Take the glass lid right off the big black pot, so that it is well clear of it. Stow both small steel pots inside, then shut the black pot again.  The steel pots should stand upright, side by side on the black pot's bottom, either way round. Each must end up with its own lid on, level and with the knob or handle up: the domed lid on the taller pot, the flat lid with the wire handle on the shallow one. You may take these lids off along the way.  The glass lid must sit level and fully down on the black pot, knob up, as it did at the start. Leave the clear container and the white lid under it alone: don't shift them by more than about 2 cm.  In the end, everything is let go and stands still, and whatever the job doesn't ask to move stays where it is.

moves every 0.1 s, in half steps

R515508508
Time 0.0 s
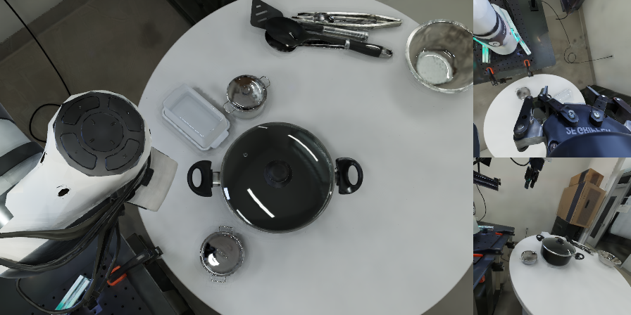C576 R445667286468594513464476590086e394578185

R529518515
R553532520499496498500
R573542523499490496500
R589548521496482495492
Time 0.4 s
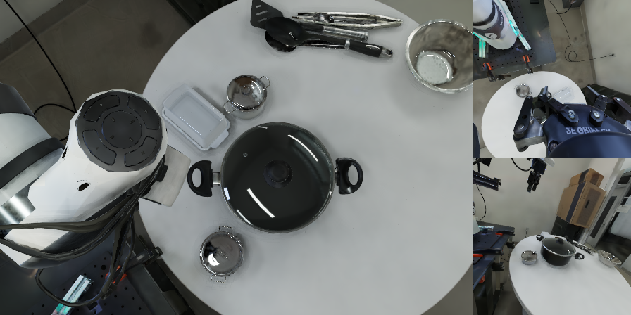C576 R450672288470594513462476589085e398575189

R595550521496476493492
R598550523495472491490
R598550523495470489500
R595550521495468489500
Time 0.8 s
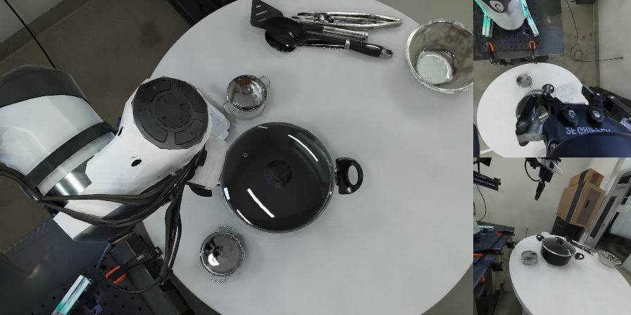C576 R462679291473596508449479584074e408571200

R595550521495468489500
R595550521497468488500
R597550521497468488500
R597550521497468488500
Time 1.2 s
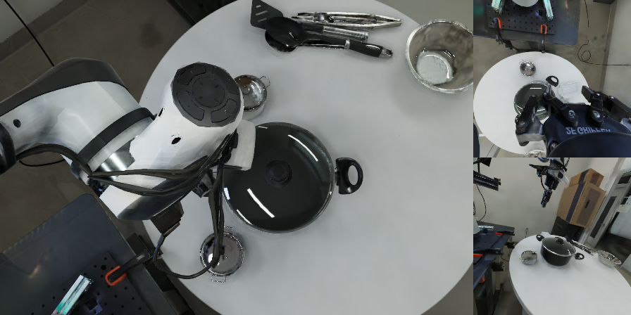C576 R474687293479598502436484575074e418569210

R597550519499468488500
R595550521499468488500
R595552519499466488500
R595552519501466487500
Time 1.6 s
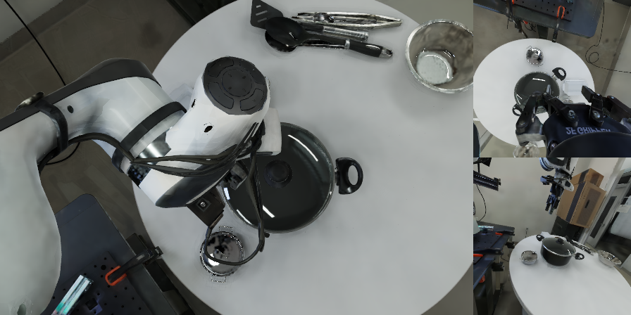C576 R486695296485599500424489565074e427570218

R597552519501466487500
R597552519501468487500
R597552519501468487500
R597552519501468487500
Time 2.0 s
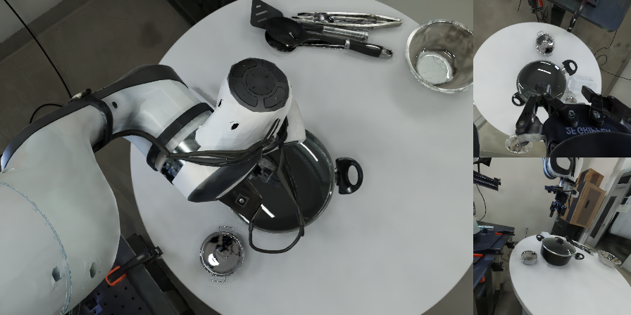C576 R498702298491600499415493552074e436572226

R597552519503468487500
R595552519503468489500
R588548517504472491500
R573538515502478491500
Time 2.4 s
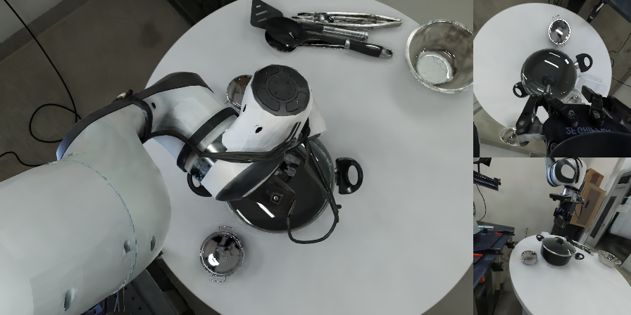C576 R510709300497600500408497540074e444575232

R563532511500484494500
R555526510500488494500
R548522509501490496500
R543520507499492496500
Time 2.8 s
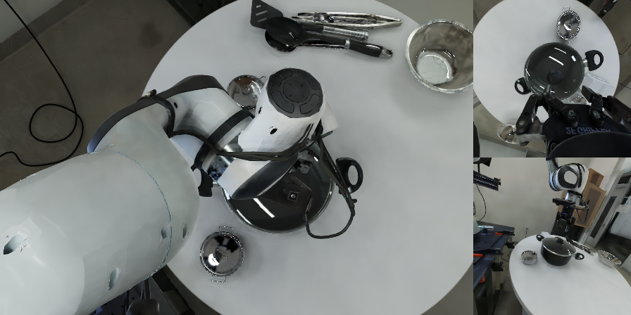C576 R515713302498600500407498536074e449578235

R538516504499492496500
R536514502499494496500
R534514501
R533514499
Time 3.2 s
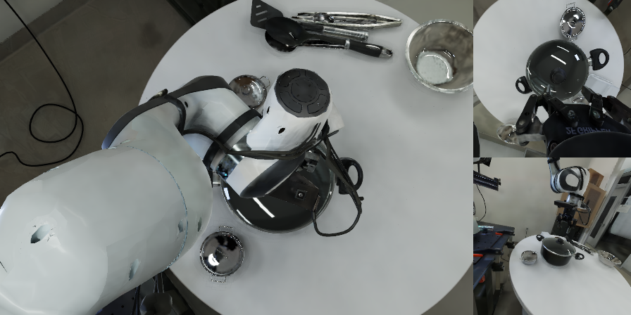C576 R518716302499600500406499535074e452579237

R532514497
R528512496
R524508497
R518504499
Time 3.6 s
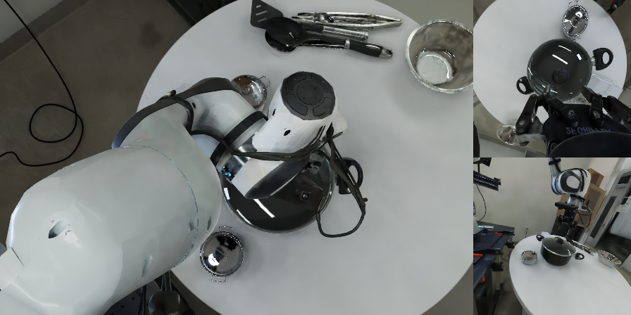C576 R520717302499600500406499535074e453580238

R516500500
R516500498
R516500498
R514500498
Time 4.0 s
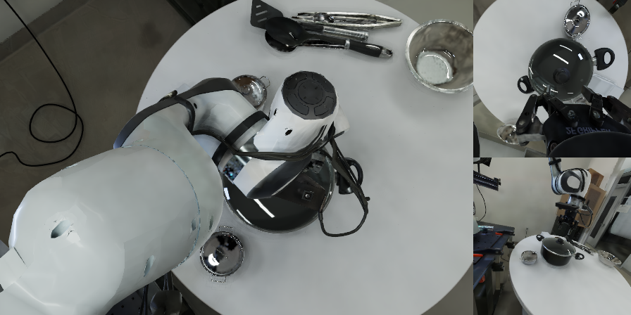C576 R521717302500600500406500534074e454580238

R510502499
R504502499
hold
hold
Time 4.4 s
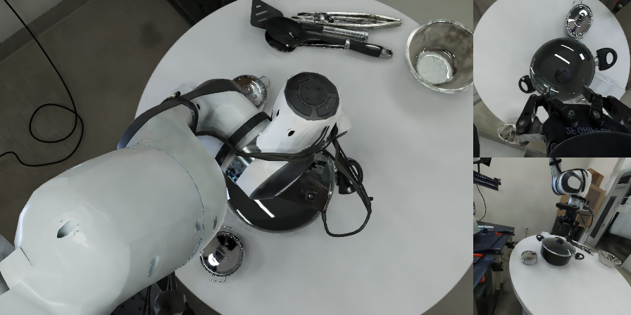C576 R522717302500600500406500533074e454581238

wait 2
R501514502
R503528503
R500550500
R497566497
R497570497
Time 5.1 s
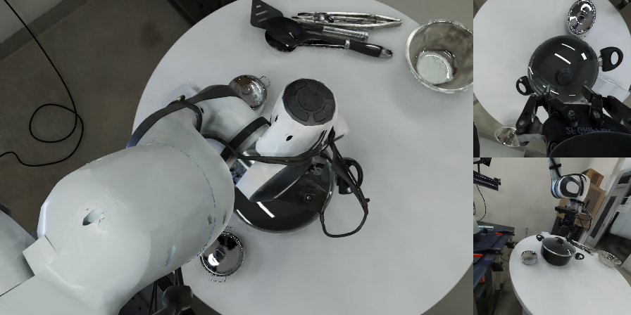C576 R522724302500600500405500532074e457583240

R497568497
R496558495
R496548495
R494534493
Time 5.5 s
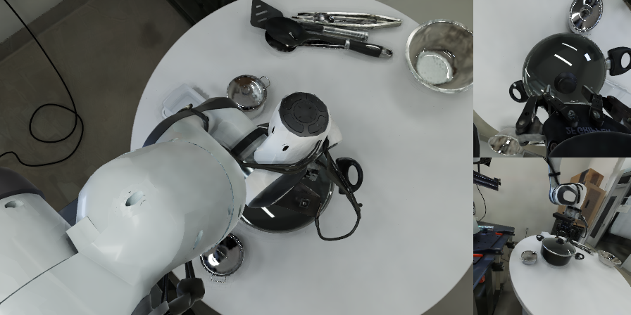C576 R522733301500600500405500532074e461587243

R492524492
R492512494
R492504494
R494500493
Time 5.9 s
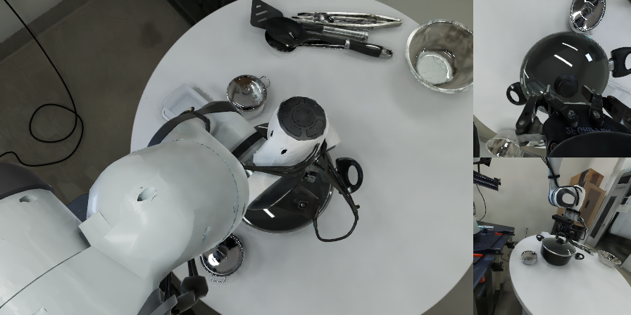C576 R521735301500600500405500532074e462588244

R494498493
R494498493
R494498493
R492500494500502500460
R493498496500502500460
R493498498500502500460
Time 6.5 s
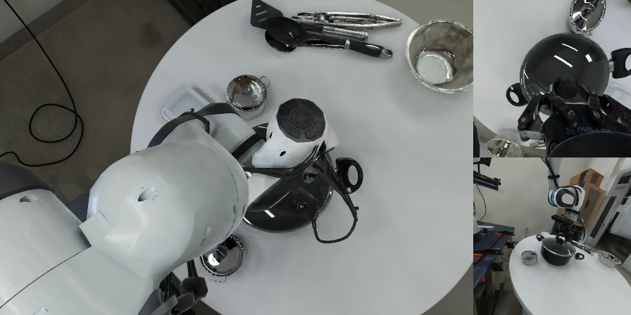C576 R521736300500600500405500532057e462588244

R496496499500502500460
R498494499500502500460
R498494501500502500460
R493484496500502500460
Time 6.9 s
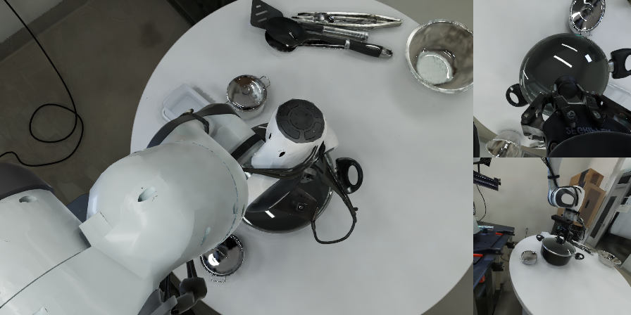C576 R521736300500600500405500533044e462588244

R490474493500500500460
R492454494
R495436495
R500426500
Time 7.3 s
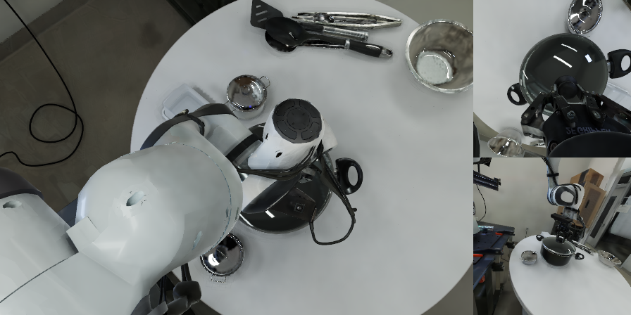C576 R520733300501600500405500533044e460586243

R505422503
R503438503
R501456502
R499472502
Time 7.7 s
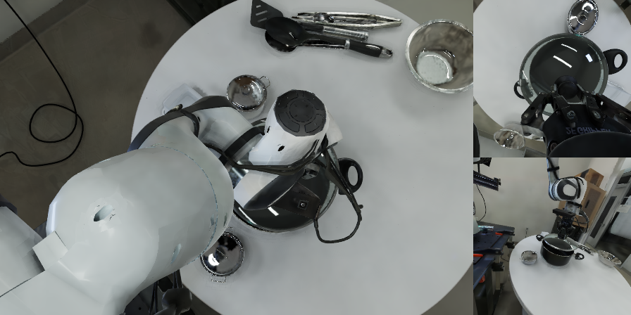C576 R521726300501600500405501533044e457583240

R496482501
R499486502
R499488504
R502492506
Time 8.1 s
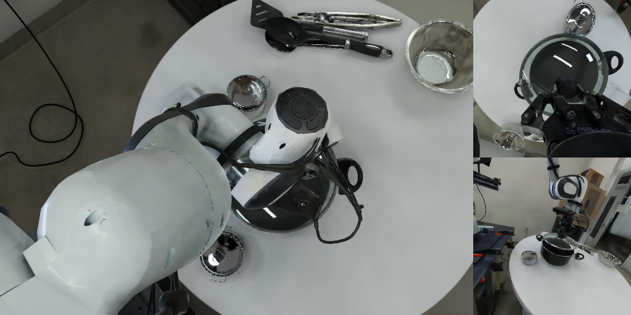C576 R520724299500600499405501533044e456582239

R502496508
R504498507
R504500505
R502502501
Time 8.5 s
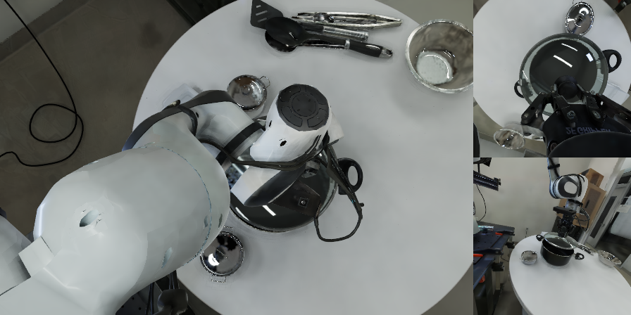C576 R520723300500600500406500533044e456582239

R504504499
R504504499
R502504499
R502504499
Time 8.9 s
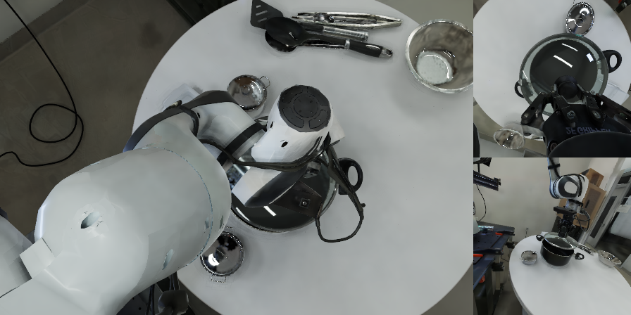C576 R521723300500600500405500533044e456582239

R501504502
R501504502
R501504502
R501504502
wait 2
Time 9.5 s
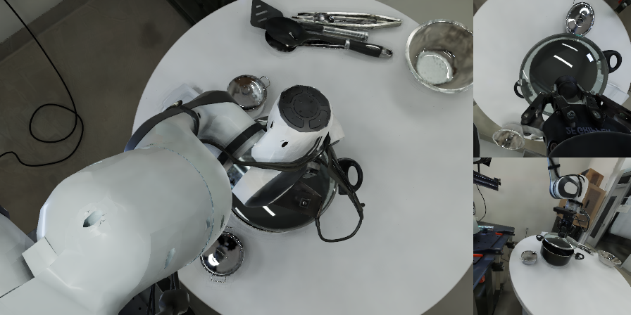C576 R520724300500600500405500532044e456582239

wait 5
R515498487
R529496477
R551494461
R567494450
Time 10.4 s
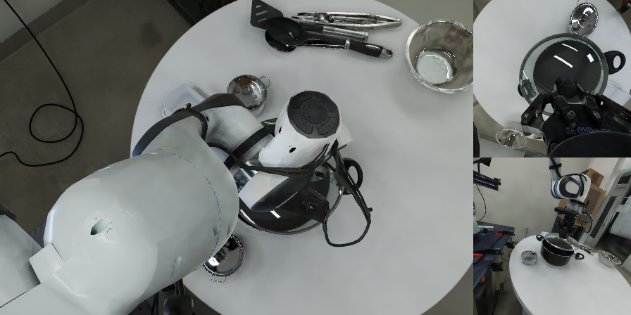C576 R525723298500600500405500533044e458583238

R576494444
R578494443
R576494446
R575494448
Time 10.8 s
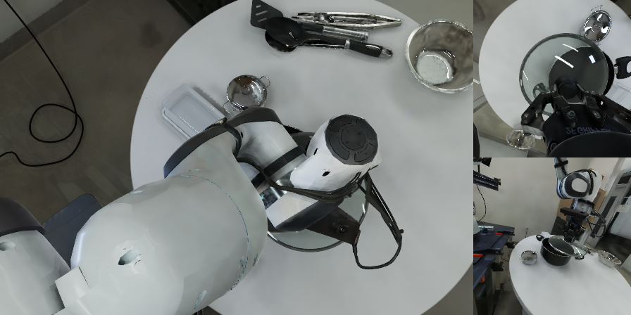C576 R536722289500600500406500533044e461584236

R575494450
R575496450
R577496449
R577496448
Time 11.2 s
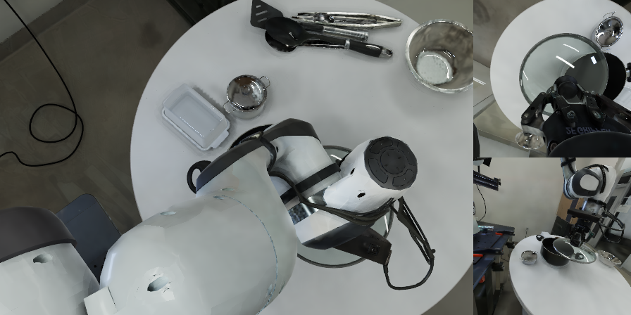C576 R547721281500600501406500533044e465585234

R577496448
R577496449
R579496449
R579498449
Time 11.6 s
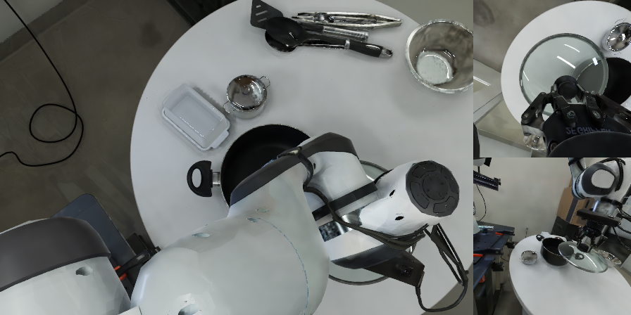C576 R559719273500600501406500533044e470588232

R582502450
R584504450
R587514453
R589522454
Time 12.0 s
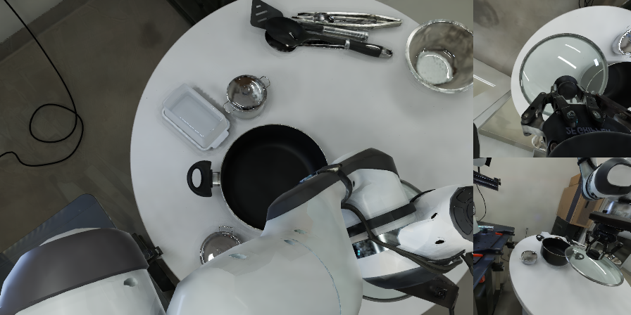C576 R570719265500600501406500533044e475592230

R566522469
R562536470
R562544470
R562558468
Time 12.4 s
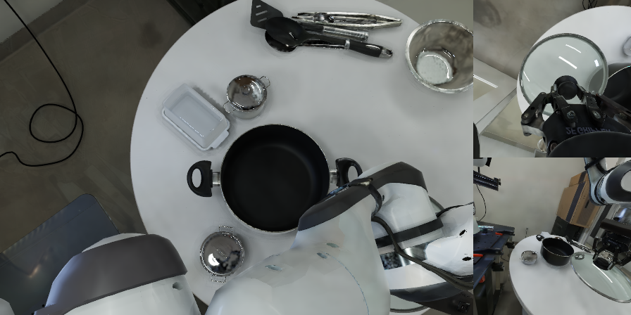C576 R579723260500600501405500533044e481598229

R561570464
R554584468
R546590473
R540596480
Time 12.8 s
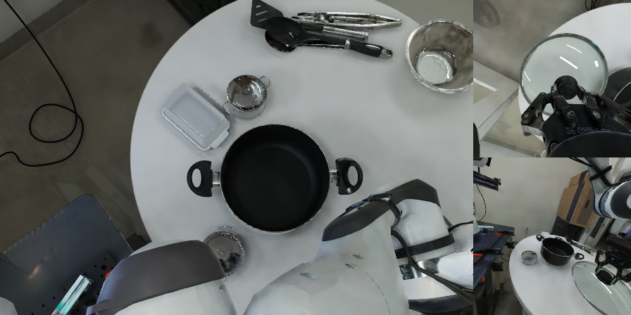C576 R585734255498600501406498533044e488606229

R536598486
R531596491
R528590494
R524566497
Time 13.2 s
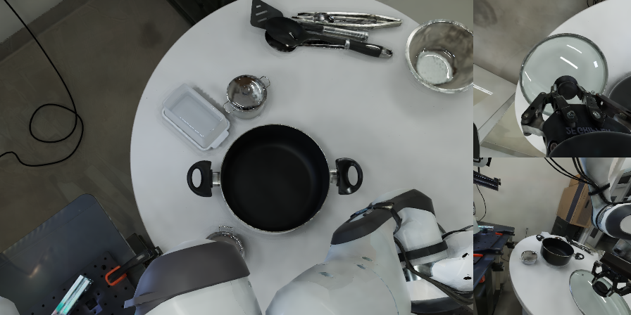C576 R587747254497600500406497533044e493616230

R520556498
R518546499
R516540498
R513538496
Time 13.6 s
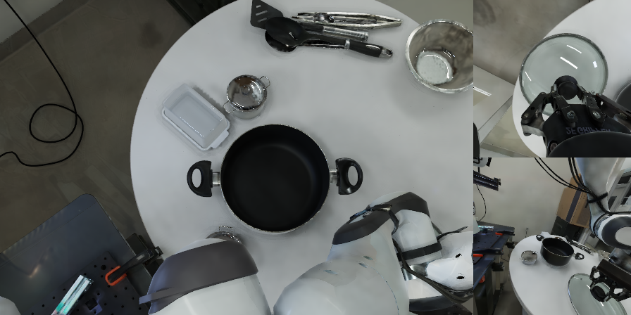C576 R588753254497600500406497533044e495621230

R510534497
R507532496
R507528496
R503526497
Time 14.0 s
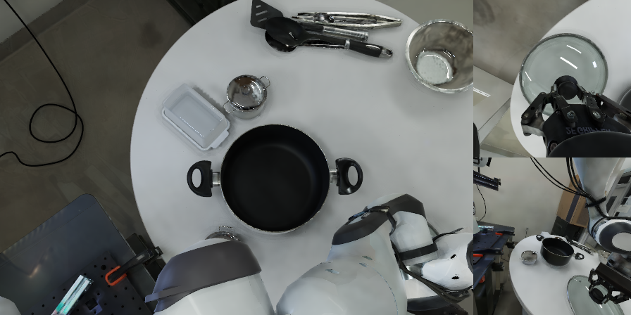C576 R588757254497600500406498533044e496623230

R501524496
R498522494
R501518496
R501514496
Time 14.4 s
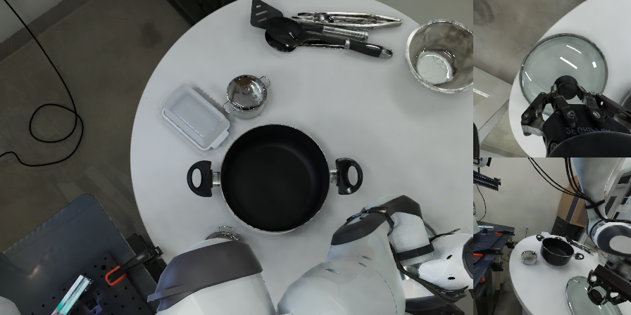C576 R588759254498600500406498533044e497624230

R501510496
R501508496
R501508496
R501508496
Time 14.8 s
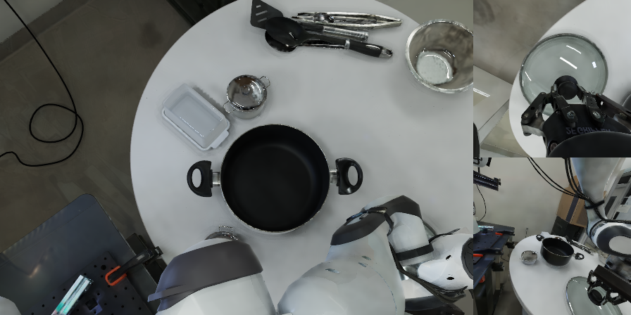C576 R588759254498600500406498533044e497624230

R499508496499500496524
R496508495499500498524
R496504495499500498524
R495504495498500501517
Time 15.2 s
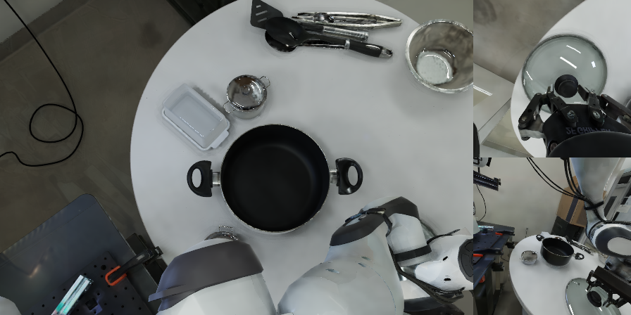C576 R589759254500600501406500533063e497624230

R491504496499500502509
R489504499
R489504499
R492502500
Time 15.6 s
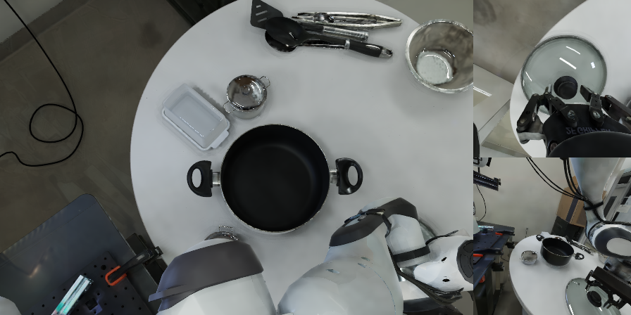C576 R589760253500600500406500533068e497624230

R496500501
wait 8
R491484498
R484466496
R476442496
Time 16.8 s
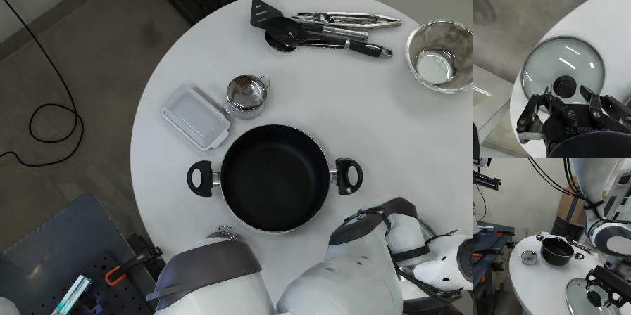C576 R588758253500600500405500533068e496622230

R470422498
R446424500500496500492
R424434503500492500492
R405452503498486501474
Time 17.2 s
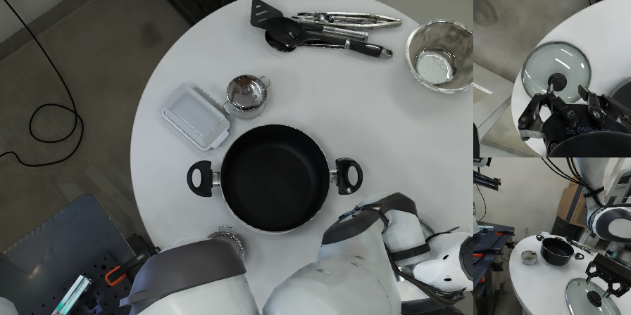C576 R582748254499600500405499531059e491612230

R400462505500480500481
R402470505501472498471
R404472504501468496481
R404474506500464494490
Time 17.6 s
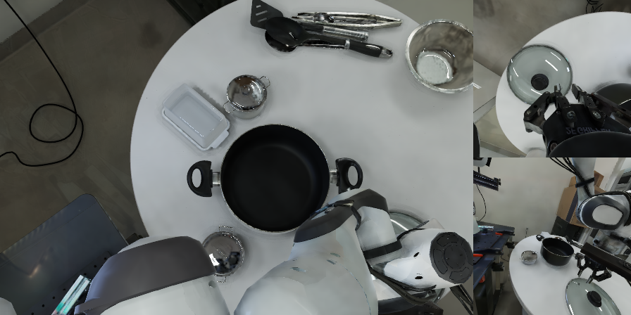C576 R568744254497600500402497519030e485602230

R404472506500462494500
R405472508500462494500
R407472507500462494500
R408470507502460491500
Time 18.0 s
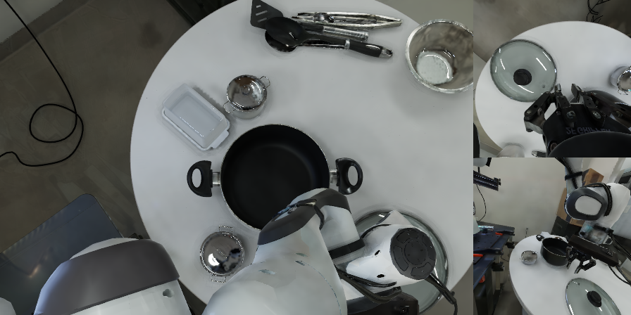C576 R553742255496600500400496502029e478594228

R408470507502460491500
R408470507502460491500
R410468506502462493500
R413468508502462493500
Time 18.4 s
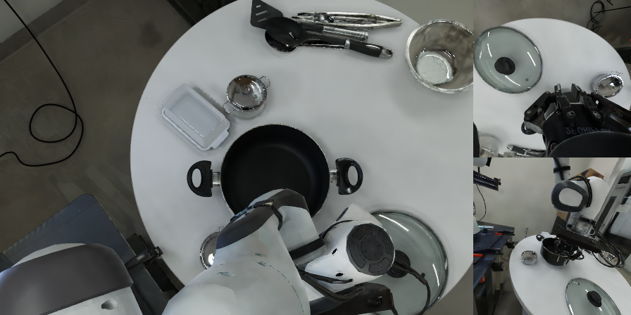C576 R538740256496600499401496484029e471587227

R415468507502460491500
R417468509502460491500
R417468509504460491500
R419466508504462491500
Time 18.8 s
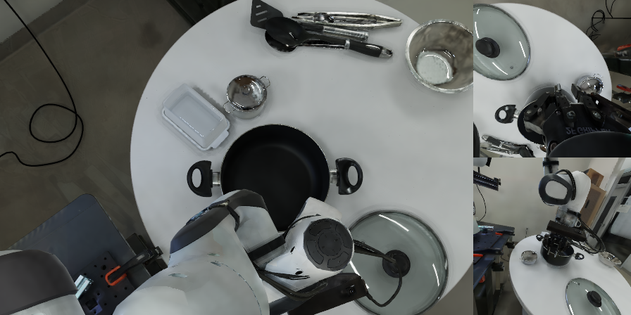C576 R523737257496600499406496466029e463582226

R419466508504462491500
R422468509504460491500
R424470509504460491500
R426474510504460491500
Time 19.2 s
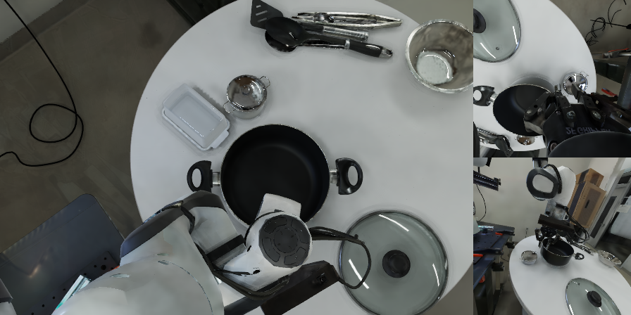C576 R508735258496600499414496449029e455577224

R427478512504462491500
R431488515504462491500
R434498518504462491500
R452522520506464490500
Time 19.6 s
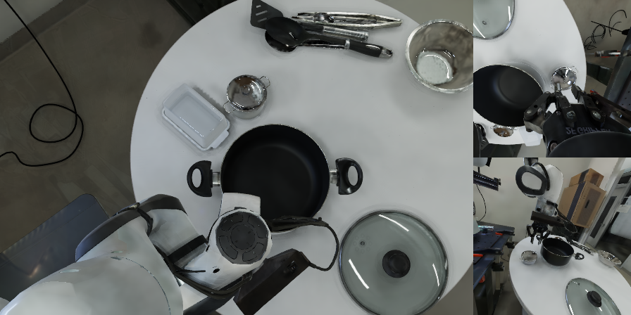C576 R495735259496600498424496435029e450575224

R469540523506468490500
R488538524506478492500
R503546524505488495500
R511548524505492496500
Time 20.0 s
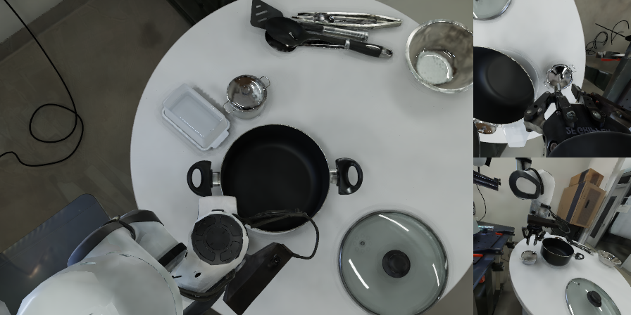C576 R490740258498600498432497426029e453577226

R515548525505494496500
R518544528505496496500
R521536531505498495500
R521530531507498494500
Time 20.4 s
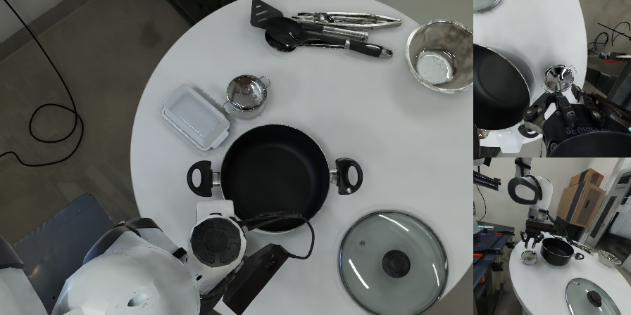C576 R489745257498600497434496425029e458580230

R519526530507498494500
R518526526505500496500
R517526524505500496500
R518526526505500496500
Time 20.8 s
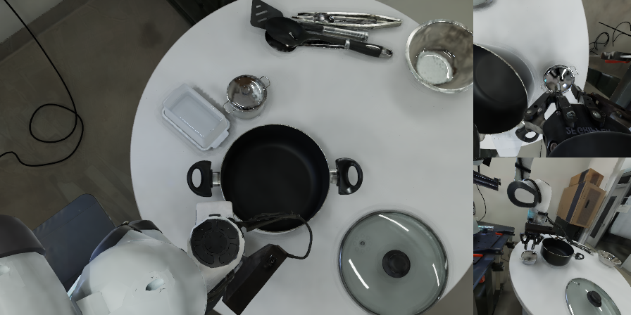C576 R488748257497600497434496425029e460582233

R518522526507500494500
R518518528507500494500
R518512528505500495500
R519508530505500496500
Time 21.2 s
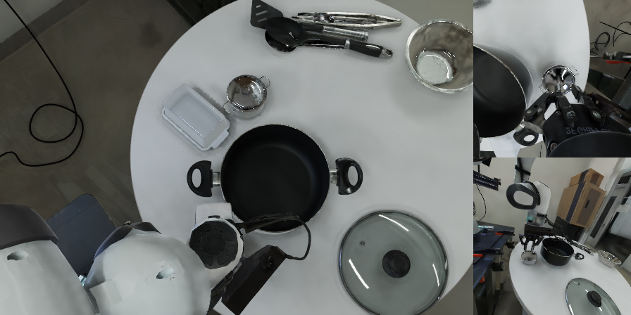C576 R488750257498600497434497425029e462583235

R519506530505500496500
R520506528507500496500
R515506525505500496500
R509506516
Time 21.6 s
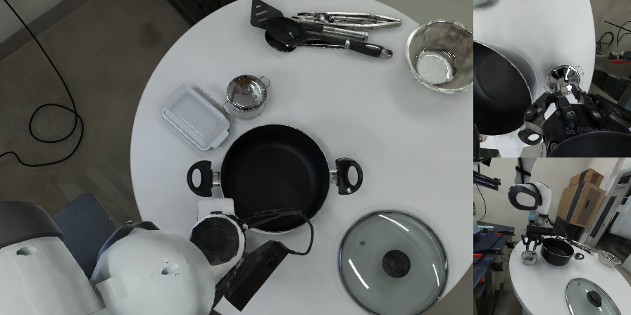C576 R490750260500600499434499425029e463584235

R504504507
hold
hold
hold
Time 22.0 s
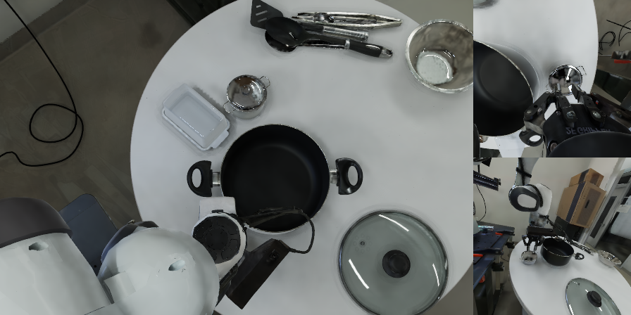C576 R491751261500600500434500425029e464585236

hold
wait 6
R502508499
R506520498
R504530499
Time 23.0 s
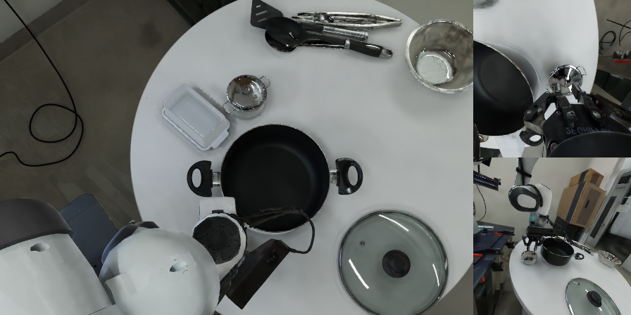C576 R491751261500600500434500425029e464586236

R503540495
R500540492
R497538490
R498528494
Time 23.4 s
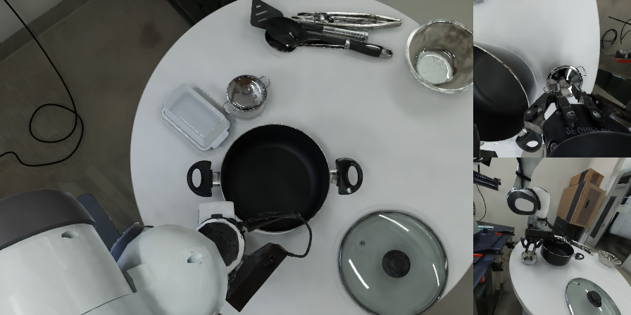C576 R490755260499600501434500425029e467588238

R501520498
R506514500
R508510500
R510510499
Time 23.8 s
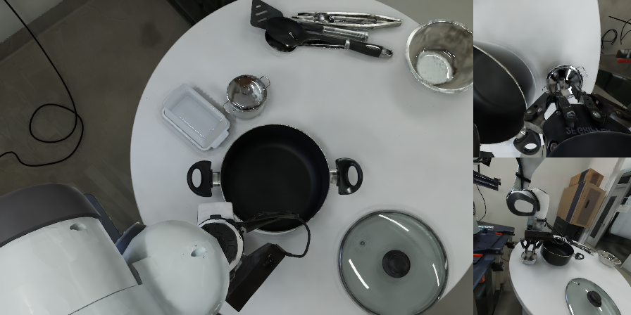C576 R489756259499600501434500425029e468589239

R506510498
R504508499
R500506500
R500504500500500500471
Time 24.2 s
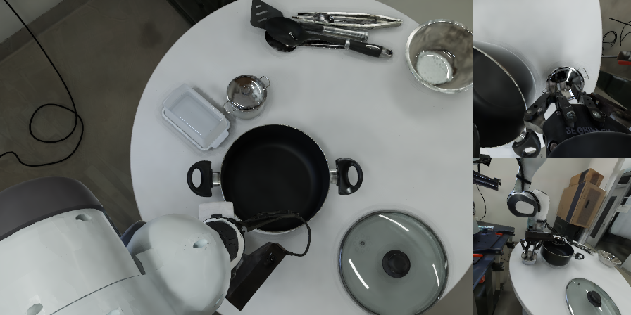C576 R490757259500600500435500424028e468590241

R500500500500502500471
R500498500500502500474
R500498500500502500483
R500498500500502500492
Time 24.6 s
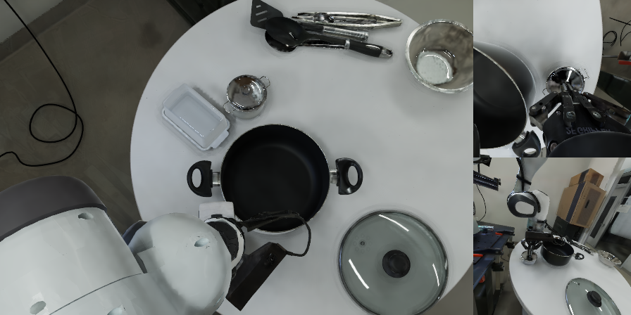C576 R490758259500600500434500424002e468591241

hold
R495486497
R492472494
R495456497
R499440498
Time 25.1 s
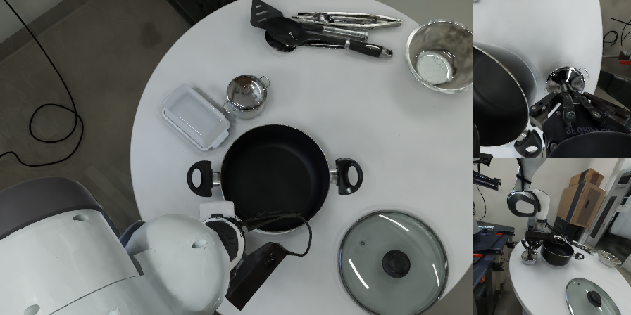C576 R491756260501600501434501425002e467590240

R497446497
R493456491
R490470488
R486480487
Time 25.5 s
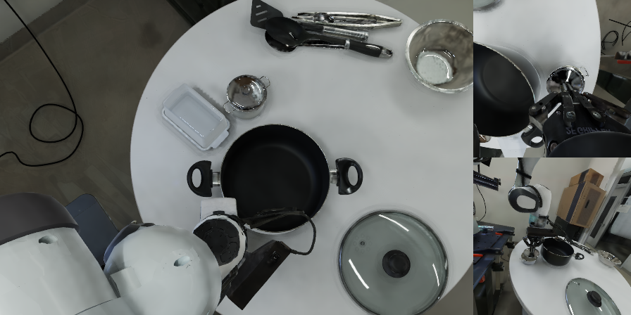C576 R492752261501600501433502425002e464586237

R486486487
R486486487
R491486490
R496488493
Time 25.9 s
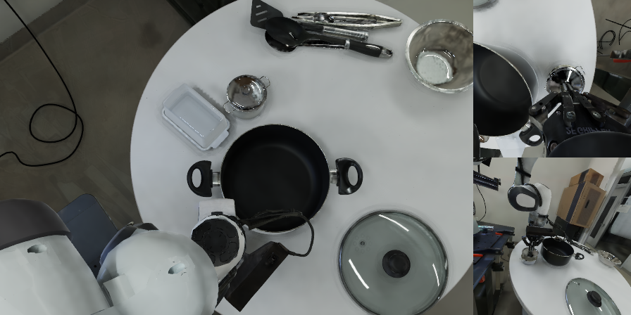C576 R490751260500600500433500426002e463585235

R499492496
hold
hold
hold
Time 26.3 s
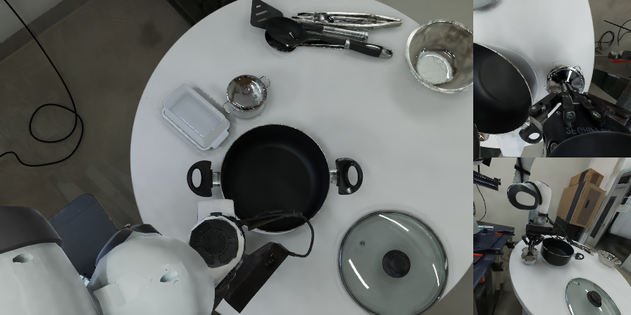C576 R490749259500600500434500425002e462583233

R501504502
R501504502
R500504500
R500504500
R500504500
R500504500
R500504500
R497484497
R492464492
R501428489500506500498
R512394484500510500498
R537384475499514498498
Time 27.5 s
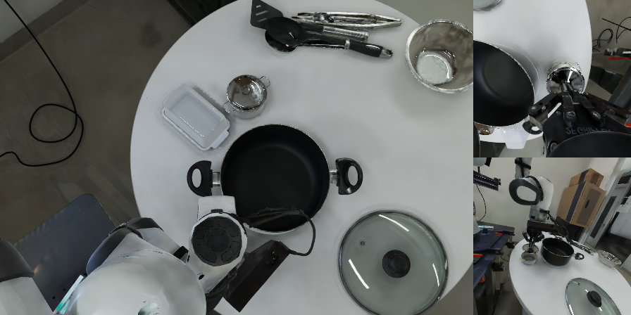C576 R490743260497600501432499426002e457579227

R552388465498516494498
R566414461498516494498
R573442465499516496498
R556468478499512498498
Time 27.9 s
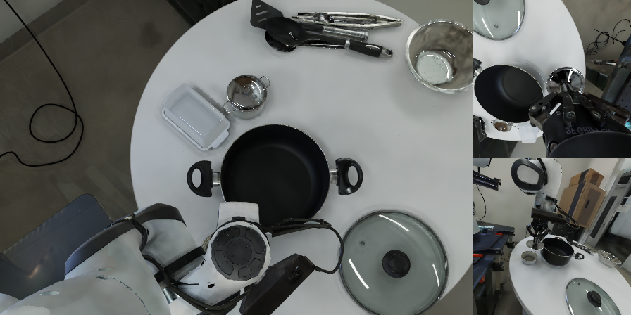C576 R500731255500600500427500431002e446573221

R565490486500514500498
R576506489501514502498
R566512492501512502498
R571532493501514504498
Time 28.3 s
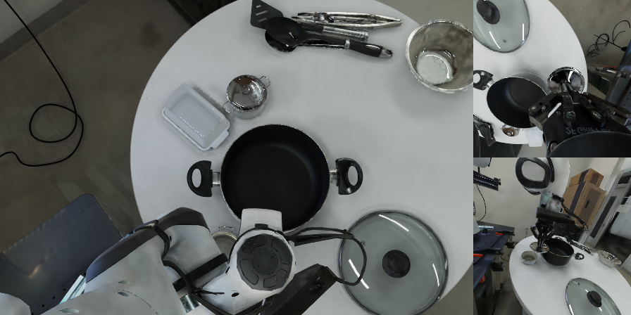C576 R509730251501600499425500434002e449574219

R573552494501518504498
R558548498501516504498
R554566501502518501498
R554578506502518501498
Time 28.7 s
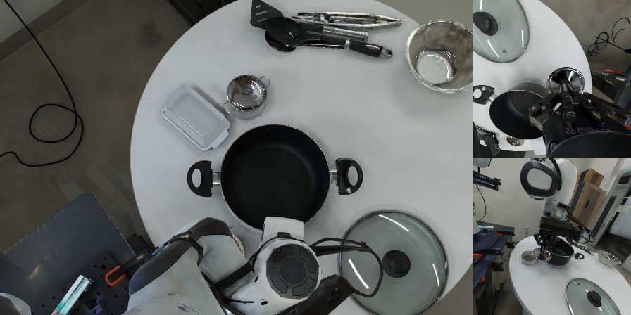C576 R516736248499600499421499439002e459578219

R543564511502514499498
R537576515504516499498
R533586516503518497498
R531596514503518495498
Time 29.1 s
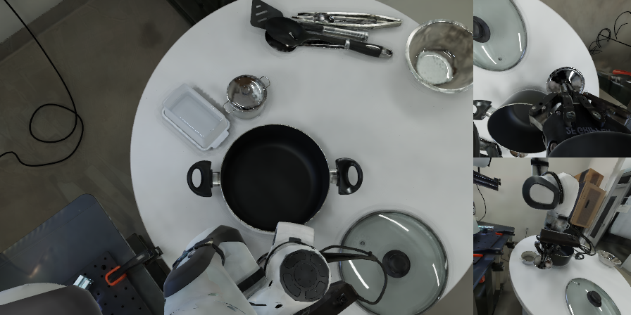C576 R520745248498600499418498443002e469585220

R527600513501518498498
R521580515501514498498
R521570515501512498498
R520560513501510496498
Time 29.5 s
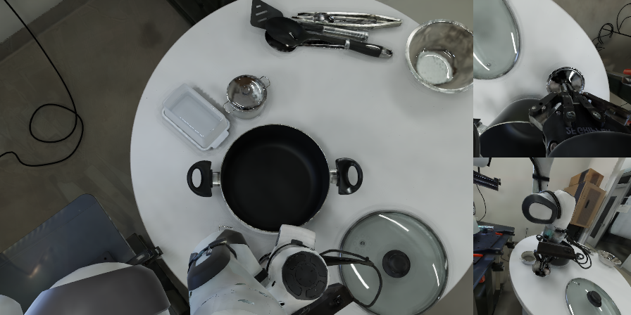C576 R521756248497600499415497447002e478592224

R518552512500508494498
R515548510500506494498
R511542511501506496498
R510538512501506496498
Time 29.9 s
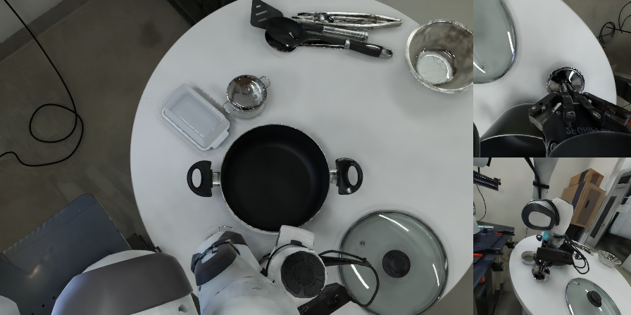C576 R521761248498600499414497448002e481597226

R511532509503506495498
R508528508503506495498
R504526505501506496498
R504526505501504496498
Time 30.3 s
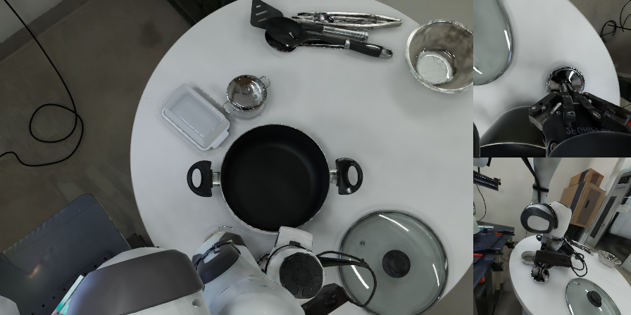C576 R520764248497600500414498448002e483599227

R504520505501504496498
R507516509501504496498
R508512508501506496498
R510510507500506494498
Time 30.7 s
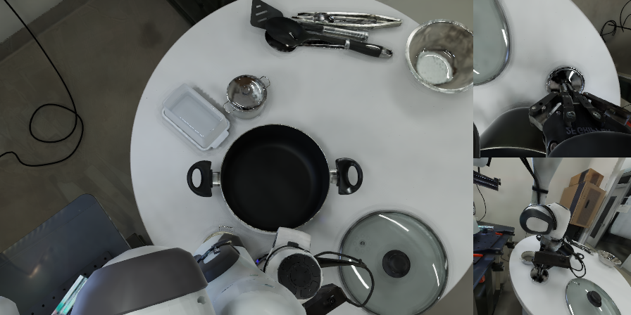C576 R520765248497600500414497448002e484600227

R510510507500506494498
R510510507501504496498
R507510509501504496523
R505508505501502498523
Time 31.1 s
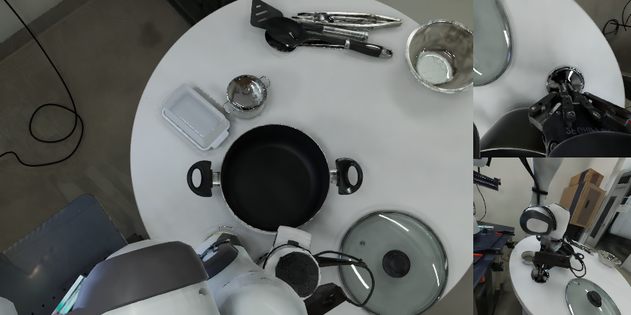C576 R521766249499600500414499450008e484601229

R504506501499502498521
R502502499500500500512
hold
hold
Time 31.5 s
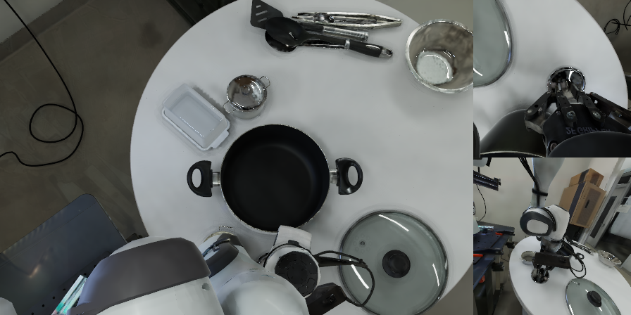C576 R521767249500600500413500450025e484601229

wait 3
R491484496
R484470494
R478444496500502500500
R470422496500506500500
R451412501501512502500
R431412505499516502500
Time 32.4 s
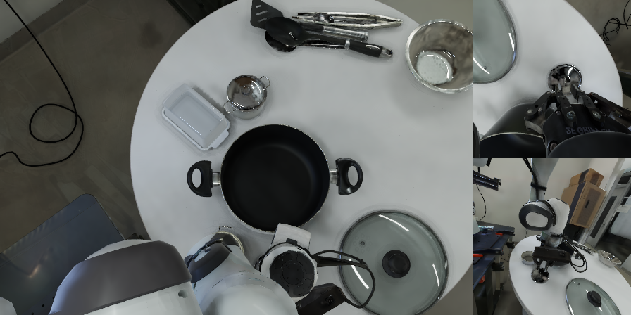C576 R520760250502600501412502452025e480596228

R413426508499520504507
R405438510497522505507
R400454513497524505507
R401464517497524503500
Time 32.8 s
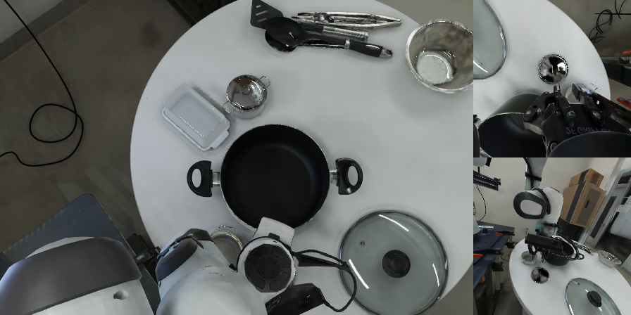C576 R508754252500600501408500461033e472589229

R403472519499526502500
R407478516500526500500
R410482513499526498500
R417484509499524498500
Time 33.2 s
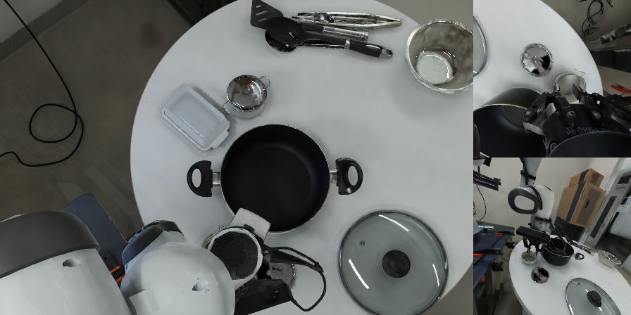C576 R495753256499600500404499472033e467587234

R437486503499518498500
R447486502499514498500
R458488499499512498500
R462490498499512498500
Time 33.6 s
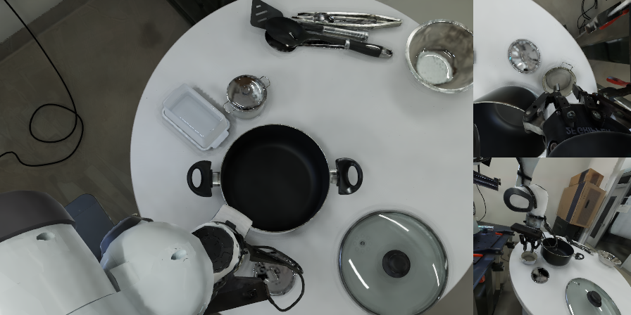C576 R487753258498600500403499477033e464586238

R466490499499510496500
R477490498499508496500
R480492495
R484496494
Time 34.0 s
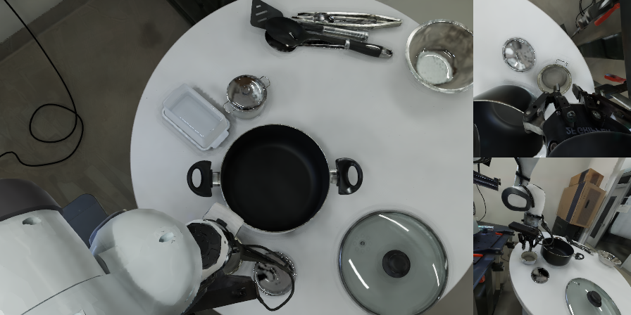C576 R483753259499600500402499480033e463586240

R483500492
R483502492
R481506493
R485506492
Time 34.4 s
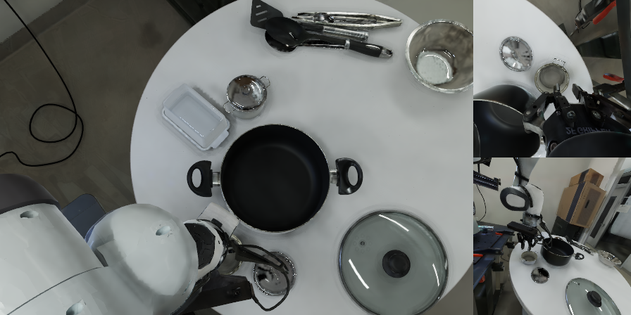C576 R481754259499600501402500480033e462587241

R489504491
R495500491
R497498490
R498498492
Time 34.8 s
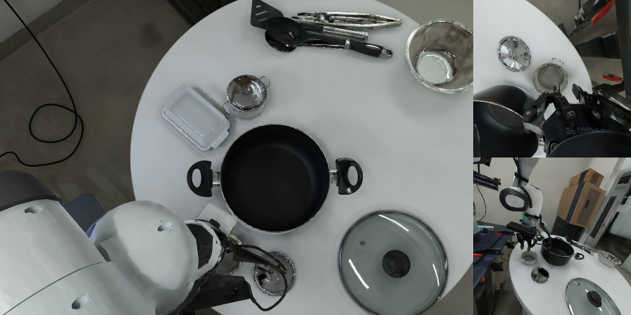C576 R480755259499600500402500480033e463587242

R498498492
R498498492
R498498494
R499498496
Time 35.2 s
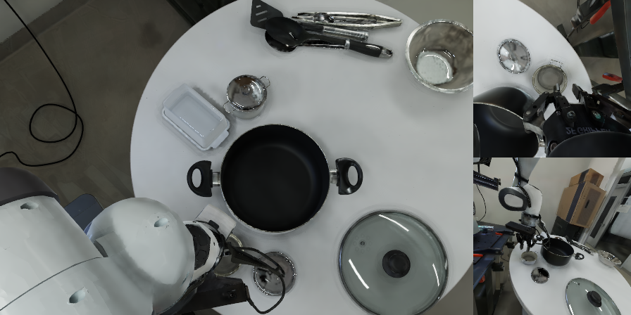C576 R480755258500600500402500482033e462587243

hold
hold
hold
hold
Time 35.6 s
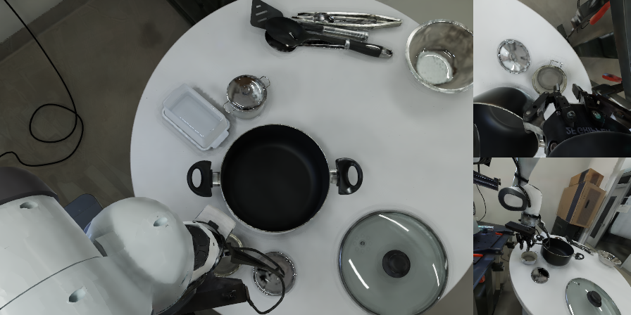C576 R480755258500600500402500482033e462587243

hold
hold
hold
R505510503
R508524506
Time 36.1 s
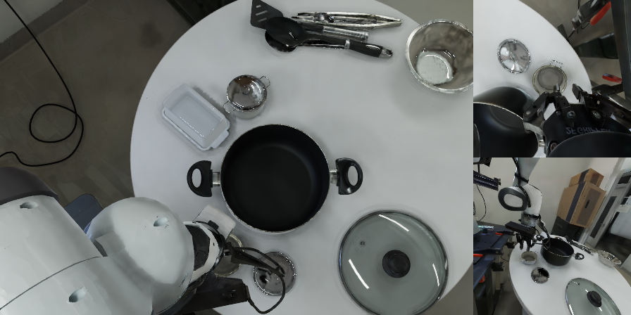C576 R480755258500600500402500481033e462588243

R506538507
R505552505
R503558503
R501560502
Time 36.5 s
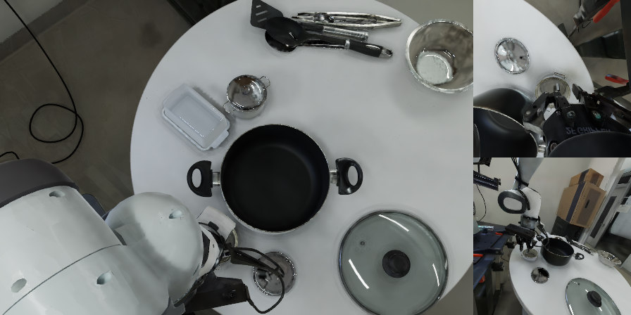C576 R480758258501600500402501481033e465591246

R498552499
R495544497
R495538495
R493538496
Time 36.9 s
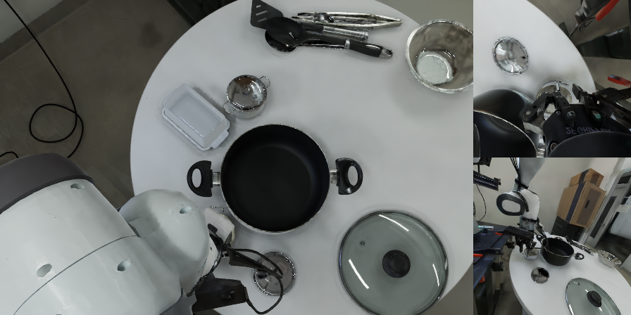C576 R480760258502600502402502482033e467593247

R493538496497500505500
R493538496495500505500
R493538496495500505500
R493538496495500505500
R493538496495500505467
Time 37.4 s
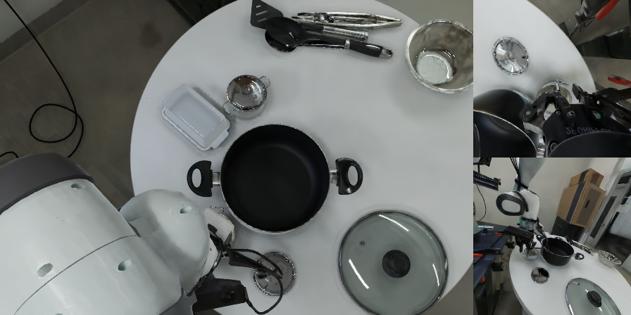C576 R480760258502600502402503482032e467593247

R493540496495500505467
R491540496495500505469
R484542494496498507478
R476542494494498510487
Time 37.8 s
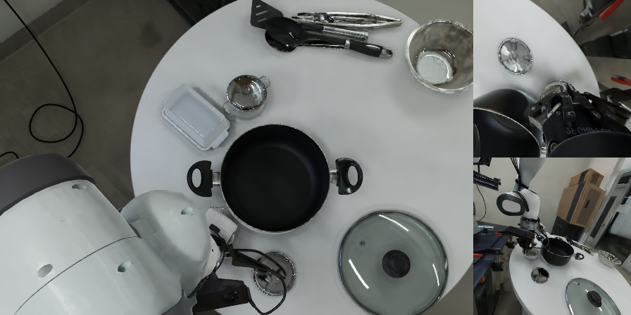C576 R482759258504600502402504482002e467593247

R476544494494498510500
R471532492494498510500
R467520486494498510500
R468498488494498510500
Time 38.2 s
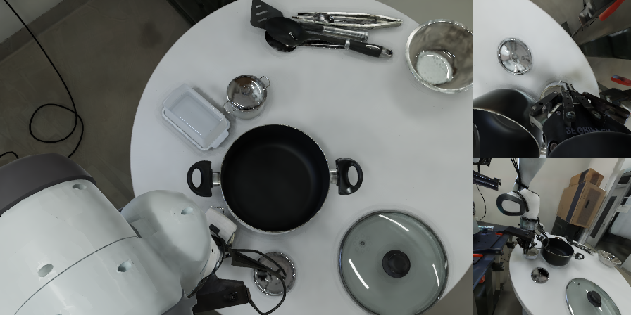C576 R482759258504600502402504482000e467593247

R470476490494498510500
R476460494494500510500
R489444505496500507500
R494452508
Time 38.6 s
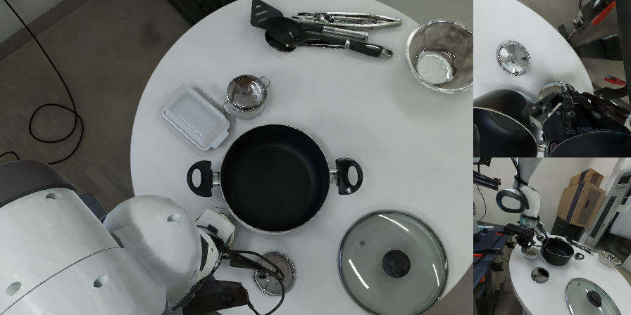C576 R481756257502600500402502482000e464589244

R491464507
R487480504
R485490500
R485496500
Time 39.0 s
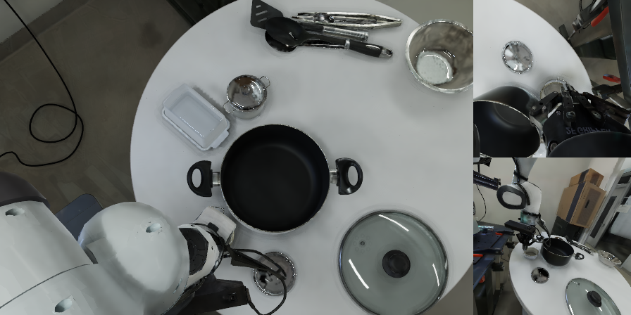C576 R481753257502600501402502482000e461586242

R486498502
R490498503
R495498504
R499498502
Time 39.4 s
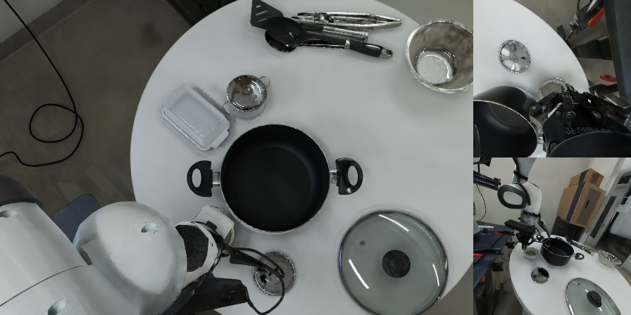C576 R479752257500600499402500481000e460585241

hold
hold
hold
hold
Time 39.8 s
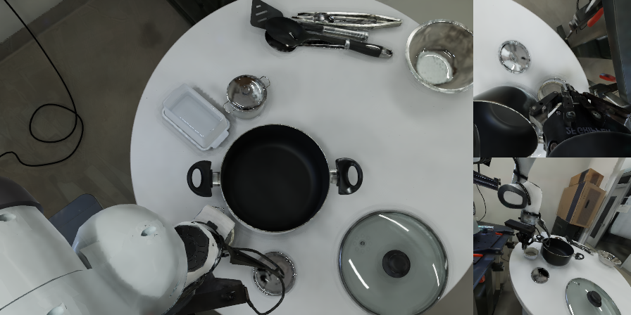C576 R479752257500600500402499482000e460585241

hold
hold
hold
R494498516
R485496529
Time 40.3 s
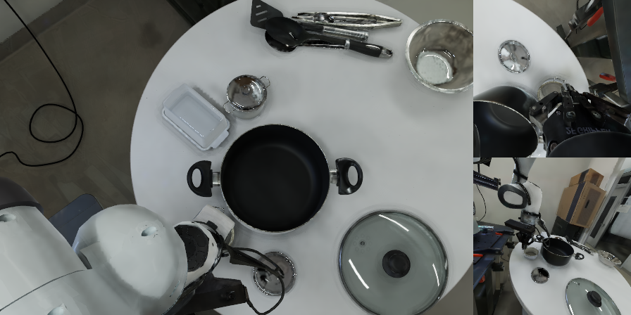C576 R479752258499600500402499482000e460585241

R481496543500498500514
R482496549499498498507
R484496548499500498505
R488498541
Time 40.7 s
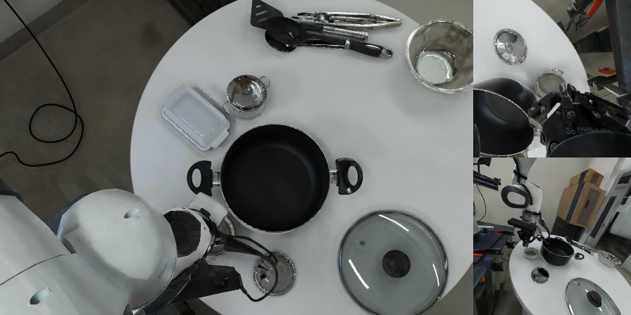C576 R476752264499600501402499480007e457584243

R492500529
R498504521498502499526
R499510517498502499526
R499514517498502499524
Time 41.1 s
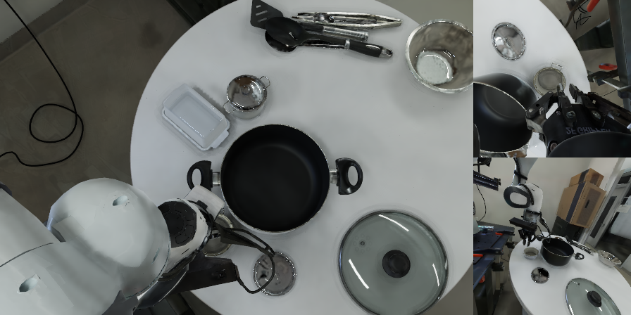C576 R475751267499600501402499480022e456584244

R498520515499502498515
R498524515498502499507
R499524511
R501520510
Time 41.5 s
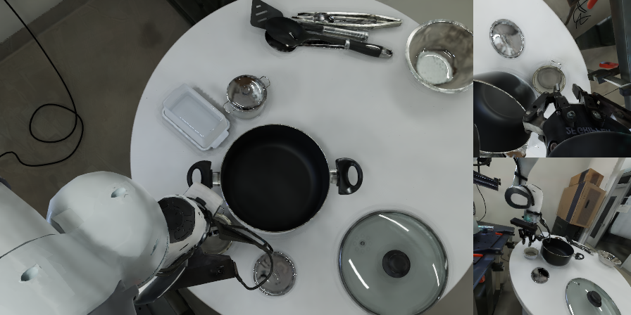C576 R474752268499600500402499480034e456585246

R502518508
R504516505
R505514505
R505514503
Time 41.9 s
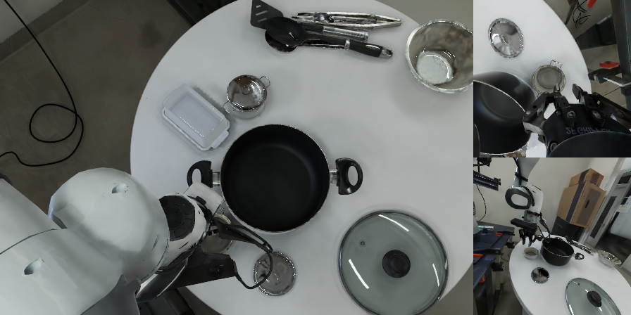C576 R474753269499600500402499481034e456586247

R503512503
R504510501
R506506500
R508502498
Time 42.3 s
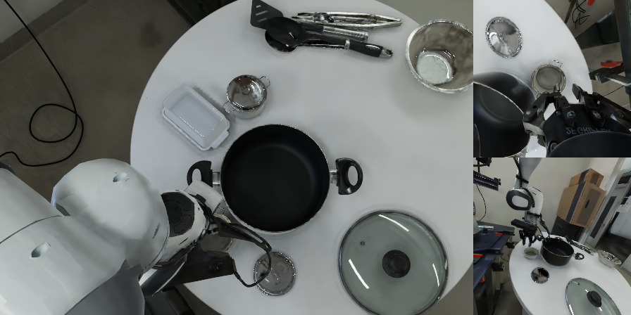C576 R474754270499600499402499482034e456587249

R506500498
R503498497
hold
hold
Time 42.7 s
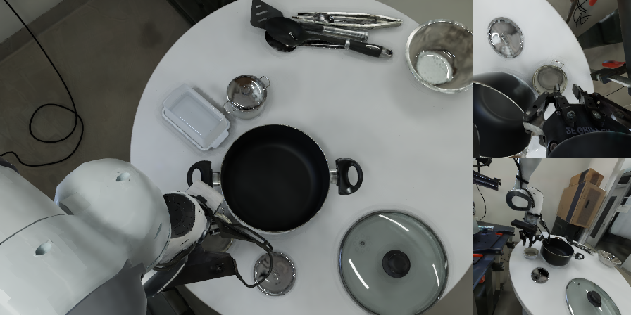C576 R474755269500600499402500482034e457587249

hold
hold
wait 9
R503510503
R504524507
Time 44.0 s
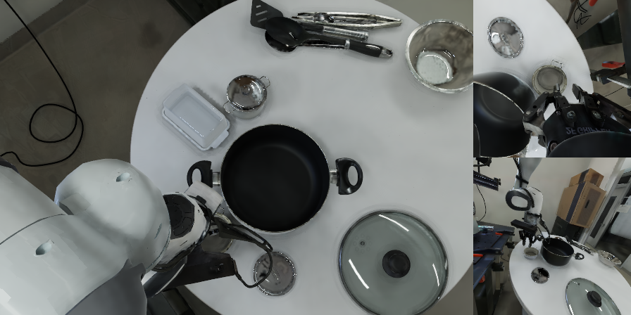C576 R474755269500600500402500481034e457588249

R504538505
R504552505
R501558504
R501558504
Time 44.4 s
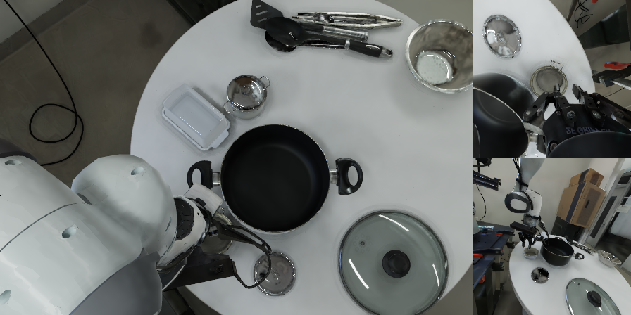C576 R474759269500600500402500481034e459591252

R498550501
R498542499
R498532501
R501524504
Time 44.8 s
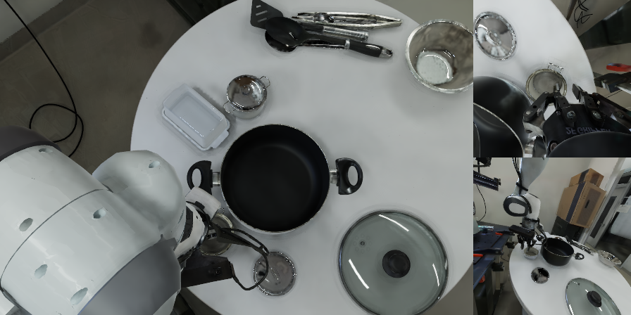C576 R473763268500600500402500481034e462595255

R504518505
R504514507
R504514507
R504514505
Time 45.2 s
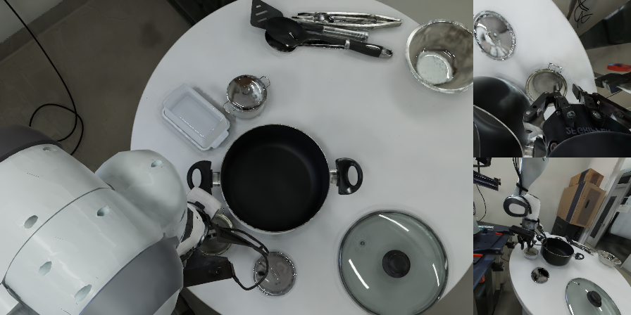C576 R473763268500600500402500481034e463596256

R504514505501500502467
R501510504501500502467
R501508502501500502469
R498504501500500500478
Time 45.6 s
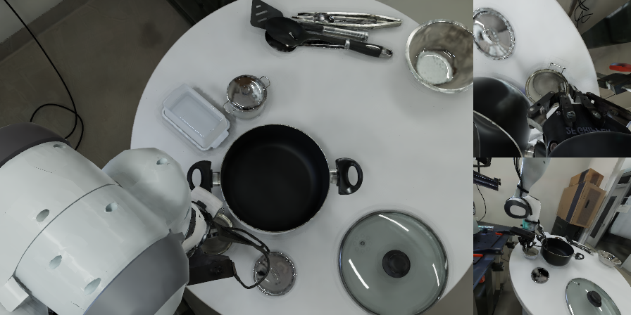C576 R474765268500600499402500481009e464598257

R498500501502500499487
hold
R492488494
R486476487
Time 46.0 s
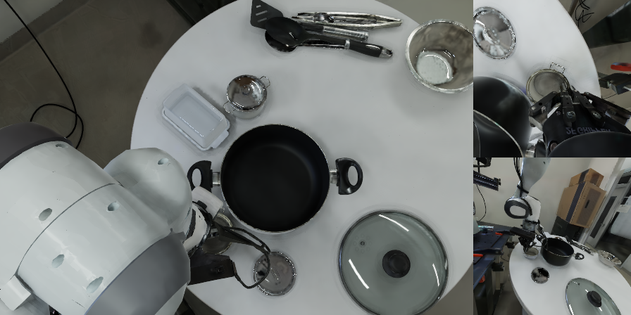C576 R474765269501600500402501481004e463598257

R487454489
R490430493
R496418501
R501412504
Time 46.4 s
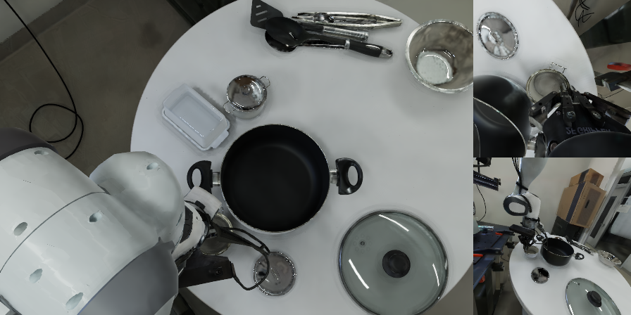C576 R474760269501600501402501481004e461594254

R498428501
R495446495
R489464491
R487476489
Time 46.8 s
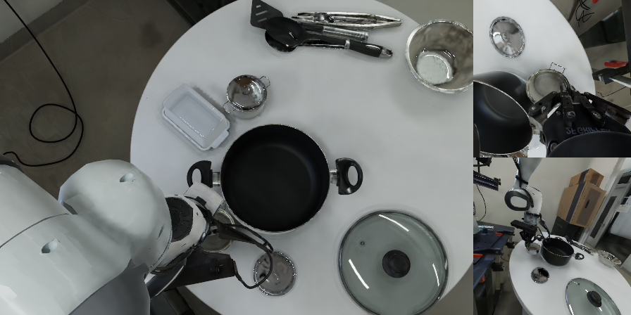C576 R475754270502600501402502482004e457588249

R487482491
R490484493
R493484496
R495486497
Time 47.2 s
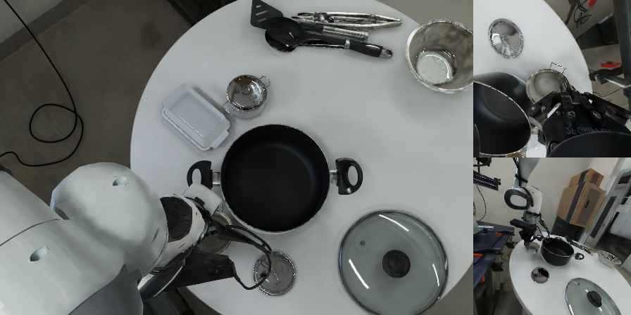C576 R474753269500600500402500481004e456586248

R498490499
R498496501
hold
hold
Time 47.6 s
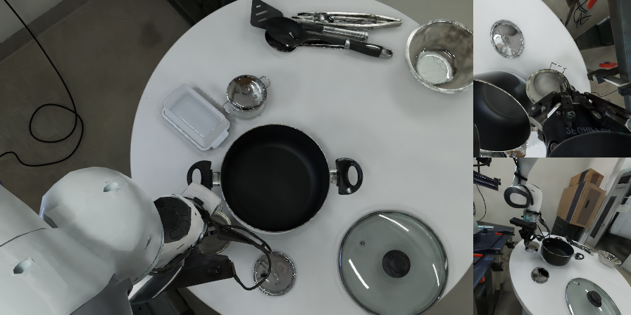C576 R474752268500600500402500481004e455585246

R501504502
R501504502
R501504502
R501504502
R501504502
R501504502
R501504502
R497486497
R491466490
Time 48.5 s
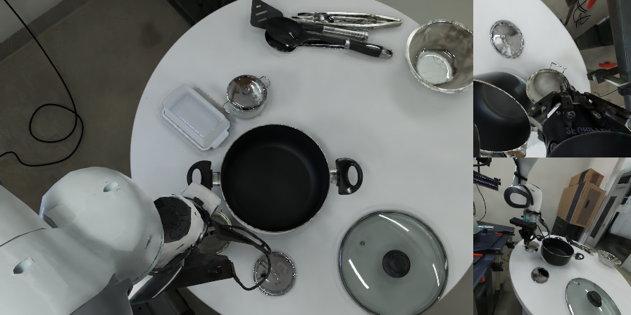C576 R473752268500600500402500481004e454584245

R492430492500506500496
R494394493500510500496
R506374500502514499496
R516364504503516497496
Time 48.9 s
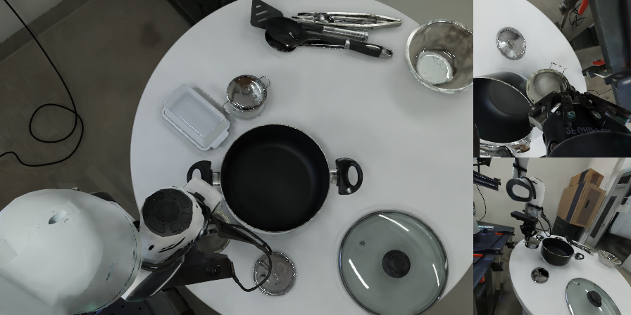C576 R474742269498600499401498485004e446577236

R534382511503518497496
R544404517503520497496
R558436530503518497496
R570462543502518499496
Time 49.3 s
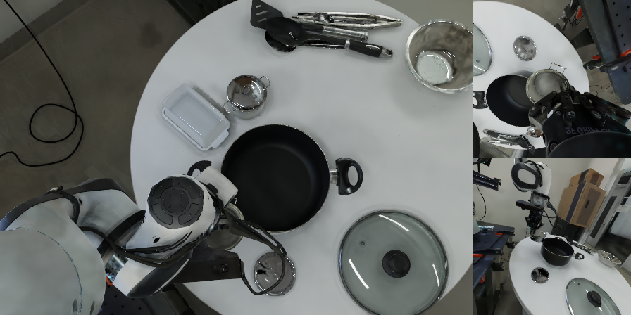C576 R481728271500600500400500494004e435571224

R556482538501514502496
R562496543501512502496
R569506547501514502496
R557512540501510502496
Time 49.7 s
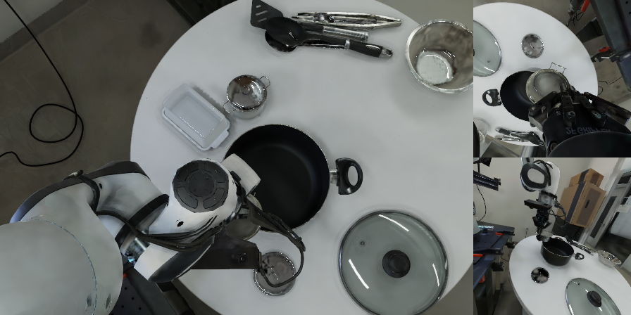C576 R490725277501600500400501500004e438572226

R566514542499512502496
R573516544499514502496
R582516548499514502496
R589516552499514502496
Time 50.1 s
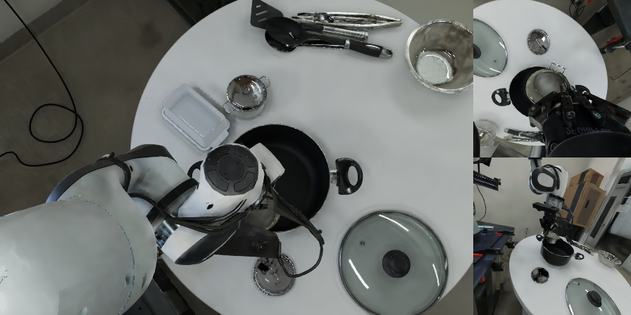C576 R499726282501600500400501507004e444574230

R592524553499516502496
R592530555499516502496
R568530543499512502496
R562544543499510502496
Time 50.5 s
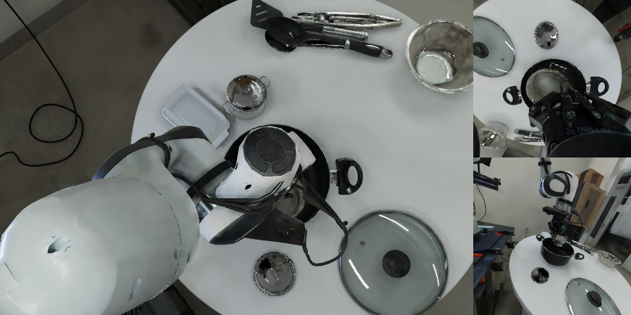C576 R511728288501600500401501514004e451579235

R559558542499510502496
R550578538499510502496
R542594532501508502496
R529606523
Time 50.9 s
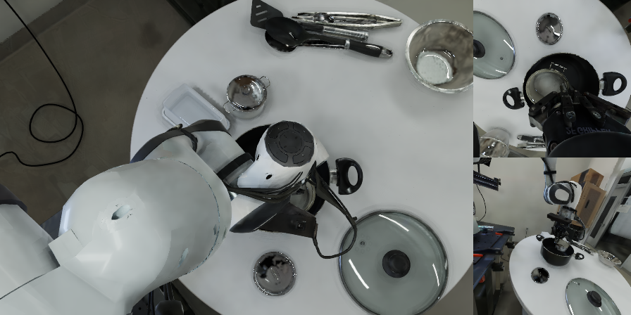C576 R517736291499600499402499518004e459585242

R520612519
R516608519
R511600518
R511574518
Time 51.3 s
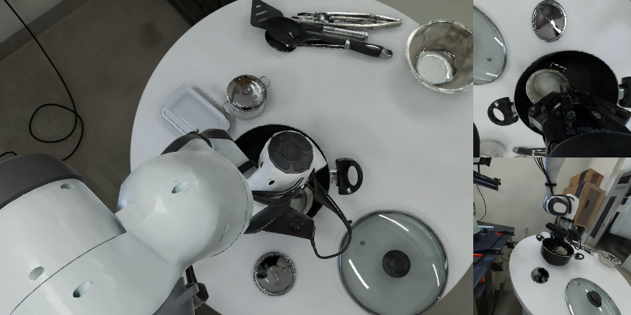C576 R517750291498600499402499519004e467593248

R511564518
R511554518
R511548516
R508544512
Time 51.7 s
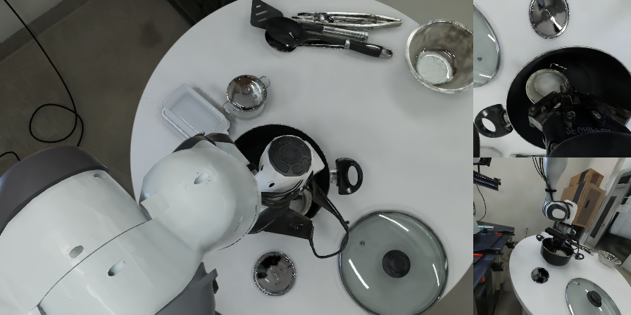C576 R518756292498600499402498519004e470598250

R505542511
R505538511
R505532511
R502530508
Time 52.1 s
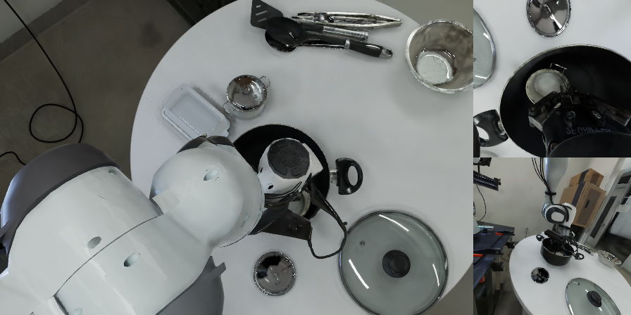C576 R518760292498600499402498519004e472601252

R500528506
R497528505
R499524504
R500518506
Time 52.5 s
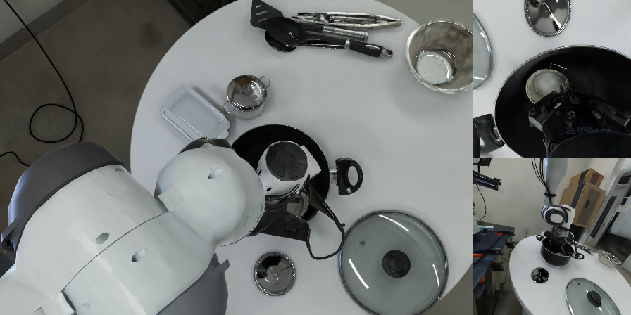C576 R517762291498600499402498519004e473602252

R502514508
R502512508
R502512508
R502512508
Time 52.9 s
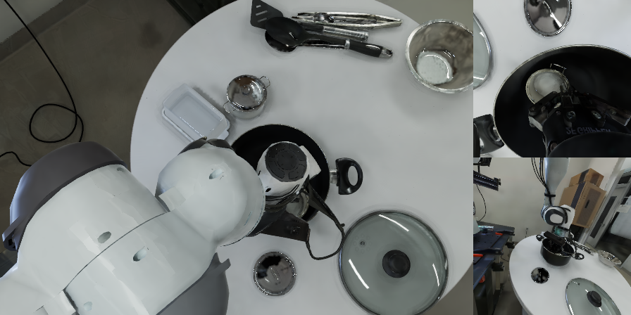C576 R517762292499600499402499519004e473602253

R500512506501502498526
R499510504501502498526
R499506504500500500524
R499502504500500500516
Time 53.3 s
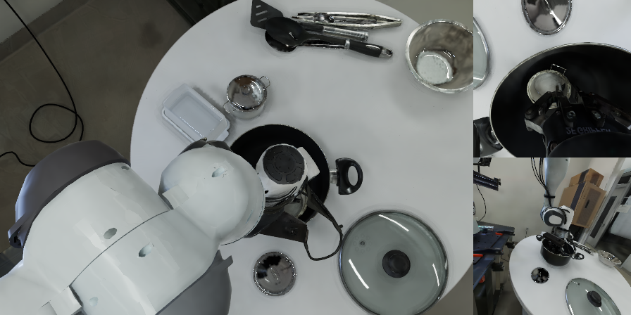C576 R517764292500600500402499520027e473603253

R499500504500498500507
hold
hold
hold
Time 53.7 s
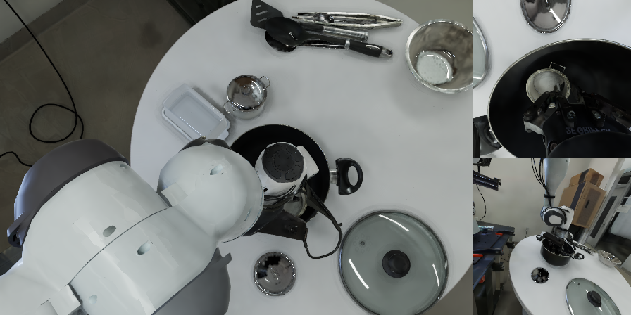C576 R517764293500600500402500520030e473604254

R501500496
R503500495
R503500495
R501500496
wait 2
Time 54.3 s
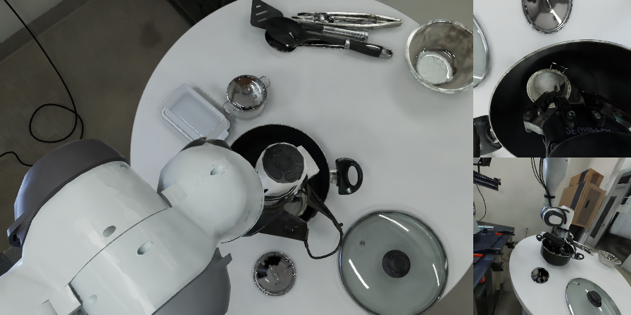C576 R517764292500600500402500519030e473603253

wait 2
R495484495
R489468491
R489432489
R488398487498498501500
R489372474498488501500
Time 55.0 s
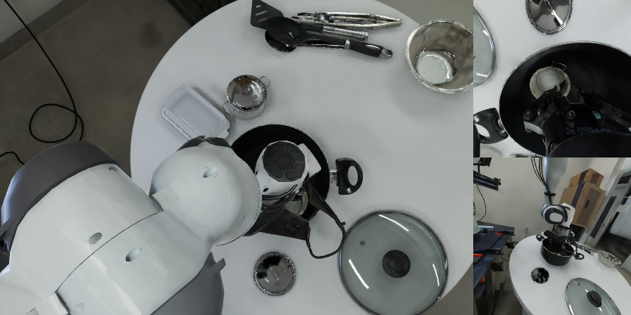C576 R518758293501600501402500518030e471600251

R487356460499476502500
R485368438497470503500
R484386421497466503500
R486418406497466503500
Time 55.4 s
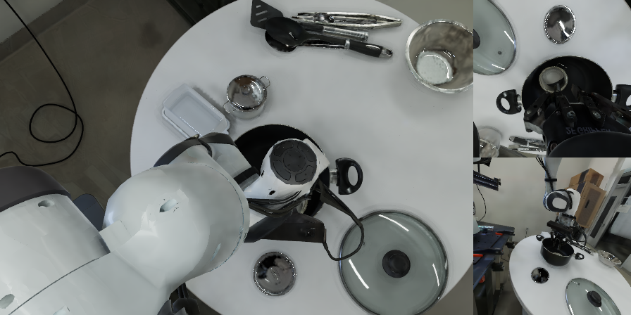C576 R520742287501600501400501505030e464588242

R489442399496464501500
R492462396496462501500
R492472396496462501500
R492476398498462501500
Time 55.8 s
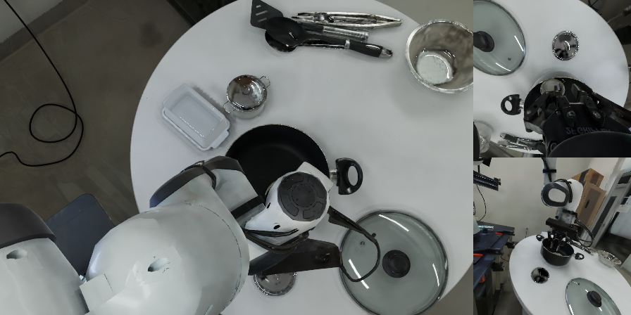C576 R521738273500600501401500487030e462583234

R493478400498462501500
R498488405500462500500
R501498408499462498500
R505520422499462496500
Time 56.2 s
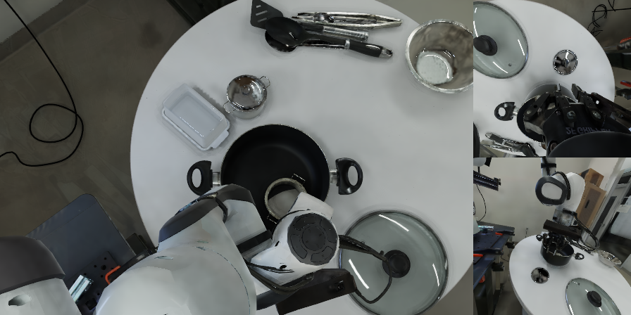C576 R522738259498600500405498469030e463582228

R507542436499462496500
R504564455501464498500
R502576468501466498500
R501566481501474498500
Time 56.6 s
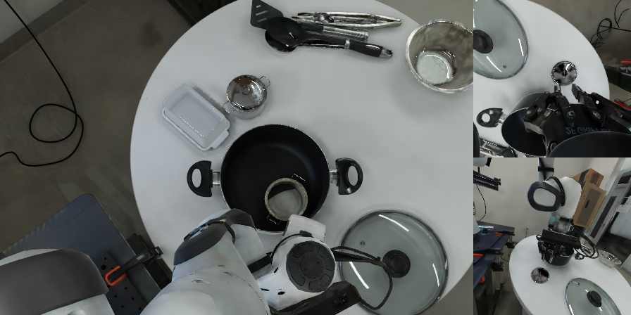C576 R522746251499600500411499454030e469586226

R502560491501480498500
R505550496499486498500
R508544498499488498500
R510538497499490498500
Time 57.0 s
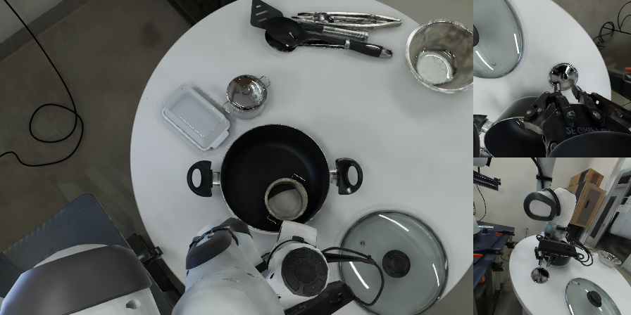C576 R521754249498600500414499448030e475591227

R508528500501492498500
R507522502501494498500
R505518503501494498500
R504518501
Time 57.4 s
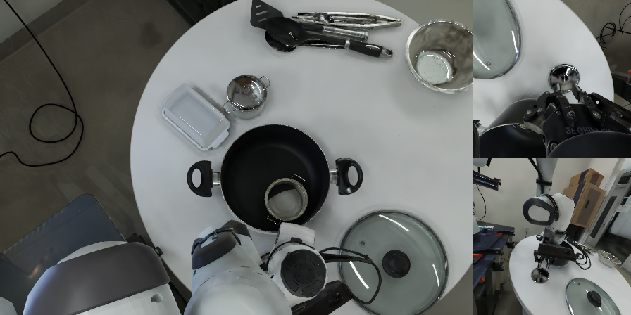C576 R521757249498600500415498447030e478594228

R504518499
R502520499
R502516499
R504512501
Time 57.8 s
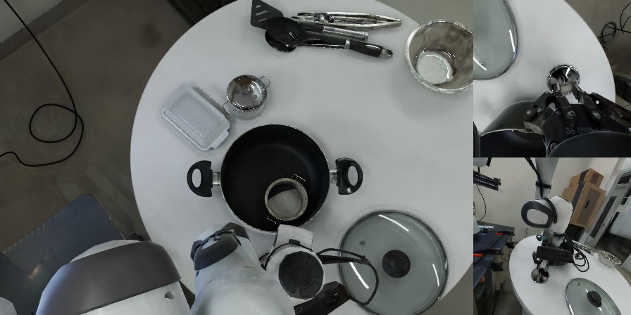C576 R520760249498600500415499447030e480595228

R505506503
R507502504
R507500504
R505498505
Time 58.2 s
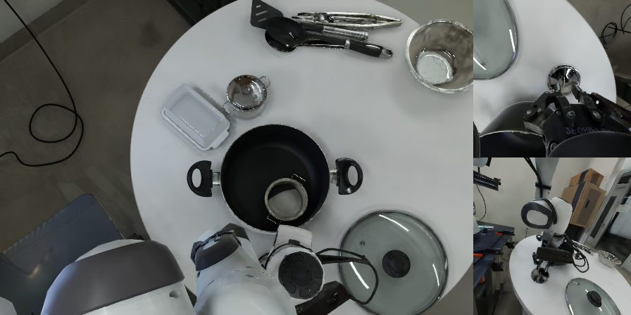C576 R521761249499600500416499446030e480596228

R503500503
hold
hold
hold
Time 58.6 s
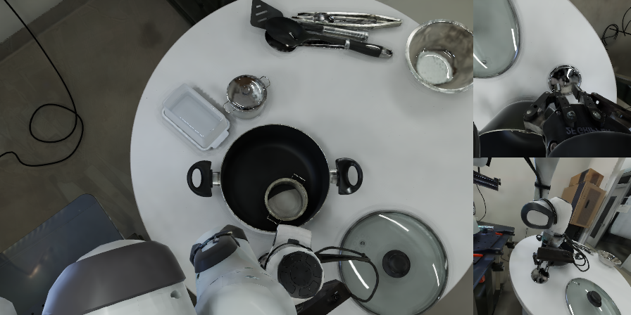C576 R521761249499600500417500445030e480596228

hold
hold
hold
R504510501
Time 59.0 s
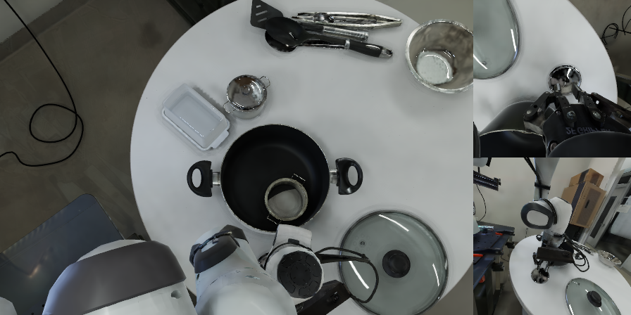C576 R521761249499600500416500445030e481596228

R507522502
R504532501
R500538500
R493534498
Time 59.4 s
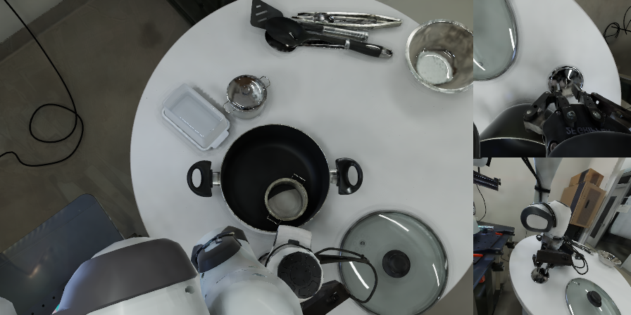C576 R521764249499600501416500446030e483599229

R491528496
R493516498
R498508499
hold
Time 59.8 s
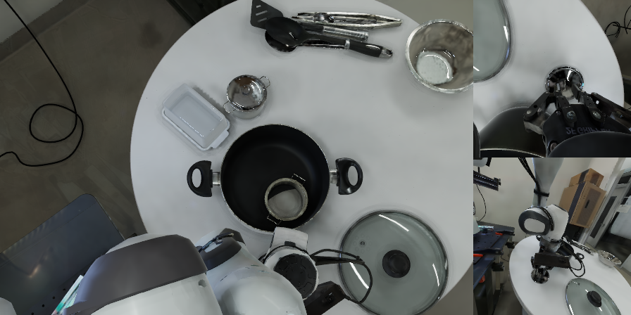C576 R520767248499600501416500446030e484601230

hold
hold
hold
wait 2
R500500500500500500470
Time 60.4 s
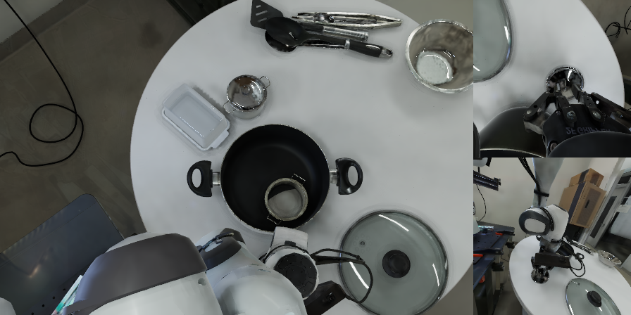C576 R520767248499600500416500445029e484601230

R500500500500500500470
R500500500500500500473
R500500500500500500482
R500500500500500500491
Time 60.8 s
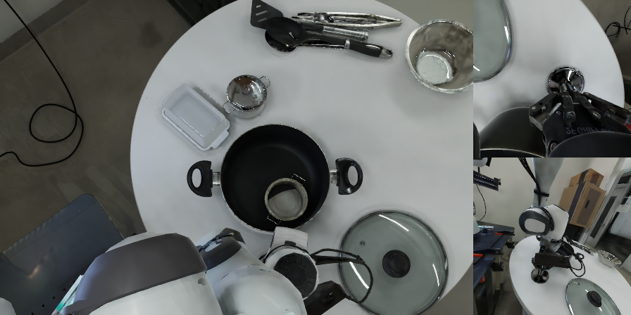C576 R520767248499600500416500445002e484601230

hold
R493490498
R486478496
R489456497
R491432496
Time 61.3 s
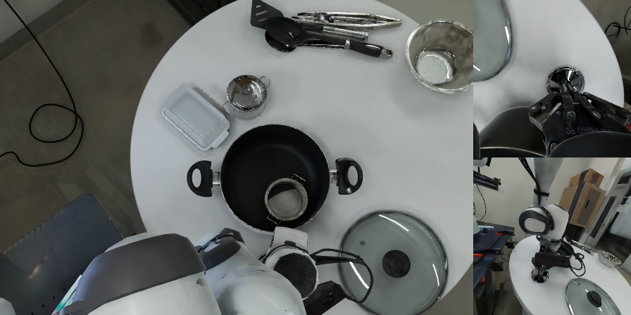C576 R521766249500600501416500445001e483600230

R496420499
R496414499
R489432497
R484452494
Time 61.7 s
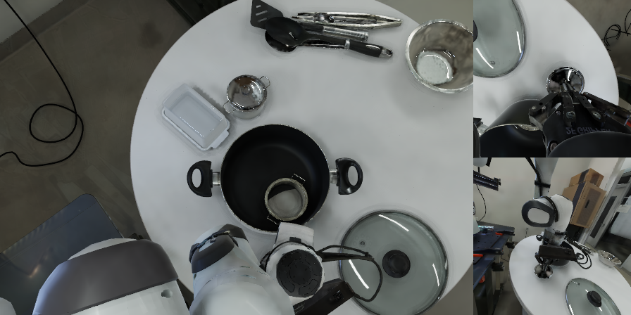C576 R523758250502600501416502445002e479594228

R478472489
R476482490498502507499
R481488493
R491490496
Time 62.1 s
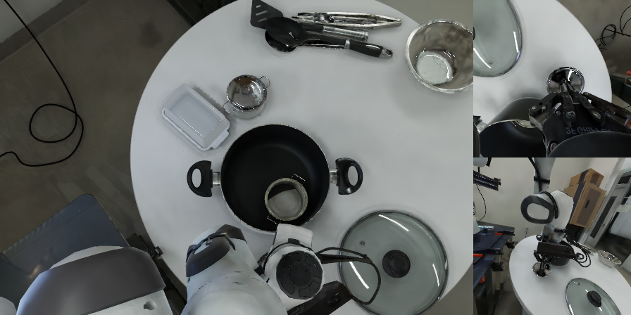C576 R520755248499600500416500446002e477592227

R498492501
R501496502
hold
hold
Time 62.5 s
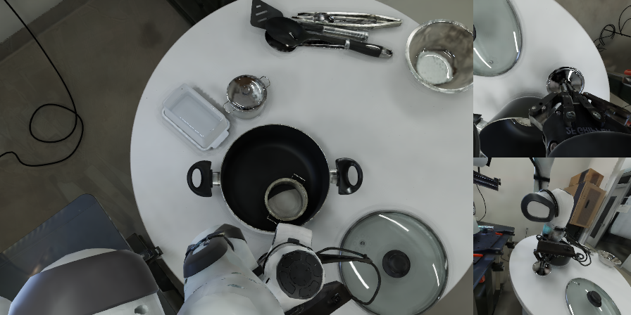C576 R520754248499600500416499446002e475590226

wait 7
R495484497
R488464495
R488428495499506498498
R491394496501512498498
R494376508501516498498
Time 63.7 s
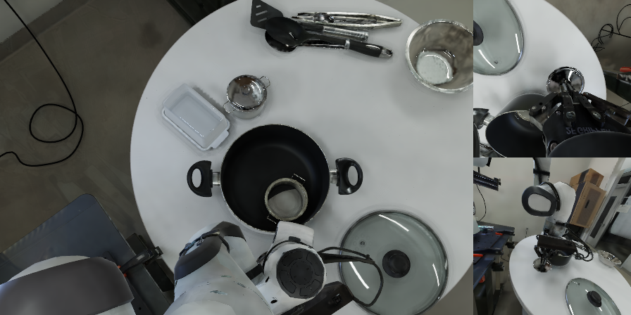C576 R520747249499600500414499448002e470586224

R496372516501518498498
R498392536500520500498
R499412554500520500498
R504440574500520500498
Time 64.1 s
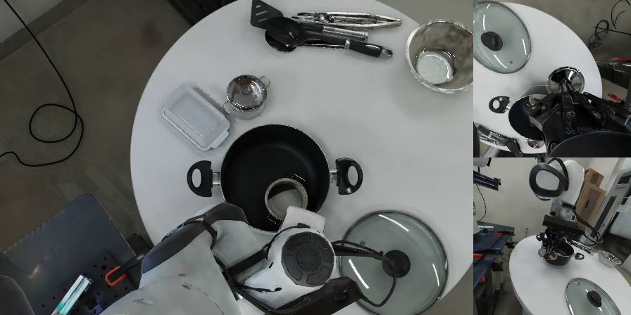C576 R520732254500600499410500456002e458578222

R514458587502518499498
R513476569502514501498
R518486574502514501498
R524492578502516501498
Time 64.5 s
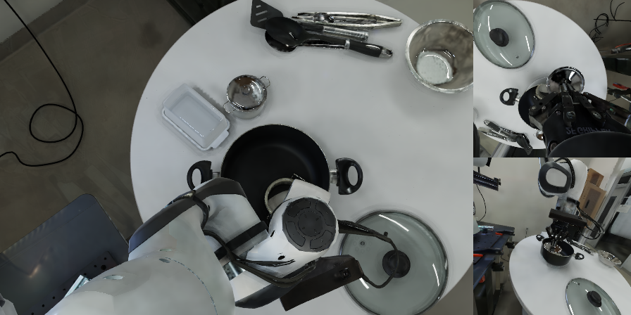C576 R522727264501600499407500463002e455577224

R522498564502512501498
R523506577502512501498
R524510587501514502498
R527518598501516504498
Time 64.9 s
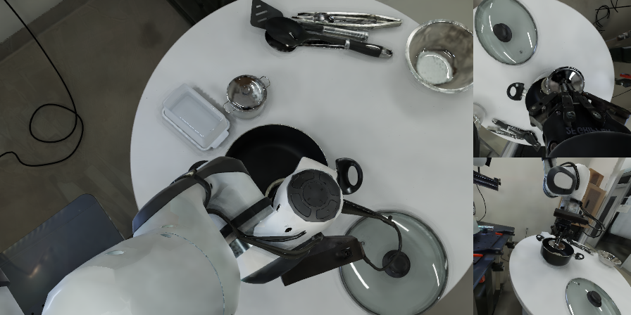C576 R523726274501600500405501469002e457579227

R531524605501518502498
R528524579501512502498
R530540571501512502498
R533556566498514501498
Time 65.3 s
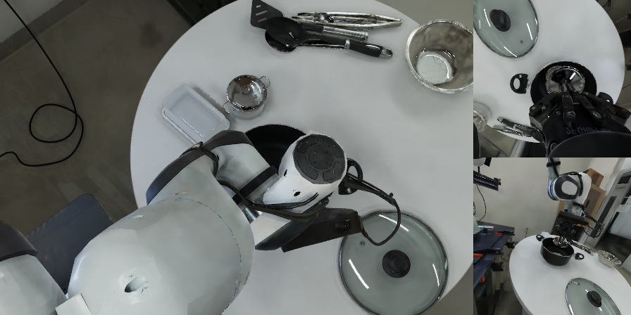C576 R525728286500600501403500477002e461583232

R530578550498514501498
R527596538498514501498
R523606523500510500498
R523602516501506498498
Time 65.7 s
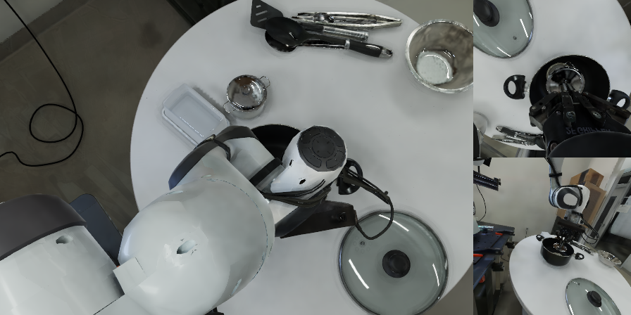C576 R526739290498600499401498483002e468589238

R522580513
R522568513
R520556513500500494498
R520550513500500494498
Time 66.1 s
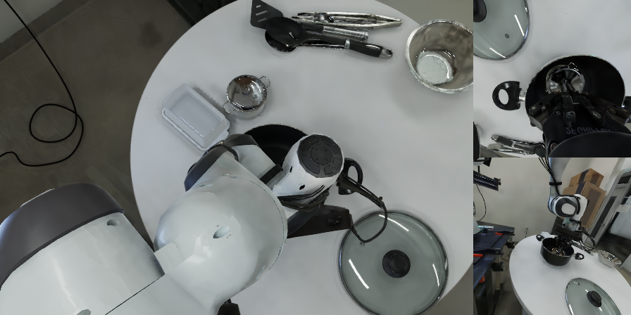C576 R527748290497600499401497485002e473595241

R518546512502500493498
R516542512502500493498
R515540508502498493498
R514534506
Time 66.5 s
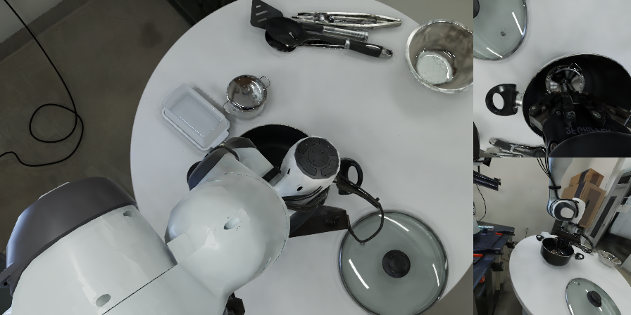C576 R527752291497600499401497485002e475597243

R512532505
R509530504
R507528504
R509524504
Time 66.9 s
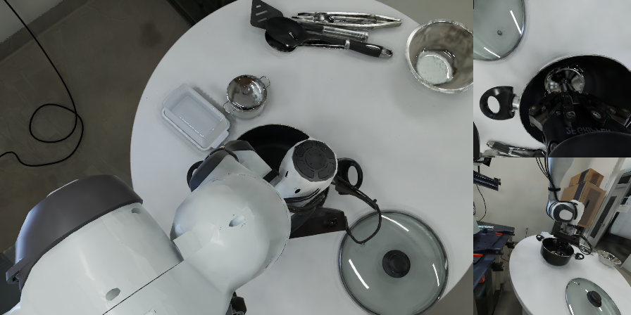C576 R526754290498600499401498485002e476599243

R510520506
R512516505
R512514505
R512514505
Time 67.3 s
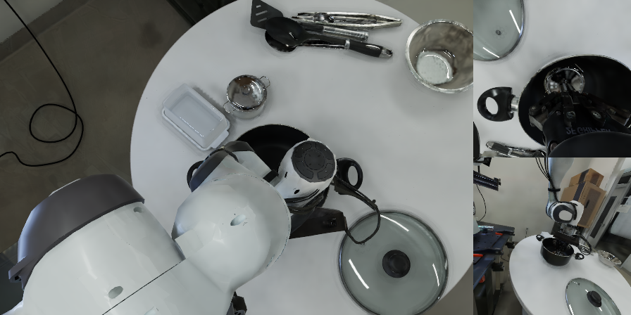C576 R526755290498600499401498485002e476599244

R512514505
R509514504
R505510505
R505506503
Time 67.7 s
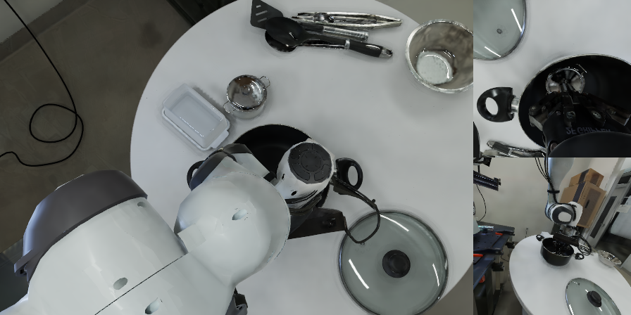C576 R527756291500600500401500484002e477600245

R505502503
hold
hold
hold
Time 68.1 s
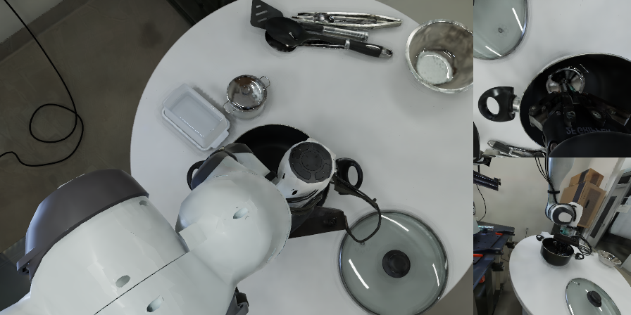C576 R528757291500600500401500484002e477601245

hold
hold
R498498499501500502523
R498498499501500502523
R498498499501500502521
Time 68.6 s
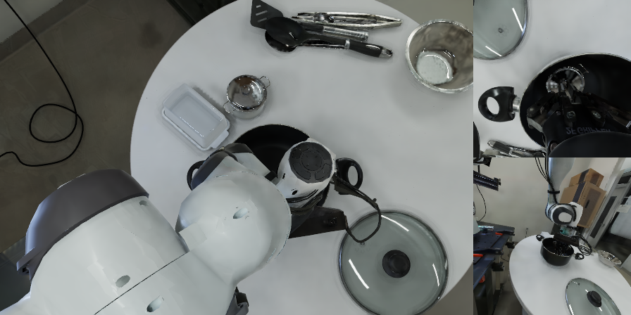C576 R528757291500600500401500484017e477601245

R498498499501500502512
R492482494
R487468491
R483442499
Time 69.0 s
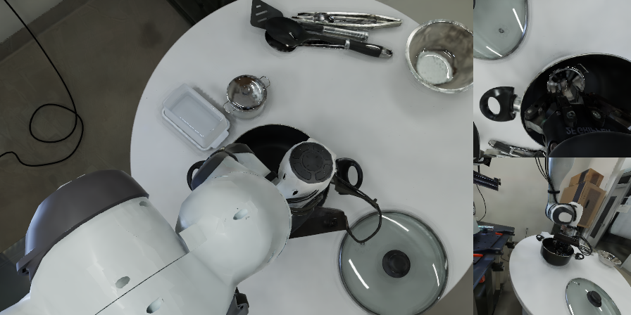C576 R528756291501600501401501484025e476600245

R479416506499502502500
R470406521499504502500
R464404535499506502500
R456418550499508502500
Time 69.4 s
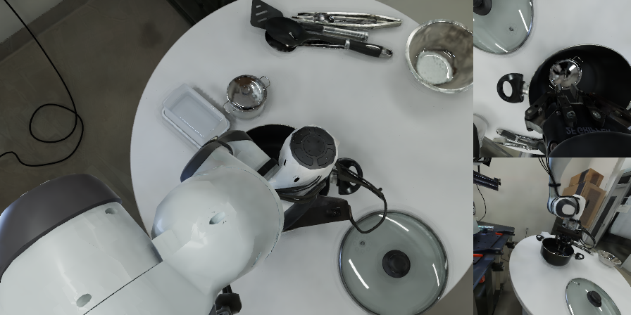C576 R528745296502600501401502485025e472595243

R452432559497510505500
R451450570497512505510
R456462579497512505510
R462472585497512505515
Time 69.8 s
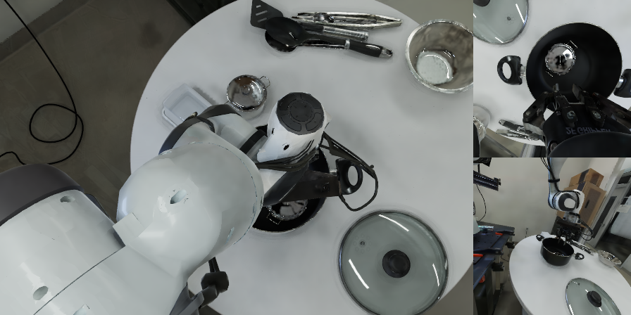C576 R523739307502600501401502489036e467592245

R465478589499512504507
R465484591499512504506
R465492591500514506500
R465500591498514507500
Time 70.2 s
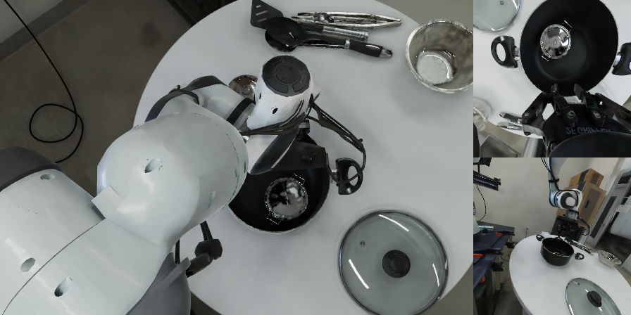C576 R518735320503600501400503494042e464593250

R467504590498512507500
R468506592498512507500
R466506593498512507500
R466506593497512505500
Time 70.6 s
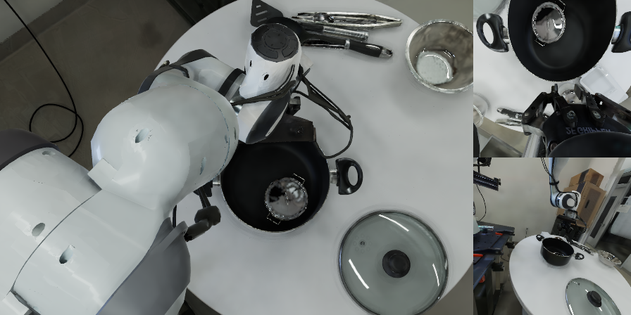C576 R514735333502600501400502499042e463597256

R466508595497512505500
R468512594497512505500
R472514587497512505500
R479514568497510505500
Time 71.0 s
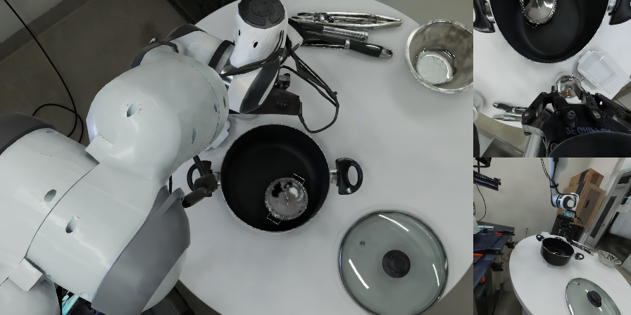C576 R509736346502600501400502504042e462601262

R485518556497508505500
R488518547497506505500
R488518541497504505500
R487518537497504505500
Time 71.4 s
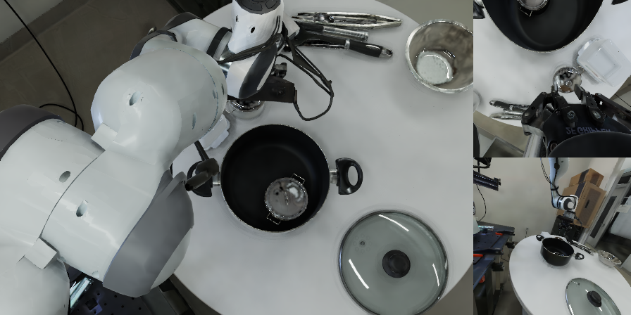C576 R508738353502600501400502506042e462606266

R486514531497504505500
R485516521
R485518514
R486520508
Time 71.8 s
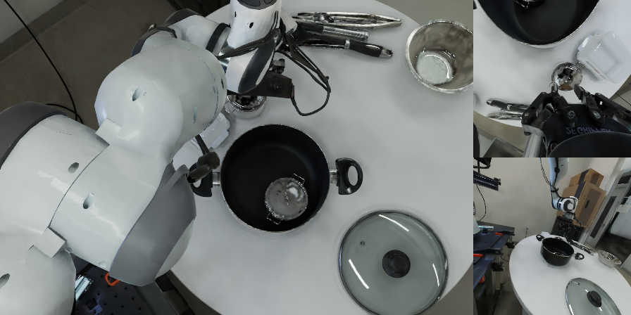C576 R507740356501600501400501506042e462609268

R485520506
R485518506
R487512506
R490506507
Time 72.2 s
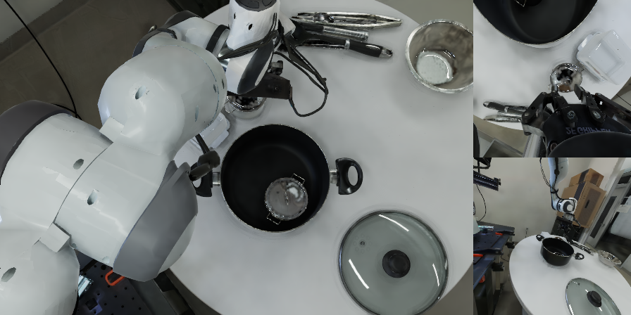C576 R507743356501600500400501506042e463610269

R490502507
R491502507
R491502505
R492502500
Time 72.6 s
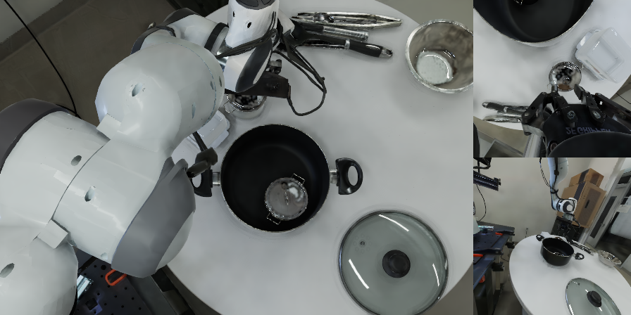C576 R506743357500600500400500508042e462610269

R496502499
hold
hold
hold
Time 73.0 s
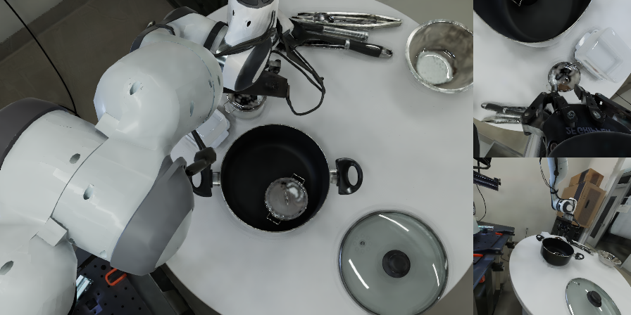C576 R505743357500600500400500508042e462611270

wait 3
R499510496
R498520494
R498530492
R498536492
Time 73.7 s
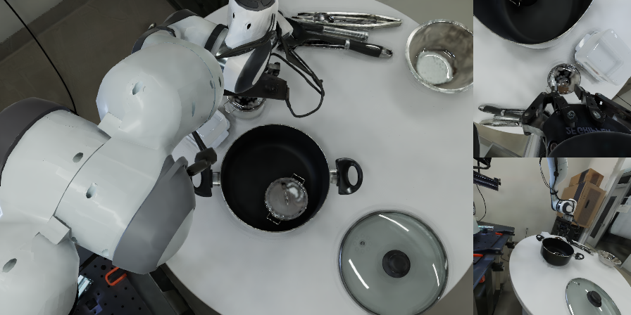C576 R505745355499600498400499508042e462612270

R498532492
R498526494
R499514498505498496500
R501506502505498496500
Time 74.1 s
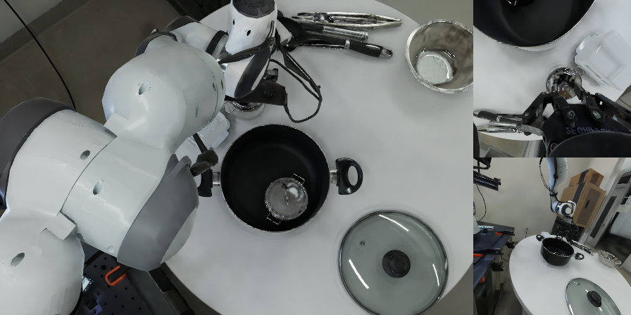C576 R504749354498600497400498508042e463613271

R501502502505498496500
R502500501505498496500
R502500501505498496500
R501500502505498496500
hold
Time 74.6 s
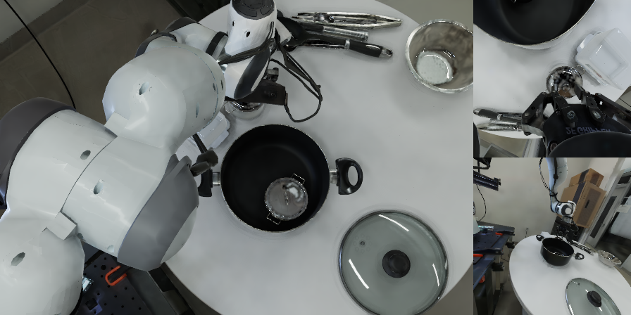C576 R504749355499600499400499507042e463613271

R499502496
R498500494501500498460
R501496496499500498460
R498498494500500500461
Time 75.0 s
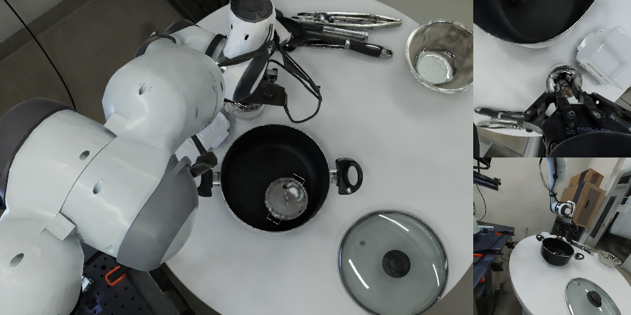C576 R505749355500600501400500507026e462613271

R498500492498500501470
R498504492498500501479
R498504492498500501483
R495490489498500501483
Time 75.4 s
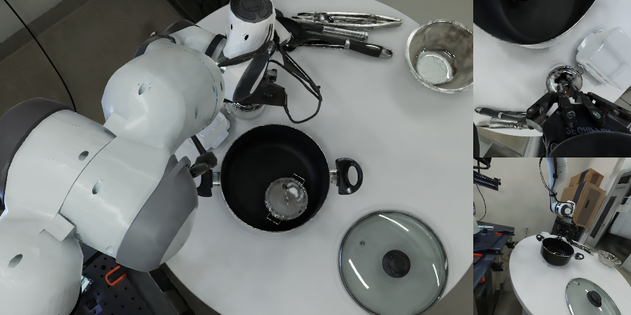C576 R505749355500600500400500507017e462613271

R492478486498500501483
R496460493
R502444501
R506446507
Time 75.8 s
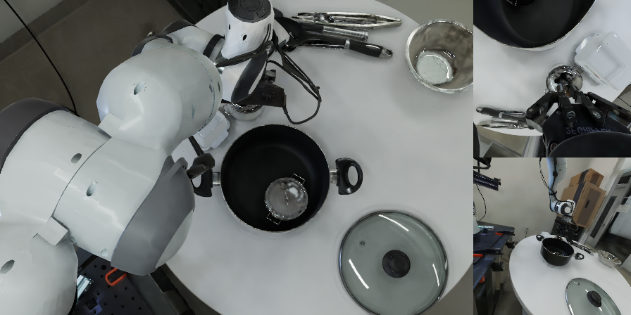C576 R504746354500600500400500507017e462611270

R503456503
R500470500
R499480498
R499484498
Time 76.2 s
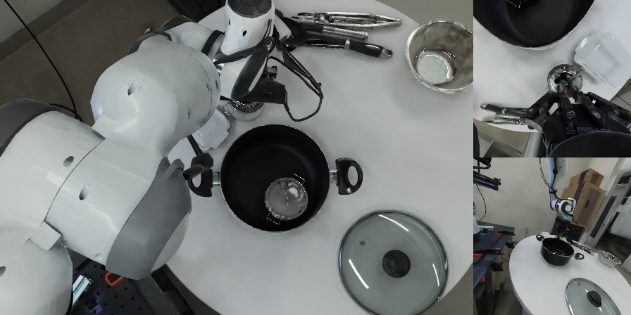C576 R504744354500600501400500507017e461609269

R500484500
R501484502
R501486504
R502492506
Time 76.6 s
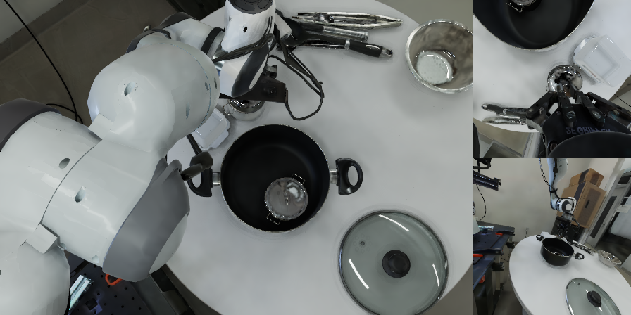C576 R504742354500600499400500507017e461608268

R500498506
R500504506
R501504504
R501506504
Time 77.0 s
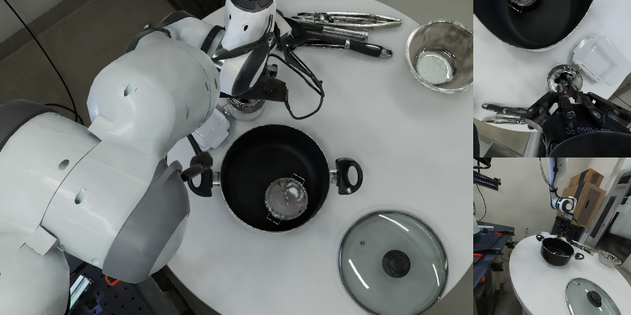C576 R504741354500600499400500507017e461608268

R501506504
R501506504
R501506504
R501506504
R501506504
R501504504
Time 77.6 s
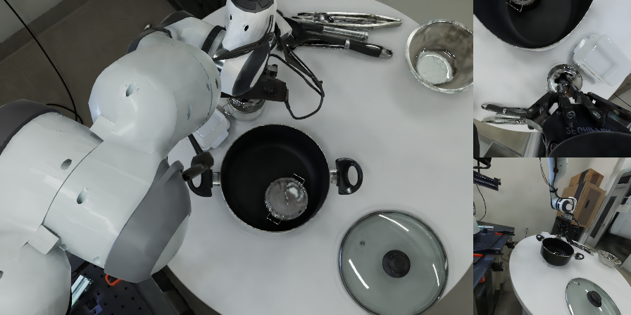C576 R504742354500600500400500507017e461608268

hold
hold
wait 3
R517494493
R533490491
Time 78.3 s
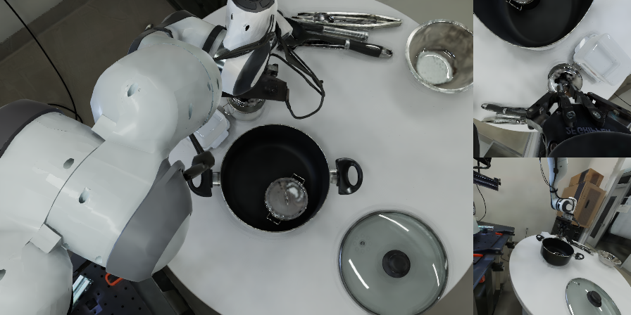C576 R505742354500600500400500507017e462609268

R558484486
R577482485500502500490
R587480486
R592482489
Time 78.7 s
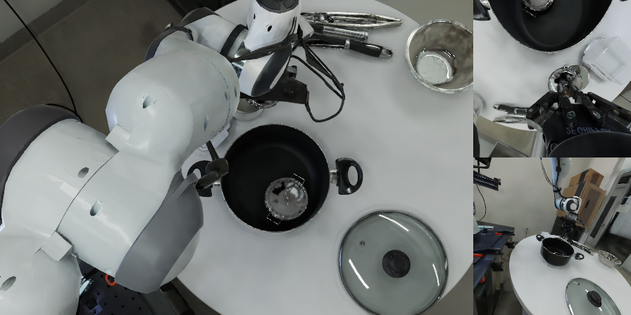C576 R516738352500600500400500509017e465609266

R592494495500502500490
R594506501
R585532507
R580554511501502502490
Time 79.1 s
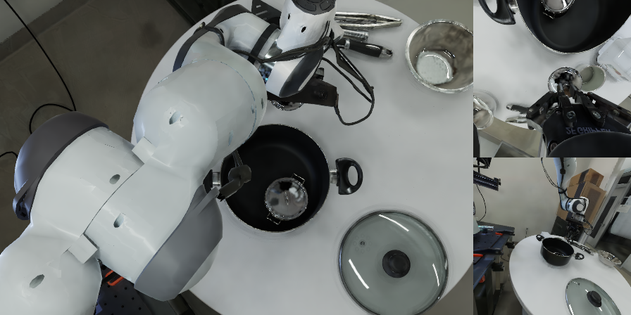C576 R530738350500600499401500511017e470614266

R564576513
R552590515
R535594515502500499490
R525588514
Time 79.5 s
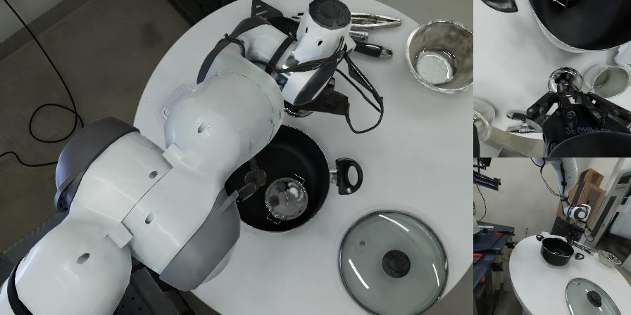C576 R536750350499600499401499513017e474626268

R517564516502500499490
R515552517
R515542517
R512536513
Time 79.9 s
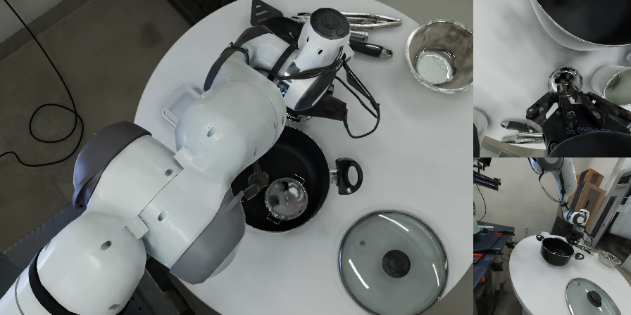C576 R537759351498600498401498514017e476633269

R509534510
R507530509
R507526509
R507522509505498495490
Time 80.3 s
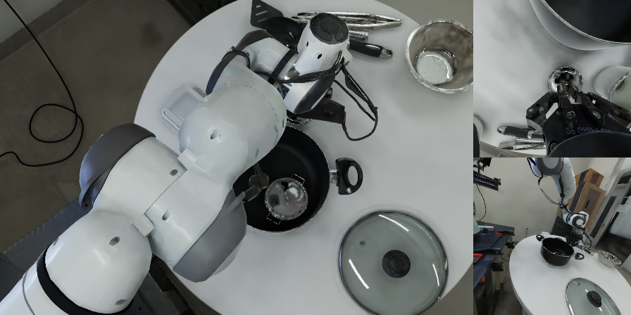C576 R537763350498600498401498514017e476637270

R504520507505498495490
R503520503505498495490
R501518502505498495490
R502514501503498495490
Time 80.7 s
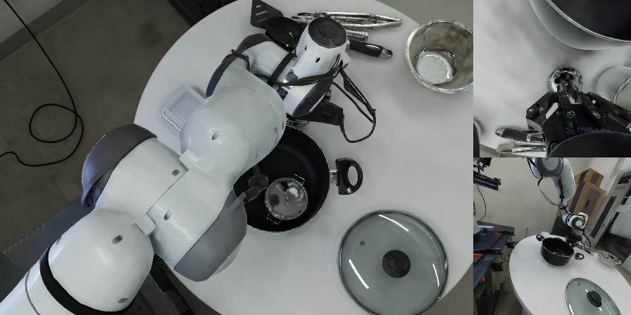C576 R537765350498600498401498514017e476638270

R502510501
R503506503
R503504503
R503504503
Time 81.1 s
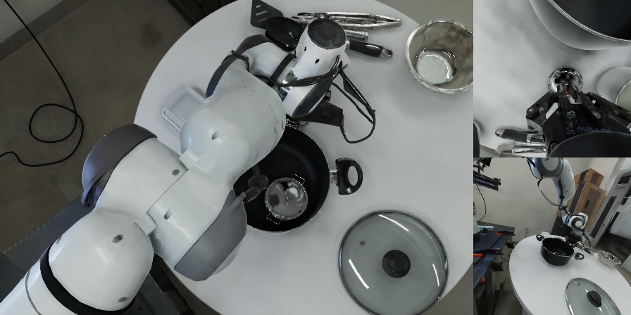C576 R537765350498600499401499514017e476638270

R501504504
R498504501501498498520
R498504499502498499520
R497504497500500500520
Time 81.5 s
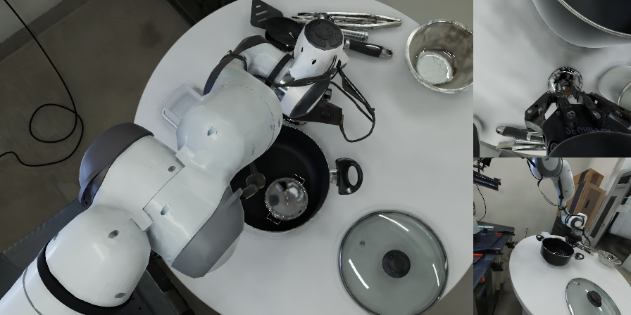C576 R538766351500600500401500513030e476638271

R497502497501500502512
R497500497
hold
hold
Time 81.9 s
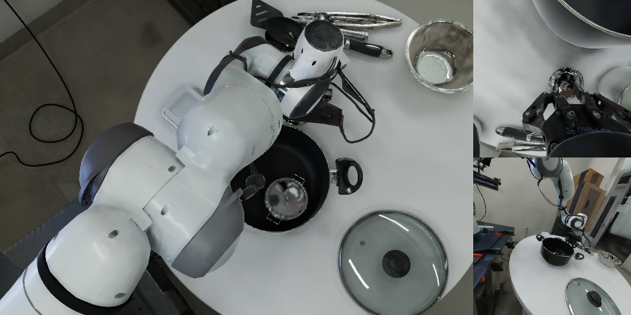C576 R537766351500600500401500513037e476638271

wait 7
R494482493
R490466488
R485432490
R484400496501502498500
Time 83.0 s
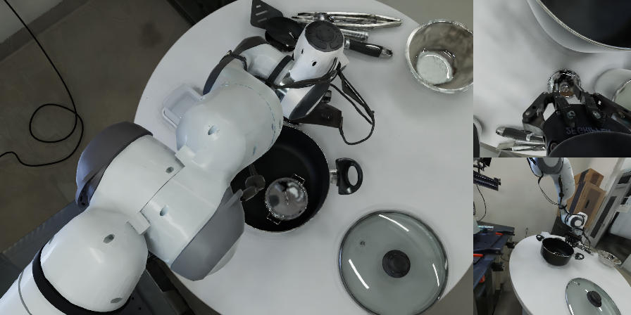C576 R536763349499600500401499513037e475634270

R469386502501504498500
R455386504499508498500
R435412504500510500500
R424438504498510499500
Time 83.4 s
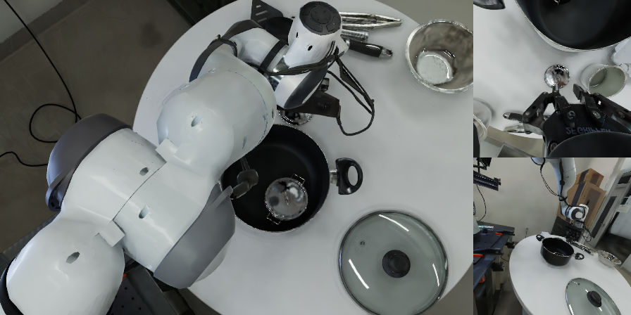C576 R531749351499600501401499514037e472622268

R436462501498510499500
R445480505497510497500
R457488510499510496500
R466490512501510496500
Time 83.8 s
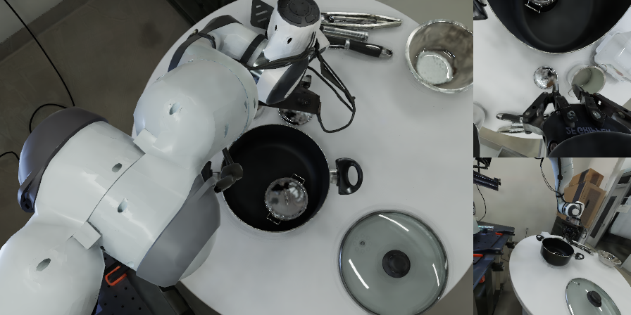C576 R521747351498600499401498516037e468616268

R475490513501508496500
R485488513501508496500
R491490511501508496500
R493494512501508496500
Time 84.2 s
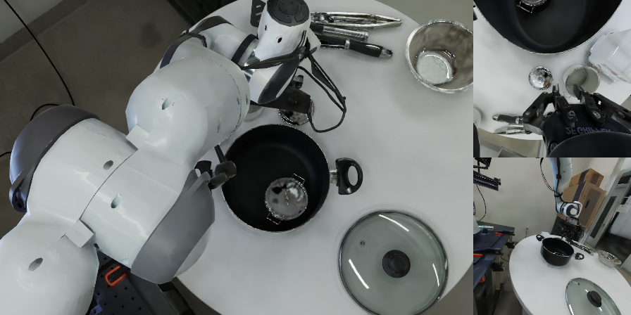C576 R517747351498600499401498516037e467615269

R493498512501506496500
R492500515501506496500
R494502514503506495500
R498498515503506495500
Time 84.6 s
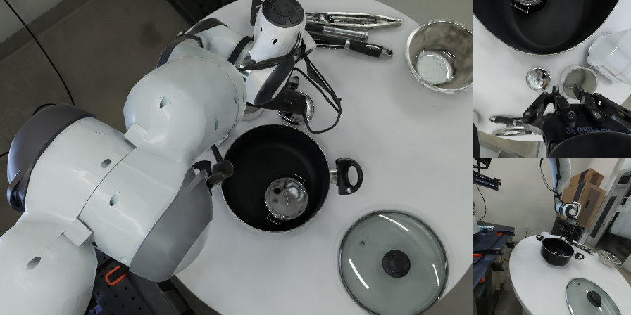C576 R515749351497600499401498516037e467615269

R502496514503506495500
R506492515501506496500
R506490515501508496500
R507490517501508496500
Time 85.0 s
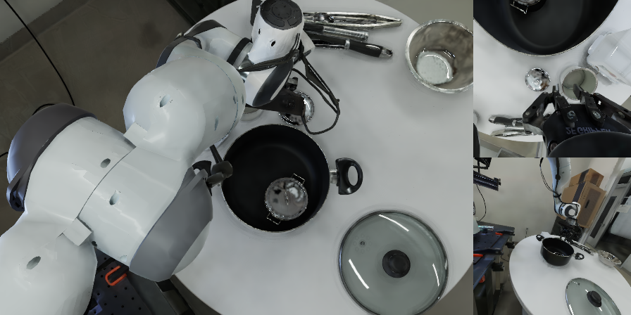C576 R515749351497600499401498517037e466615269

R507490517501506496500
R508490514501504496500
R510492512
R510496507
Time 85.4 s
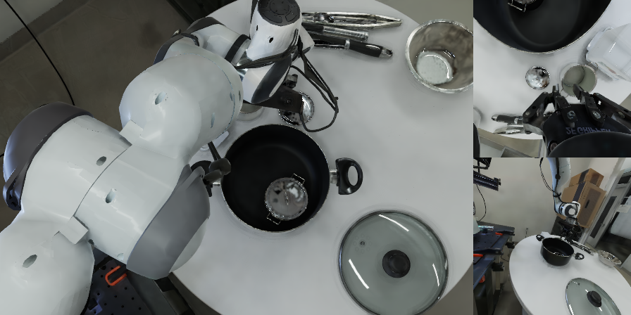C576 R515748353499600500402499519037e466615270

R507500502
R504502499
R502504499
hold
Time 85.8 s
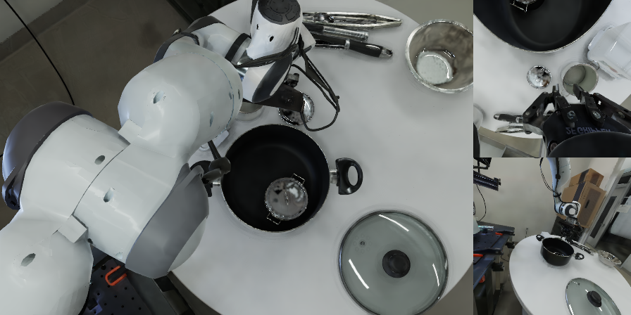C576 R516748353500600500402500519037e465615270

hold
hold
hold
hold
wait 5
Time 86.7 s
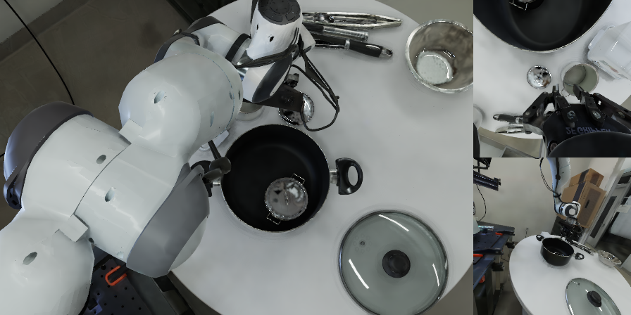C576 R516748353499600500402499519037e466616270

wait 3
R503514495
R507528494
R506540492
R506548492
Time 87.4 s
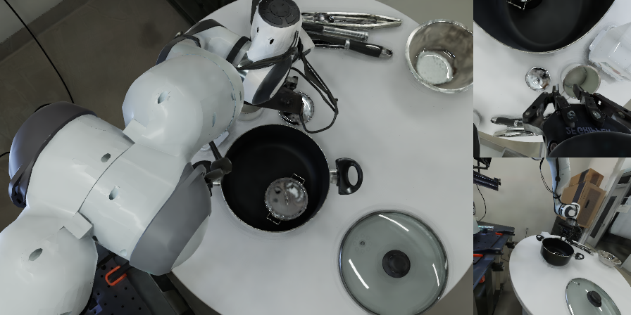C576 R515751352499600499402499519037e466617271

R506542492
R504534493
R507520496
R508508500505500496500
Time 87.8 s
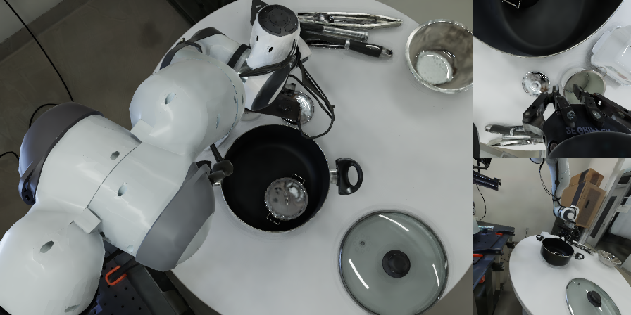C576 R514757351498600498402498520037e467620272

R509502502505500495500
R509500502505500496500
R508500500
R508500500
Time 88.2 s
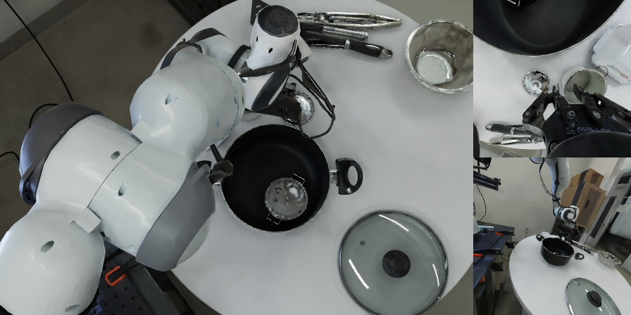C576 R515756351499600499402499520037e467620272

R506502498503498497463
R503502495501498498463
R498502494500498500466
R498502494500500500475
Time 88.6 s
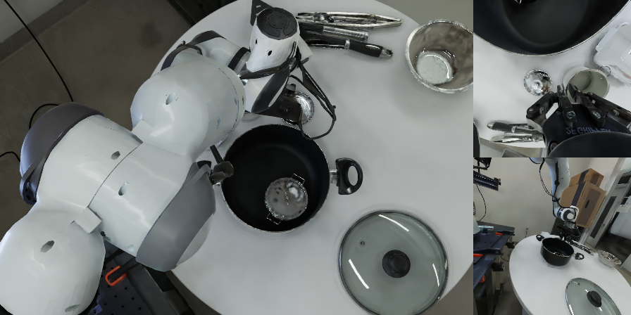C576 R516757351500600500402500519012e467620272

R499500496500500500484
R499498498500500500493
R494486493
R490476488
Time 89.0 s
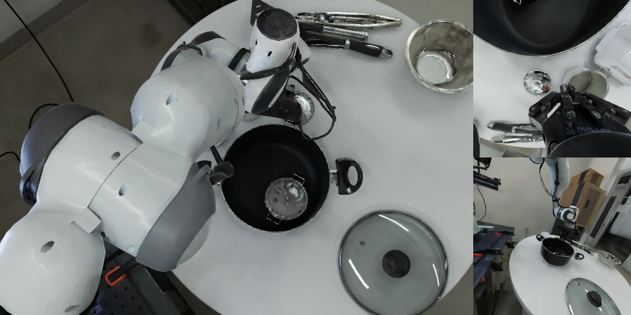C576 R516757351500600500402500519004e467620271

R492454488
R493432491
R499420498
R501416502
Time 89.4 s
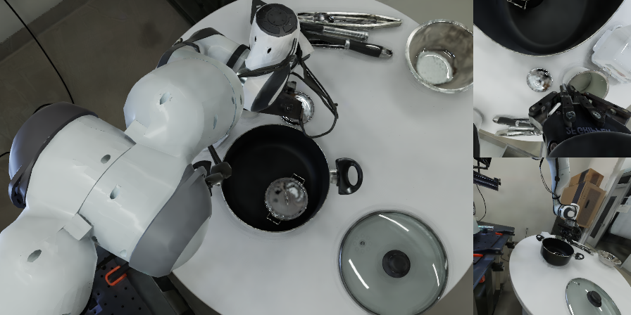C576 R517751352501600502402501519004e466616270

R495438497
R490460493495500504496
R487478489495500505496
R487488489495500505496
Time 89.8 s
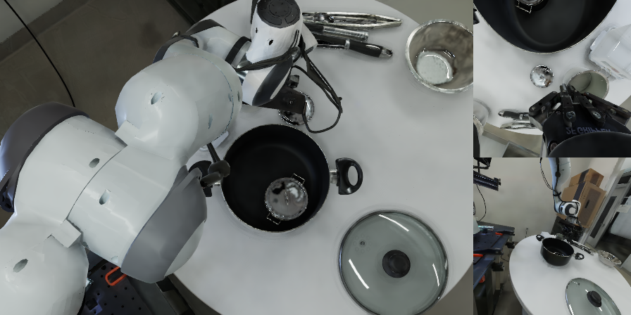C576 R517746352502600502402502519004e465613269

R487488491495500505496
R488486493495500505496
R491484496
R493486498
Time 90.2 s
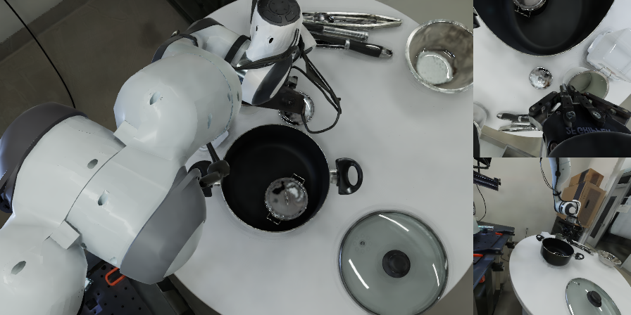C576 R516745351500600500402500519004e465612268

R496490501
hold
hold
R500506500
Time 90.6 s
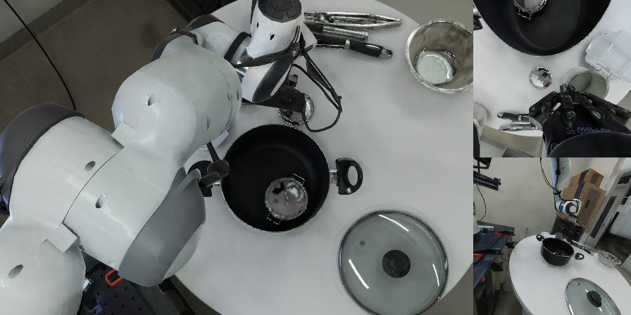C576 R516744351500600499402500519004e465611268

R500506500
R501506502
R499504502
R499504502
R499504502
R501504502
R501504504
R501502504
R498484499
R493464496
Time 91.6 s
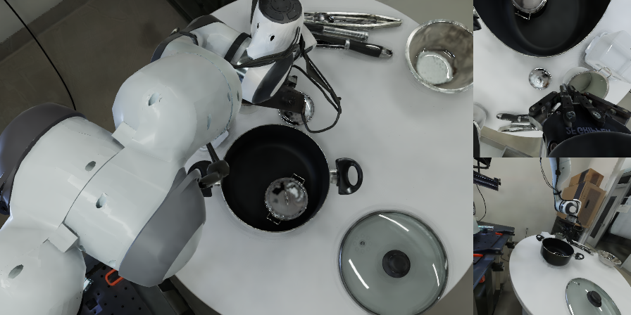C576 R515744351499600499402499519004e465611268

R491428496
R489394497
R490382480
R493382460
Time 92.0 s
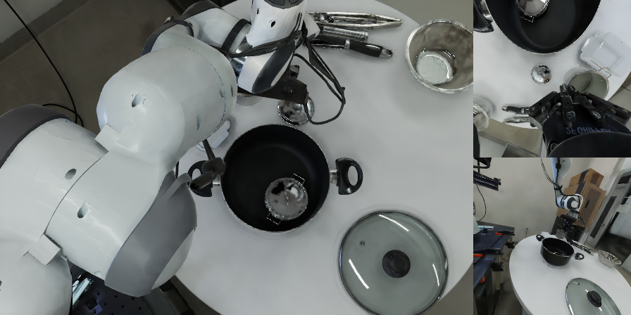C576 R515733352500600501402500519004e463605265

R498406432
R501430413
R506454401
R507468398
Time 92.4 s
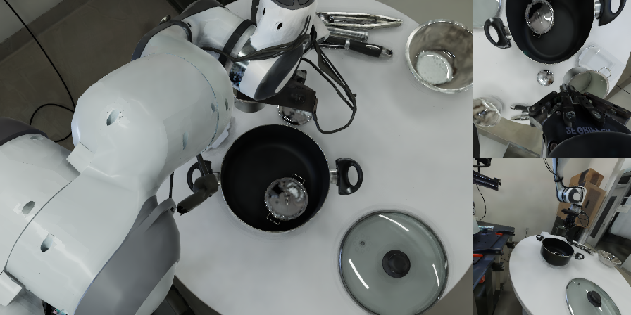C576 R517723342499600500402499519004e461597258

R509476400
R511478404
R511480406
R511480406
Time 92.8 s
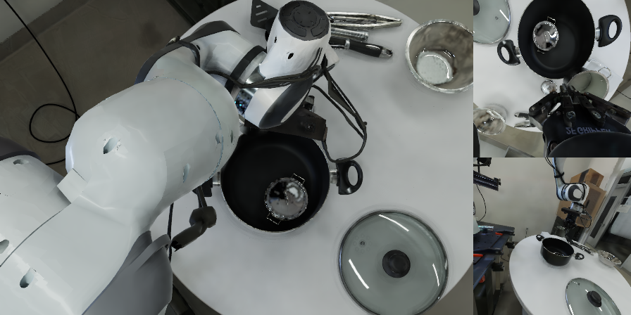C576 R520722328498600498402498519004e460591252

R512486409505500495496
R515492411505500495496
R518512422505500495496
R519530433
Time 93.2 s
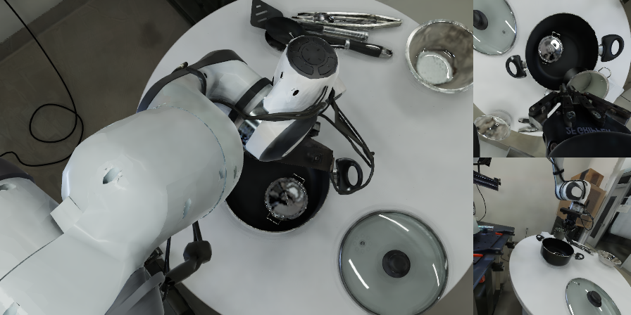C576 R522724316498600499402498519004e460588247

R514554454
R510570475
R506584492
R507592502
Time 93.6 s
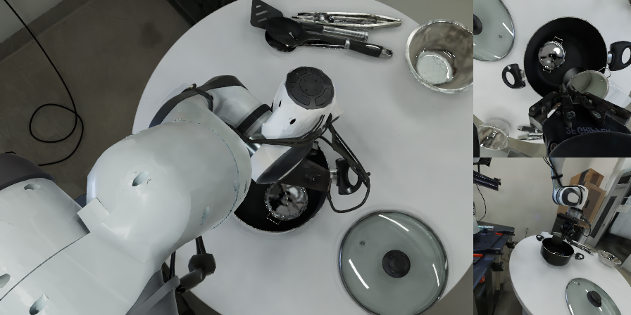C576 R522733310498600499402498519004e463590247

R510592506
R514584506
R519558509
R524548510
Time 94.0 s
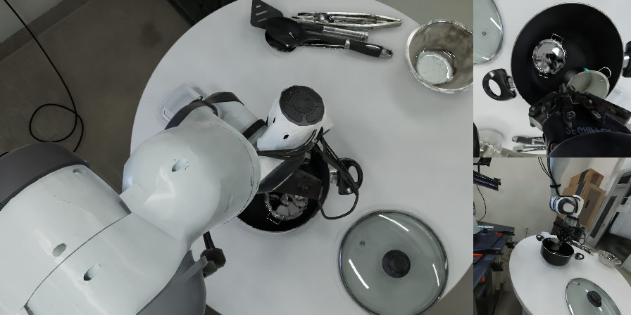C576 R521746309497600500402497519004e468597251

R526538511500500494496
R526534511500500494496
R523530508500500494496
R522528506500498494496
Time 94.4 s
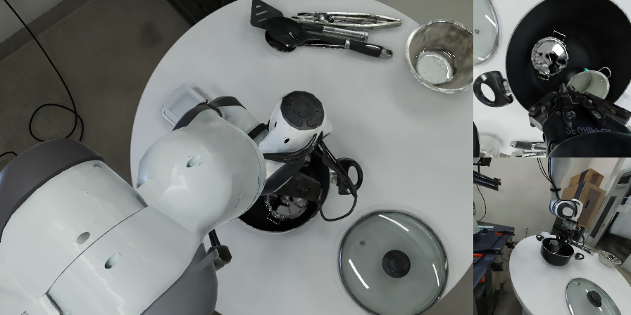C576 R521751309497600499402497520004e470600253

R520524505500498494496
R520520505502498493496
R519518503502498493496
R517516501502498493496
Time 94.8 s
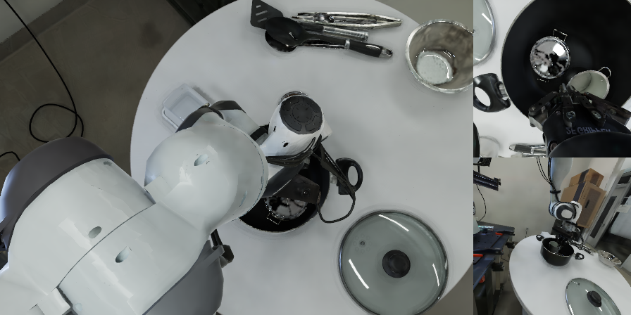C576 R521754309497600500402497520004e471602254

R515514500500498494496
R515510500500498494496
R515506502500498494496
R516504504500498494496
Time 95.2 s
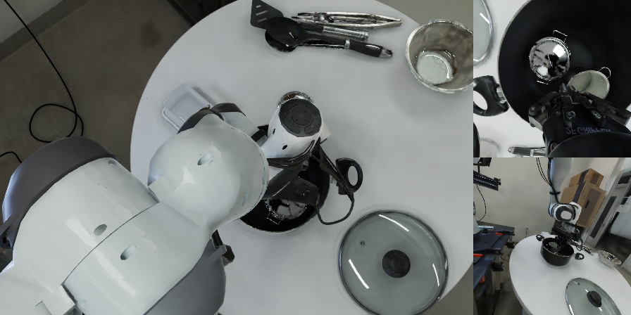C576 R521755308497600499402497520004e472603254

R516502506502498493496
R516502506502498493496
R513502503500498494496
R509502502499498496524
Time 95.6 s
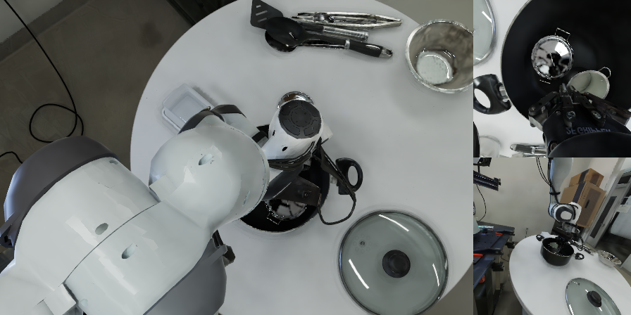C576 R523755308499600500402499519005e472603254

R505502503499500496524
R503500503499500498522
R501502502500502500514
R500502500500502500505
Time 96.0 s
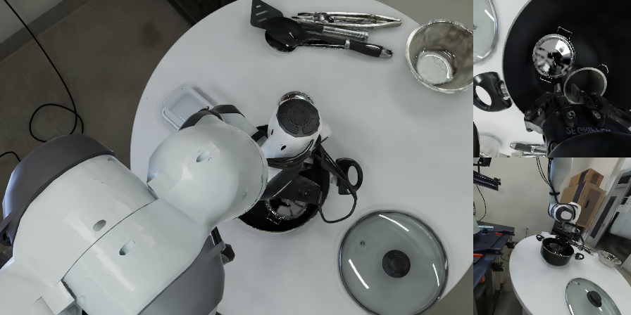C576 R523755309500600500402500518028e471603255

hold
hold
hold
hold
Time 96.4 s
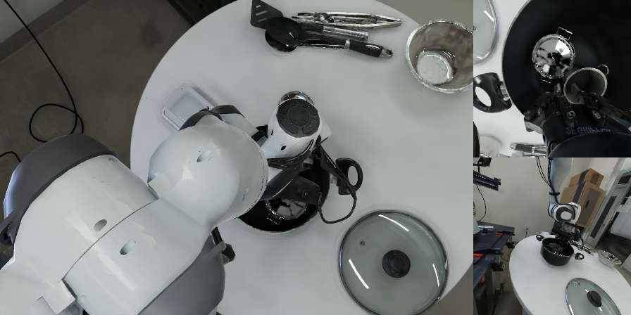C576 R523755309500600500402500519028e471603255

hold
R495484495
R491470490
R492438494
R493408498
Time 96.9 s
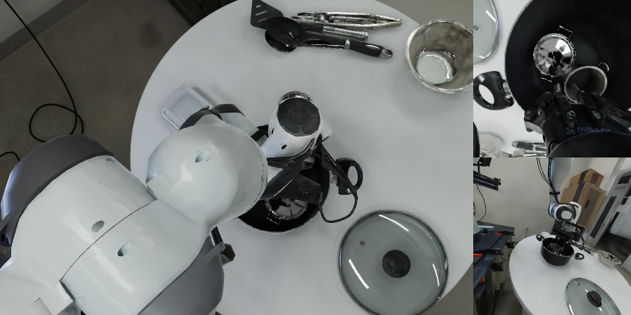C576 R524753310501600501402501519028e471602254

R492394508
R490392515
R490406532495500505500
R493422548495500505500
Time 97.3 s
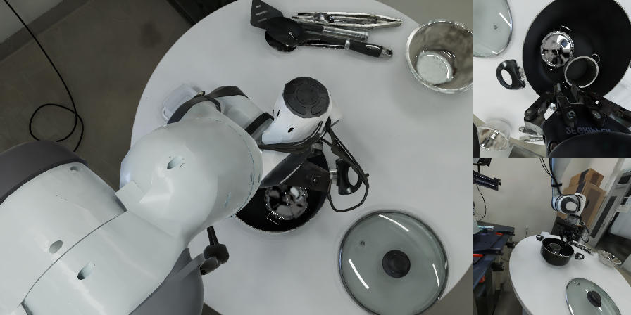C576 R527740314502600502402502519028e467596252

R504444565495500505506
R511462578495500505506
R508478558495500505505
R511492563495500505506
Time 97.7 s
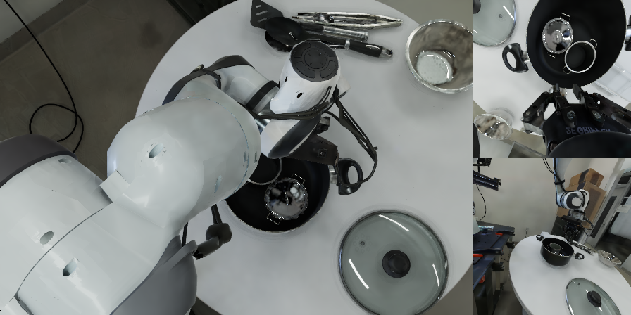C576 R529733324502600502402502520035e465597254

R515502570495500505506
R523508583495498505506
R526514592497498505500
R517514570497498505500
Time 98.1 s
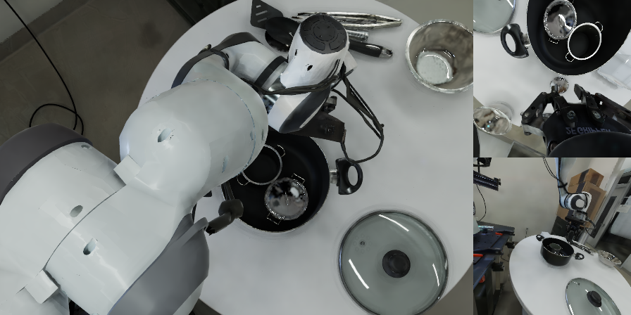C576 R533733335502600502402502519042e468603258

R517526568497500505500
R519534569496500507500
R516528556496500507500
R514540556495500505500
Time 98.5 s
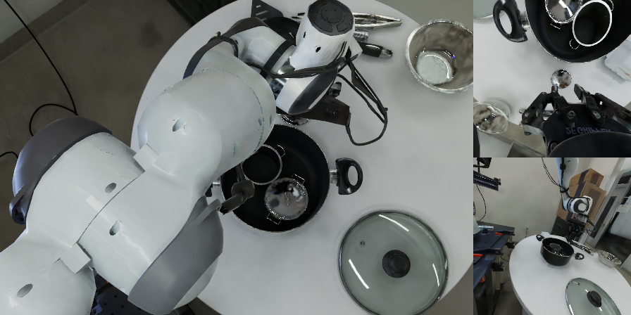C576 R536737344502600501402502520042e470612263

R512552557497500505500
R508568552497498505500
R504574545497498505500
R503562532497498505500
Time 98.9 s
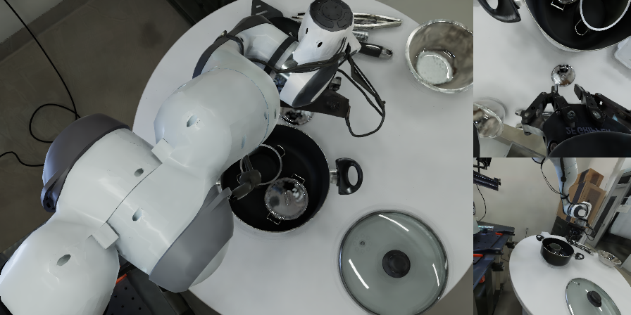C576 R538746350502600501402501519042e472622268

R500554521497500505500
R498544515
R495536512
R494530510
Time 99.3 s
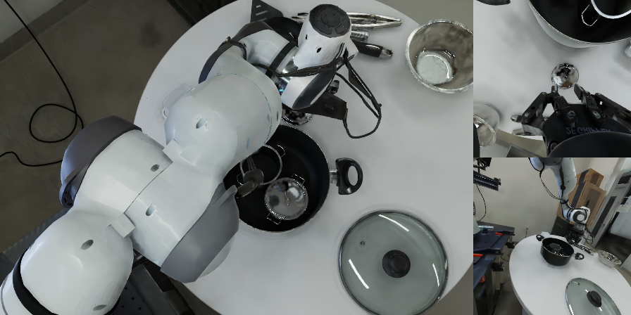C576 R539754351501600501402501520042e474629270

R492520508
R491516507
R491514505
R488516501
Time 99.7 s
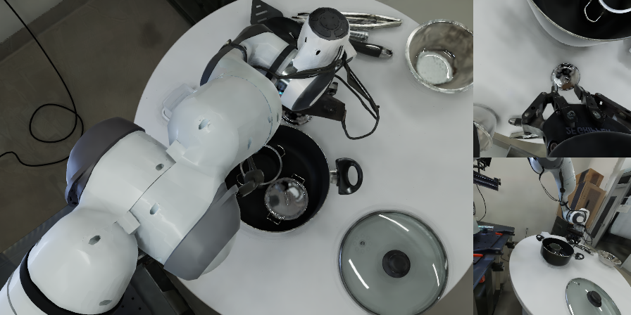C576 R538757352501600501402501520042e474632270

R488516501
R488518501
R490514503
R493508504
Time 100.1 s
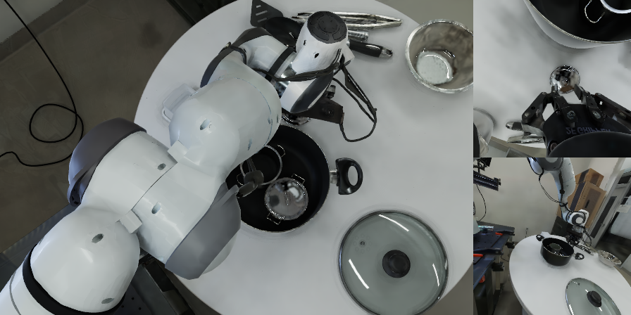C576 R538759351500600500402500520042e474633271

R493504506
R496500507
R496500507
R496500507
R493500506
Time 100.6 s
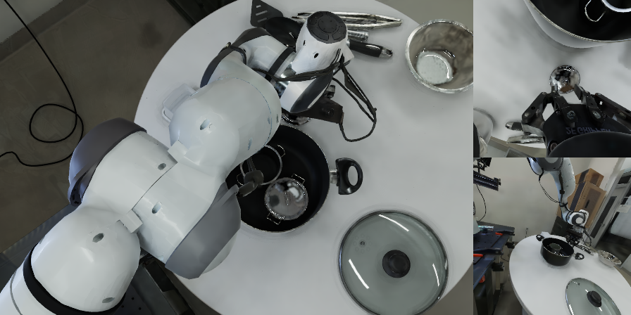C576 R538759351500600500402500520042e474633271

R495500505
R497500503
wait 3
R501512502
R501522504
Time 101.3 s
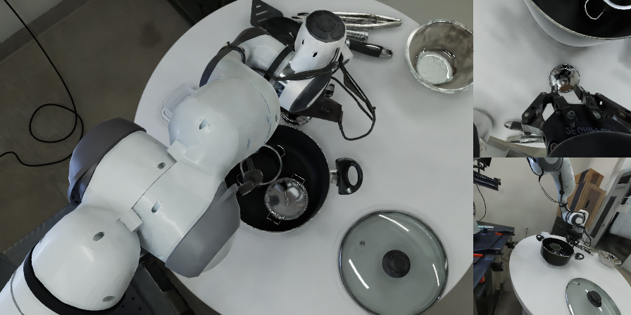C576 R537760352500600500402500519042e474634271

R501532502
R498536499
R495530495
R494524493
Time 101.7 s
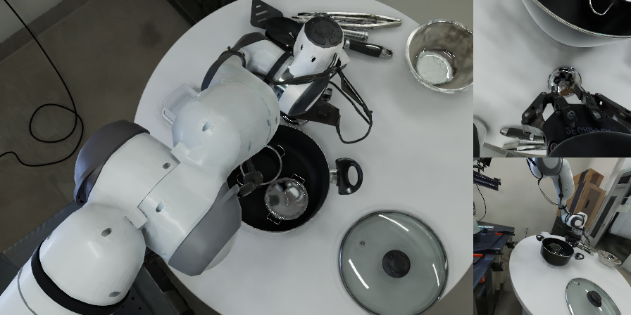C576 R537765351499600499402500519042e475637271

R497512497
R498504499
hold
hold
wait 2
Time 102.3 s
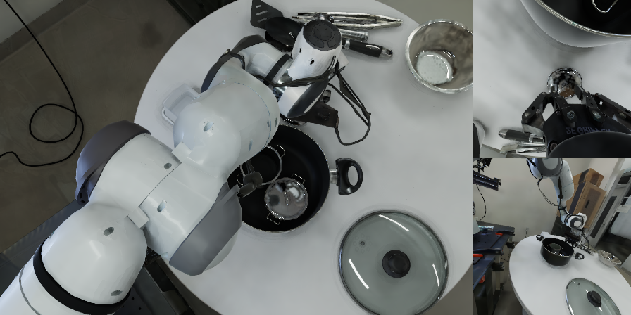C576 R536766351500600500402500519042e475638272

hold
hold
R497500497500500500460
R497500497498500501460
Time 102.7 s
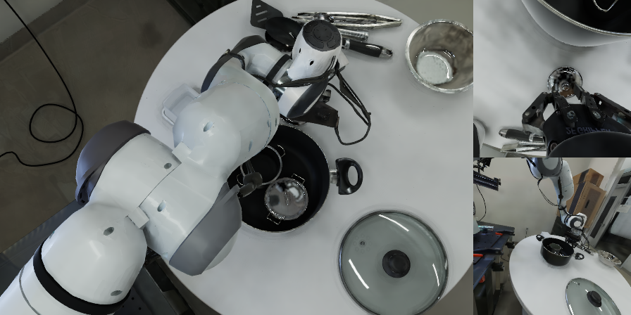C576 R537766351500600500402500519035e475638272

R497500497498500501461
R496500495498500501470
R496502495498500501479
R496502495498500501483
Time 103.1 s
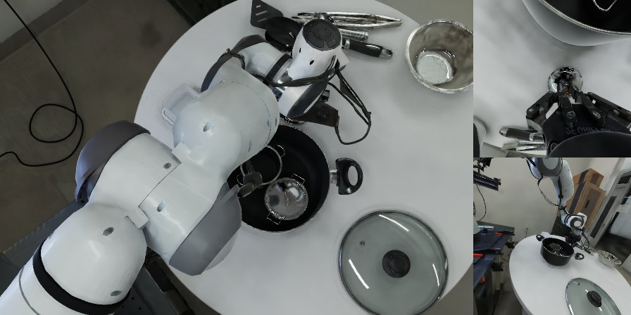C576 R537766352500600501402500519018e475637272

R493492490498500501483
R487480485498500501483
R490458486
R495436491
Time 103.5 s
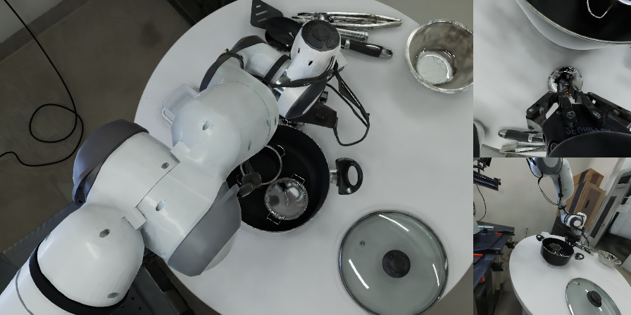C576 R535764350499600500402500519018e474635271

R504422501
R508418506
R504438501
R499460496
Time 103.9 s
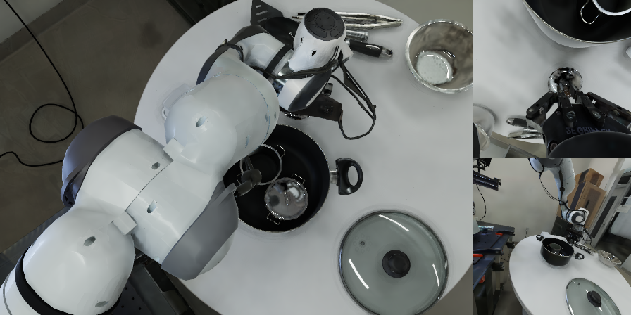C576 R537756352501600501402501519018e474630270

R496478495
R496486493
R498488494
R499486498
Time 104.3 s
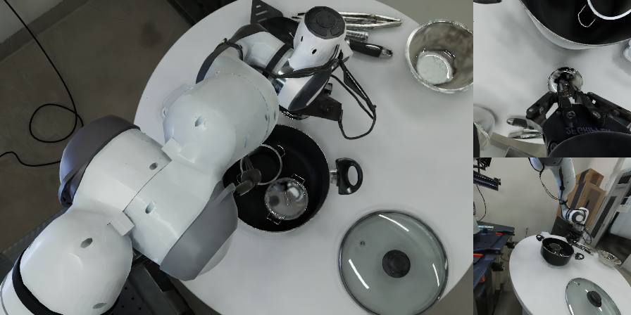C576 R536755351500600500402500519018e473629270

R502486499
R502490499
R502496499
hold
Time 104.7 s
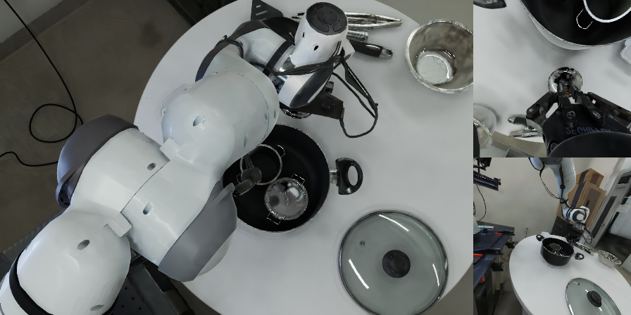C576 R536753351500600500402500519018e473627270

R500504500
R500504500
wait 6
R496482495
R493462490
R489424484
R486390481
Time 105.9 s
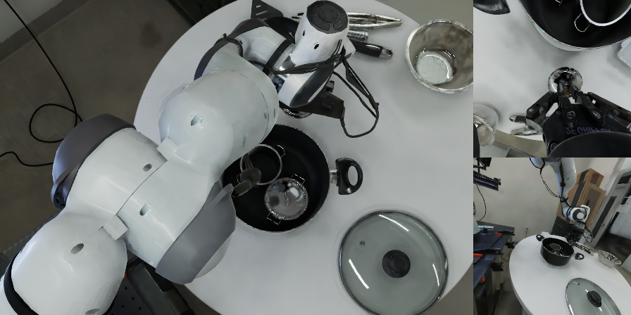C576 R536749350500600500402500520018e472624269

R479376469
R469374455
R458394437
R450416425
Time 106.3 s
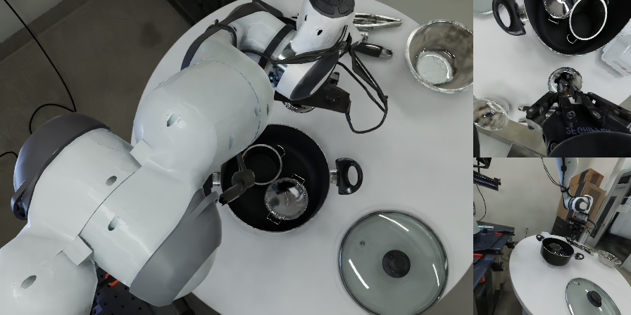C576 R534732346501600500402501520018e469610264

R443446416
R442466412
R443480414
R446486417
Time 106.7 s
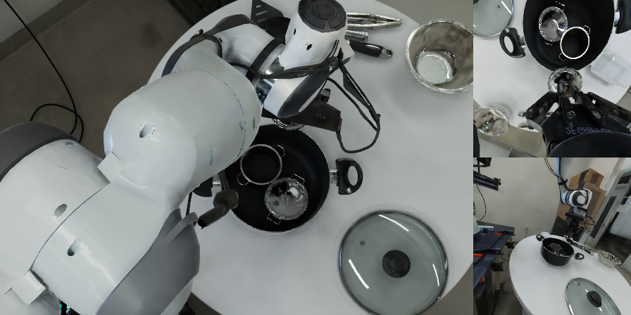C576 R527728334499600497402500521018e465599257

R445486416506496498490
R445484416506496498490
R446488417506494498490
R449490421506494498490
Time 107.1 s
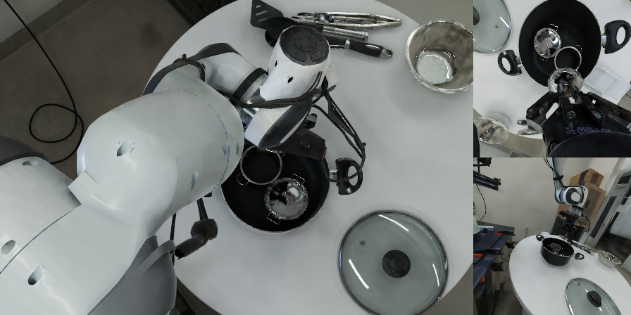C576 R520728321499600497403499522018e461592252

R456508431508492498490
R463526442508492498490
R472546460507492496490
R483558478505494496490
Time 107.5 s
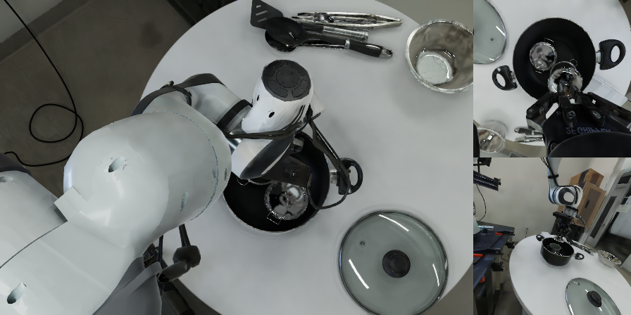C576 R514733311498600497402499522018e459589248

R495546495505494496490
R504546507505494496490
R512544513505494496490
R514542515505494496490
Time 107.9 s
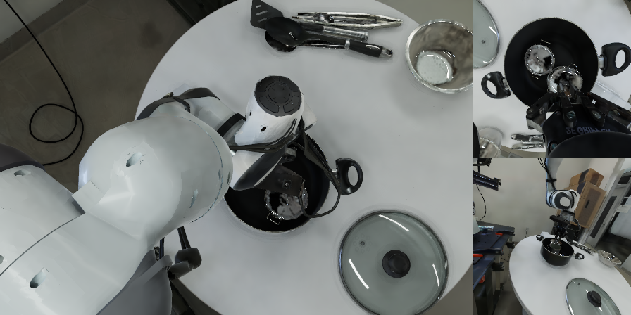C576 R512740309498600498403498522017e461591250

R514538515505494496490
R515532517505492496490
R516528519505492495490
R516524519505492495490
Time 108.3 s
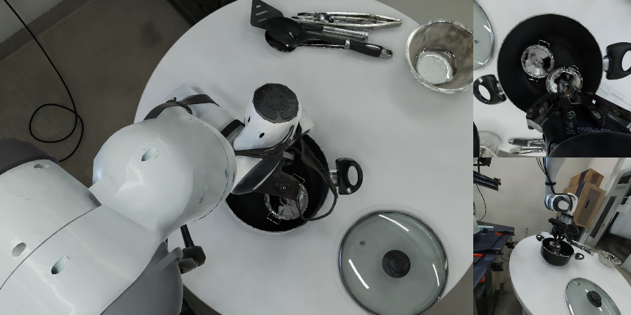C576 R511744308498600498403498522017e463593252

R515522517505492495490
R514520513505492495490
R511518511505492495490
R512514513505492495490
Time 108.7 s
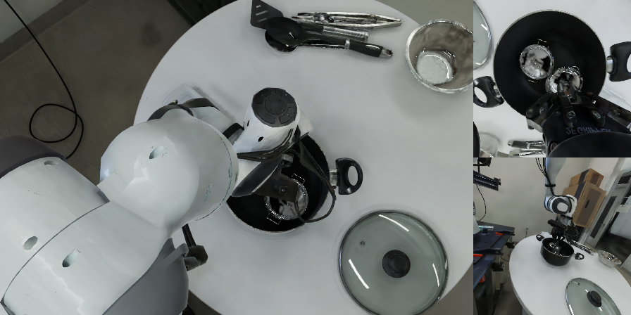C576 R511747308498600498403498523017e464594252

R512510513503492495490
R512506513503492497490
R512506513503492497490
R512506513503492497490
R512506513503492497490
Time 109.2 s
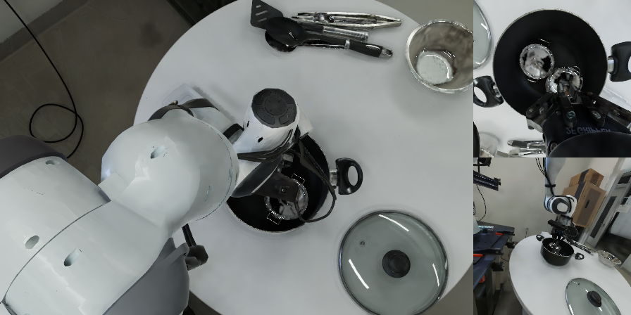C576 R512747308498600499402499522017e464594253

R510506514503494497490
R509506510501496498490
R506506507
R504506505
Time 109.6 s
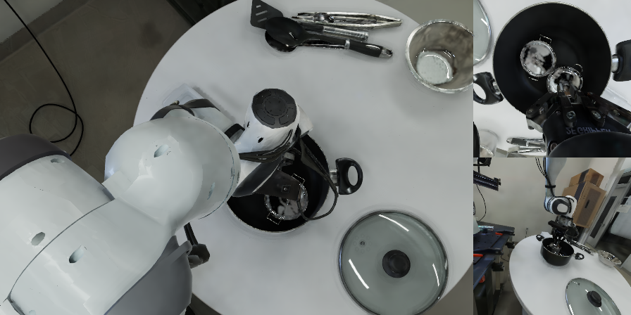C576 R512748310499600500402499520017e464595253

R503502503
R503496503
R501496502
R500496500
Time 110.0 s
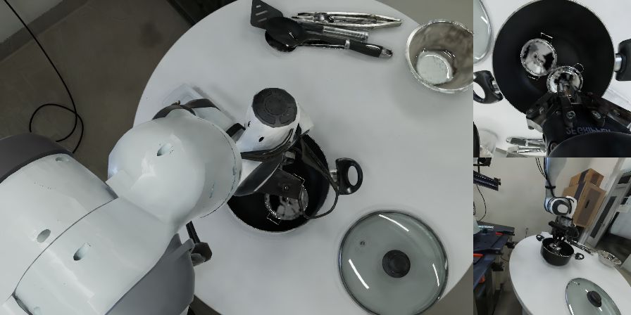C576 R513748310500600500402500519017e465596253

R498496499
R498496499
R498496499
R498496499
R498496499
R498496499
R498496499500500500520
R498496499500500500520
R498496499500500500520
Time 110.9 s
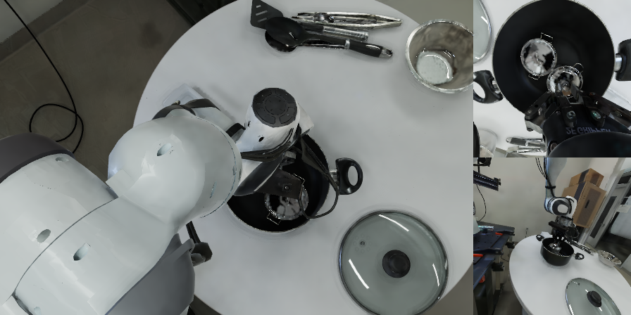C576 R513748310500600500402500519030e465596253

R498494499500500500512
R494480493
R488466487
R498444478
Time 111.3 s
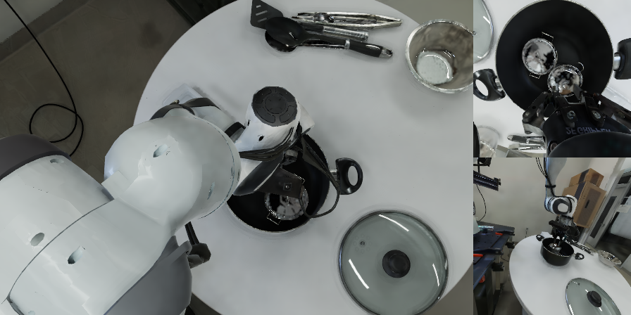C576 R513746311500600501402500519038e464594252

R508428469
R529430455499502502500
R546438442
R561458435499502502506
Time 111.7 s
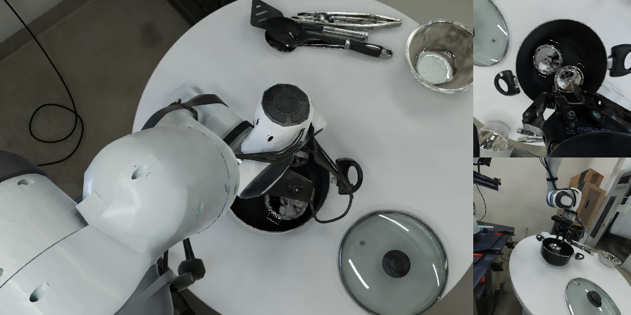C576 R519736306502600501402502521038e462589247

R569474435499502504506
R572488438499500504523
R576496444499500504518
R577502448500500506528
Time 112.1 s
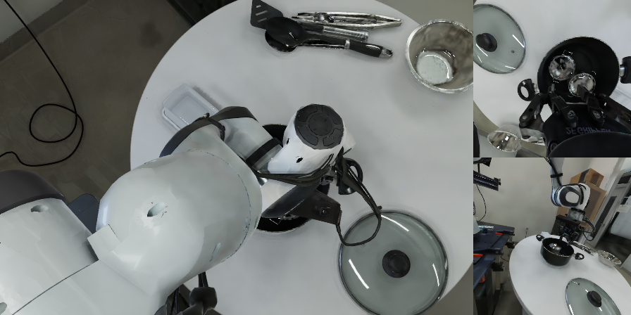C576 R530733296502600500403502523059e464588242

R578508451500500506519
R578514453500502506511
R580520453502502506500
R579524455502502506500
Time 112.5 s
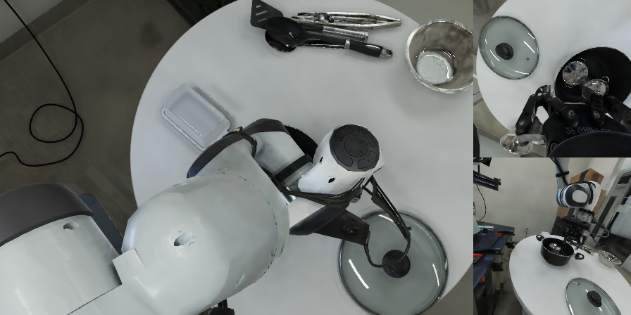C576 R542732288503600499403503525074e468590239

R579524455502502508500
R579524455502502508500
R581524455502502508500
R581524455504502507500
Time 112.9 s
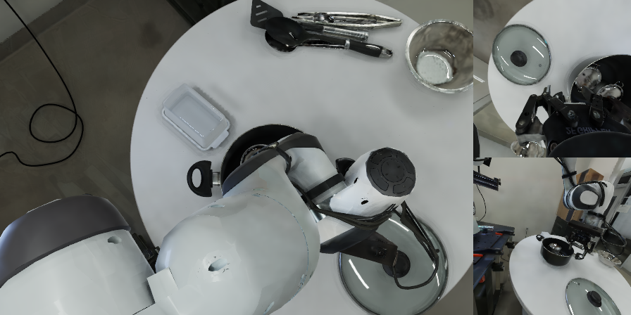C576 R554733279502600498404503528074e473593237

R581526455504502507500
R581526455504500507500
R581526457504500505500
R584528458504502505500
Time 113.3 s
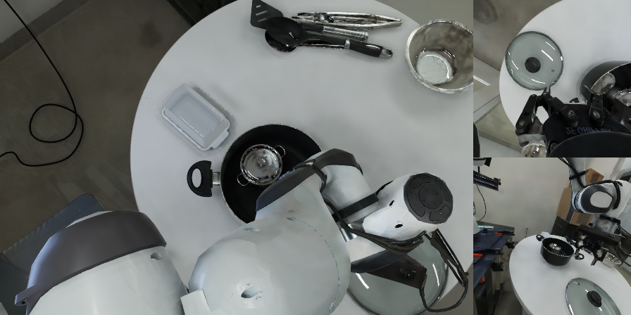C576 R565734270503600498405503530074e479597234

R584530458504502505500
R584534458504502507500
R586536457504502507500
R584544460506500507500
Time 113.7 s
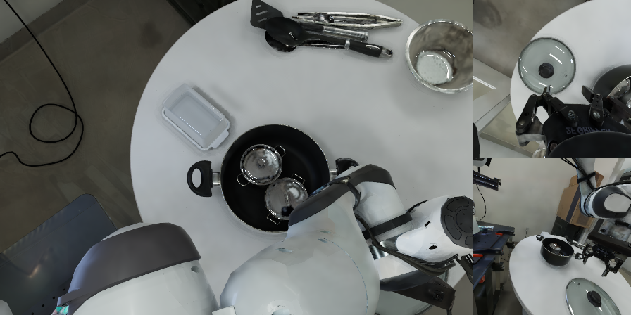C576 R577735262502600498405503532074e484602232

R580548467506500507500
R564546478506500507500
R552550486506498507500
R539550491505498505500
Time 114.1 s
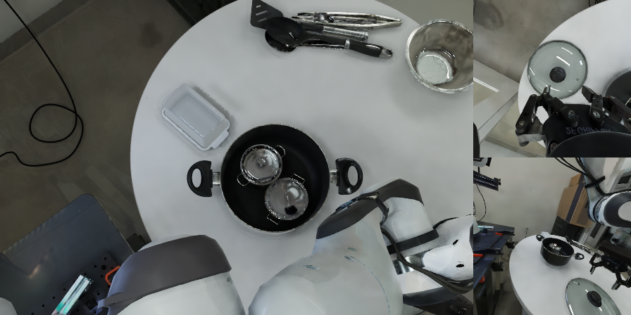C576 R586739256502600498406503534074e489609230

R532550495505498505500
R526546495505498505500
R520540498505496505500
R514536498505496505500
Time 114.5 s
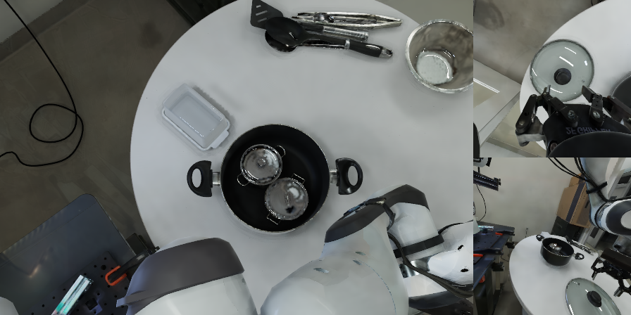C576 R589743255502600498406503534074e492613230

R508536500506496507500
R502536501506498507500
R501538502505498505500
R501540502505498505500
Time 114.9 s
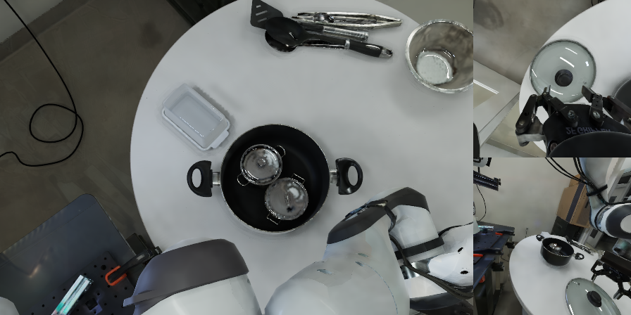C576 R589745254501600497406502534074e493615230

R501534502505498505500
R503530503505498505500
R505524503507498502500
R505522505507498502500
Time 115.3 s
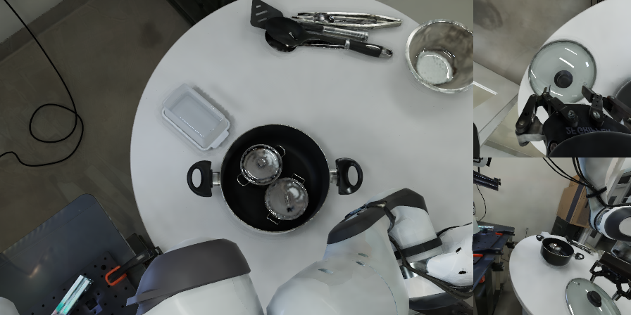C576 R589747254501600497406502534074e493616230

R505520505507498502500
R505520505507498502500
R505518503505498503500
R502514501
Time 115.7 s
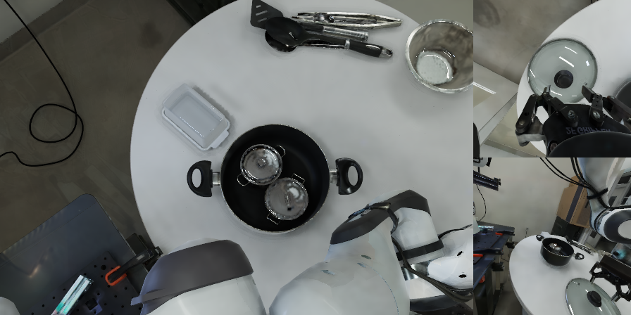C576 R589749254500600500406500533074e494617230

R502508501
hold
R499498502
R499496502
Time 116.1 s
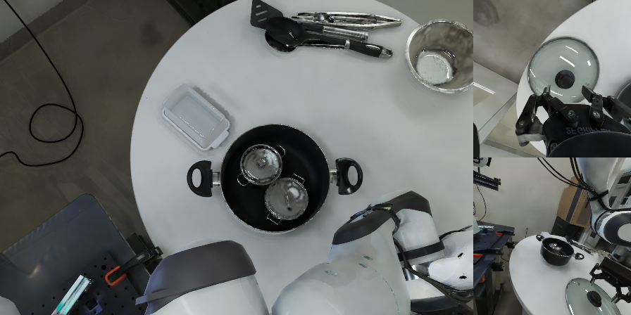C576 R590750254500600500406500533074e495619230

R496496501
R494496502
R494498502
R494498502
R496496501
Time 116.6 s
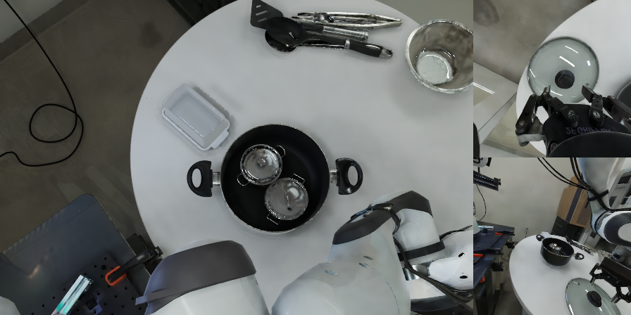C576 R590750254499600500406499533074e495619230

R496496501
R498496501
R498496501
R502510499
R504524501
R504540501
R504556501
R504560501
R507558502
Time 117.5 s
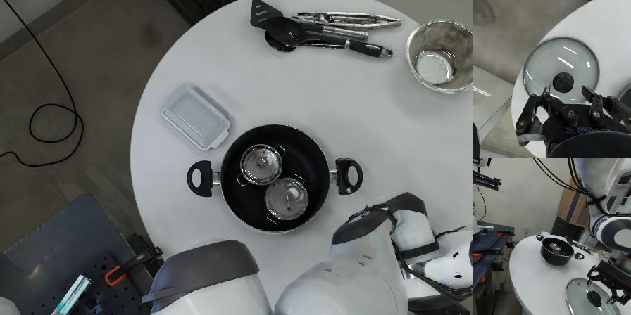C576 R588755254497600500406497533074e496622230

R506546500
R506536500500500494500
R511526501502500493500
R513518503502500493500
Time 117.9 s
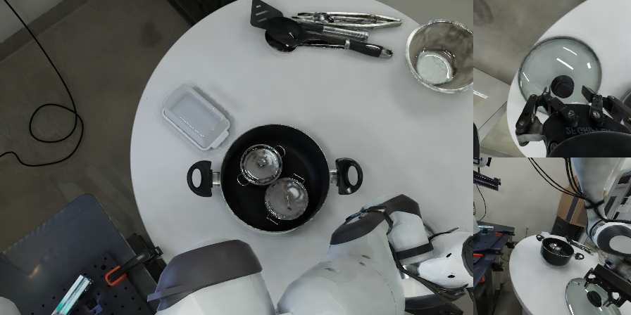C576 R587759254496600499406497533074e497624230

R513514503502500493500
R513512503502500493500
R513512503502500493500
R513512503502500493500
R509512502500500494460
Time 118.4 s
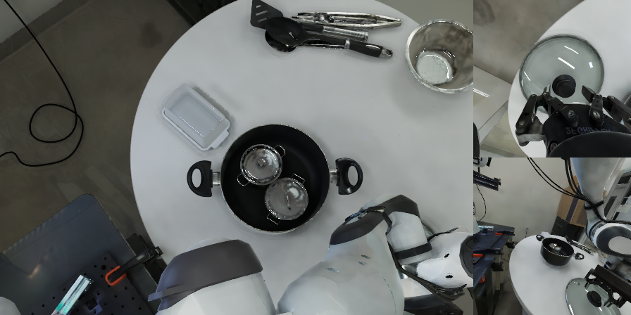C576 R588760254498600500406499533073e497625231

R506512500501500496460
R502508499499500498460
R500502500500500500460
R500498500500500500460
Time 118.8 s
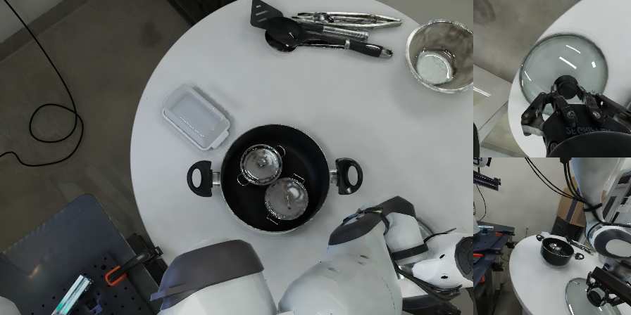C576 R588761254500600500406500533044e497626231

R500496500500500500460
R493486498500500500460
R488474495500500500460
R489452497
R491428496
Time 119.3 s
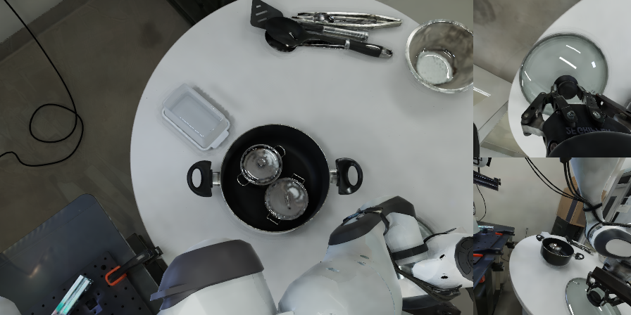C576 R589761254500600500406500533044e497625231

R496414499
R499404498
R493420498
R484440494
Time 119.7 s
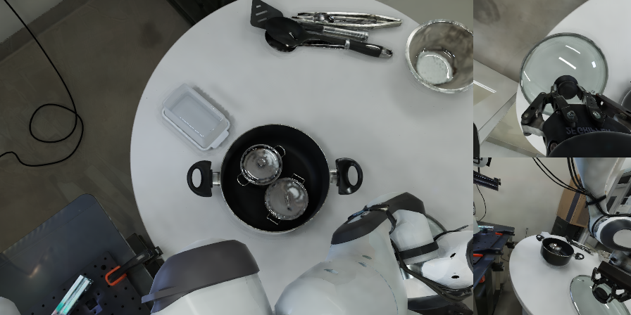C576 R591753255502600501406502533044e496621230

R479460493498500507490
R477470492498500507490
R479472493498500507490
R481472493
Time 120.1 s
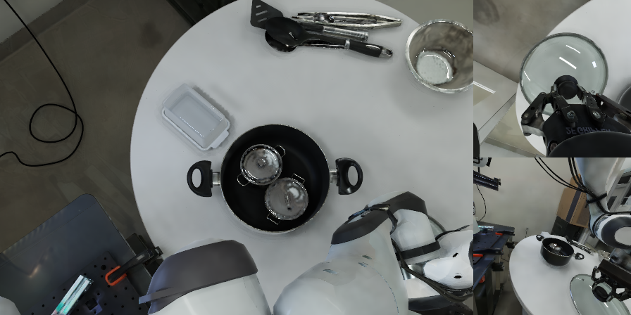C576 R590752255501600501406501533044e495620230

R486470494
R488476495
R493484496
R495494497
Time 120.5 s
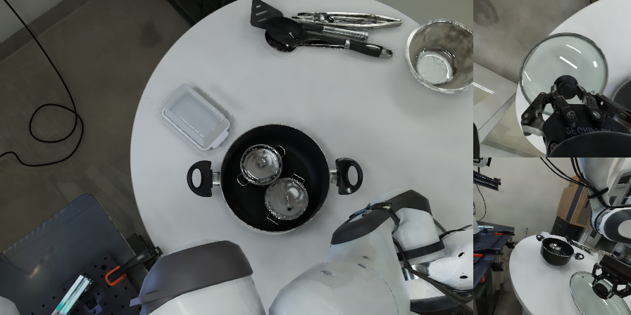C576 R589748254499600500406499533044e494617230

R499504498
R501508498
R504508499
R506506500
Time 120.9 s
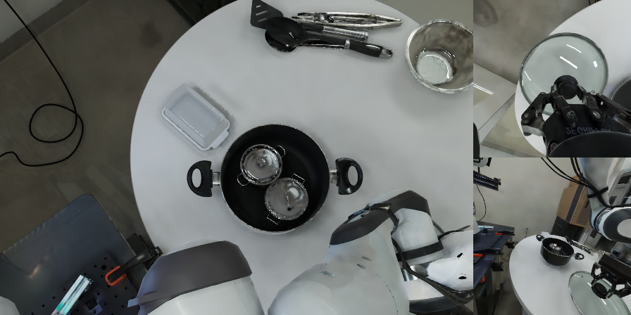C576 R588748254498600500406499533044e494616230

R508504500
R509504502
R509504502
R509504502
R509504502
R500484500
R493466498
R486430502
R477396506
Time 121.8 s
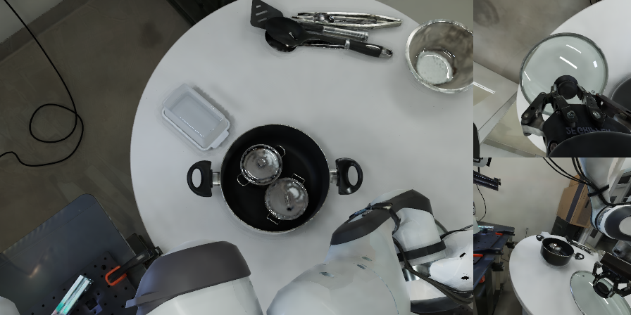C576 R589745254500600500406500533044e493614229

R460378513
R441376520
R423390530
R410410533
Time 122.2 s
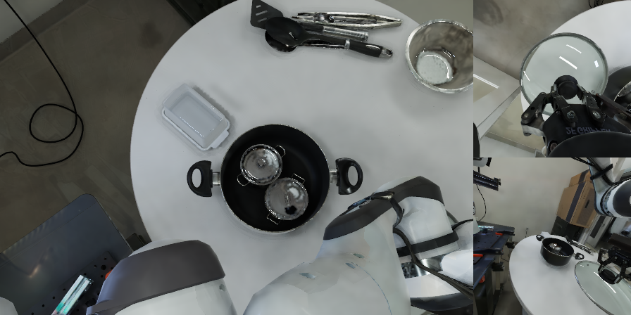C576 R586729258501600501405500532044e487604229

R401430538
R397446541
R398458543
R402466544
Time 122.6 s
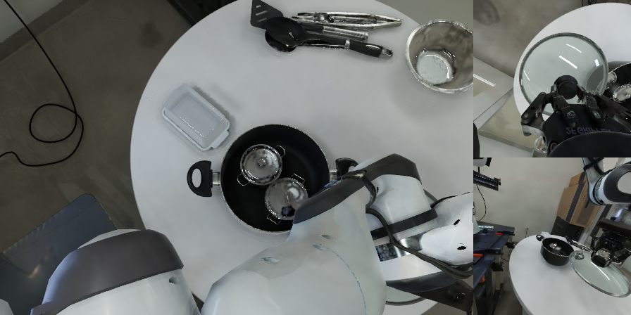C576 R575722266499600501405499531044e479596231

R405474545
R407480547
R410486548
R410488548499504496490
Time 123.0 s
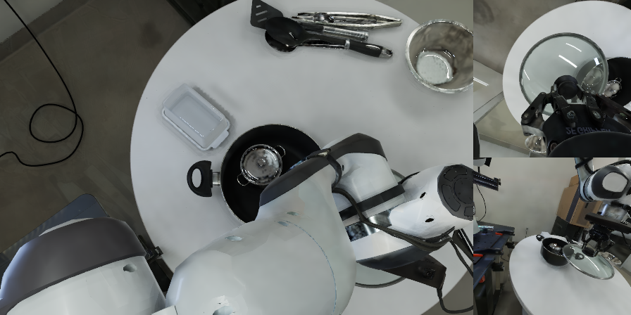C576 R563721274497600500405497531044e474591233

R409488546500504494490
R408488544500504494490
R408488544500504494490
R408486544
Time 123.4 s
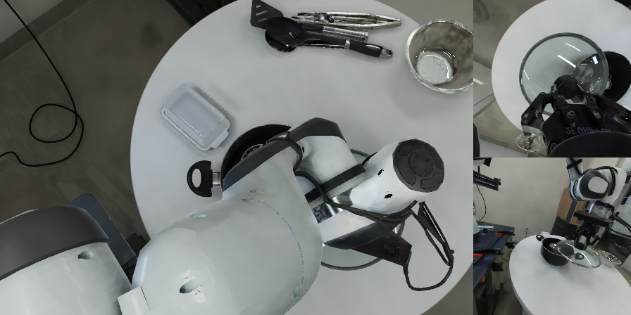C576 R551722282498600500405498531044e469588235

R408486544
R410486544
R410488544
R413490545
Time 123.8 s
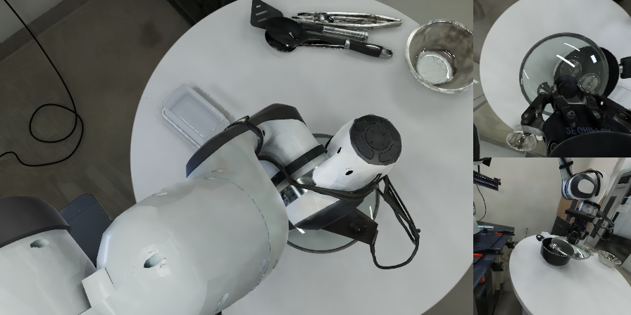C576 R539722290498600500405498531044e464586237

R415492544
R415494546
R423500544
R432504540
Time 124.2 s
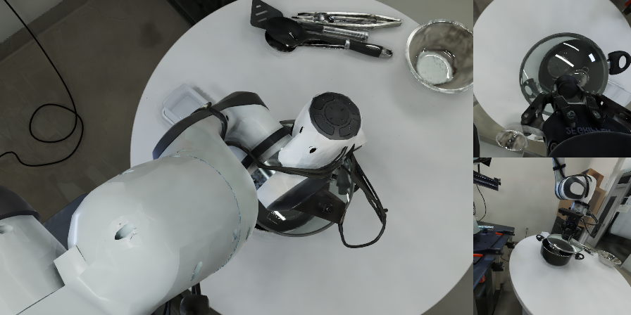C576 R527724299498600500405498531044e460584239

R451502526
R471512514
R485520506
R492524502
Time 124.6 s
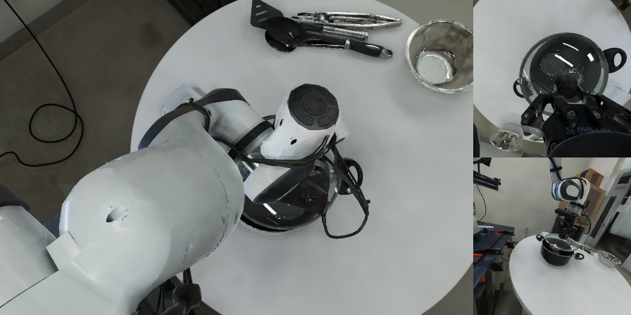C576 R522726302498600500405499531044e459585241

R494528502
R496528501
R496524501
R496518501
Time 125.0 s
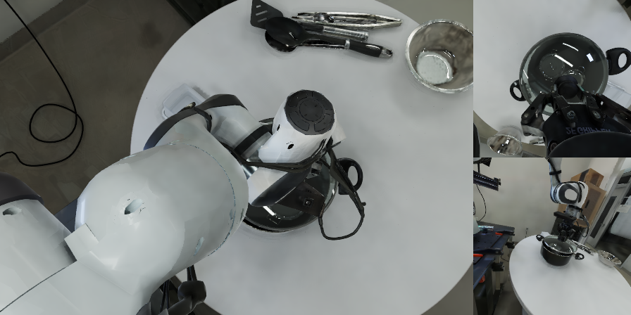C576 R522731301498600500405498531044e461586242

R493514498
R493512496
R490512494
R493508496
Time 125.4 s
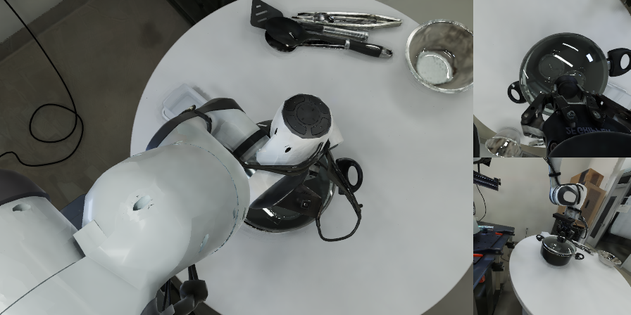C576 R521733301498600500405498531044e462587243

R495504497
hold
hold
R498496499
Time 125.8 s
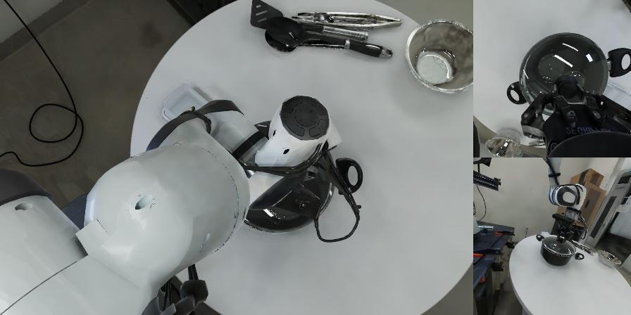C576 R521734301499600500405499532044e462587243

R498496499
R497496497
R497494497
R499494496
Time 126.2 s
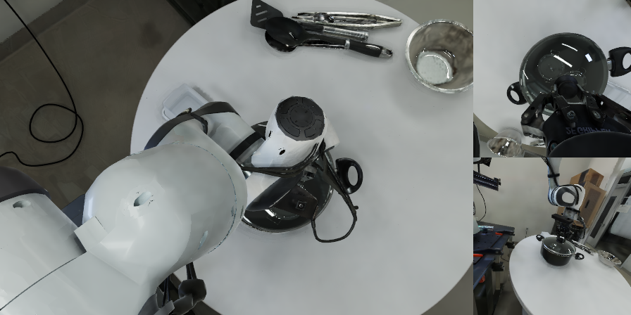C576 R521734301500600500406500533044e462587243

R499492496
R499492498
R499494498
hold
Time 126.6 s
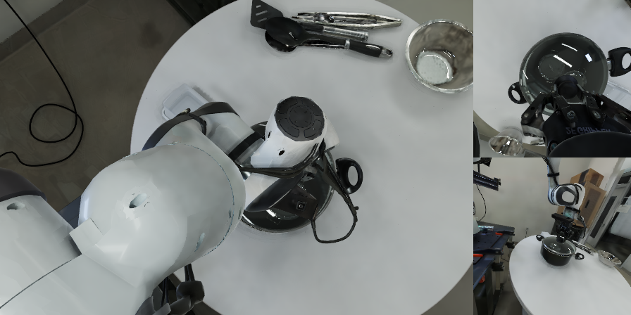C576 R521733301500600500406500533044e461587243

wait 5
R502506501
R505512505
R502514501
R500516500
R500516500
R502516501
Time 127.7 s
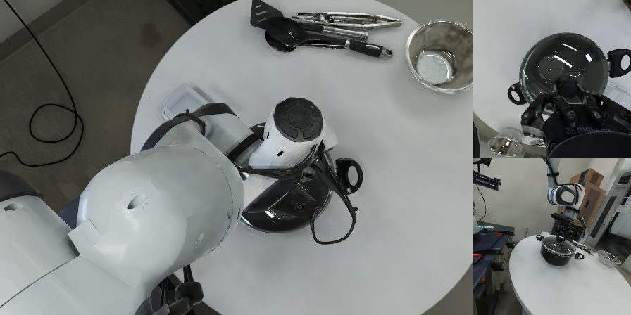C576 R520733300500600500406500533044e461587243

R505514503
R505514505
R505514505
R505514505
R505512505500500500524
R506508507500500500524
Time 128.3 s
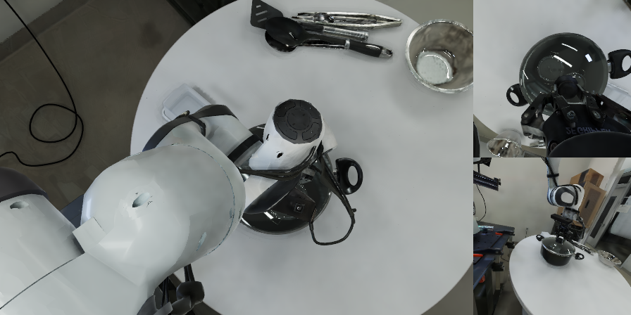C576 R520735300500600500406500533048e462587243

R506504507500500500524
R505502503500500500517
R495496495499500502509
R486488487
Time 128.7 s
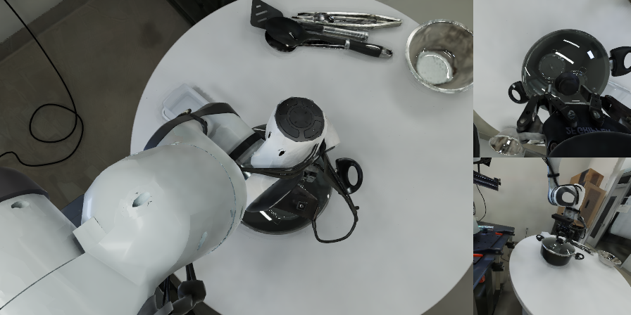C576 R521734301501600501406501533068e461587243

R486464487
R484440488
R484418488
R484404486
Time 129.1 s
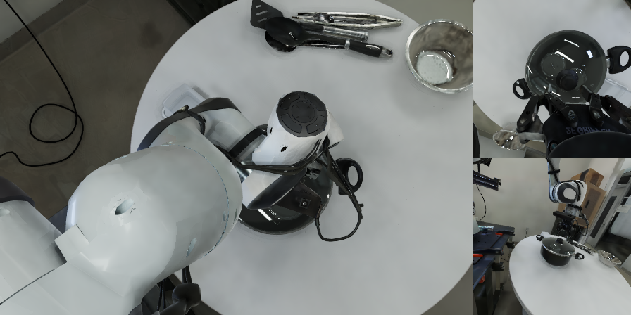C576 R523728301502600501406502533068e459585241

R485410490
R483422492
R481452493498500507500
R479474493498500507500
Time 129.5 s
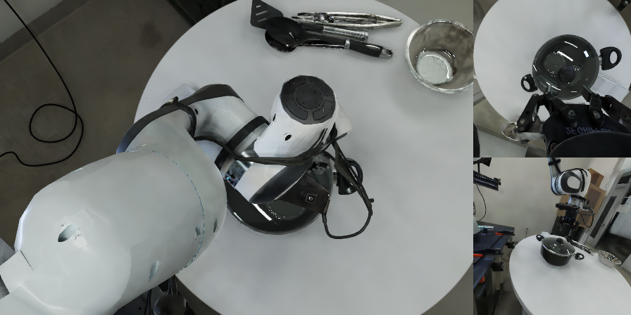C576 R524717301503600501406503533068e454580237

R478490494498500507500
R478498494498500509500
R478498494498500509500
R478498494498500509500
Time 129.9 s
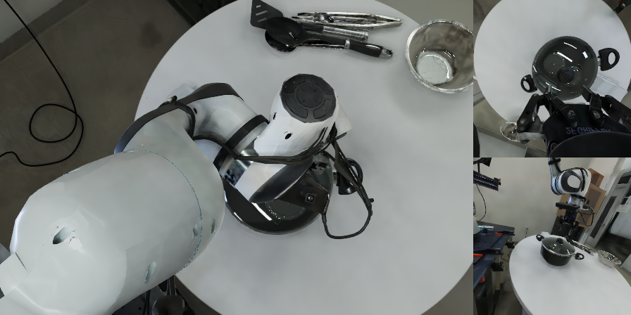C576 R523717301502600500406502533068e454580237

R482496497500500506500
R489494497
R495494497
R499496496
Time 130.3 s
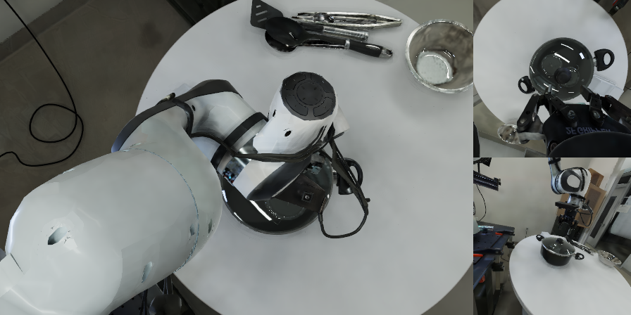C576 R521716301500600499406500533068e453580237

R501498496
R501500496
hold
hold
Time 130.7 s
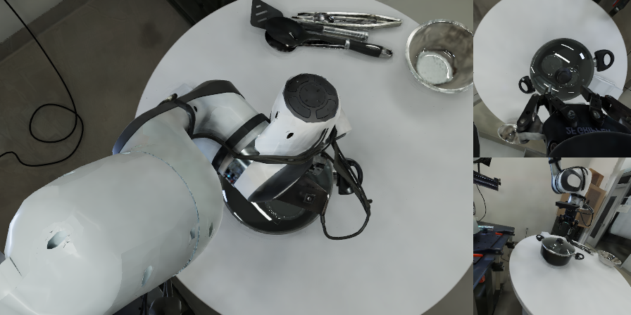C576 R521716301500600500406500533068e453580236

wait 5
R505516505
R508532508
R506556507
R506576507
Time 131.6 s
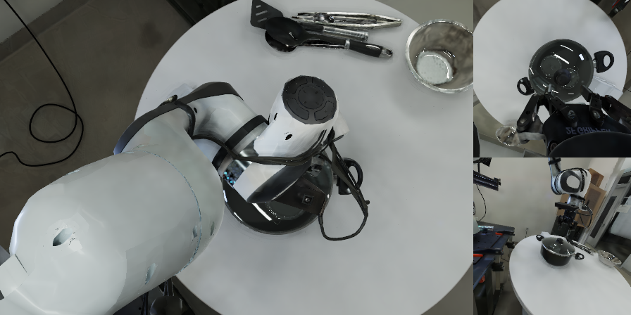C576 R520719300499600499406499533068e454580237

R508586506
R508586506
R510576506
R512566505
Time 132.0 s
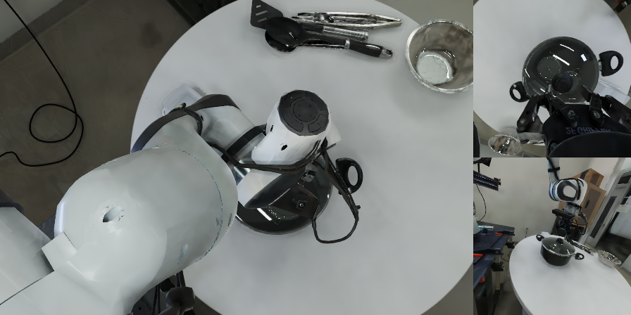C576 R519729300498600499406498533068e459584240

R509552502
R508542498
R510528499
R511520501
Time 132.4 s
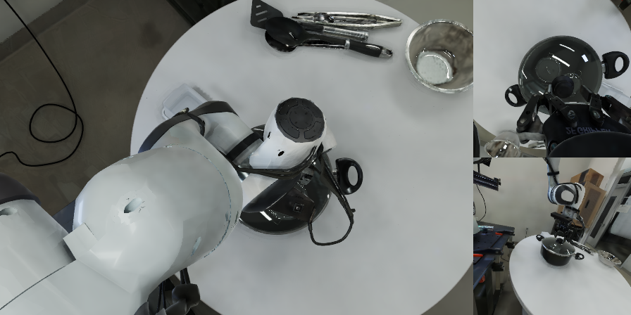C576 R518733299497600500406497533068e461586242

R513514503
R513514503
R513514503
R513514503
R511514501501500496460
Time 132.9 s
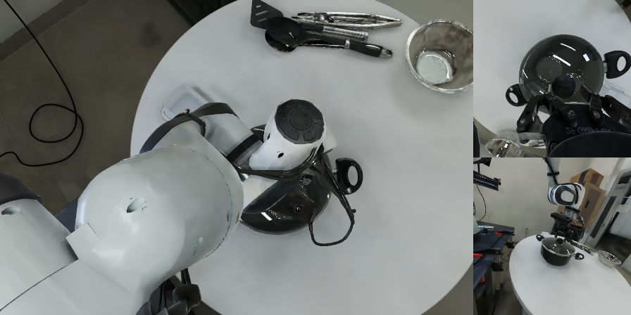C576 R519733299498600500406498533067e461586242

R507512502499500496460
R502508501499500498460
R501504504499500498460
R501498504499502498460
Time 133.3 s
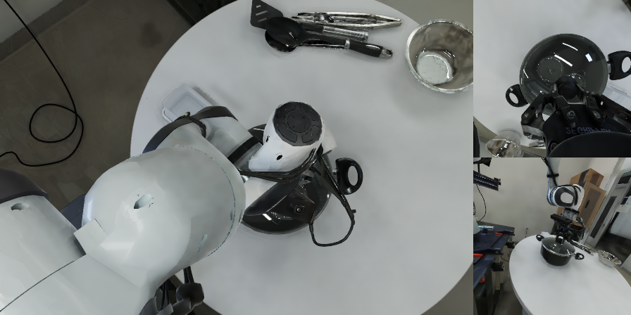C576 R520735299500600500405500532044e462587243

R501498504500502500460
R501498504500502500460
R501498502500500500460
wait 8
R499492498
R497486497
R500482500
R503480503
R508478508
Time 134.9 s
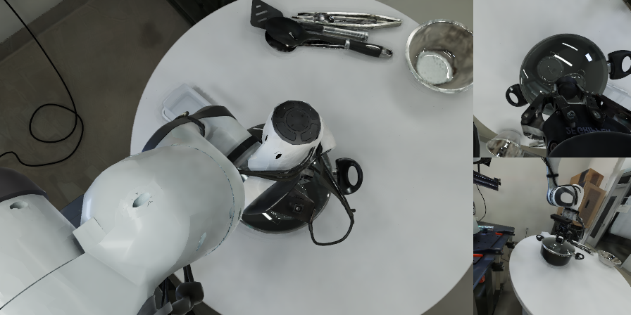C576 R520735300500600500405500532044e462587243

R511476511
R510478507
R505482505
R500484500
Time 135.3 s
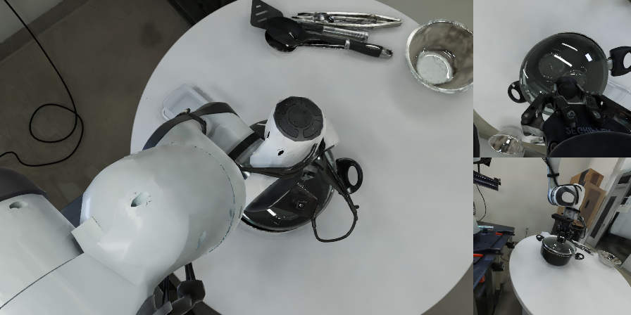C576 R521733301501600501405501532044e461587243

R499486498
R499488496
R499488496
R499488498
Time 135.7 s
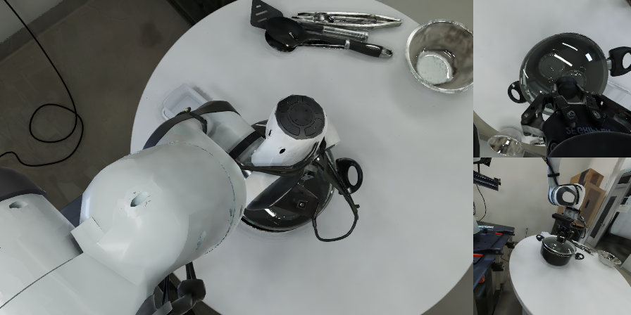C576 R521733301500600500405500532044e461587243

R499488498
R498490499
R497492497
R497494497
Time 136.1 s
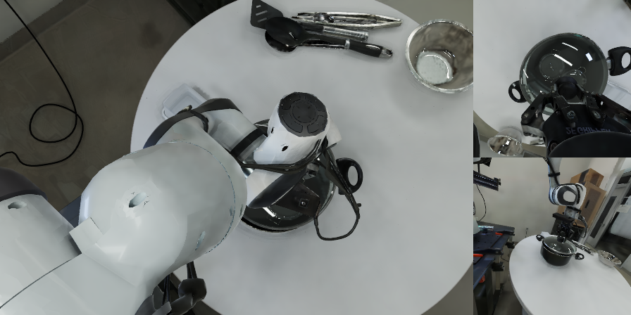C576 R521732301500600500405500532044e461587243

R497494497
R497496497
R495498497
R495500497
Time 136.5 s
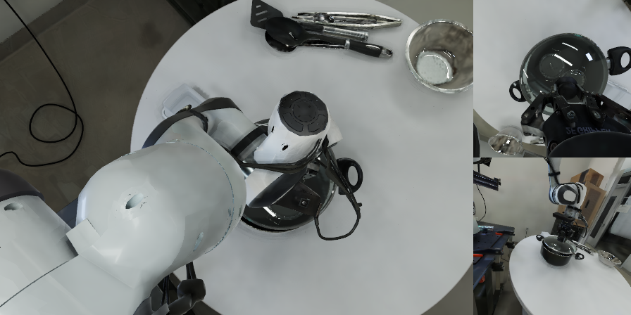C576 R522732301500600500405500532044e461586243

R495502497
R495502497
hold
hold
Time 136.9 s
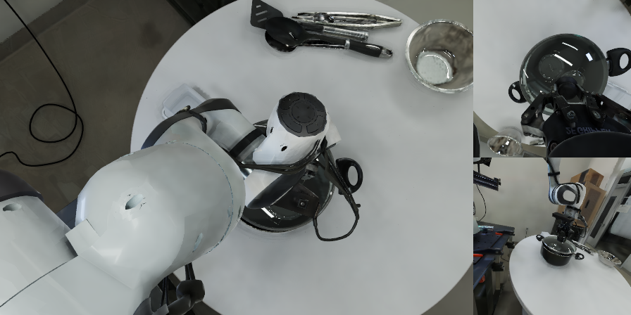C576 R521732301500600499405500532044e461586243

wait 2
R505508505
R508516506
R505520505
R502522501
R502522501
R503520503
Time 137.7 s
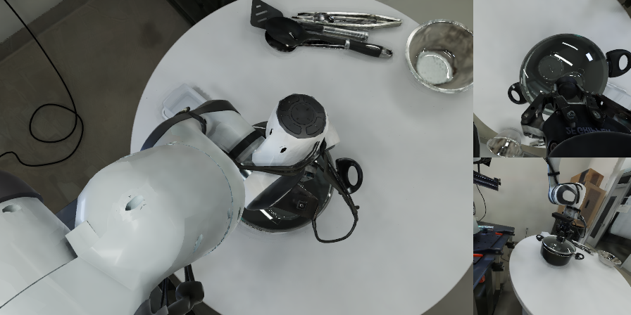C576 R520732300499600499405499532044e461586243

R506518507
R508518508
R508516508
R506512507
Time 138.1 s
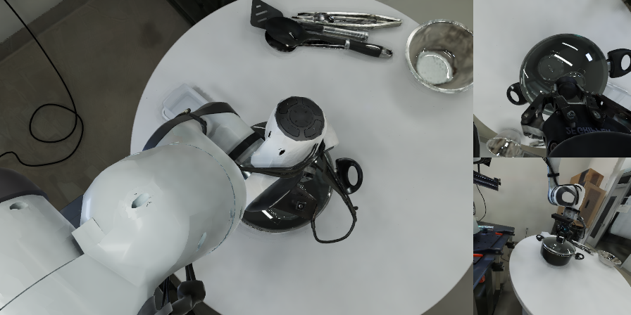C576 R520734300500600500405500532044e462587243

R505506505500500500524
R507500504500500500524
R507496504500500500524
R502500501500500500517
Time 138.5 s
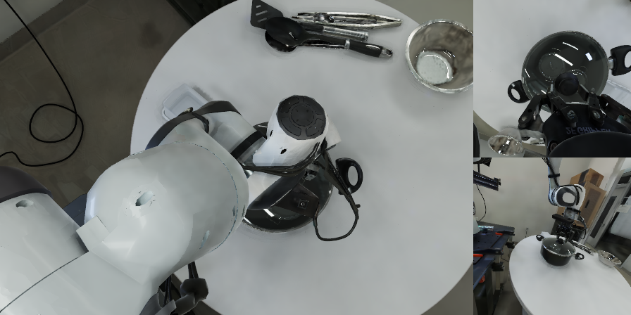C576 R522734302501600501405500532063e462588243

R491494490499500502509
R483484482
R481462483
R481440483
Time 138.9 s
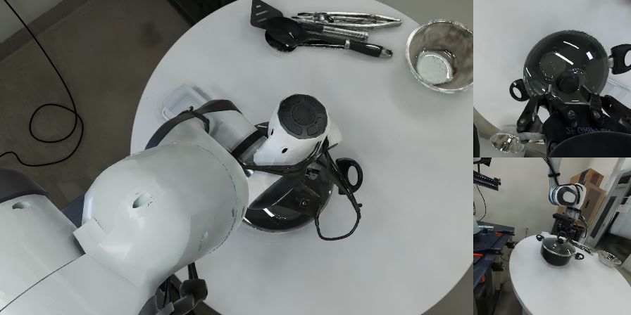C576 R523732302501600501405501533068e461587243

R479420483
R479406485
R480416487
R482428488
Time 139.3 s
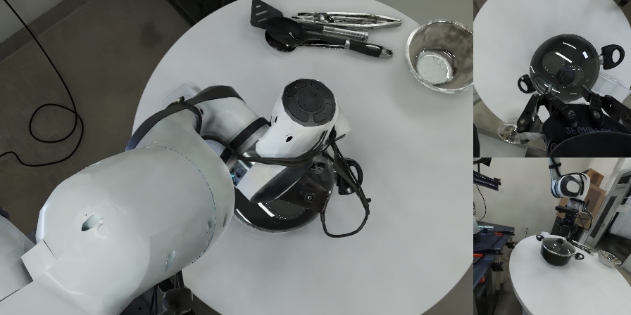C576 R523720303502600501406501533068e456582239

R482456488
R482480486497498505500
R482496486497498505500
R480504487497498505500
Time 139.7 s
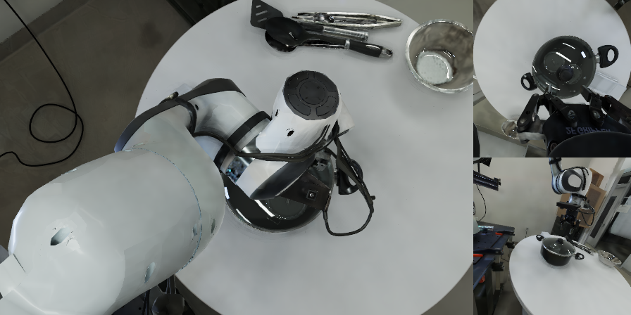C576 R523715303502600501406502534068e454580237

R480504487497498505500
R482504486497498505500
R485502490
R490498493
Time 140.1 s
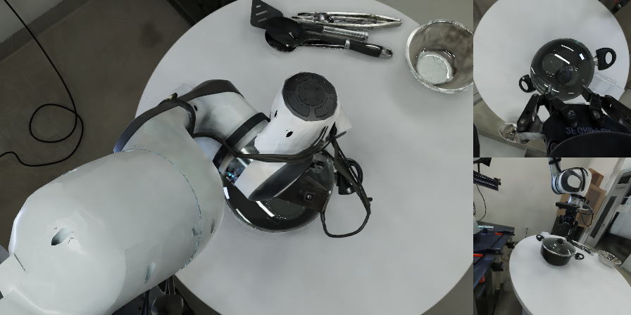C576 R522716302500600500406500533068e454580237

R495496495
R497494497
R498496499
hold
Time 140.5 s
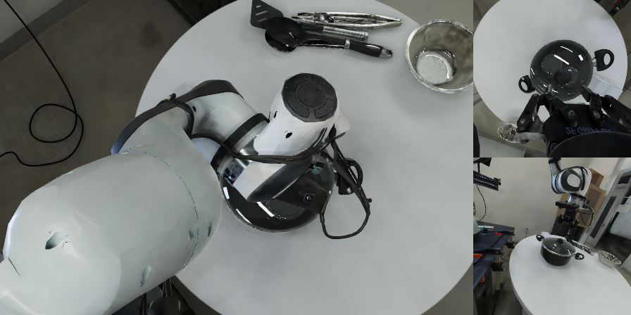C576 R521716301500600500405500533068e453580236

hold
hold
hold
hold
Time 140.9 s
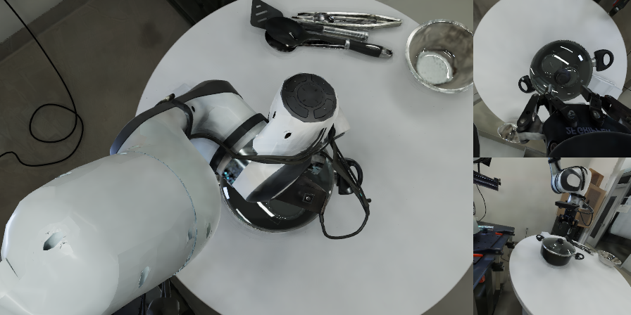C576 R521716301500600500405500533068e453579236

hold
hold
hold
hold
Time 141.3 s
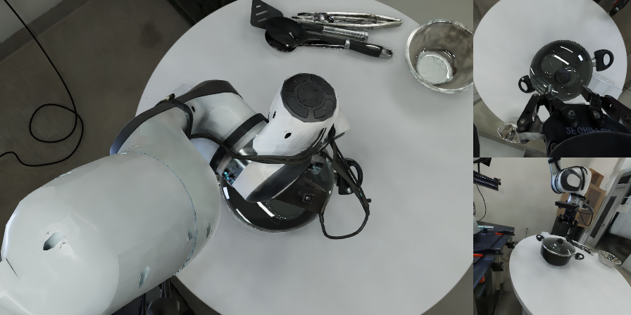C576 R521716301500600500405500533068e453579236

hold
hold
hold
hold
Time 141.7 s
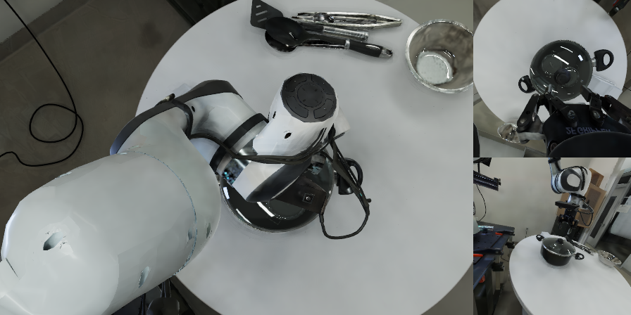C576 R521716301500600500405500533068e453579236

done
